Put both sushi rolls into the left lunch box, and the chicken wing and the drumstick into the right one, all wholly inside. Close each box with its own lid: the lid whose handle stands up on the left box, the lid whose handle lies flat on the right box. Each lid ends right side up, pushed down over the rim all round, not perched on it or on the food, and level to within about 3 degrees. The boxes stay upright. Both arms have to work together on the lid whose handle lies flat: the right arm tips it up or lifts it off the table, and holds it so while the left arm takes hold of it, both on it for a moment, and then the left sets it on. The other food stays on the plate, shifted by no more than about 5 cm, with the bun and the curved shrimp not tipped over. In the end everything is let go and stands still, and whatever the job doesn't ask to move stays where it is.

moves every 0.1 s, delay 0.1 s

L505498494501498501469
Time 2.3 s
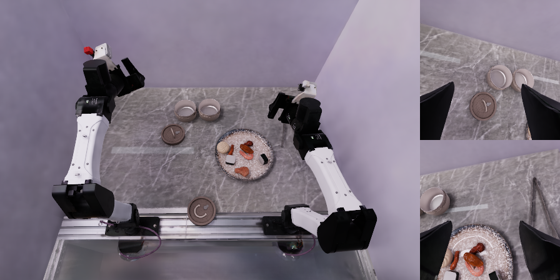C559 R573673393497530595598520497088 L432653405506535594593464508088

L511497488503497502469
L529509481501499503478
L547516476500501503500
L560521475500503503500
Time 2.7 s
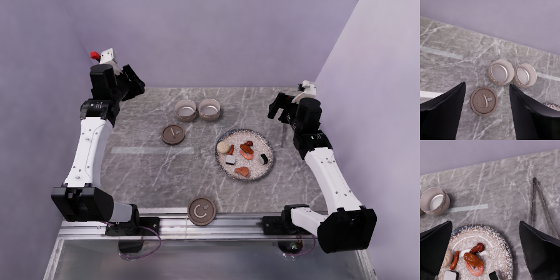C559 R573673393497530595598520497088 L437658402506538592594467508058

L564527478499503503500
L564534480497502503500
L563537482497501503500
L564541483496501503500
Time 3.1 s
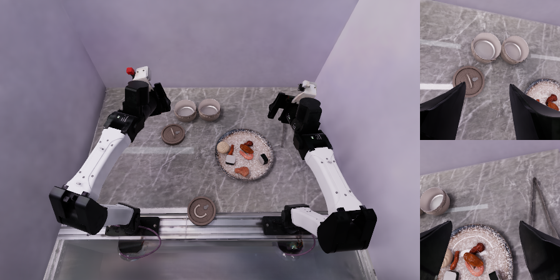C559 R573673393497530595598520497088 L460670393513545588596472500058

L566547485494501504500
L567549485493501504500
L567547483494501504500
L566543480495501504500
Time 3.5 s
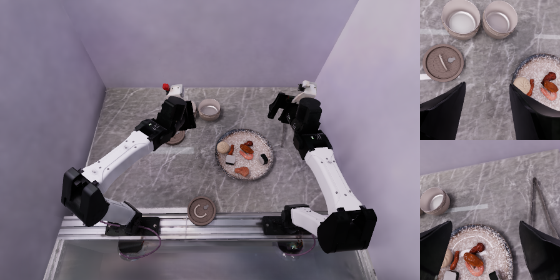C559 R573673393497530595598520497088 L481684386517554583597478494058

L566539479496501503500
L567538479496502503500
L570532480497502502500
L570525483498503501500
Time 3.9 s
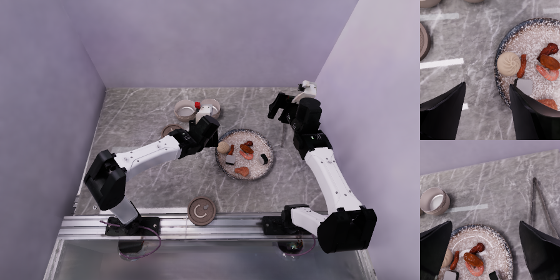C559 R573673393497530595598520497088 L505705376519565574598487487058

L568523484498503501500
L551527488498501503500
L536530492498499504500
L517524497499498505500
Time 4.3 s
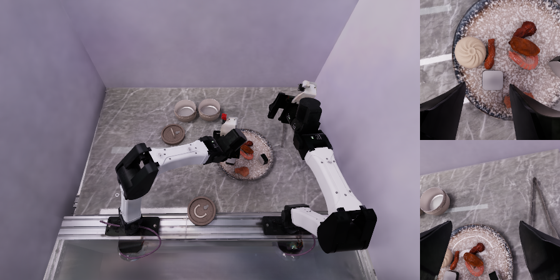C559 R573673393497530595598520497088 L525717370521569569597489480058

L508517501500497504500
L504503504501497502500
L504494504502497500500
L504490504503497499500
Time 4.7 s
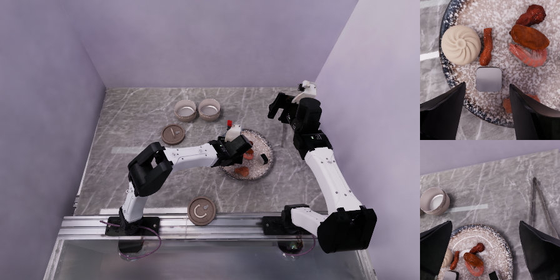C559 R573673393497530595598520497088 L527725368518573566598494481058

L504490504503497499500
L503491503503498499500
L503491503503498499500
L503493503503498500500
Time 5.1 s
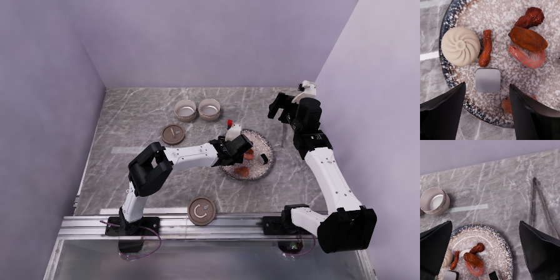C559 R573673393497530595598520497088 L527725369518572567598493482058

L502495501
L501497500
hold
L498503500
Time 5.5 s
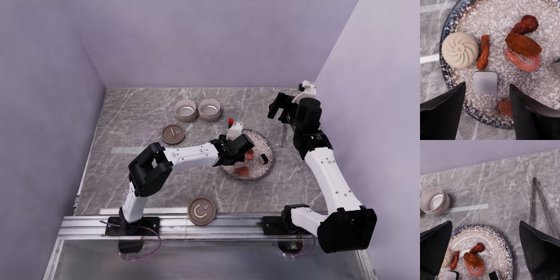C559 R573673393497530595598520497088 L528722370517570569598493483058

L499503500
L500502500
hold
hold
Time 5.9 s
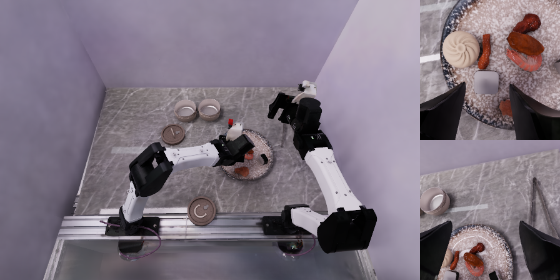C559 R573673393497530595598520497088 L528723369516571569598494483058

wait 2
L501510499499501501500
L501519499498501502500
L501519499498501502500
L501522499498501502500
L502519499498501502500
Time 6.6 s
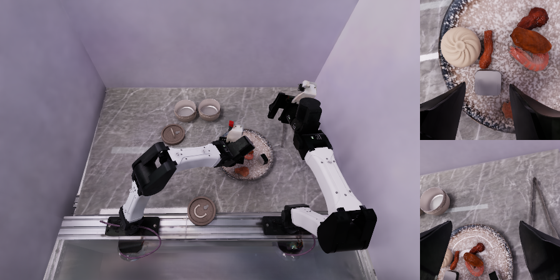C559 R573673393497530595598520497088 L528727369514572568599497483058

L502519499
L501519498498501501500
L502516498
L502511498499501500500
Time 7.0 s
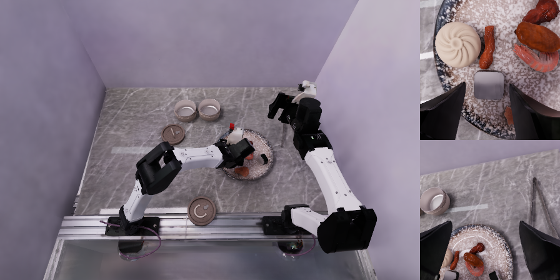C559 R573673393497530595598520497088 L528732369512574567599499483058

L501512498
L500514498499501501500
L500515498
L500515497498501501500
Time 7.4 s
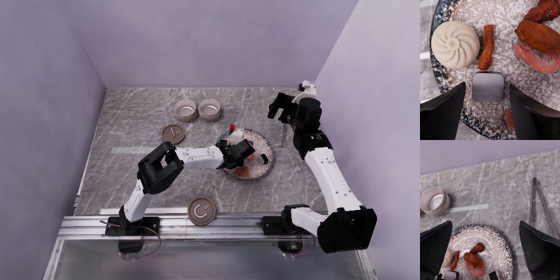C559 R573673393497530595598520497088 L528734369512574566599500483058

L500512497
L499509497
L500506497
L500505498
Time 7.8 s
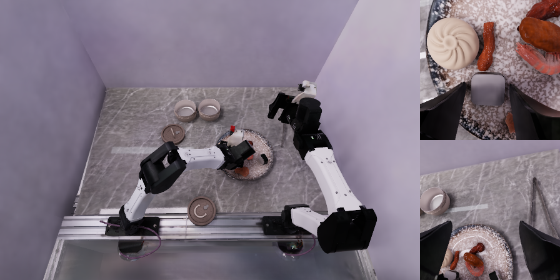C559 R573673393497530595598520497088 L528736369511575566599501483058

L500505497
L500505498
L500505497
L499505497
L498505497
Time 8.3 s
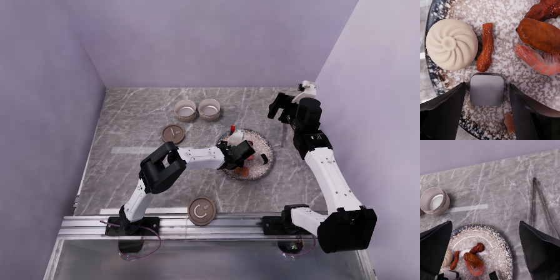C559 R573673393497530595598520497088 L528736369511574566599500483058

L499504497
hold
hold
hold
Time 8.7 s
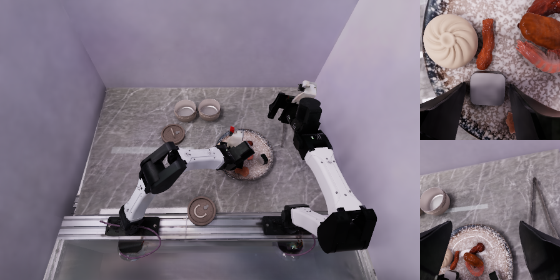C559 R573673393497530595598520497088 L528738369512575565598500483058

hold
L500500500500500501494
L499500500500500501494
L500500500500500501488
L500500500500500501488
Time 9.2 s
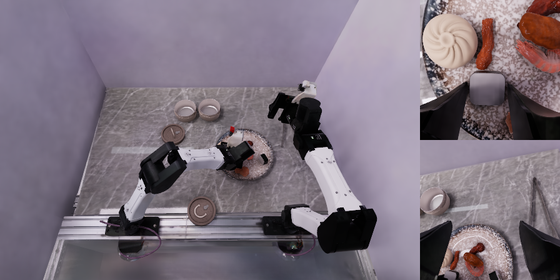C559 R573673393497530595598520497088 L528738369512575565598500482051

L500500500500500501488
L500499500501500500488
L500498500501500500488
L500498500501500500494
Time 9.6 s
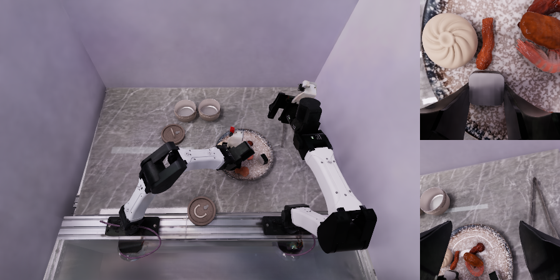C559 R573673393497530595598520497088 L528738369511575565598500482041

L500498500501500500494
L501480501502500497494
L501462501504500493504
L501439502506501489500
L501418503508502485500
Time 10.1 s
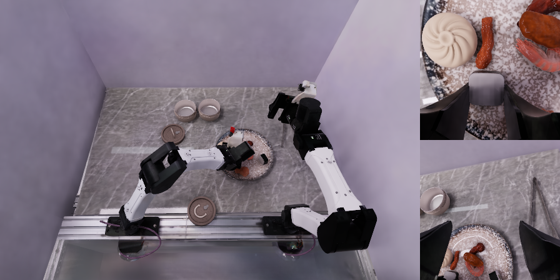C559 R573673393497530595598520497088 L528736368512575565598499482041

L491411516509502485500
L479419528508502487500
L462449547505501494500
L450474563503499500500
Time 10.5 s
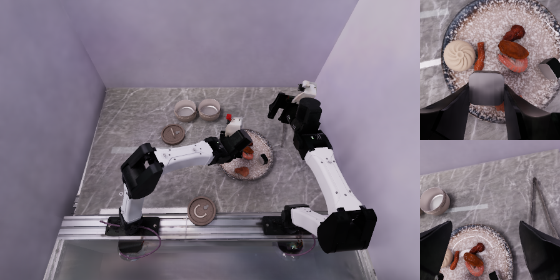C559 R573673393497530595598520497088 L527713372524566571597487480041

L445493570501498504500
L448501569500500504500
L454504568499501504500
L458505571499501503500
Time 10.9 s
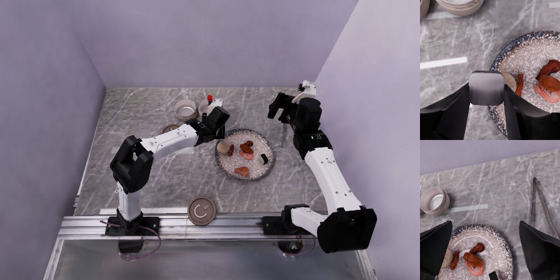C559 R573673393497530595598520497088 L508712392515568572599491487041

L459499572501501502500
L456493571501501501500
L454490570501501501500
L453489570501501501500
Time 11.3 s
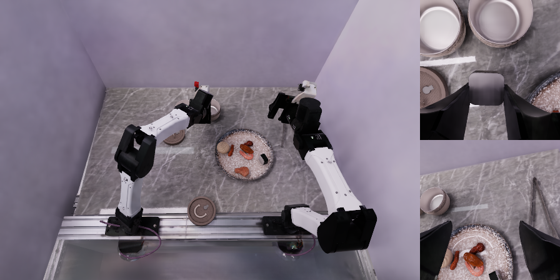C559 R573673393497530595598520497088 L493715413509570570600495492041

L454490567502500502500
L456493563502500502500
L465501551500500501500
L473508541499501501500
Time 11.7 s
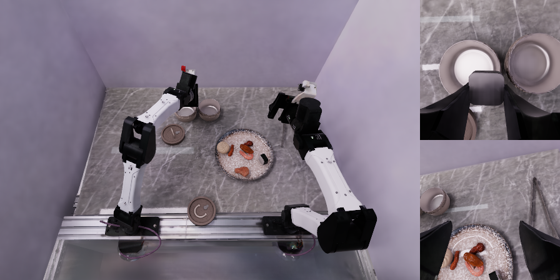C559 R573673393497530595598520497088 L480714433505569572600497496041

L484513524498502501500
L492514512497502501500
L497505505
L498495506
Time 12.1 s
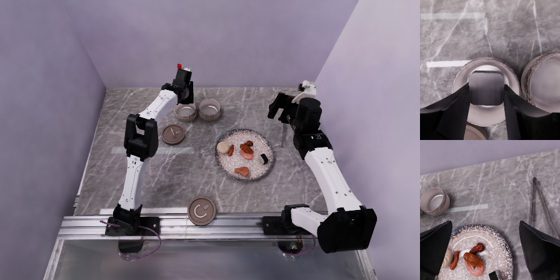C559 R573673393497530595598520497088 L474721441502572569600499498041

L499488507503502498500
L498487508504502498500
L498487508503502498500
L499487508503502498500
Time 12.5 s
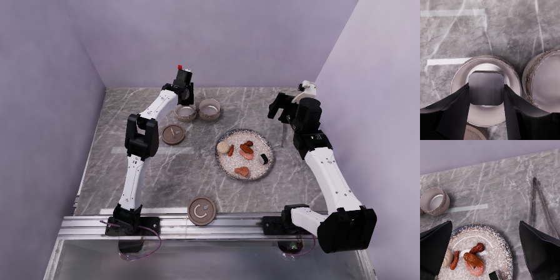C559 R573673393497530595598520497088 L474722441502573568600500497041

L499488508503501498500
L497493506503500498500
L496499502
L497500501
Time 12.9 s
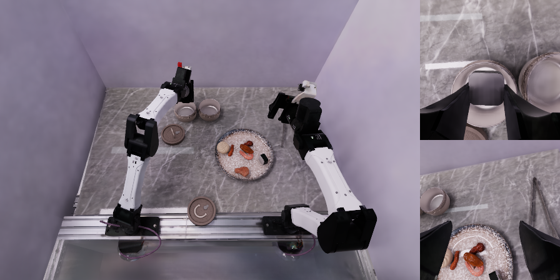C559 R573673393497530595598520497088 L474719443505572570600498495041

hold
L501502499
L501501498
hold
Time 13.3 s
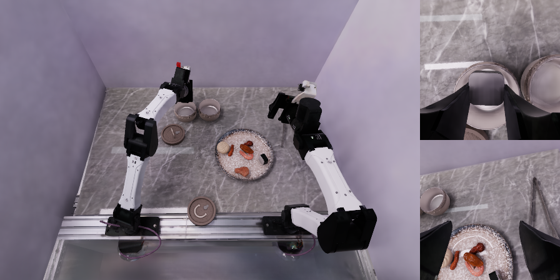C559 R573673393497530595598520497088 L473719443504571570600498496041

L501498499
L501496499
L501494500
L501494500
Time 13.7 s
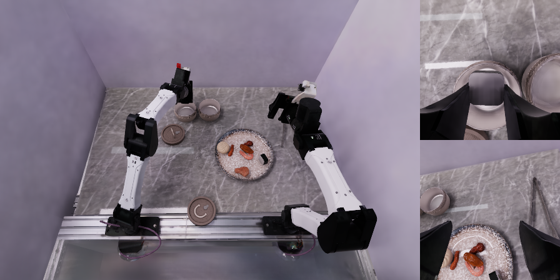C559 R573673393497530595598520497088 L473721443504572570600498496041

L501494500
L501494500
L500503500499500500500
L500512500498500501500
L500521499496500501500
L500528499495500502500
L499534499495500502500
L499537499494500502500
L499541499494500502500
L499543498493500503500
L500542498493500502500
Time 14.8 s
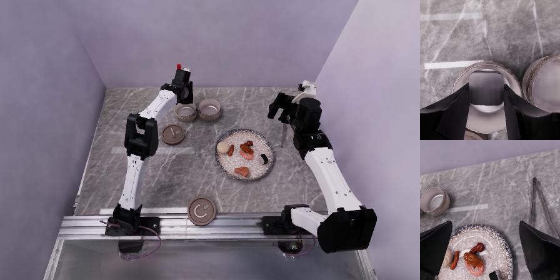C559 R573673393497530595598520497088 L473723443504572569600498496041

L499540498493500502500
L499538498494500502500
L500536498494500502500
L500534498495500502500
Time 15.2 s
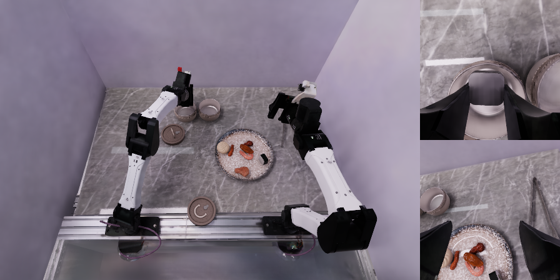C559 R573673393497530595598520497088 L473727443504574567600499496041

L499533498495500502514
L499531498495500502511
L498530497495500502509
L499530497494500502500
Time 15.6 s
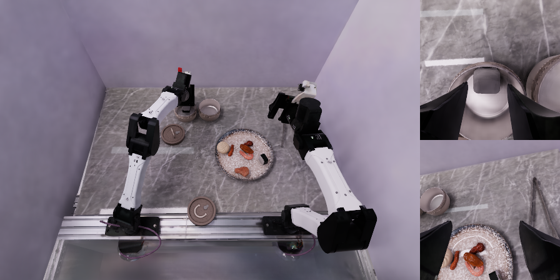C559 R573673393497530595598520497088 L473728444504574568600499496052

L498530496494500502500
L498530496494500502500
L499526496495500502500
L499516497497500501500
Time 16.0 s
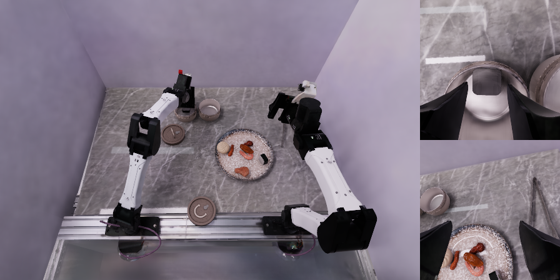C559 R573673393497530595598520497088 L473733443503576565600500496052

L500504499
L499497500
L500497500
L500497500
L500497500
L500497500
L500497500
L500497500
L500497500
L500497500
L500497500
R508507497495500498500 L500477501504500499500
R516514494489500497500 L500456502507500498500
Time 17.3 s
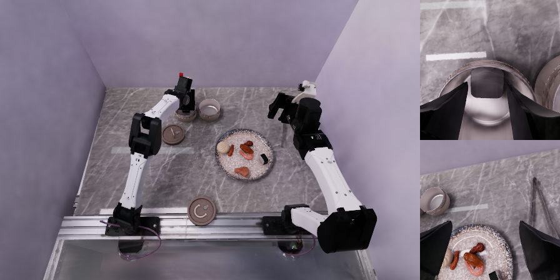C559 R573673393497530595598520497088 L473736443502577564600500496052

R535514494484504495500 L504433501512501496500
R551509496481507494500 L508412501516502495500
R564501499481510493500 L523412488516508495505
R570498500480511493500 L538423476515514495505
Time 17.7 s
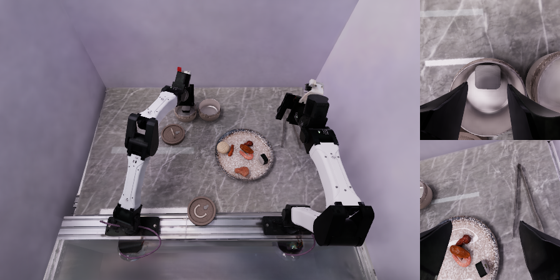C559 R585677392505543590598515487088 L473722442504572570600498496052

R567500499481510493500 L557455459509520498500
R562501499481509494500 L571480450505524499500
R550502498484507495500 L576494447503526500500
R541499499487505496500 L574498447503526500500
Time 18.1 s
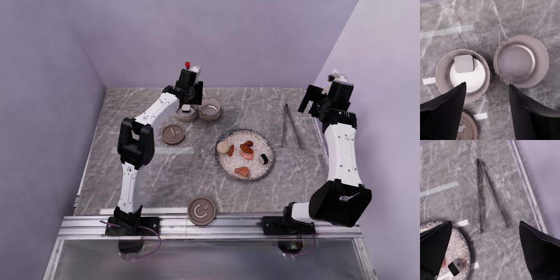C559 R607676394521557580595507471088 L488708430518566573598497479056

R529498499491503497500 L570493449504525500500
R522496499494502497500 L569486450506524498500
R513496498496501498500 L570482450506524498500
R507495498 L570483448506524498500
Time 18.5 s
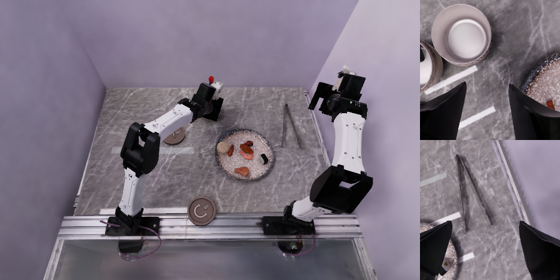C559 R616676395525563573594502466088 L506712415532568566591498458056

R504495499 L570487448505525498500
R503495499 L569493447504525499500
R503494500 L567500446502525500500
R503494500 L568505446501525501500
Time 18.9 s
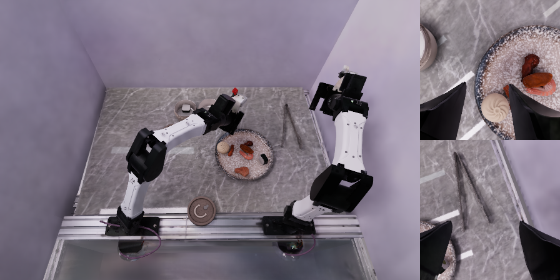C559 R617676394525565572594501466088 L530710396549567556576500435056

R503494500 L570507447501525501500
R502497500 L573509448501525501500
L567512449501524502500
L561512452500522502500
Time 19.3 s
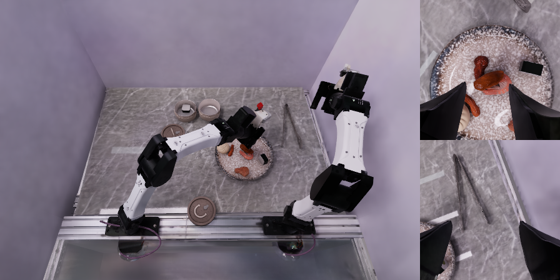C559 R618675394526564572594500466088 L551711379561566544557501418056

L546520464499516503500
L535528476498511504500
L519532487497506505500
L510531494497503505500
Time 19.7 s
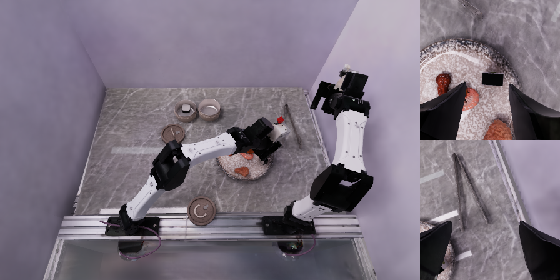C559 R618675394525564572594500466088 L565716369566567533544502410056

L505520497498502504500
L506508497
L507501498
L507500498
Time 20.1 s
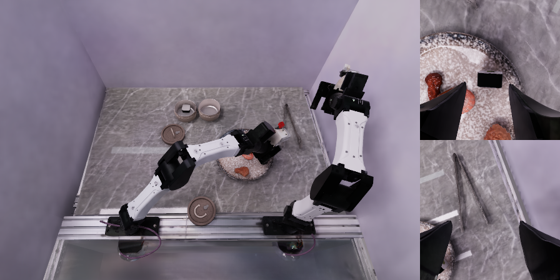C559 R618675394525564572594500466088 L565722368563571531543501410056

L506502498
L506503497
L505503497
L504504496
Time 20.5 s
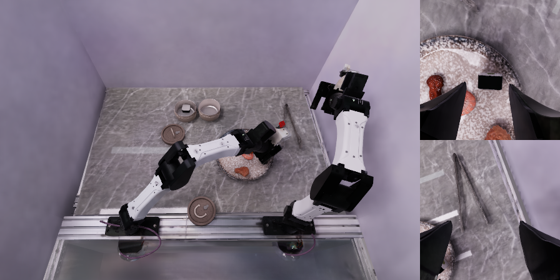C559 R618675394525564572594500466088 L566721368564570532543502410056

L502503497
L501501498
hold
hold
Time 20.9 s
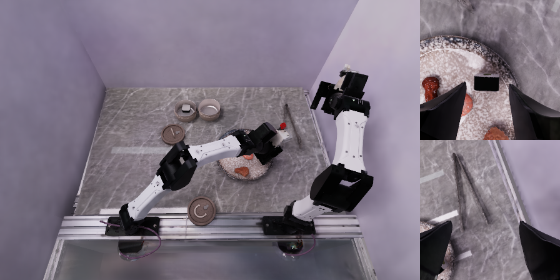C559 R618675394526564572594500466088 L567723367564571530542501409056

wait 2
L498507503
L497515504499500502500
L497515504
L496521504
L496522505499499502500
L497520505499499502500
L496522505
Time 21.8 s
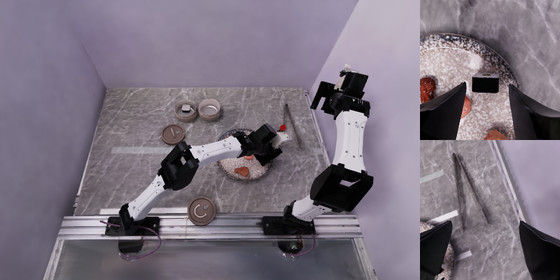C559 R618675394526564572594500466088 L567726367563572529541501409056

L496523504498499503500
L496518504
L496516504
L497513504
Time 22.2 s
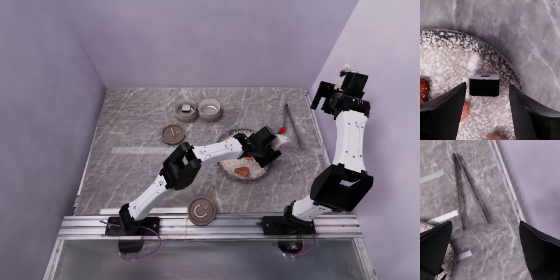C559 R618675394526564572594500466088 L566731367561574528541501409056

L497513504500499501500
L497514504
L496514504
L496513504
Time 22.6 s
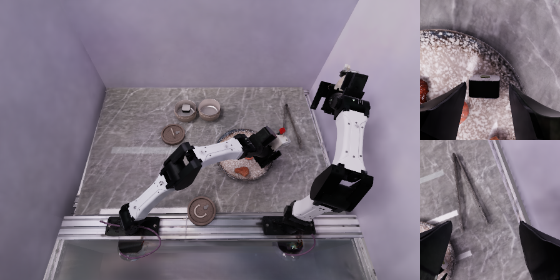C559 R618675394526564572594500466088 L567732367561574528541501409056

L496510504
L496509504
L496509504
L496508502
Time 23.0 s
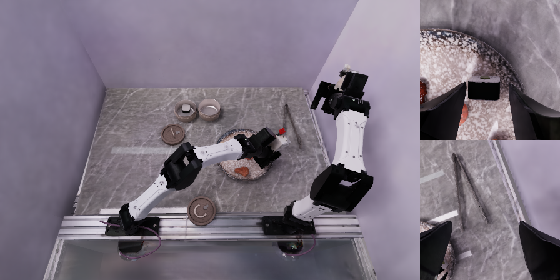C559 R618675394526564572594500466088 L567733367561574528541501409056

L497505503
L497502503
L498500503
L499499503
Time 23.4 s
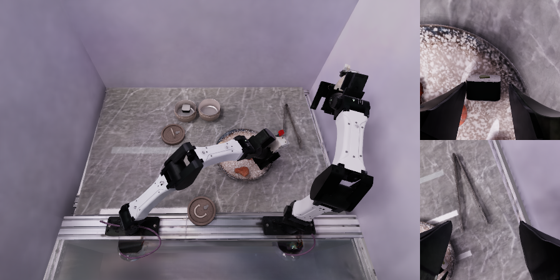C559 R618675394526564572594500466088 L566735367561575528541501409056

L499499502
hold
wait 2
L500499500500500500494
L500499500500500500494
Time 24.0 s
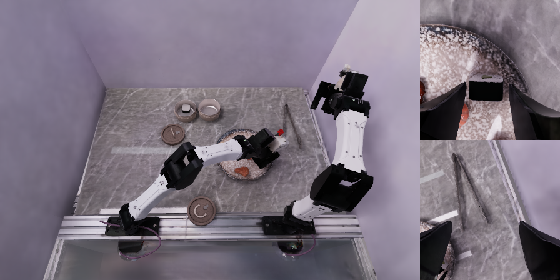C559 R618675394526564572594500466088 L566735367561575528541501409056

L500499500499500500488
L500499500499500500488
L500499500500500500488
L500499500500500500488
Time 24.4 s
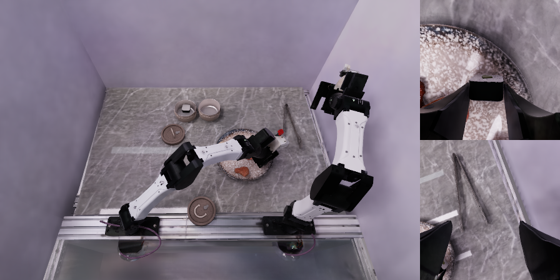C559 R618675394526564572594500466088 L566735368561575528541501409041

L500499500500500500488
L500499500500500500494
L500499500500500500494
L501477501502500497494
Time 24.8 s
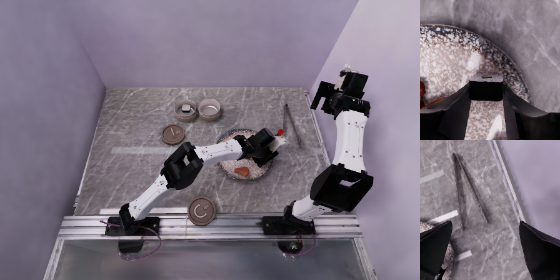C559 R618675394526564572594500466088 L566735368561575528541501409039

L502456501504501493504
L500433503506500490500
L497410504508499486500
L479404517508494485500
L461411528507489486500
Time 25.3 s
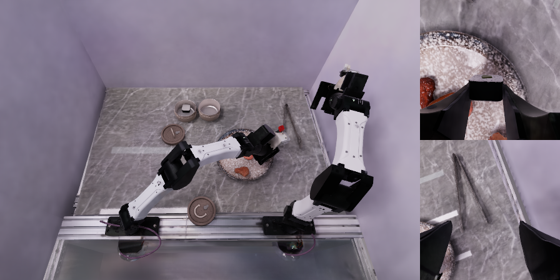C559 R618675394526564572594500466088 L566725368564571530541501409039

L442441541504484491500
L433468549502481495500
L430486549500480497500
L430491547500480498500
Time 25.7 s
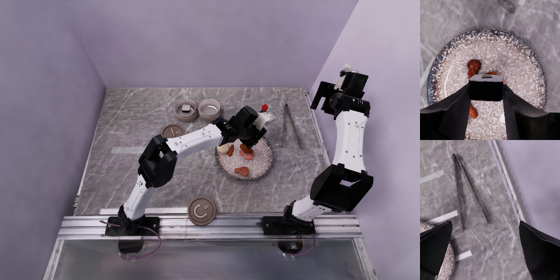C559 R618675394526564572594500466088 L548709381563566542554502416039

L432486545501481496500
L434478546502481495500
L434474547503480494500
L434475547504480495500
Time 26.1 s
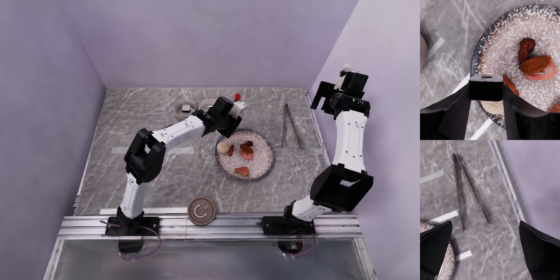C559 R618675394526564572594500466088 L524713396551570551569502428039

L433481545503480496500
L432485544502480497500
L432489544501480497500
L432493544500480498500
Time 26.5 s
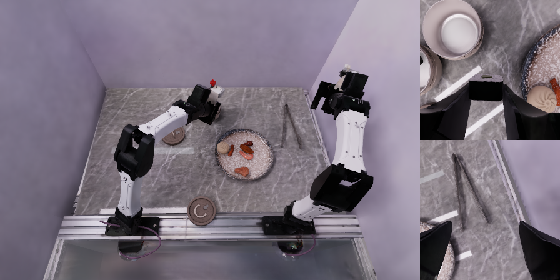C559 R618675394526564572594500466088 L502711411539569561583502444039

L435497544499481499500
L440500545499482499500
L452505538498485499500
L461509530497487499500
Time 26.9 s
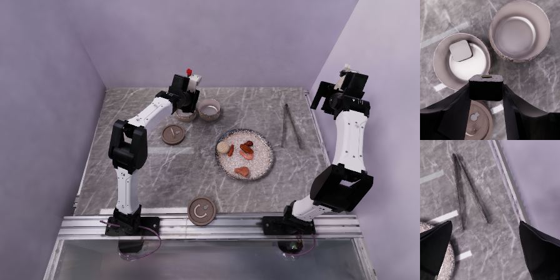C559 R618675394526564572594500466088 L480712426527569567592502461039

L479510517497492499500
L492509509497495499500
L501504503499497499500
L503499503
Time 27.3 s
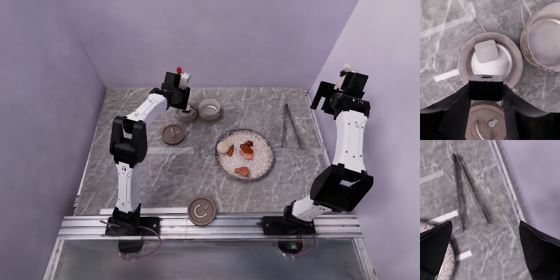C559 R618675394526564572594500466088 L471717431521573566595502468039

L505494503
L504493503
L505493503
L505492503
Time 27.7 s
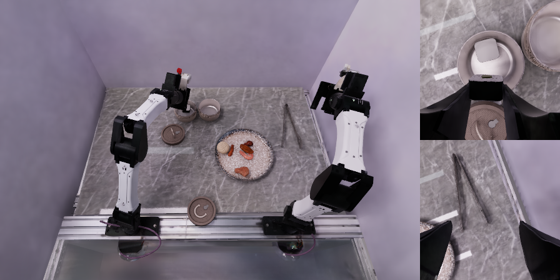C559 R618675394526564572594500466088 L471718431520573565595502469039

L504493503
L502494503
L502497501
L502499500
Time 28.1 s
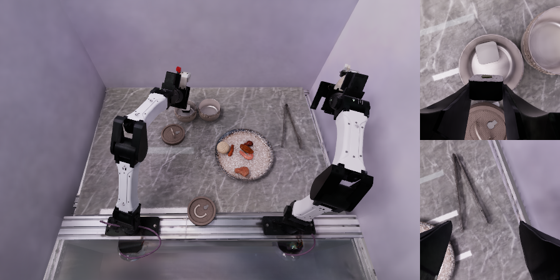C559 R618675394526564572594500466088 L471717432520572566596501471039

L502499500
L502500500
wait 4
L502509499498501501500
L503516499497501501500
L503519499496501501500
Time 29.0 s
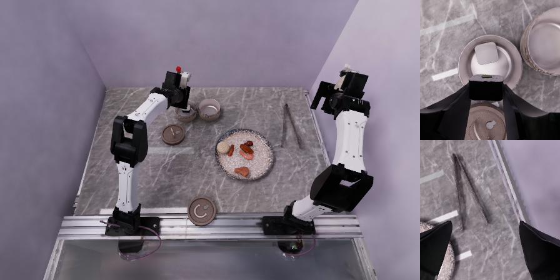C559 R618675394526564572594500466088 L471717432520572566596501471039

L501521499496501501500
L500517499497501501500
L500513500
L500511500498501501500
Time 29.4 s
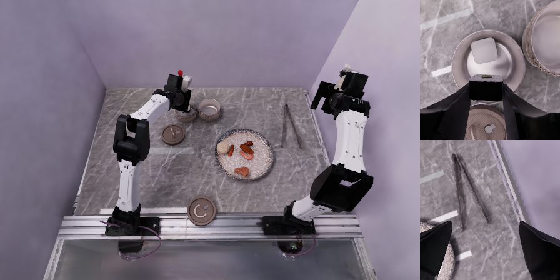C559 R618675394526564572594500466088 L472723432519575563596501471039

L500510500
L500512500
L500511500498501501500
L500510500
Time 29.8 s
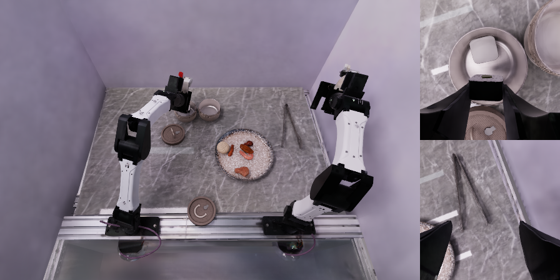C559 R618675394526564572594500466088 L472725432519576562596501471039

L500508500499501500514
L500505500499501500511
L500503500500501500509
L500503500
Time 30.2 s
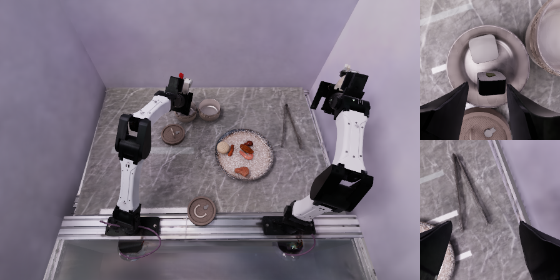C559 R618675394526564572594500466088 L472727432518577561596501471050

L500503500
L500503500
L500503500
L500503499
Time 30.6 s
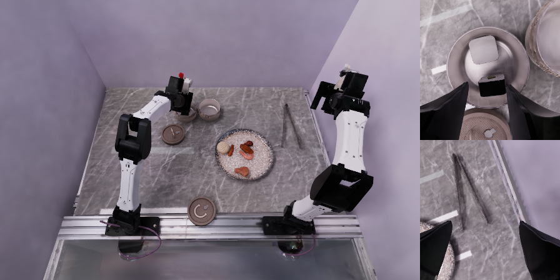C559 R618675394526564572594500466088 L472727432518577562596501471050

L499503499
L499503499
L499503499
L499503499
L499502499
L499502499
hold
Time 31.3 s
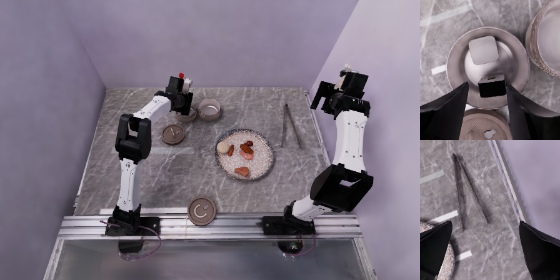C559 R618675394526564572594500466088 L472727432518577562596501470050

hold
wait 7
R487497500504494500467 L501473504506500498500
R474493500508487500467 L503445510513500496500
R453507496507479502476 L497414510521494492500
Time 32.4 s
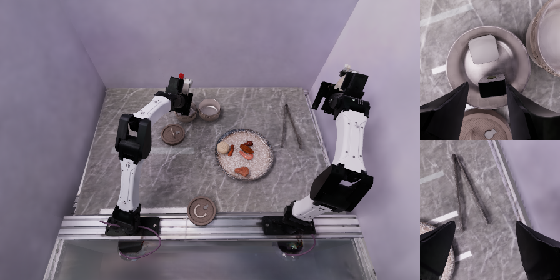C559 R618675394525564573594500467068 L472727432518577562595501470050

R436518493506472503500 L491384509527487488500
R422530492505467504500 L483386492526474484500
R418538492504464505500 L479402476522463481500
R418541493504464506500 L473445456513458481500
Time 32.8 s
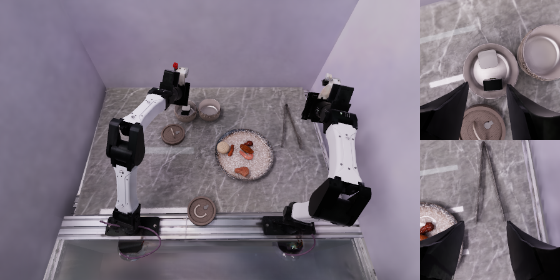C559 R601683391506562578599504489056 L470705431517563576598498480050

R418539493504463506500 L471478445505456481500
R417538494505464506500 L476494448502461484500
R416539493505463506500 L477495455502465487500
R419544490503465507500 L481499469501473491500
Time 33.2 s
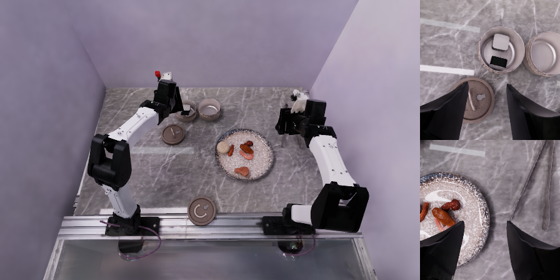C559 R577699388476563574597510522056 L463701415497560580598486514050

R422547488500466507500 L485508475498479495500
R436548488497472506500 L489507484498486497500
R447548487494477505500 L493503489499490499500
R467537490494485504500 L495496493501493499500
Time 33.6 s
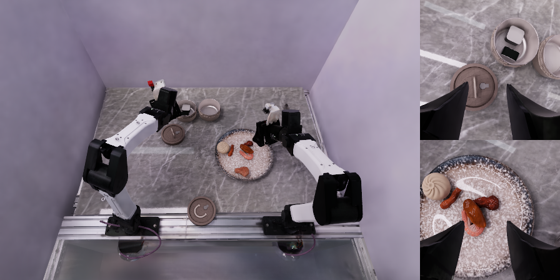C559 R556714384452563561585516550056 L459704409487562577593482531050

R480527493495491503500 L496492495502495500500
R489515496497494502500 L497492496501496500500
R492510495498495502500 L497492496501496500500
R492507493498495502500 L498491496502497500500
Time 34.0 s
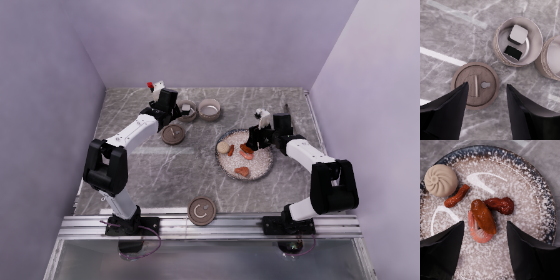C559 R551721384448565556582519555056 L459705408485563576593482533050

R493506493498496502500 L498490498502497500500
R493507492497496502500 L499491499
R493507492497496502500 L499495500
R494507492497496501500
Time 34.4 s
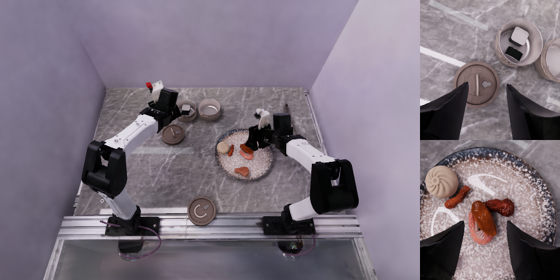C559 R550721384447564555581519556056 L458703407482562577591482536050

R496506494497497501500
R498503496 L501499502
R500502498 L501499502
L502499502
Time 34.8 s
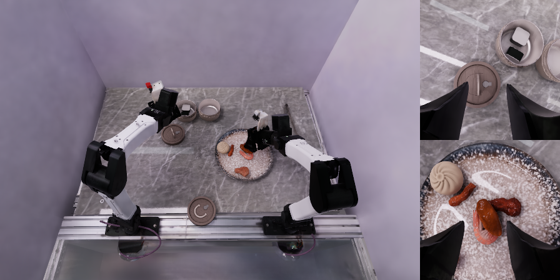C559 R549722382444564552579521558056 L458703407482562576591482536050

R501501499 L502499502
R501501499 L501499502
R501501499 L501499502
R501501499 L501499502
L501499502
hold
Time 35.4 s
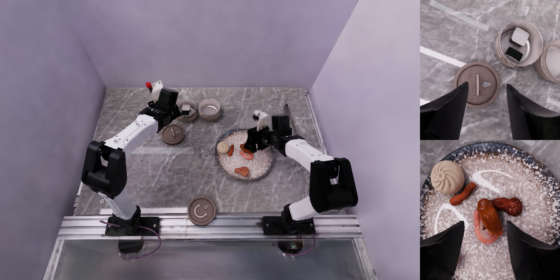C559 R548723382444565552579521558056 L458703407482561577591481536050

hold
L500502500
L500502500
R501503496503490496487 L500502500
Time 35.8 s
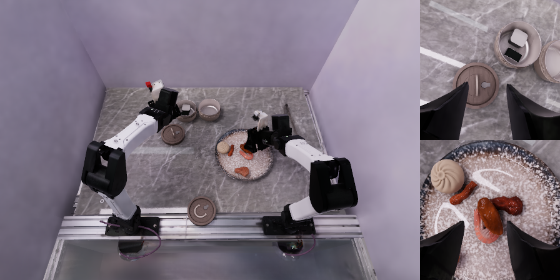C559 R549723382444565552579522558056 L458702407482561577591481536050

R501506492505480492487 L500502500
R500506493507470489490 L500502500
R498504496508465488500 L500502500
R497497503509467490500 L500502500
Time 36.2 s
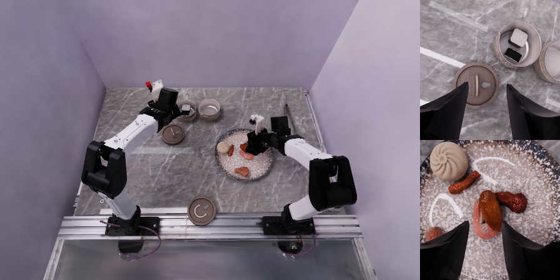C559 R548726379441569543569515571043 L458702407482561577591481536050

R497494506510470491500 L500502500
R498494505508477494500 L500502500
R498494504506482496500 L500502500
R498494502504489499500
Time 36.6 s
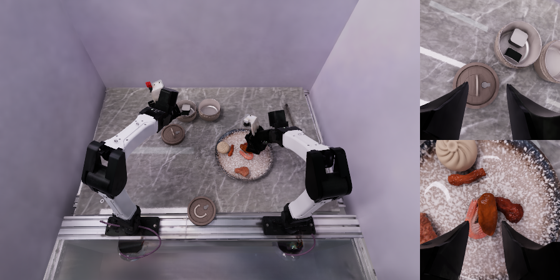C559 R548726381438572532549504587043 L458703407482561577591481536050

R498493502503493500500
R498493502502496501500
R498493503501497502500
R498492503501498502500
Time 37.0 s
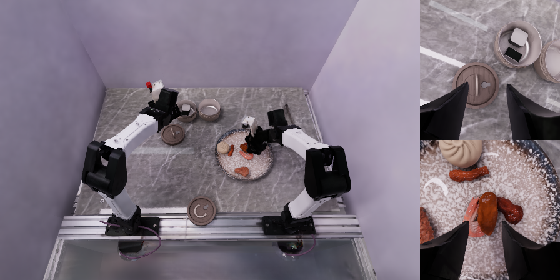C559 R548727381437573528543502590043 L458703407482561577591481536050

R498492504
R498493504
R499495502
R500498501
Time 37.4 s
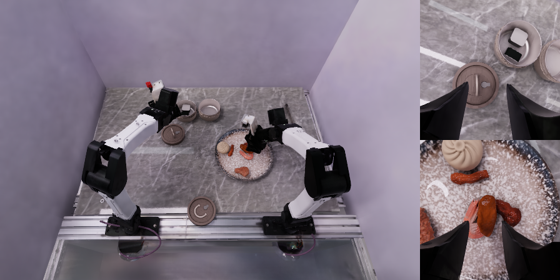C559 R547725381436571528541501591043 L458703407482562577591481536050

hold
hold
R501507501499500500500
R500514501497500499500
R500513501
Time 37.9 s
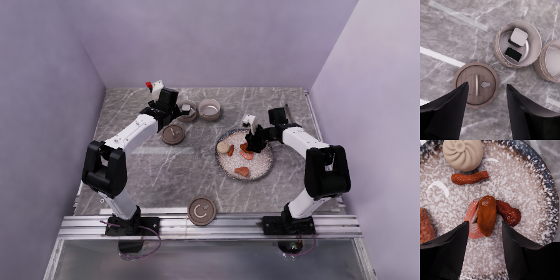C559 R547725381435571527541503591043 L458703407482562577591481536050

R500515501497500499500
R500511503
R500512503499500499500
R499512503
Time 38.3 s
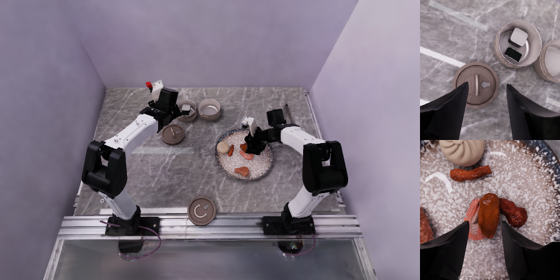C559 R547730381436573524541507591043 L458703407482562577591481536050

R499511503499500499500
R499510503
R500510503499500499500
R500509503
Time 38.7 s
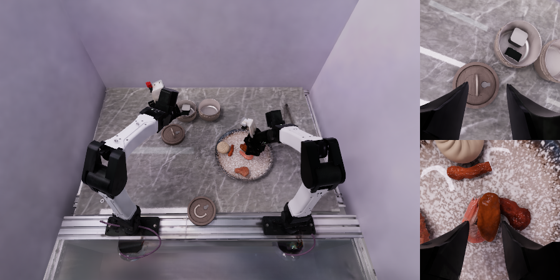C559 R547733380436574522541509591043 L458703407482562577591481536050

R499506503
R499503504
R499501504
R499502504
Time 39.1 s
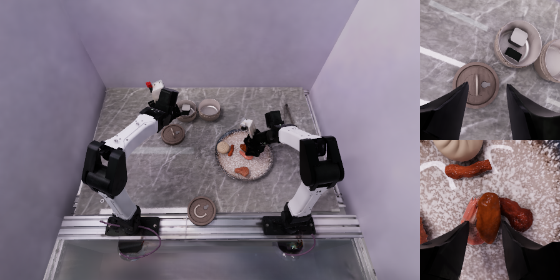C559 R547735380436574520541511590043 L458703407482562577591481536050

R499502503
R500501503
R500501502
hold
hold
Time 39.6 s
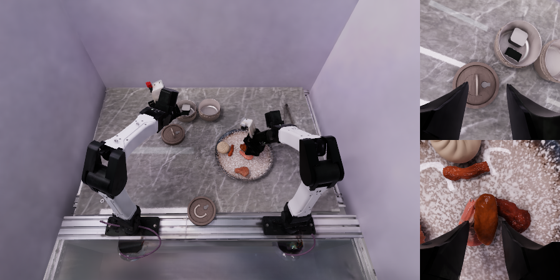C559 R547734381436574521541509591043 L458703407482562577591481536050

R501502500
R501502499
R501502499
R501502499
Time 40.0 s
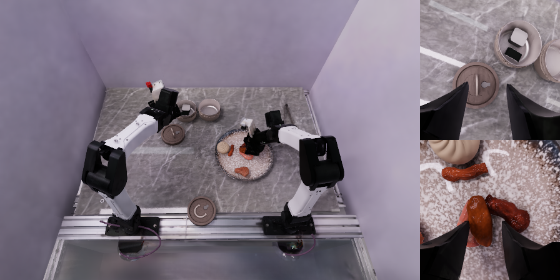C559 R547734382436574522541509591043 L458703407482562577591481536050

R501502499499501499494
R502502499499501499494
R501502499499501499488
R501501499499501500488
R501501498499500500488
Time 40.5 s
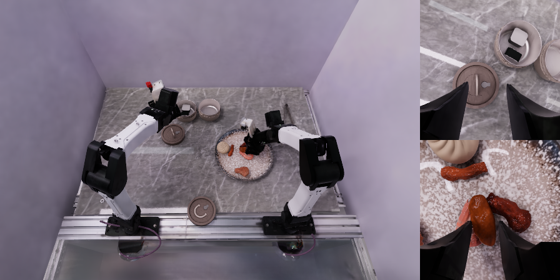C559 R547735382437574522542509591034 L458703407482562577591481536050

R501501499499500500488
R500501498499500500494
R499501498499500500494
R499479504507500501494
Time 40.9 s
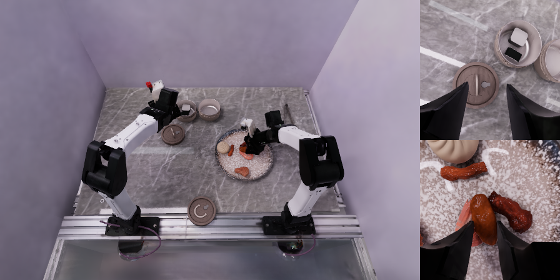C559 R547735382437574522542509591031 L458703407482562577591481536050

R499458510514501502504
R497427517524504504500
R495400524532506506500
R481407537528509508500
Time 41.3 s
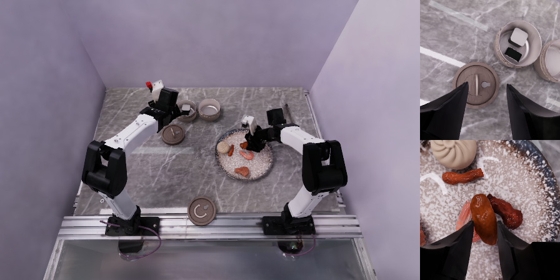C559 R548725384436571531543499590031 L458703407482562577591481536050

R467428548520511510500
R452458562510512510500
R445478568504514510500
R445485572502516510500
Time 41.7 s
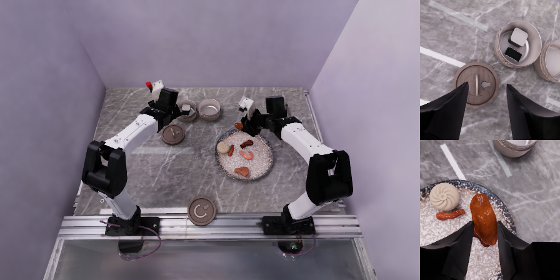C559 R538707397434559547549486586031 L458703407482562577591481536050

R445481574503517511500
R445474575505517511500
R445470575506517511500
R447475570505516510500
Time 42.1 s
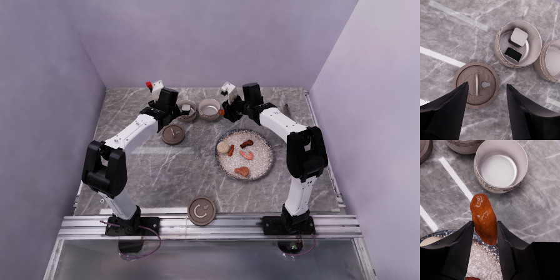C559 R520709417437557553560492580031 L458703407482562577591481536050

R449481565503515509500
R459492551501512507500
R468502539499510505500
R484512521496507502500
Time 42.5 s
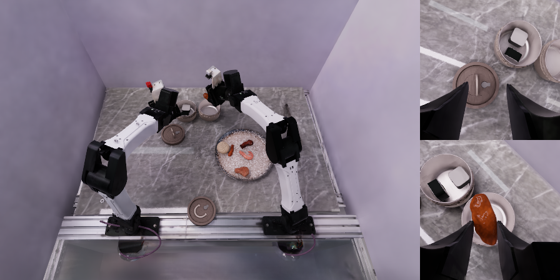C559 R504707436439551561568494573031 L458703407482562577591481536050

R493516510495505500500
R498507504497503500500
R498496503
R497486505502502502500
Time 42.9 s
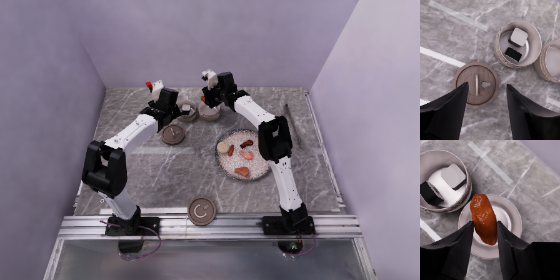C559 R502716438443556559571498571031 L458703407482562577591481536050

R496481506504502502500
R496481506504502502500
R496484505504502502500
R496487504503501502500
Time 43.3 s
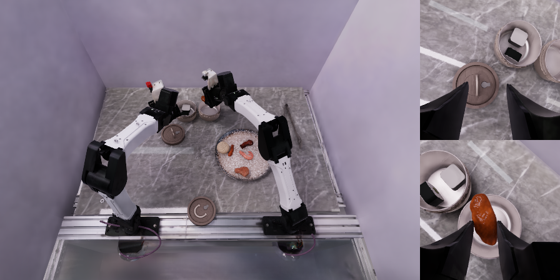C559 R502715439443556560572498570031 L458703407482562577591481536050

R497490503503501502500
R497492502
R499494502
R499494502
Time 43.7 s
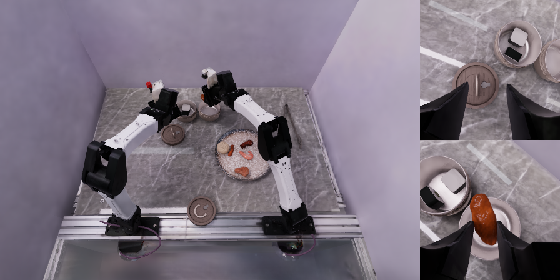C559 R501714440443555561572498569031 L458703407482561577591481536050

R500495501
R500497500
R500498500
R501499499
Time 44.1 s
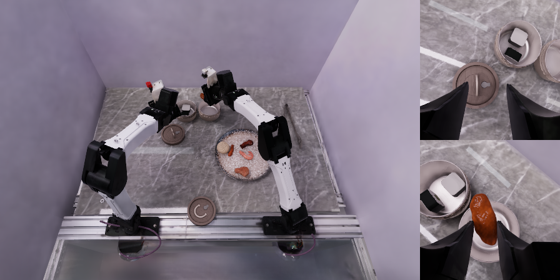C559 R501713440443553562573497569031 L458703407482562577591481536050

R501500498
R501500498
R501500498
R501498499
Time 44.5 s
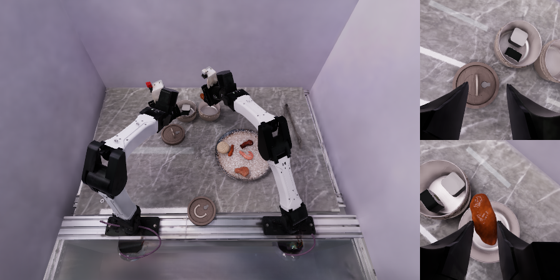C559 R501713440443553562573497569031 L458703407482562577591481536050

R501497499
R501496499
R500496499
R500496499
R500496500
R501506500498499499500
R502517501497499498500
R502527502496499498500
R503535502495500497500
R503541502494500497500
R502543502494499496500
R502548502493499496500
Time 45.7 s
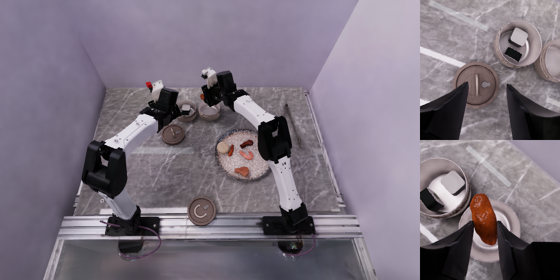C559 R501714440443554562573498569031 L458703407482562577591481536050

R502549502493499496500
R501545501494499497500
R501539501495499497500
R500534501495499498500
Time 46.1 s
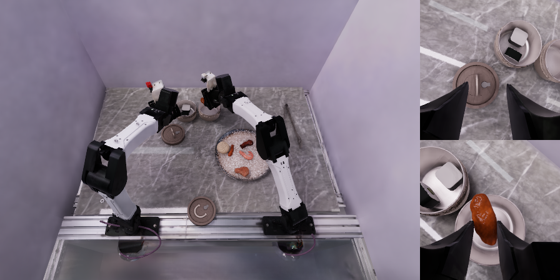C559 R501720440444557560572499569031 L458703407482562577591481536050

R501536502495499498500
R501539502495499497500
R500540502495499497500
R500535501496499498514
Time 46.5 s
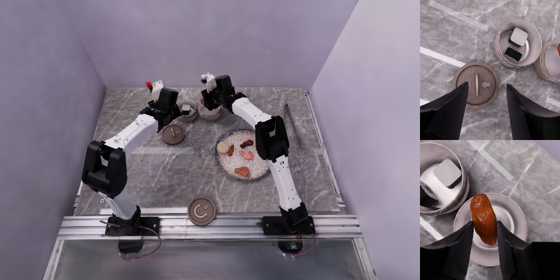C559 R501723440444558559572499569031 L458703407482562577591481536050

R500530502497499498511
R501526502497499498509
R501526502497499498500
R501526502497499498500
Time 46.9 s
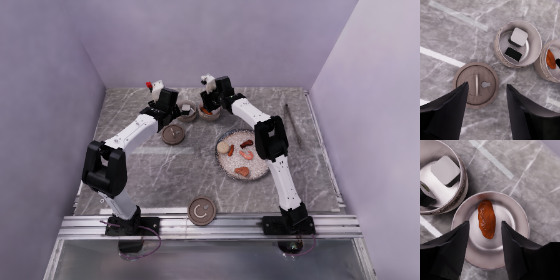C559 R501724440445559559572499569042 L458703407482562577591481536050

R501526502497499498500
R500524501497499498500
R500517501
R499504501
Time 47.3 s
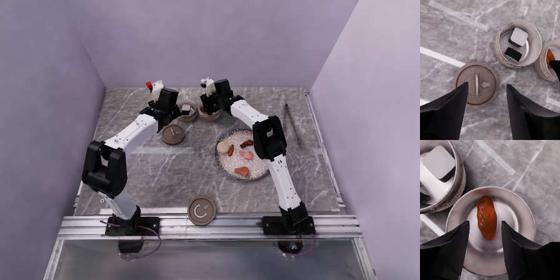C559 R501731439446562557572500569042 L458703407482562577591481536050

R499494502
R499493501
R499495500
R500498499
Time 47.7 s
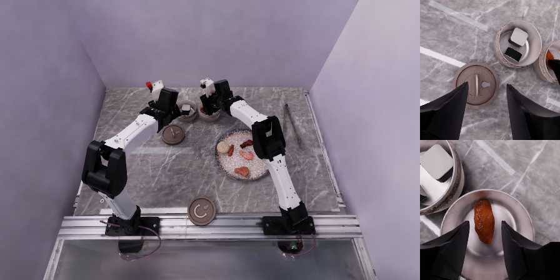C559 R501731440445561557572500569042 L458703407482562577591481536050

R500499498
hold
hold
hold
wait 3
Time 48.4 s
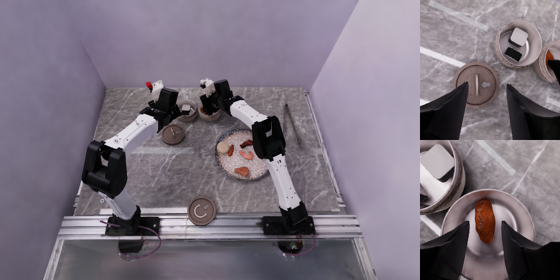C559 R501731440445562557572500570042 L458703407482562577591481536050

hold
R499475502504500503500
R498452504509500505500
R505429505512506507500
R513408505516511510500
R522414496514522511505
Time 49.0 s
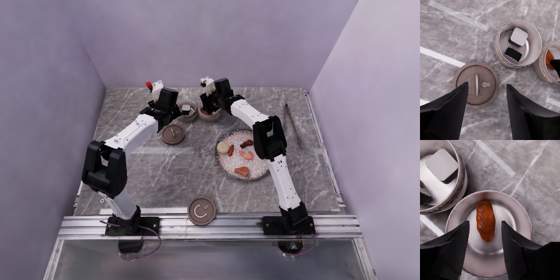C559 R501726439444559558572500570042 L458703407482562577591481536050

R528430489511532512505
R536461478506540512505
R542485472502544511500
R543499466500546511500
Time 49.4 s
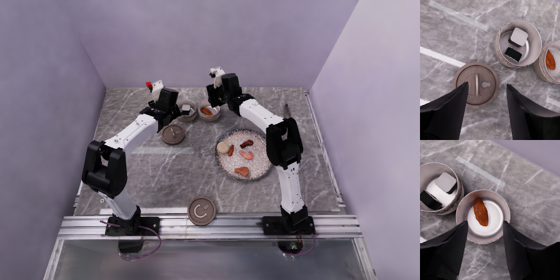C559 R510708433457551574587501550047 L458703407482562577591481536050

R544498466500547511500
R547492466502549512500
R551489465503551512500
R554490461504552511500
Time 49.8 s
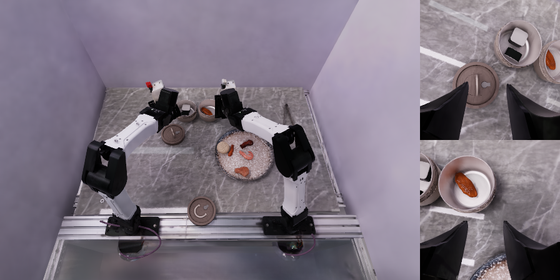C559 R520712420484554583599508513047 L458703407482562577591481536050

R556495456502552510500
R555501454501550508500
R555503453500548506500
R552504457500544505500
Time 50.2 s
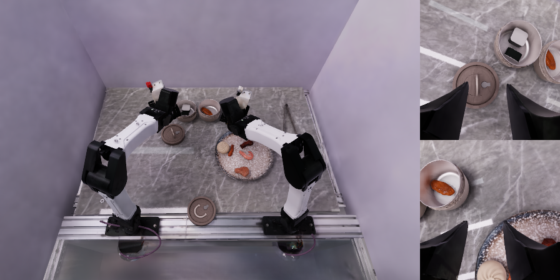C559 R531709408514554583594519472047 L458703407482562577591481536050

R550504458500541503500
R547505461500537502500
R544504464500535501500
R536505471501531499500
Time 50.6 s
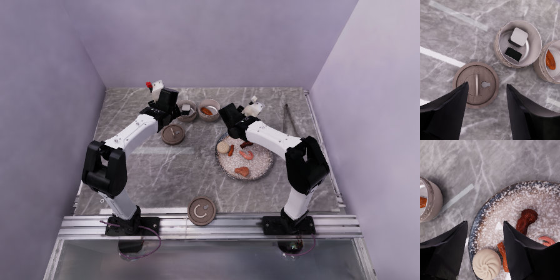C559 R541712397537559572578523441047 L458703407482562577591481536050

R530505479501527497500
R525516484498520492500
R524531486494515487500
R522536487492510485500
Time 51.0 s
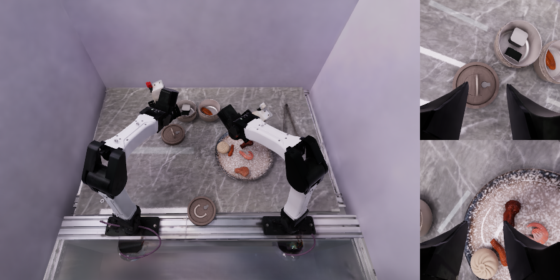C559 R545713392549562562562525426047 L458703407482562577591481536050

R519531490493506485500
R515515494497504488500
R513505497500503490500
R513501498501502490500
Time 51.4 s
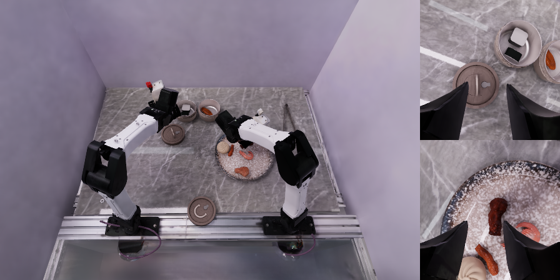C559 R547722390555564554559516421047 L458703407482562577591481536050

R512500498501502490500
R512500498501502490500
R512501498501502490500
R511500498501501491500
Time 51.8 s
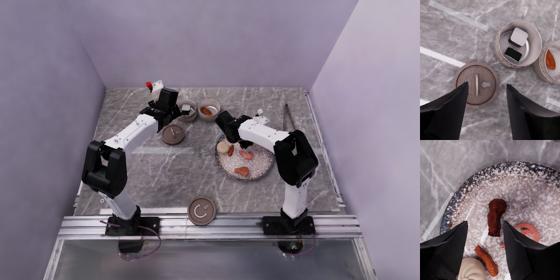C559 R548722390556563554559515421047 L458703407482562577591481536050

R508499499501501493500
R506497500501500496500
R504499500
hold
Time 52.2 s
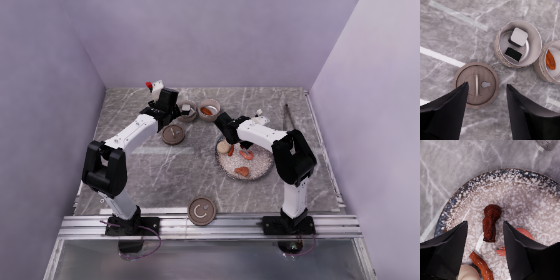C559 R550722389561558554559512420047 L458703407482562577591481536050

hold
hold
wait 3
R501502499
R501501498
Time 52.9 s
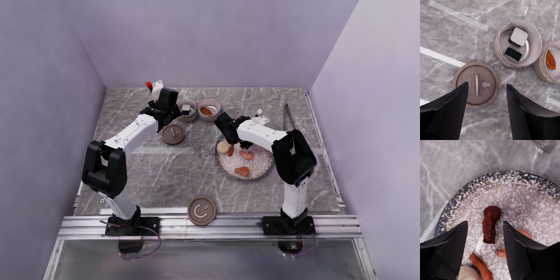C559 R550722389561558554559512420047 L458703407482562577591481536050

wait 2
R498499500
R498499500
R497508502499500500500
R495518504497501498500
R495518504497501498500
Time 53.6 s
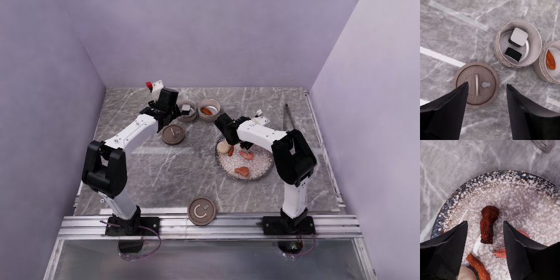C559 R551723389561558554560511420047 L458703407482562577591481536050

R496523504496501498500
R495518504498501499500
R494514506499501500500
R494514506
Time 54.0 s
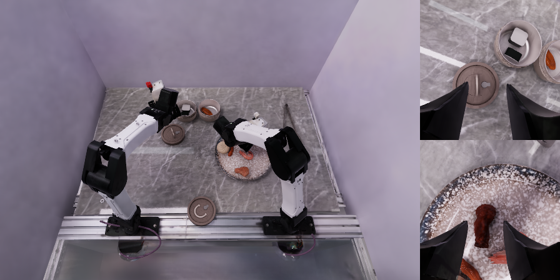C559 R551729389564558550560504420047 L458703407482562577591481536050

R494513506500501500500
R494509506
R494508505500501501500
R494508505
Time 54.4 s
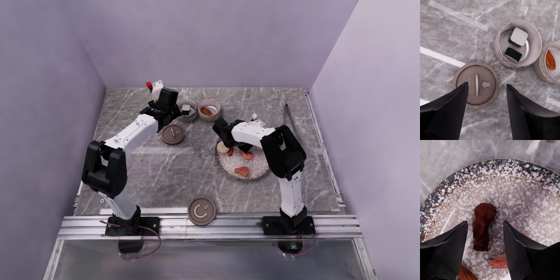C559 R551733389565558549560501420047 L458703407482562577591481536050

R494509505500501501500
R494509505
R495507505
R494504505
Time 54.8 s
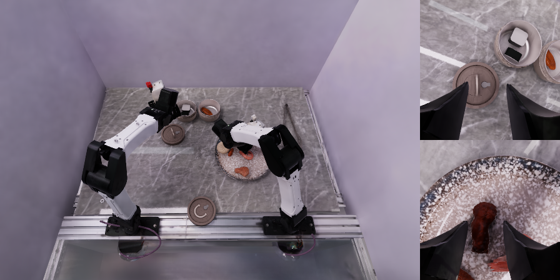C559 R551735389565558548560500420047 L458703407482562577591481536050

R494502505
R495502504
R495502504
R495502504
R495502504
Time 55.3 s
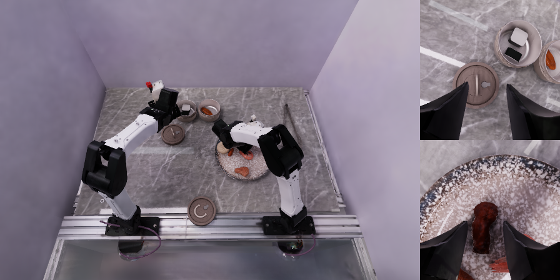C559 R551736389565558549560500420047 L458703407482562577591481536050

R496501502
R498501501
hold
hold
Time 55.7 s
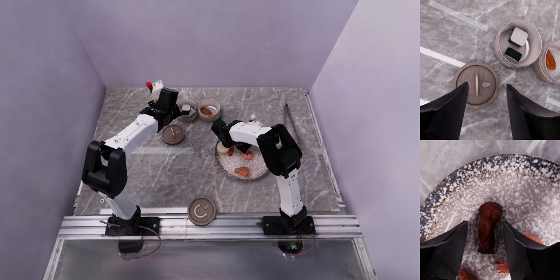C559 R550736390565558549559502419047 L458703407482562577591481536050

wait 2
R499500499499499500494
R500500499499499499494
R500500499499500499488
R500500499500500499488
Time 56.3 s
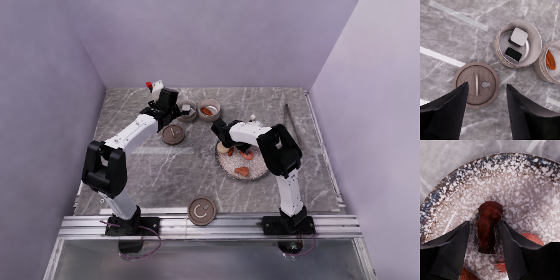C559 R550736390565559549559502419041 L458703407482562577591481536050

R500500499500500499488
R501500498499500499488
R502500499499500499488
R502500499499500499488
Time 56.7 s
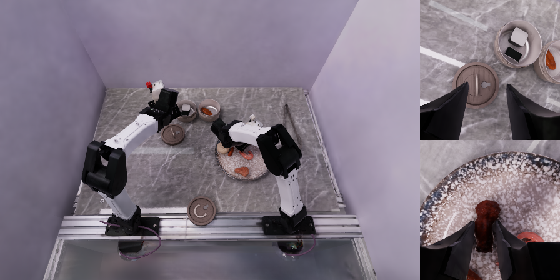C559 R549736391564559549559502419029 L458703407482562577591481536050

R502500499500500499488
R502500499500500499494
R502500499500500499494
R501483500503500502494
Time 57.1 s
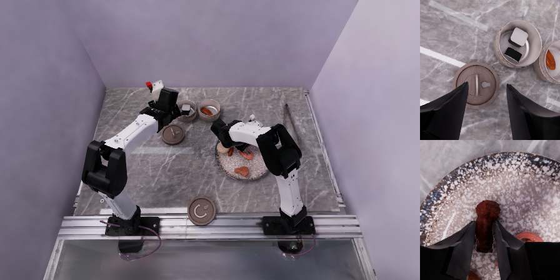C559 R549736390565559549559502419027 L458703407482562577591481536050

R501467500506500504504
R498444503511498508500
R495422507516496512500
R486417517517489513500
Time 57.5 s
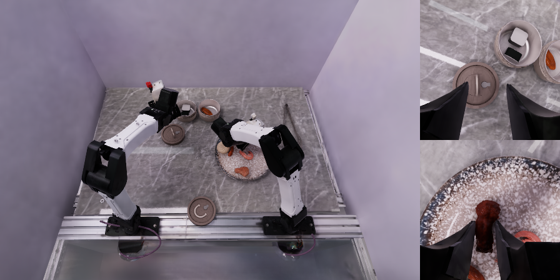C559 R549730391563559551559506420027 L458703407482562577591481536050

R479425524514483510500
R471451533508475504500
R464470540504469499500
R455487548500463496500
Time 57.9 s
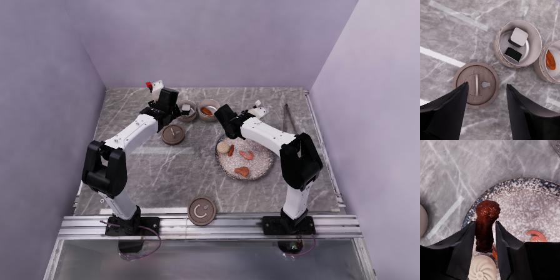C559 R544712396550557566569519431027 L458703407482562577591481536050

R449496554498458494500
R444499563498454493500
R441501568498450493500
R440494570499449494500
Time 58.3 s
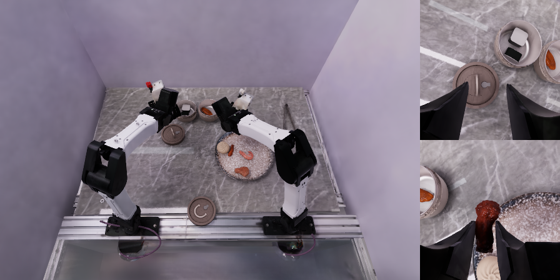C559 R532714408528560575591509459027 L458703407482562577591481536050

R439487570501449495500
R442480568504454497500
R447480564506459499500
R459488551505468500500
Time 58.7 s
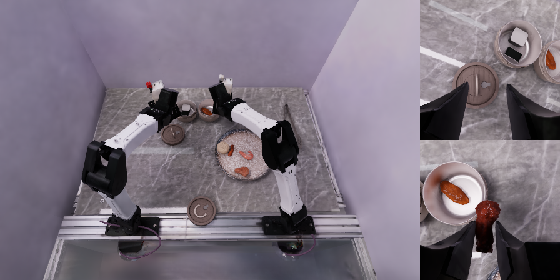C559 R516715428498563578600503499027 L458703407482562577591481536050

R470497540504476499500
R482505523501484499500
R489507514501489499500
R493500508502493501500
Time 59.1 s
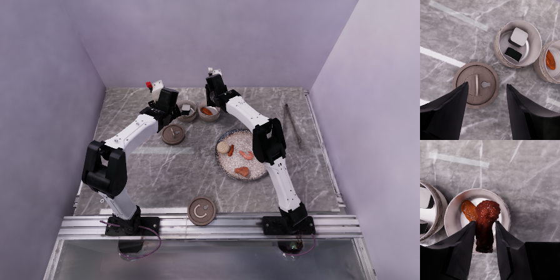C559 R508718439484564575598501520027 L458703407482562577591481536050

R495491508504495502500
R495484510505496504500
R495483511506497504500
R495483511506497504500
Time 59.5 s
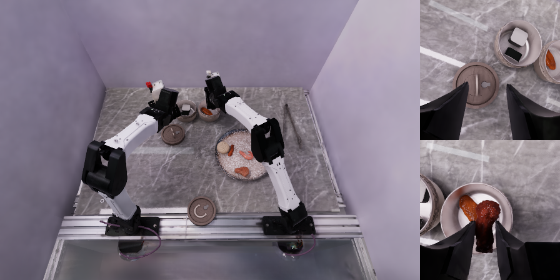C559 R508721438483566573598500522027 L458703407482562577591481536050

R495483512506497504500
R496484511506498504500
R496485510506499504500
R498491507504499503500
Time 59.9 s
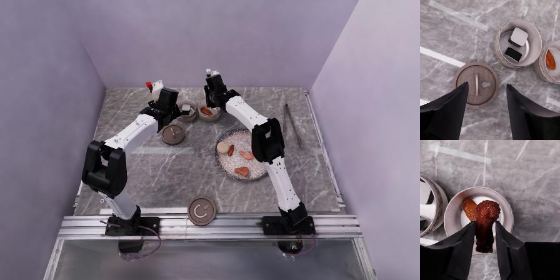C559 R507719440481564574597501524027 L458703407482562577591481536050

R498494503
R498497501
R500499499
hold
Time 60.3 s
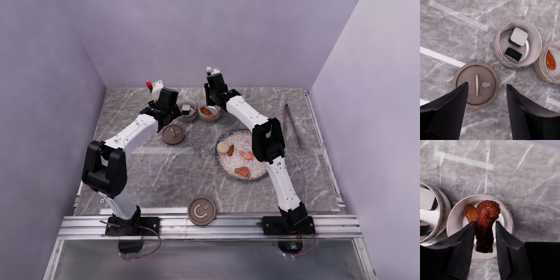C559 R506718442479562576597503525027 L458703407482562577591481536050

hold
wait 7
R500510497498501499500
R500516496497501498500
R500519496497501498500
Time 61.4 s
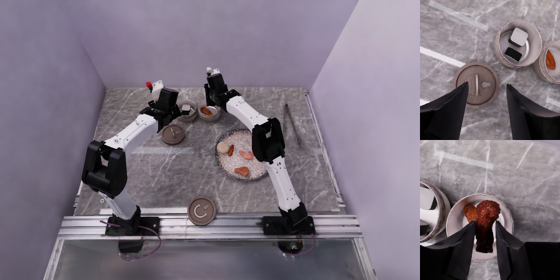C559 R507718441479562575597503525027 L458703407482562577591481536050

R499522496497501498500
R499524497497501498500
R498523498497501498500
R498522500
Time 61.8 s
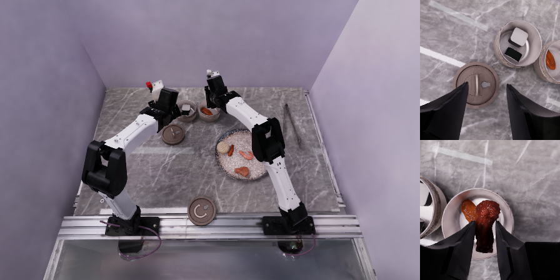C559 R507721440480564574597502525027 L458703407482562577591481536050

R498523500
R498526500497501498500
R498529500497501498500
R498530499496501497500
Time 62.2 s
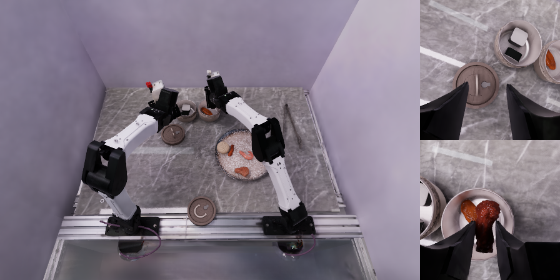C559 R507722440480564574597502525027 L458703407482562577591481536050

R498526500497501498500
R498521500498501498514
R498517500498501499511
R498515500499501499509
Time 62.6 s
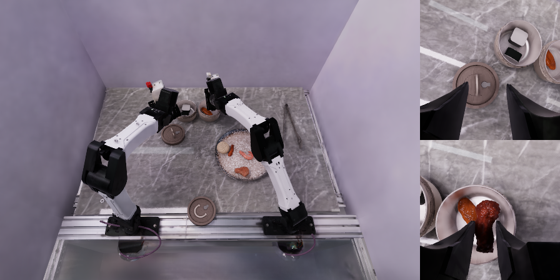C559 R507726440480566573597501525033 L458703407482562577591481536050

R498515500
R498515500
R499516499
R501514499
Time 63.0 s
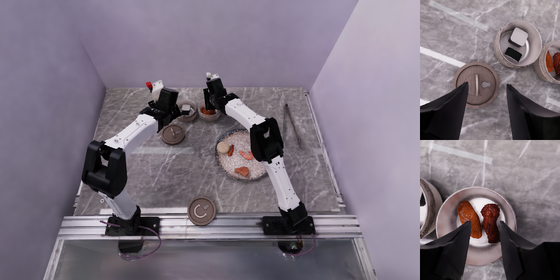C559 R507727441480565573597501525038 L458703407482562577591481536050

R502508500
hold
R500497500
R500497500
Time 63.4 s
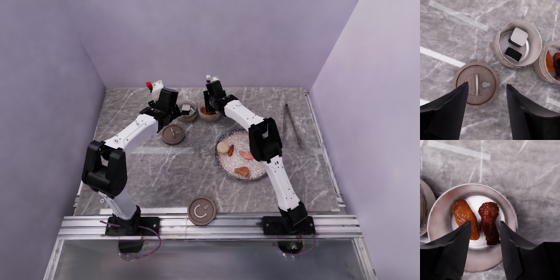C559 R508730440482567572597500524038 L458703407482562577591481536050

R499498500
R499498499
R499497500
R499498500
R499498499
R499498499
R499498499
R499498500
R499475501504499502500 L500508500498501500494
R498452502507500504500 L500516500496501501494
R495426501513498507500 L501532499492501503488
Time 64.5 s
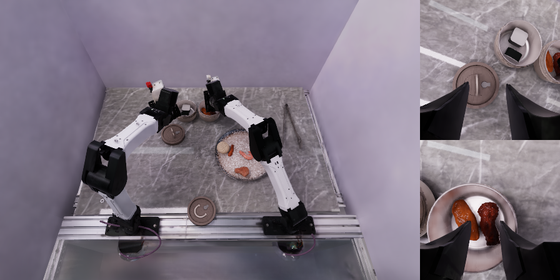C559 R508730440482567572597500524038 L458703407482562577591481536047

R491399500518496510500 L502547499488501504488
R490394481520490511500 L502552498487501505488
R488400465520484510500 L501549498488501504493
R488432442515478507500 L501535497491501503500
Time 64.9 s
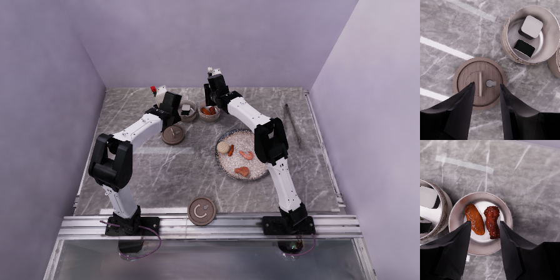C559 R507713438477558578597504526038 L458715408480568570592489537032

R484456433512474504500 L501525497494501502500
R483476424509472502500 L501515498496501501500
R482485419508470501500 L501509498
R483484416509469502500 L501507498
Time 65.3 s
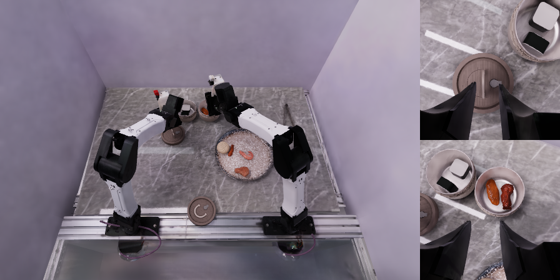C559 R506704415461553575589503545038 L458721407478571567592493538030

R483480416510469503500 L501506498
R484477416511469504500 L501506498
R484478416510470504500 L500506498
R485482415509470503500 L501506498
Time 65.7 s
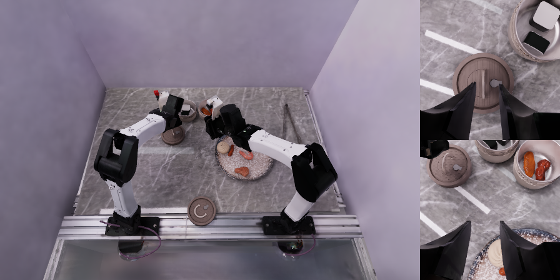C559 R504704388442551564575501567038 L458721407478572566592493538030

R486486415508470502500 L501505499
R487489415508470502500 L500503499
R488491414507471502500
R489491417507472502500
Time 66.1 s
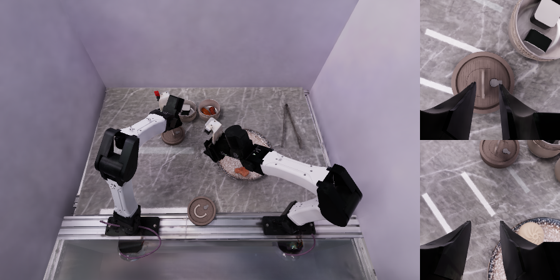C559 R501702361426547549554498584038 L459723407479572566592493537030

R490491420506473502500
R492493431505477501500
R495497441503480500500
R497508457501485497500
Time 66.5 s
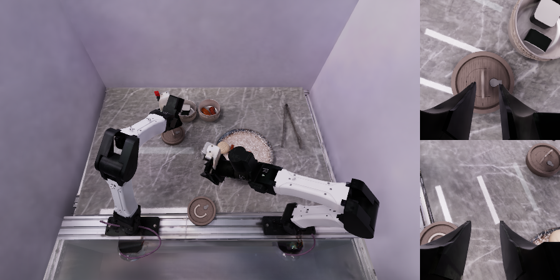C559 R497698337414541531531494595038 L459723407479572566593493537030

R498516469500489494500
R500516483499493494500
R501512490500495495500
R502510497500497496500
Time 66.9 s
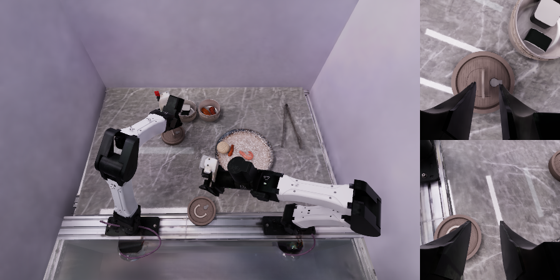C559 R496699328412542522521493597038 L459723407479572566593493537030

R502509498500497497500
R502509498500497497500
R502509498500497497500
R501507498500498497500
R500505498499498498500
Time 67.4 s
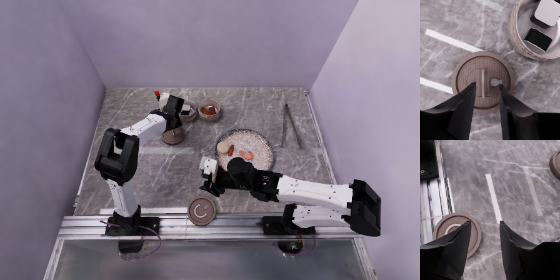C559 R496701328412543522520492598038 L459723407479573566593493537030

R500503497
hold
R500499499
hold
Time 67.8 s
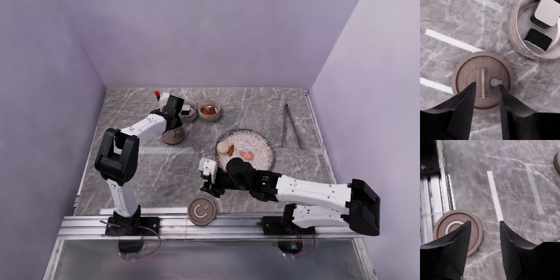C559 R496702327413545520519492598038 L459723407479573566593493537030

hold
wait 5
L500509499499500501500
L500518498497500502500
L500518498497500502500
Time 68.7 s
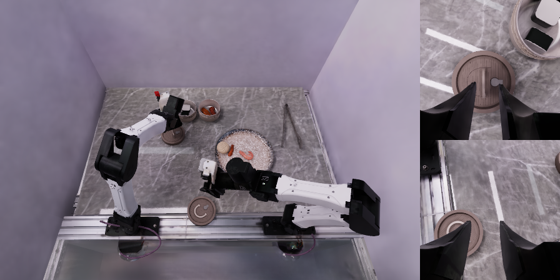C559 R496702327413545519518493598038 L458723406479573565593494537030

L500521500497499502500
L500522501497499502500
L500521502497499501500
L500520503
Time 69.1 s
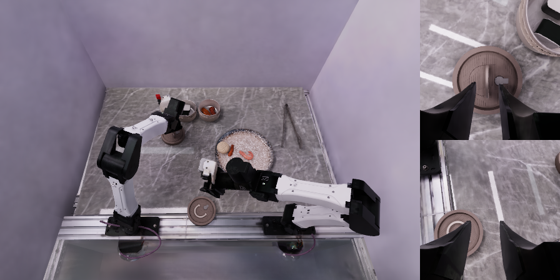C559 R496702327413545519518493598038 L458729405477576562593497537030

L501516504499499501500
L501511504
L502510505
L501510505500499500500
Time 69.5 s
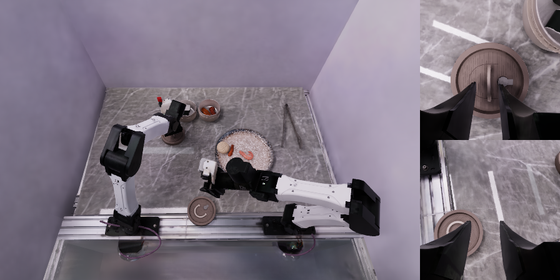C559 R496702327413545519518493598038 L458733404476577559593500537030

L501512505
L501513504
L502510505
L502506505
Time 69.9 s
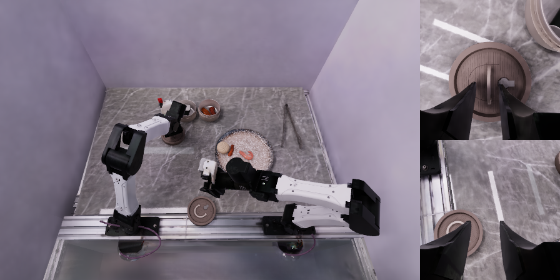C559 R496702327413545519518493598038 L458735404476578558593501537030

L501505505
L501504504
L501504504
L501504504
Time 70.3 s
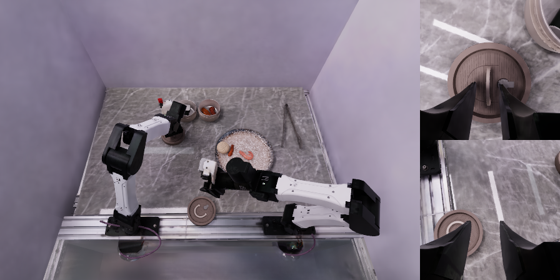C559 R496702327413545519518493598038 L458736405476578558593500537030

L501504504
L500503503
hold
L500498501
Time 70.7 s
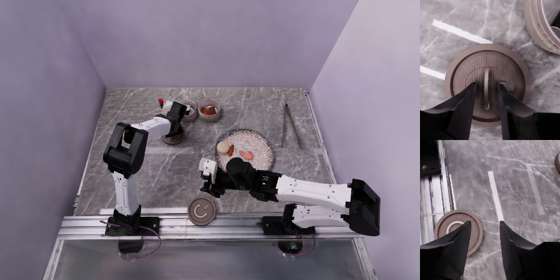C559 R496702327413545519518493598038 L458737405476577559593500537030

L500498501
hold
hold
L500499500500500501470
L500499500500500501470
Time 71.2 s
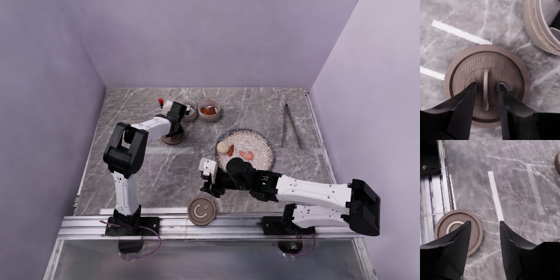C559 R496702327413545519518493598038 L458737406476577559593500537024

L499499500500500501481
hold
hold
hold
L498487496497500501497
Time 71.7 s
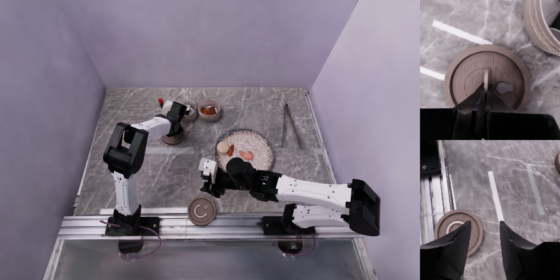C559 R496702327413545519518493598038 L458737406476577559593500538003

L497475491495500502498
L499452494496500501498
L503430500
L516411520507506497497
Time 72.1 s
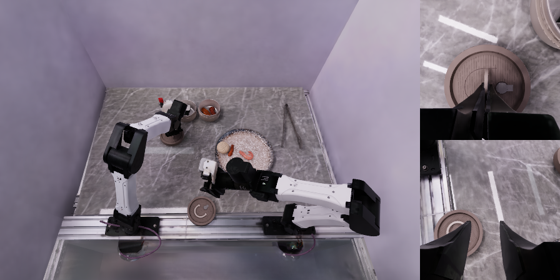C559 R496702327413545519518493598038 L457734404474580554593505537003

L527402534512513495497
L528424531513527496498
L527449522510539499497
L522479512507546502497
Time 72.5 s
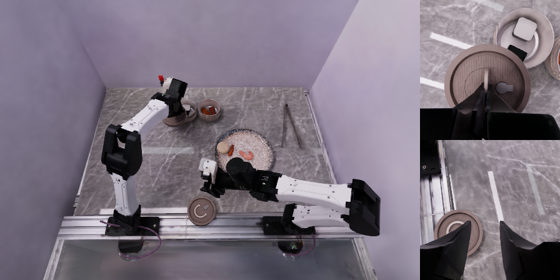C559 R496702327413545519518493598038 L463710415482573566596498528003

L519491513508548503497
L513497515508542502497
L512496516509537500497
L512498515508528499497
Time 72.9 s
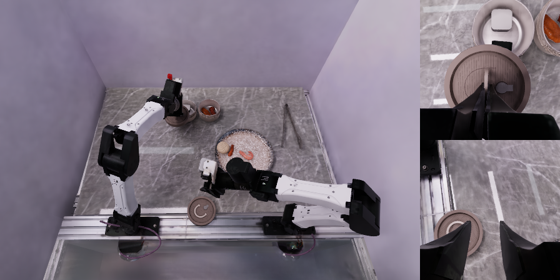C559 R496702327413545519518493598038 L465712417505574568600501492003

L512506512505522499497
L511506508503516499497
L509505507502511498497
L507502505502508498498
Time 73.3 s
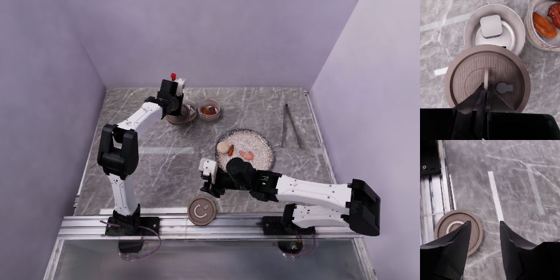C559 R496702327413545519518493598038 L467714419515572568597503476003

L505497505503506497497
L505496505503505497497
L504496504503505497497
L503497503502504498497
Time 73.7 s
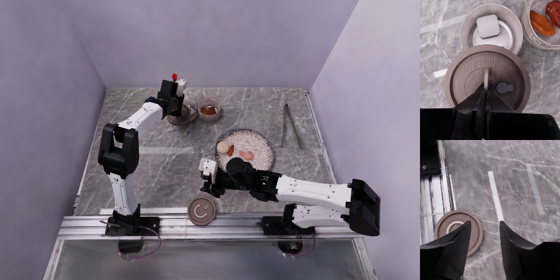C559 R496702327413545519518493598038 L468714419518571568596502473003

L503498502501503498497
L502498501
L502498501
hold
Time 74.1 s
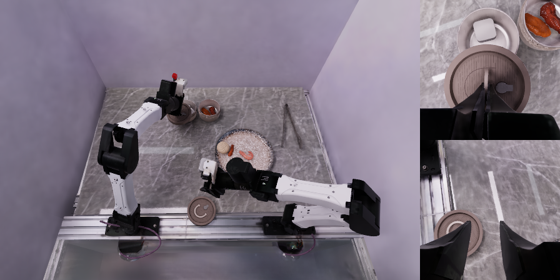C559 R496702327413545519518493598038 L468714420521570568595501470003

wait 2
L502500508
L504501516499499501497
L508501529
L510498536501499501497
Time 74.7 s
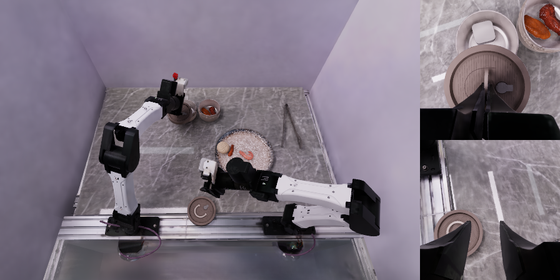C559 R496702327413545519518493598038 L469715423522570568595500469003

L508497526
L505502519
L504505514
L504504512
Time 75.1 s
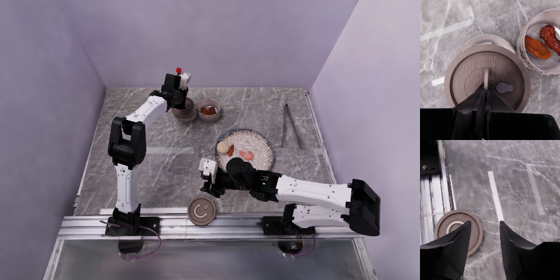C559 R496702327413545519518493598038 L472716432522569569595500469003

L503506509
L502505507
L502503508
L503503509
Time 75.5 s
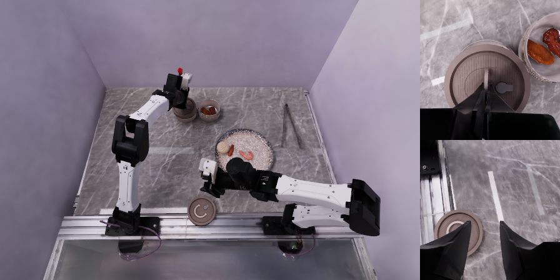C559 R496702327413545519518493598038 L473719434522570568595500469003

L502501507
L502500507
L502499508
L503497509
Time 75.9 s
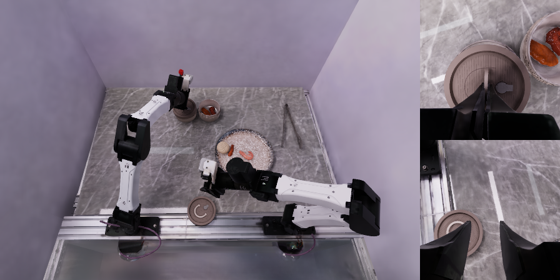C559 R496702327413545519518493598038 L473722435521571567595500469003

L503499510
L503500510
L502501508
L502500506
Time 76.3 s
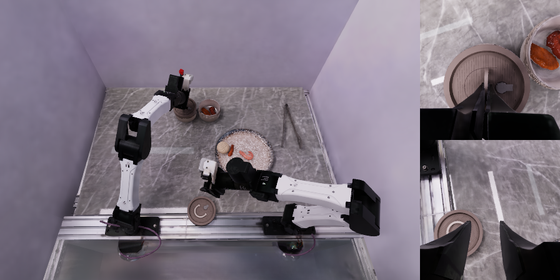C559 R496702327413545519518493598038 L474723436521571568595500469003

L501499505
L501498504
L501498504
L501498504
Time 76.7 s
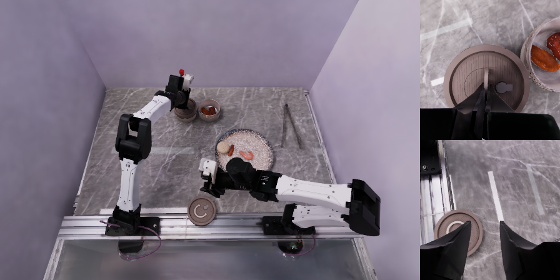C559 R496702327413545519518493598038 L474723437522570568595500469003

L501498503
L501498501
L500498500
L500498500
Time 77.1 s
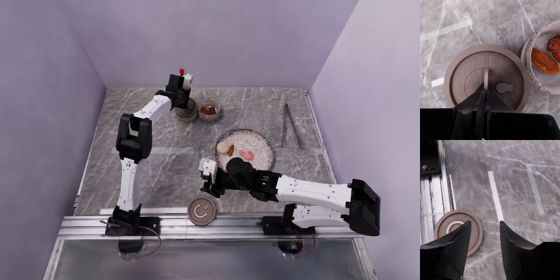C559 R496702327413545519518493598038 L474723438521570568595501470003

hold
hold
hold
hold
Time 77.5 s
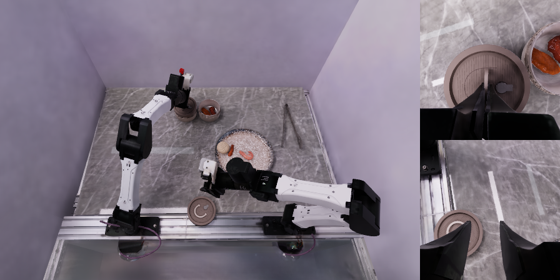C559 R496702327413545519518493598038 L474723438521570568595501470003

L499500500500500500519
L499500500500500500519
L500500499500500500517
hold
hold
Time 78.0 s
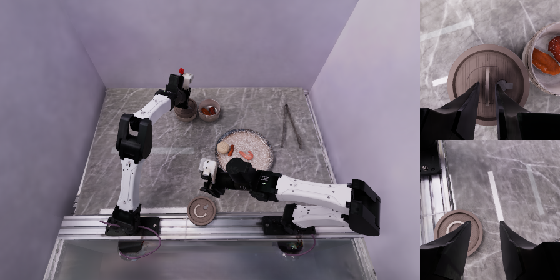C559 R496702327413545519518493598038 L473723438520570568595501470021

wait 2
R500509500499500497494 L500479500503500499500
R500518500498500494494 L500458500507500497500
R500535499496500489488 L504436502513502495500
R500552499494500484488 L507413504519504493500
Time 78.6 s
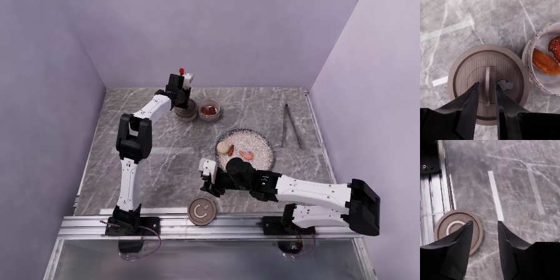C559 R496702327413545519518493598033 L473723438520570568595501470021

R501556499493500483490 L502412485520509492500
R502553498493500483500 L495423467519514492500
R503540498495500487500 L487452441514519492500
R502530498496500490500 L481474429511522493500
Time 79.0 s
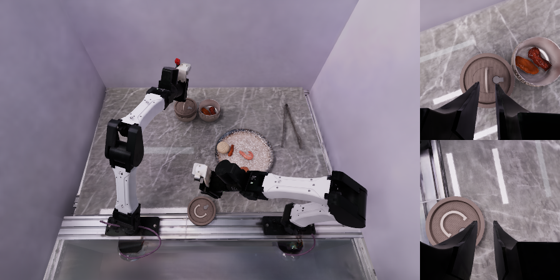C559 R496718327422560516517497598022 L473701432529557577593501465021

R502518498498500494500 L477487421509523493500
R501511498499500496500 L479490417509525493500
R501506499 L482488414509527493500
R501505499 L483487413510528493500
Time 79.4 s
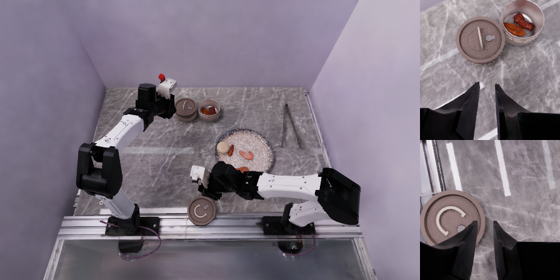C559 R497723327425564515517498598022 L463699407544552573586498450021

R501506499 L484490415509528493500
R500506498 L486496415507527493500
R501505499 L488502418505526494500
R501504500 L490507419503524494500
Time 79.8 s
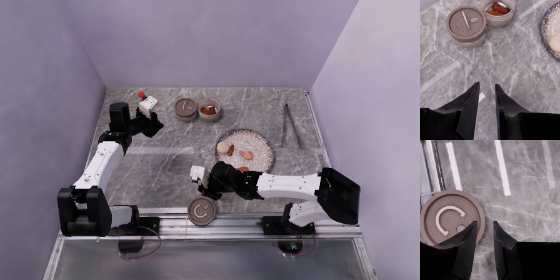C559 R497723327425565515517498598022 L453693384559541570576501435021

L493508428501522494500
L495509435500520494500
L500509445498518493500
L503510450497516493500
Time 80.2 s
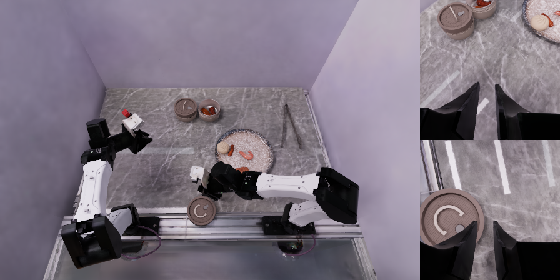C559 R497724327426566515518498598022 L446691368568536564567506426021

L505507459497513492500
L504502466498511492500
L505497474499509492500
R498498500 L507496479499508492500
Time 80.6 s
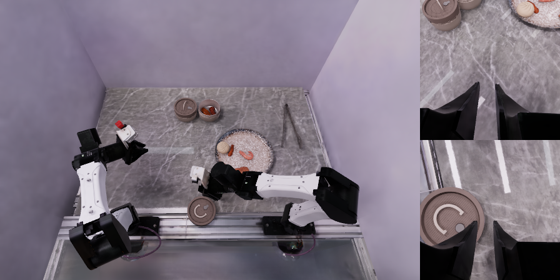C559 R497724327427566515518498598022 L443694358572536559562504422021

R498498500 L508497484498507491500
L507497487497505491500
L506496491498504491500
L507495492498503491500
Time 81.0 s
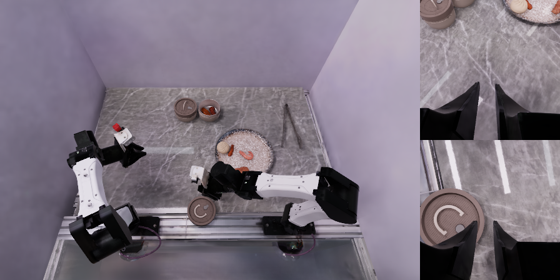C559 R497724327426566515518498598022 L442695356575536556559503419021

L509493493499503492500
L509492494499502492500
L509492494499502492500
L509492494499502492500
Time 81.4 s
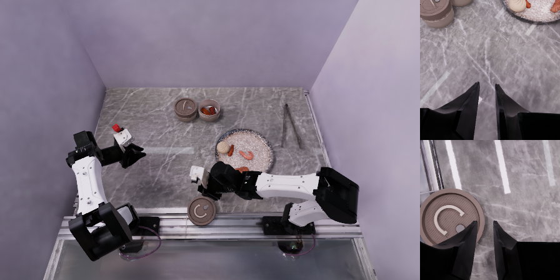C559 R497724327426566515518498598022 L442695355575536555558502419021

L508493495499502492500
L505494497500501494500
L503496499500501496500
hold
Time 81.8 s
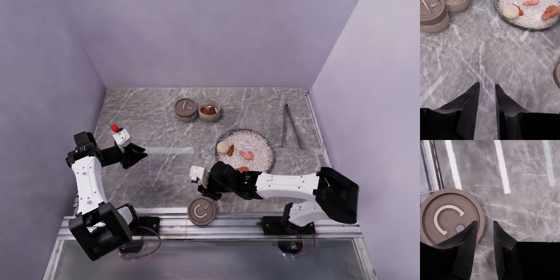C559 R497724327426566515518498598022 L444694354578532554557498418021

hold
hold
hold
hold
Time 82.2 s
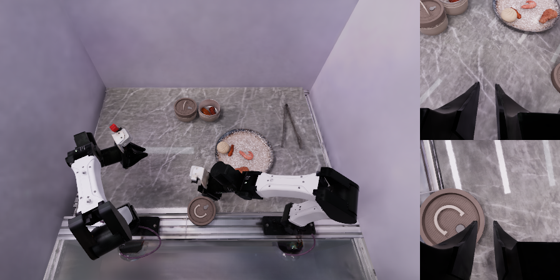C559 R497724327426566515518498598022 L444693354579530553557497418021

hold
R500509499499500498500
R499518498498500496500
R500524498497500495500
R499523499498500496500
R498516501498500498500
R498512501499500499500
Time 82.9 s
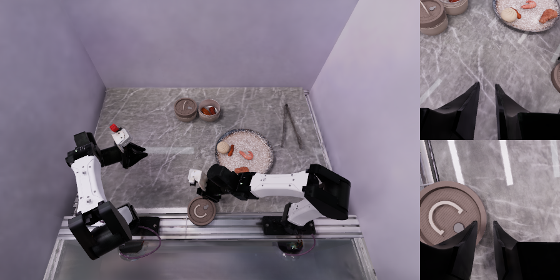C559 R497731326431572512517499599022 L444693354579530553557497418021

R498510500
R498507501500500500500
R498506500500500500500
R499508500499500499500
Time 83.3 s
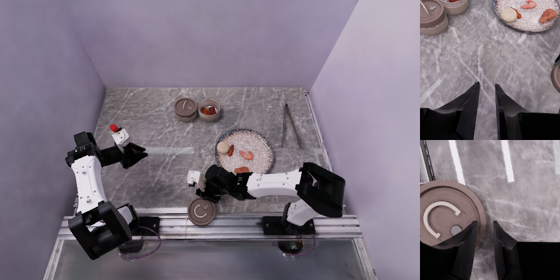C559 R497734326433573512517500599022 L444693354579530553557497418021

R499509500
R499508500
R498504501
R498501501
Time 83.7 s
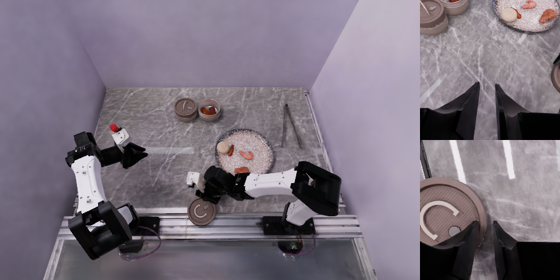C559 R497737326435575511517500599022 L444693354579530553557497418021

hold
hold
hold
R501502500
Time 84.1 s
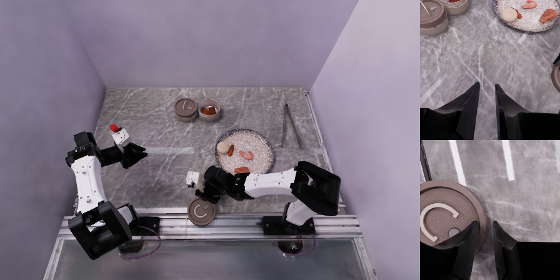C559 R497736326434574511517500599022 L444693354579530553557497418021

R502503499
R503503499
R504504499
R504504499
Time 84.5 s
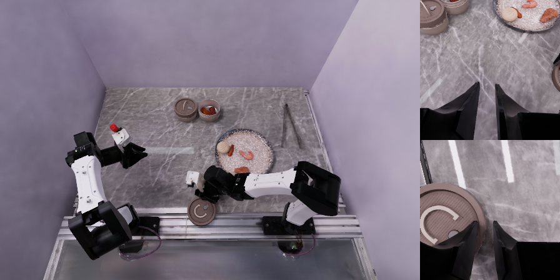C559 R496736326433573512517500599022 L444693354579531553557497418021

R503503499
R502501500
hold
hold
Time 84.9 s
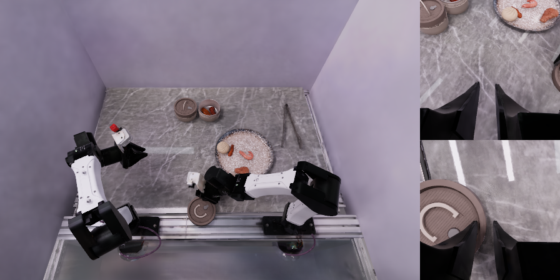C559 R497737326433574511517500599022 L444693354579531553557497418021

R500500500500500499479
R500500500499500499479
R500500500499500499488
hold
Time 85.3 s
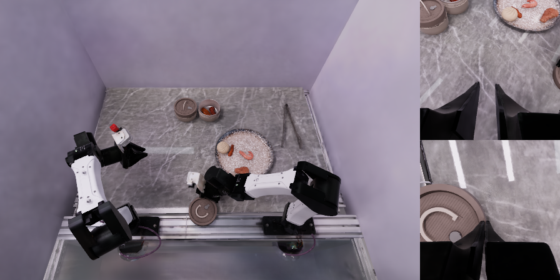C559 R497737326433574511517500599003 L444693354579531553557497418021

hold
hold
R505491497499500498499 L503498501501498501500
R510482495498500496499 L505495502501495502500
R507464496499498498499 L513496499501494502500
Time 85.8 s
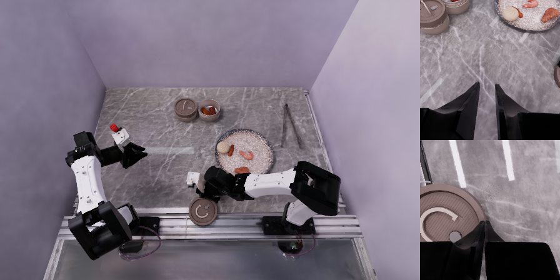C559 R497737326434575511517500599003 L443693355578531554558499418021

R502446498501496502499 L521501495498494500500
R491442517502495505499 L529508493495494498500
R485448533503495506499 L531510493494493498500
R488471553501497502499 L534510493495492498500
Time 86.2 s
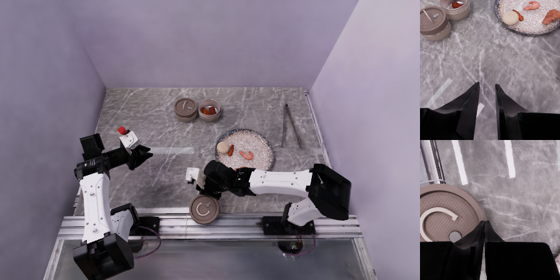C559 R497725327434575510516501599003 L451691352576532556558505419021

R492493563 L533508494496492498500
R493504564499497497499 L531507497496491497500
R491502562500496499499 L528507501496490496500
R488493554501495502499 L527507502496489496500
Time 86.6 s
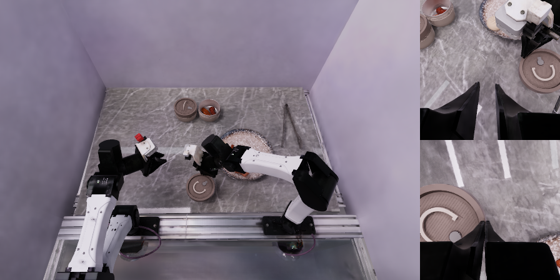C559 R495723348437577512520501598003 L464692346577532554556505417021

R485486547502495504499 L527505502498489497500
R488487534502495504499 L528503503498489497500
R491490524502496504499 L528504505498488497500
R494492511501496503499 L532506506498488497500
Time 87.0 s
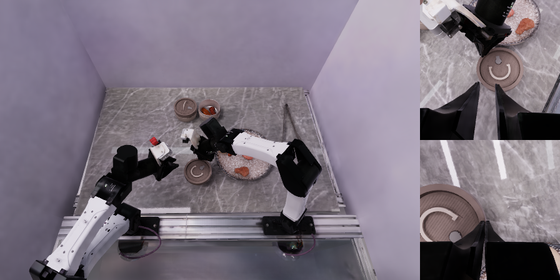C559 R492722364436576513521501598003 L475693342578533553555502417021

R496493504501496503499 L536508506498489497500
R495491502501496503499 L542518500496492501500
R495490502501497504499 L546525496495495503500
R495490502502497504499 L540528501495495506500
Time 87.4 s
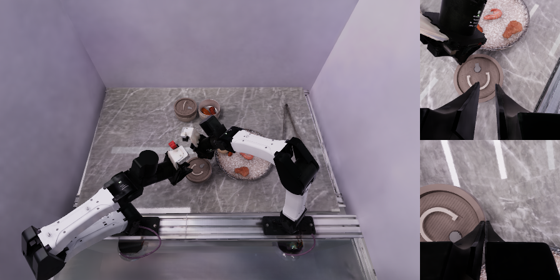C559 R492723365437576512520501598003 L489697338578539549553500415021

R495491503502497504499 L533525509495494507500
R495491503502498503499 L521513516497492504500
R496492503502498503499 L517500517500493500500
R497493503 L514486513503495495500
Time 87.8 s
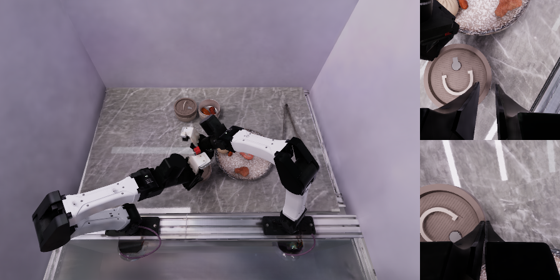C559 R491722365435575511518501598003 L497712338569557545554500416021

R499497501 L511484509503496494500
R499498501 L508485506503497494500
R499498501 L507486505503497494500
R499498501 L507487505503497494500
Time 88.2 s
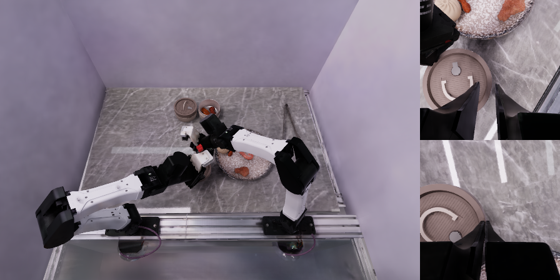C559 R491721366434575510517501599003 L498711339569557546555501417021

R499498500 L507487505503497494500
L506489504503497495500
L504491504502498496500
L502494503501499497500
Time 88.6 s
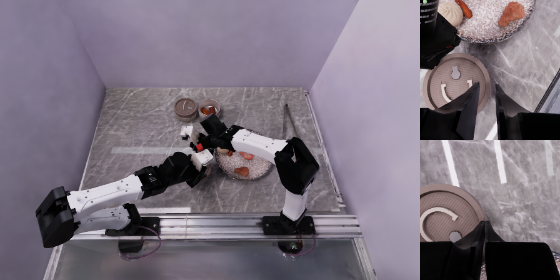C559 R490721366434574511517501599003 L499709340569554548557500418021

L501496502
L500498501
hold
hold
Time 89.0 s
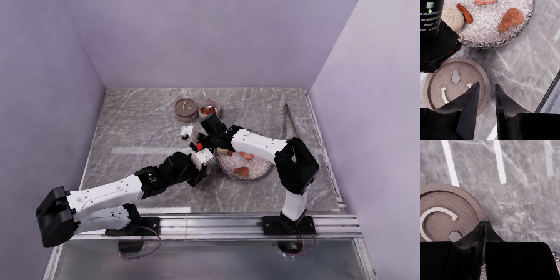C559 R490721366434574511517501599003 L500708341570552549557500418021

hold
L501509499497501504500
L503518498495501507500
L502519498495501507500
L500526497494500509500
L497525496494500508500
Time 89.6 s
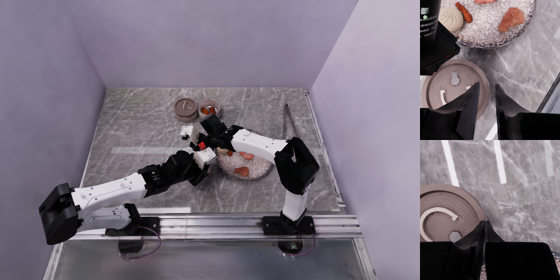C559 R490721366434574511517501599003 L502709341569554548557500418021

L497525496494500508500
L497524496494501508500
L497521496495501507500
L497520496495501507500
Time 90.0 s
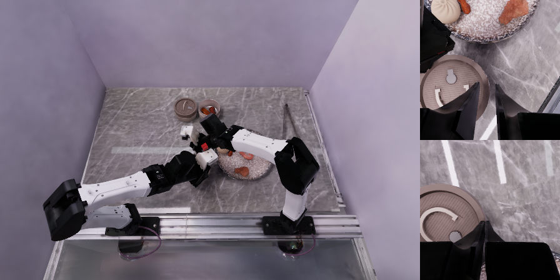C559 R490720366434574511517501599003 L502714341566559546557500418021

L497519496496500507500
L497519496496500507500
L496517496496500506500
L497514496496501505500
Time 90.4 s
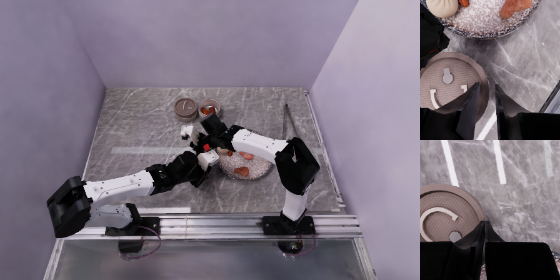C559 R490720366434574511517500599003 L502717341564562545558500418021

L497511496497501504500
L497510496497501504500
L496510496497501504500
L496510496498500504500
L496509496498500504500
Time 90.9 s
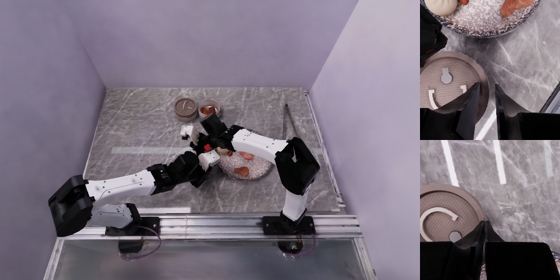C559 R490720366434574511517500599003 L502718341563563545558500418021

L497507497498500503500
L498505497
L499503497
hold
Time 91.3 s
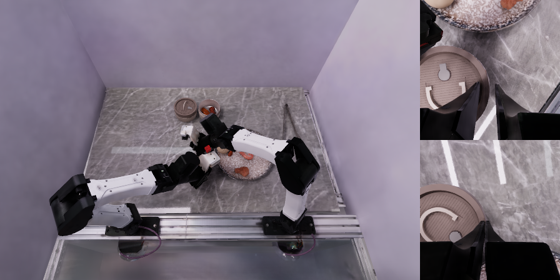C559 R490720366434574511517500599003 L501720341562566543558500418021

hold
hold
hold
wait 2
L500500500500500500479
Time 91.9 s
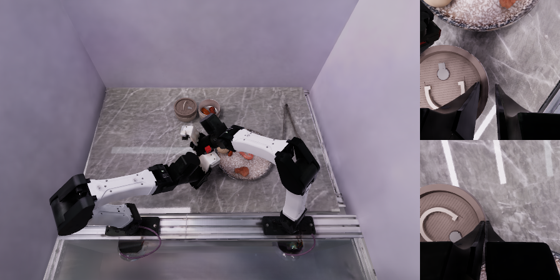C559 R490720366434574511517500599003 L501720340562566543557500418021

L500500500500500500479
L500500500500500500487
hold
hold
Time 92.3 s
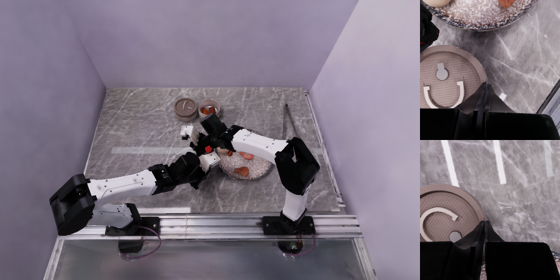C559 R490720366434574511517500599003 L501720340562566543557499418002

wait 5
R501501500500500500521
R501500500500500500521
R500500500500500500518
hold
L500499501
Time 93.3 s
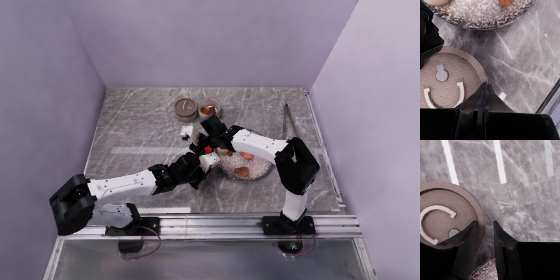C559 R491721366434574511517501599022 L501721340561567542557499418002

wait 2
R501488501499502499500
R503478502499503499500
R515458507501511502500
R526439513504518506500
R550441512505527507500
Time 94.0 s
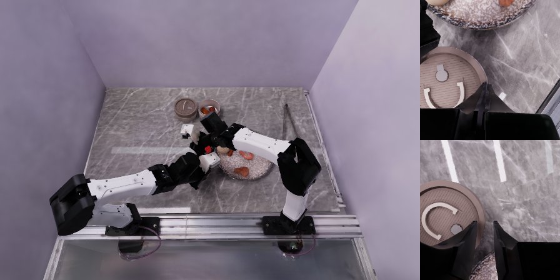C559 R492716366434574513520500598022 L501721340561567542557499418001

R569453509504534506500
R583482494499537503500 L499491506501498500499
R585500486496538502500 L498482511501495500499
R583509479495537502500 L502470530503491498499
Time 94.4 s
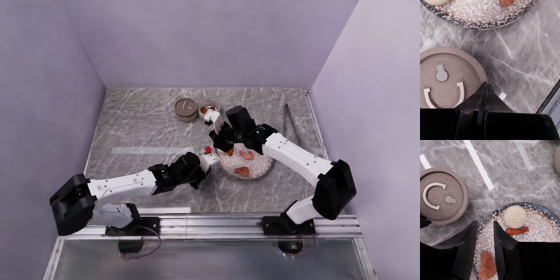C559 R512698367436566538548496588022 L501721340561567543558500418001

R582508478496536502500 L508460547505488495499
R577505479498535503500 L507470565505484496499
R572504481499533503500 L504488572503483499499
R561506485498528502500 L502502574501483501499
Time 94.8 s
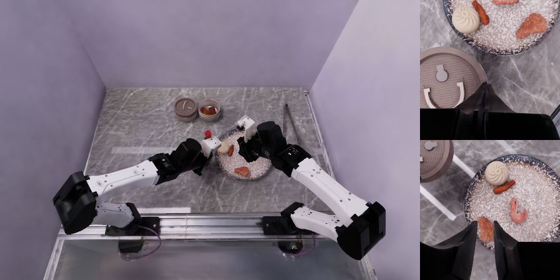C559 R537697359449562559575498567022 L503710354558562553567501425001

R552507488497524501500 L503502576501483500499
R537513494494518499500 L506495578503483498499
R527519496492514498500 L508491579505483496499
R515520498492509497500 L507492579505483496499
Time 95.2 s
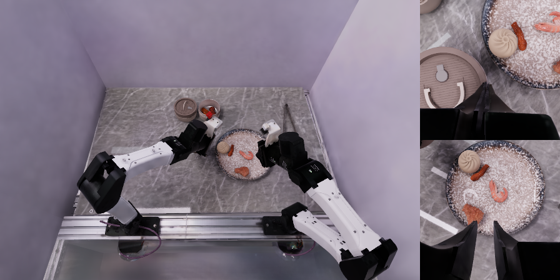C559 R552695355461558571588500548022 L503713376546564561578502438001

R509517499493506497500 L505494578504482496499
R505514501494503498500 L505494578505482496499
R503512502495503498500 L506493577505483496499
R503511502495502498500 L505498567505485496499
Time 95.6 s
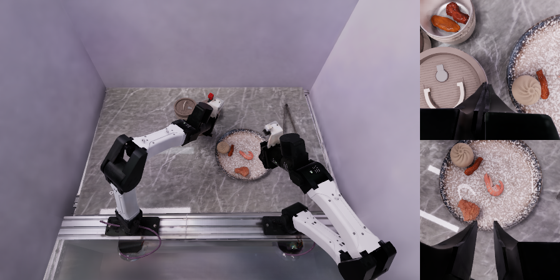C559 R555697354464561571590500544022 L506712399537560571588502452002

R502511501495502498500 L503503557504487497499
R502509501496502499500 L499510539502490498499
R502507501497501499500 L498510529501492499499
R501503501 L498506518501495499499
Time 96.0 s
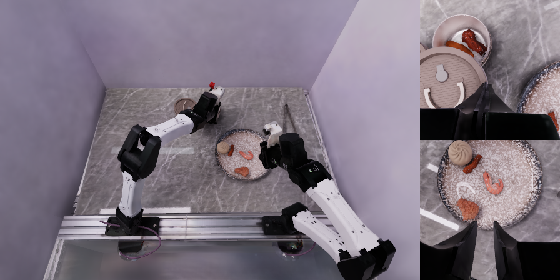C559 R555698354466563570590501544022 L508714415530558576592502462002

R501500500 L498499513501496498499
L497496510501497498499
L497496509502497498499
R500498500 L497497509
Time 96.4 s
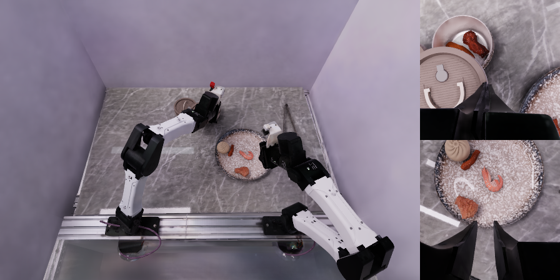C559 R555700355467565568590501543022 L508715417529558576593502463002

R500498500 L497498508
R500498500 L497498508
R499498500 L498499506
L500499503
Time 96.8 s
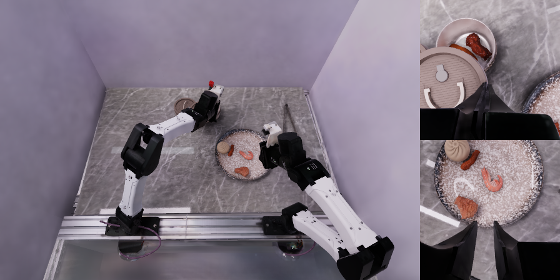C559 R555700355467565569590501543022 L507715418528557578594502465002

hold
hold
hold
hold
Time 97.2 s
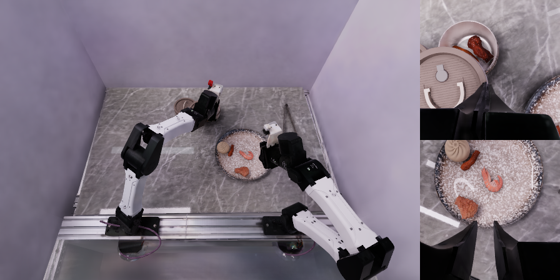C559 R555700355467565569590501543022 L507714419527556578594501466002

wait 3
L505503505498501501499
L509505510496501502499
L516505520496501502499
L518507522495501502499
L512509513495501502499
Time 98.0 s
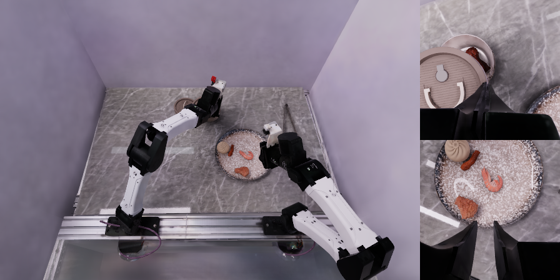C559 R555700355467565569590501543022 L511713424528555579594501466002

L509514509494501503499
L507517506494501503499
L507513505495501502499
L504516502496501502499
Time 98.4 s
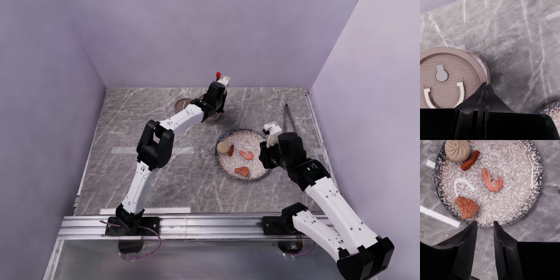C559 R555700355467565569590501543022 L516715431528555579594501466002

L502517499495501502499
L502515500496502501499
L503514502497502501499
L501512499497502501499
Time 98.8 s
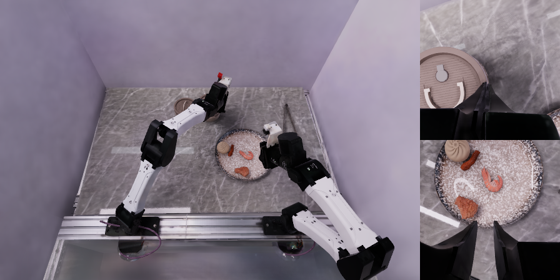C559 R555700355467565569590501543022 L517718433527557578594501466002

L501510500497502501499
L501508501
L501507501
L500510501
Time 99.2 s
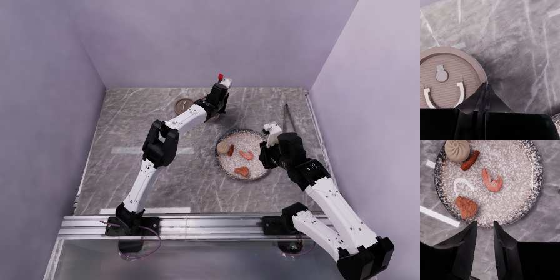C559 R555700355467565569590501543022 L518721434527557578594501466002

L499512500497502501499
L500510501
L499511499497502501499
L498511499497502501499
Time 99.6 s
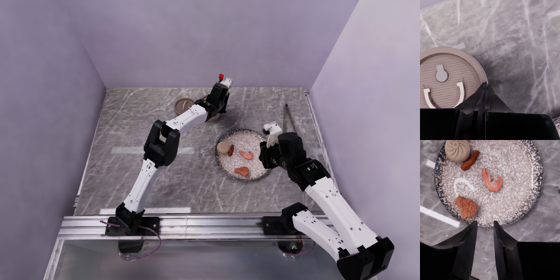C559 R555700355467565569590501543022 L519721435527557578594501466002

L497511497497502501499
L497511497497502501499
L497511497497502501499
L497511497497502501499
L497511497497501501499
L496511497497501502499
L497511497497501502499
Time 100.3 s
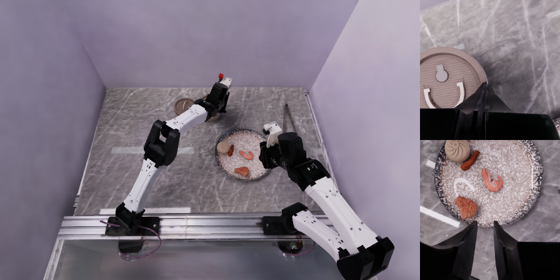C559 R555700355467565569590501543022 L519721436528556578594501466002

L497511496497500502499
L497511496497500502499
L497510496497500502499
L497510496497500502499
L497510496497500502521
L497510496497500502521
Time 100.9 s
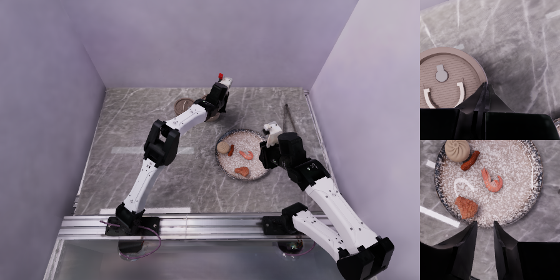C559 R555700355467564569590501543022 L519721436528556578594500466002

L498507497498500502518
L501496500
L501494501
L501494501
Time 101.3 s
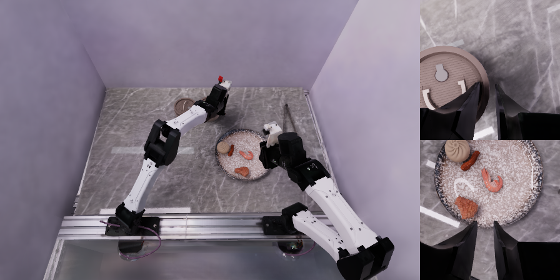C559 R555700355467564569590501543022 L518725435528559576594501465021

L501494500
L504461505508500495500
L507428509514500491500
L509397512521500486500
L511366515527500481500
L503356502528500480500
L494358488527500481500
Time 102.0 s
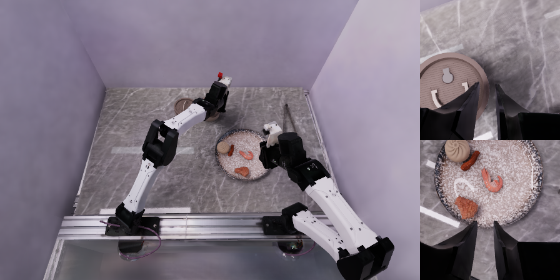C559 R555700355467564569590501543022 L518715435530554579594499465021

L481393467518500487500
L473430453510500493500
L473462453504500498500
L476481457501500500500
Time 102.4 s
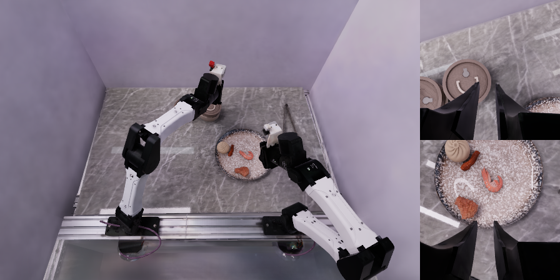C559 R555700355467564569590501543022 L511692425533543584594496465021

L482497470498500501500
L486511476496500503500
L494503486
L498493492
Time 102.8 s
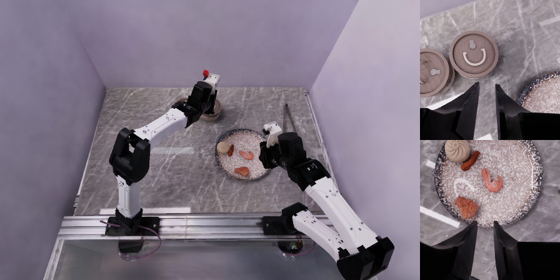C559 R555700355467564569590501543022 L504698415531552580594499465021

L502480497505499497500
L503475500506499496500
L503475500506499496500
L504475500507500496500
L504475500507500496500
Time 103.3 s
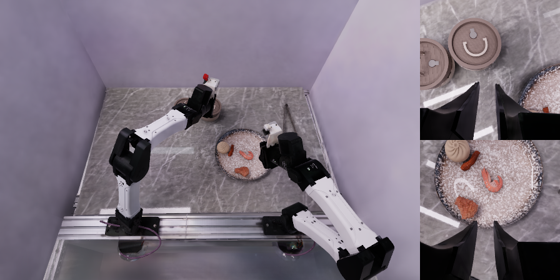C559 R555700355467564569590501543022 L503701414529555578594500465021

L504477500506500496500
L504484501505500497500
L503494502
L502502502
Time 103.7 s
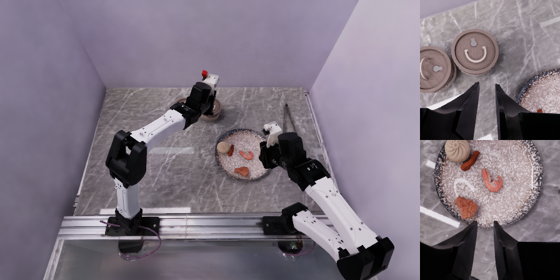C559 R555700355467564569590501543022 L504695413531550581594499465021

L501505501
L501506500
L501507500
L500507500
L500506500
L500506500
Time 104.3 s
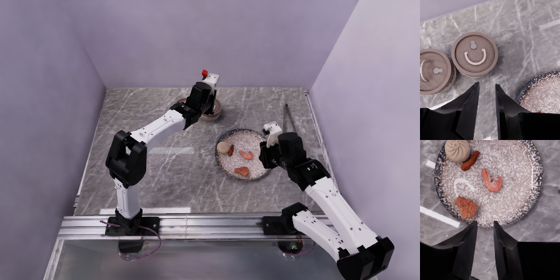C559 R555700355467564569590501543022 L504694414531548582594498465021

L500505501
L500505501
L500505501
L499510507497504502478
L498515513496509503478
L489521531495511505487
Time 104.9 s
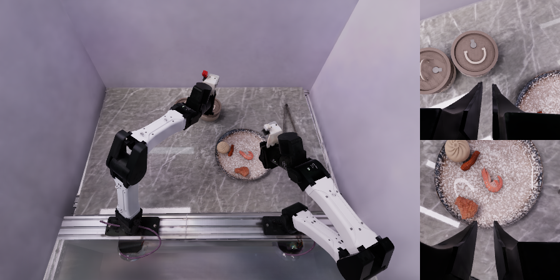C559 R555700355467564569590501543022 L505696414531550581593499465006

L481520548496512505500
L473517561496510505500
L472518562496509504500
L484518549496508504500
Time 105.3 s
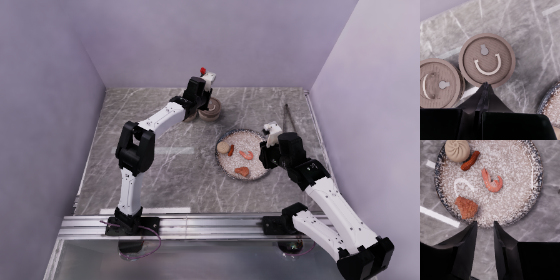C559 R555700355467564569590501543022 L499706429533556576591501459000

L496518536496507503500
L504512521496506502500
L508504514497505501500
L505497507499504500500
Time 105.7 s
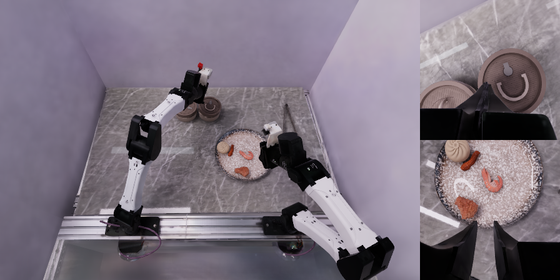C559 R555700355467564569590501543022 L496714442534560573590502457000

L502492503500503499500
L500490500500503499500
L500490500500503499500
L500490500
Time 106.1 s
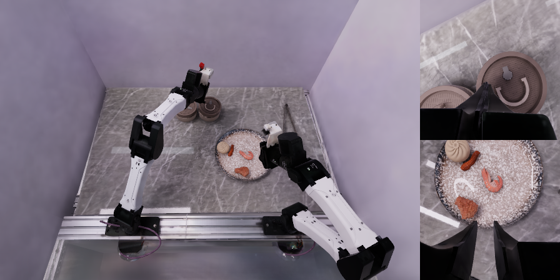C559 R555700355467564569590501543022 L496715443534560572590502456000

L500490500
L500490501
L500491501
L500493501
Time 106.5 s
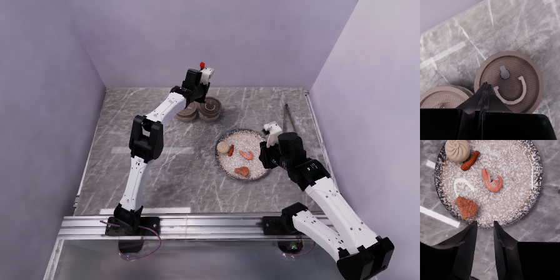C559 R555700355467564569590501543022 L497714442536560571589502454000

L499497500
L498498500
L498498501
L498498501
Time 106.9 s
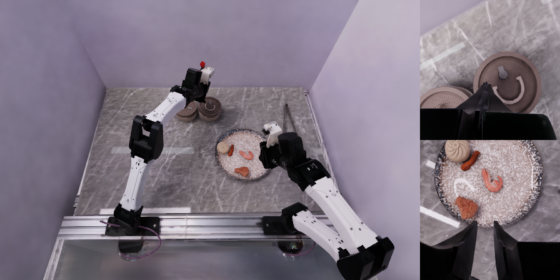C559 R555700355467564569590501543022 L498713442537560571588501453000

L498498501
L498498501
L498498501
L499498501
L499498501
L500498500
L500498500
L500505500499500501500
L499512500
L500512500
L499517500498500501500
L499522500497500502500
L499525500496500502500
L499528499496500502500
L499529499496500502500
L499530499495500502500
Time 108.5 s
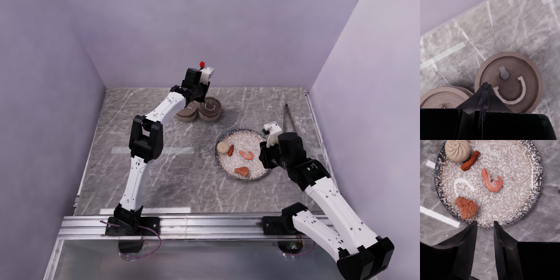C559 R555700355467564569590501543022 L497714443537561571588501453000

L499532499495500503500
L499535499495500503500
L499533499495500503500
L499527499496500502500
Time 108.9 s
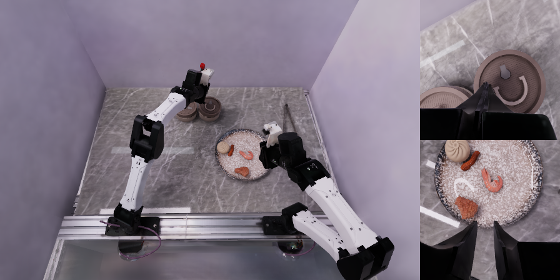C559 R555700355467564569590501543022 L497717442536562570588501453000

L499523499497500502500
L499521499497500502500
L499521499497500502500
L499521499497500502500
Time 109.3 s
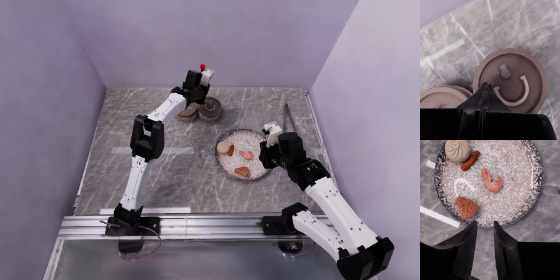C559 R555700355467564569590501543022 L497718442536562569588501453000

L499520499497500502500
L499516499
L499508499
L499502499
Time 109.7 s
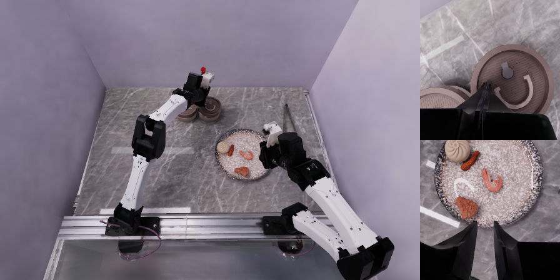C559 R555700355467564569590501543022 L497723442535565568588501453000

hold
hold
hold
L500497500
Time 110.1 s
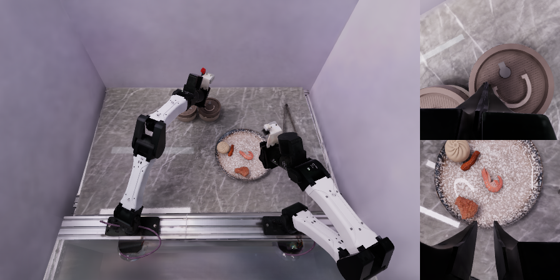C559 R555700355467564569590501543022 L497724442535565567588501453000

L500497500
L500497500
L500497500
L500497500
L500497500
L498497501
L495497503
L494497503
L492497504
L492497504
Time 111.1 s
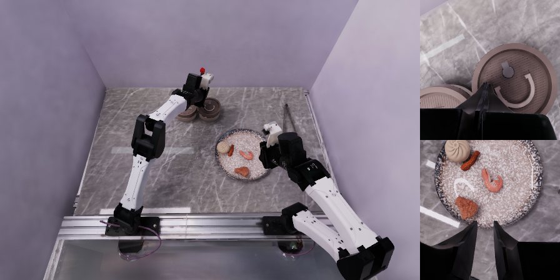C559 R555700355467564569590501543022 L496724443535565567588502453000

L494497503
L498497501
L501497500
L503497499
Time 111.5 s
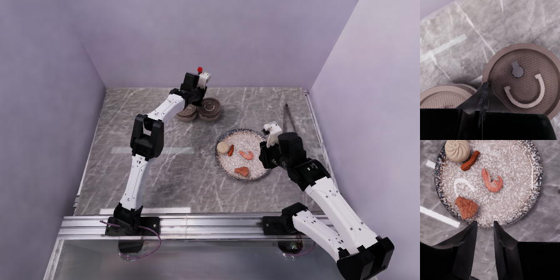C559 R555700355467564569590501543022 L493724444533565568589502454000

L503497499
L503497499
L503497499
L503497499
L502497500
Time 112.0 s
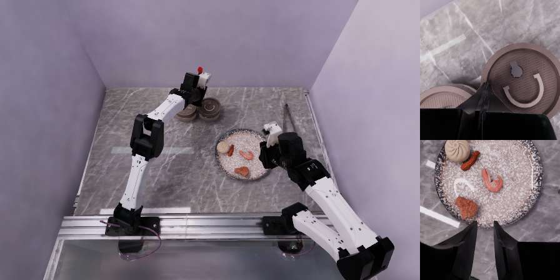C559 R555700355467564569590501543022 L493724444534565568588502453000

L501497500
L501497500
L500497500
L500497500
L500497500
L500498500
L500497500
L500497500
L501474502505500498500
L501450503509500496500
L498428496513500494522
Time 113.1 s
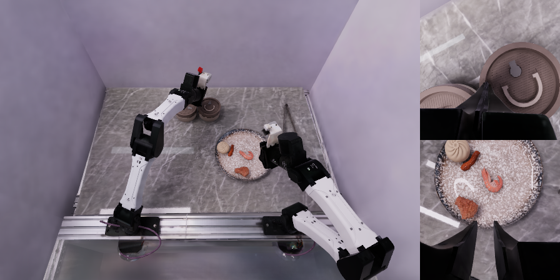C559 R555700355467564569590501543022 L494723443535565567588501453000

L494409489516500493522
L483418468513500495519
L475438453508500497500
L472466449503500499500
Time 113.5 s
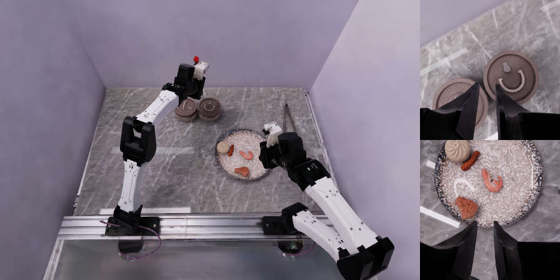C559 R555700355467564569590501543022 L491700437538556574588503453021

L473483455
L480504471499499500500
L486519481496499501500
L493519493497500501500
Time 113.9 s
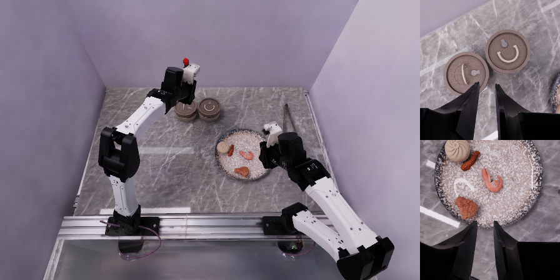C559 R555700355467564569590501543022 L483692423538555574588503453021

L497516498
L498510500
L498509500
L498509500
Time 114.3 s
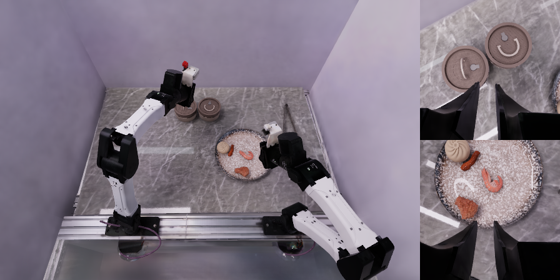C559 R555700355467564569590501543022 L483695422538557573588503453021

L498509501
L498507501
L499502502
hold
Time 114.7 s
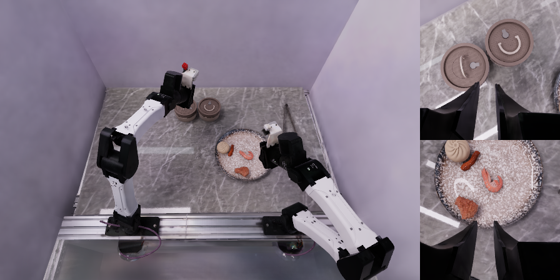C559 R555700355467564569590501543022 L482697421537557573588502453021

hold
hold
L500502499
L500503499
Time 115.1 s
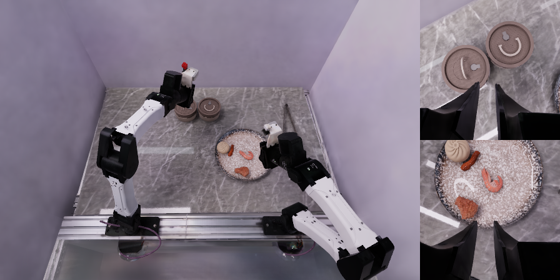C559 R555700355467564569590501543022 L482696422538556574588502453021

L500502499
hold
hold
hold
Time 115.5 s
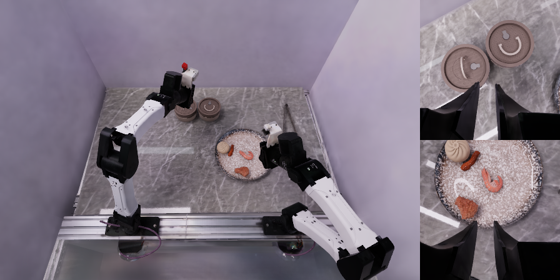C559 R555700355467564569590501543022 L482697422538557573588502453021

hold
hold
hold
hold
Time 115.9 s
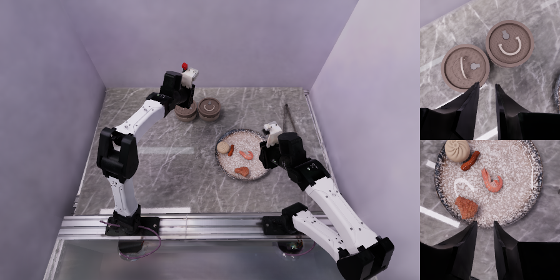C559 R555700355467564569590501543022 L482697422538557573588502453021

hold
hold
hold
hold
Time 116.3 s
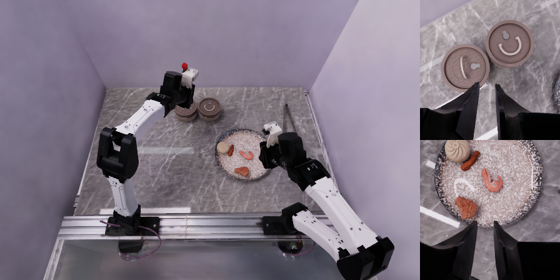C559 R555700355467564569590501543022 L482697422538557573588502453021

hold
hold
hold
hold
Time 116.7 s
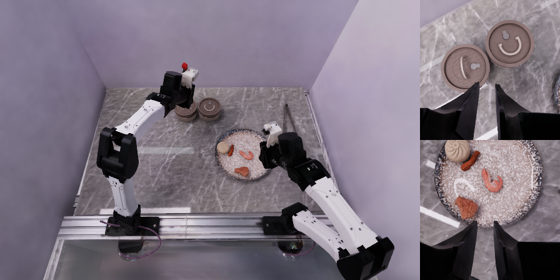C559 R555700355467564569590501543022 L482697422538557573588502453021

done
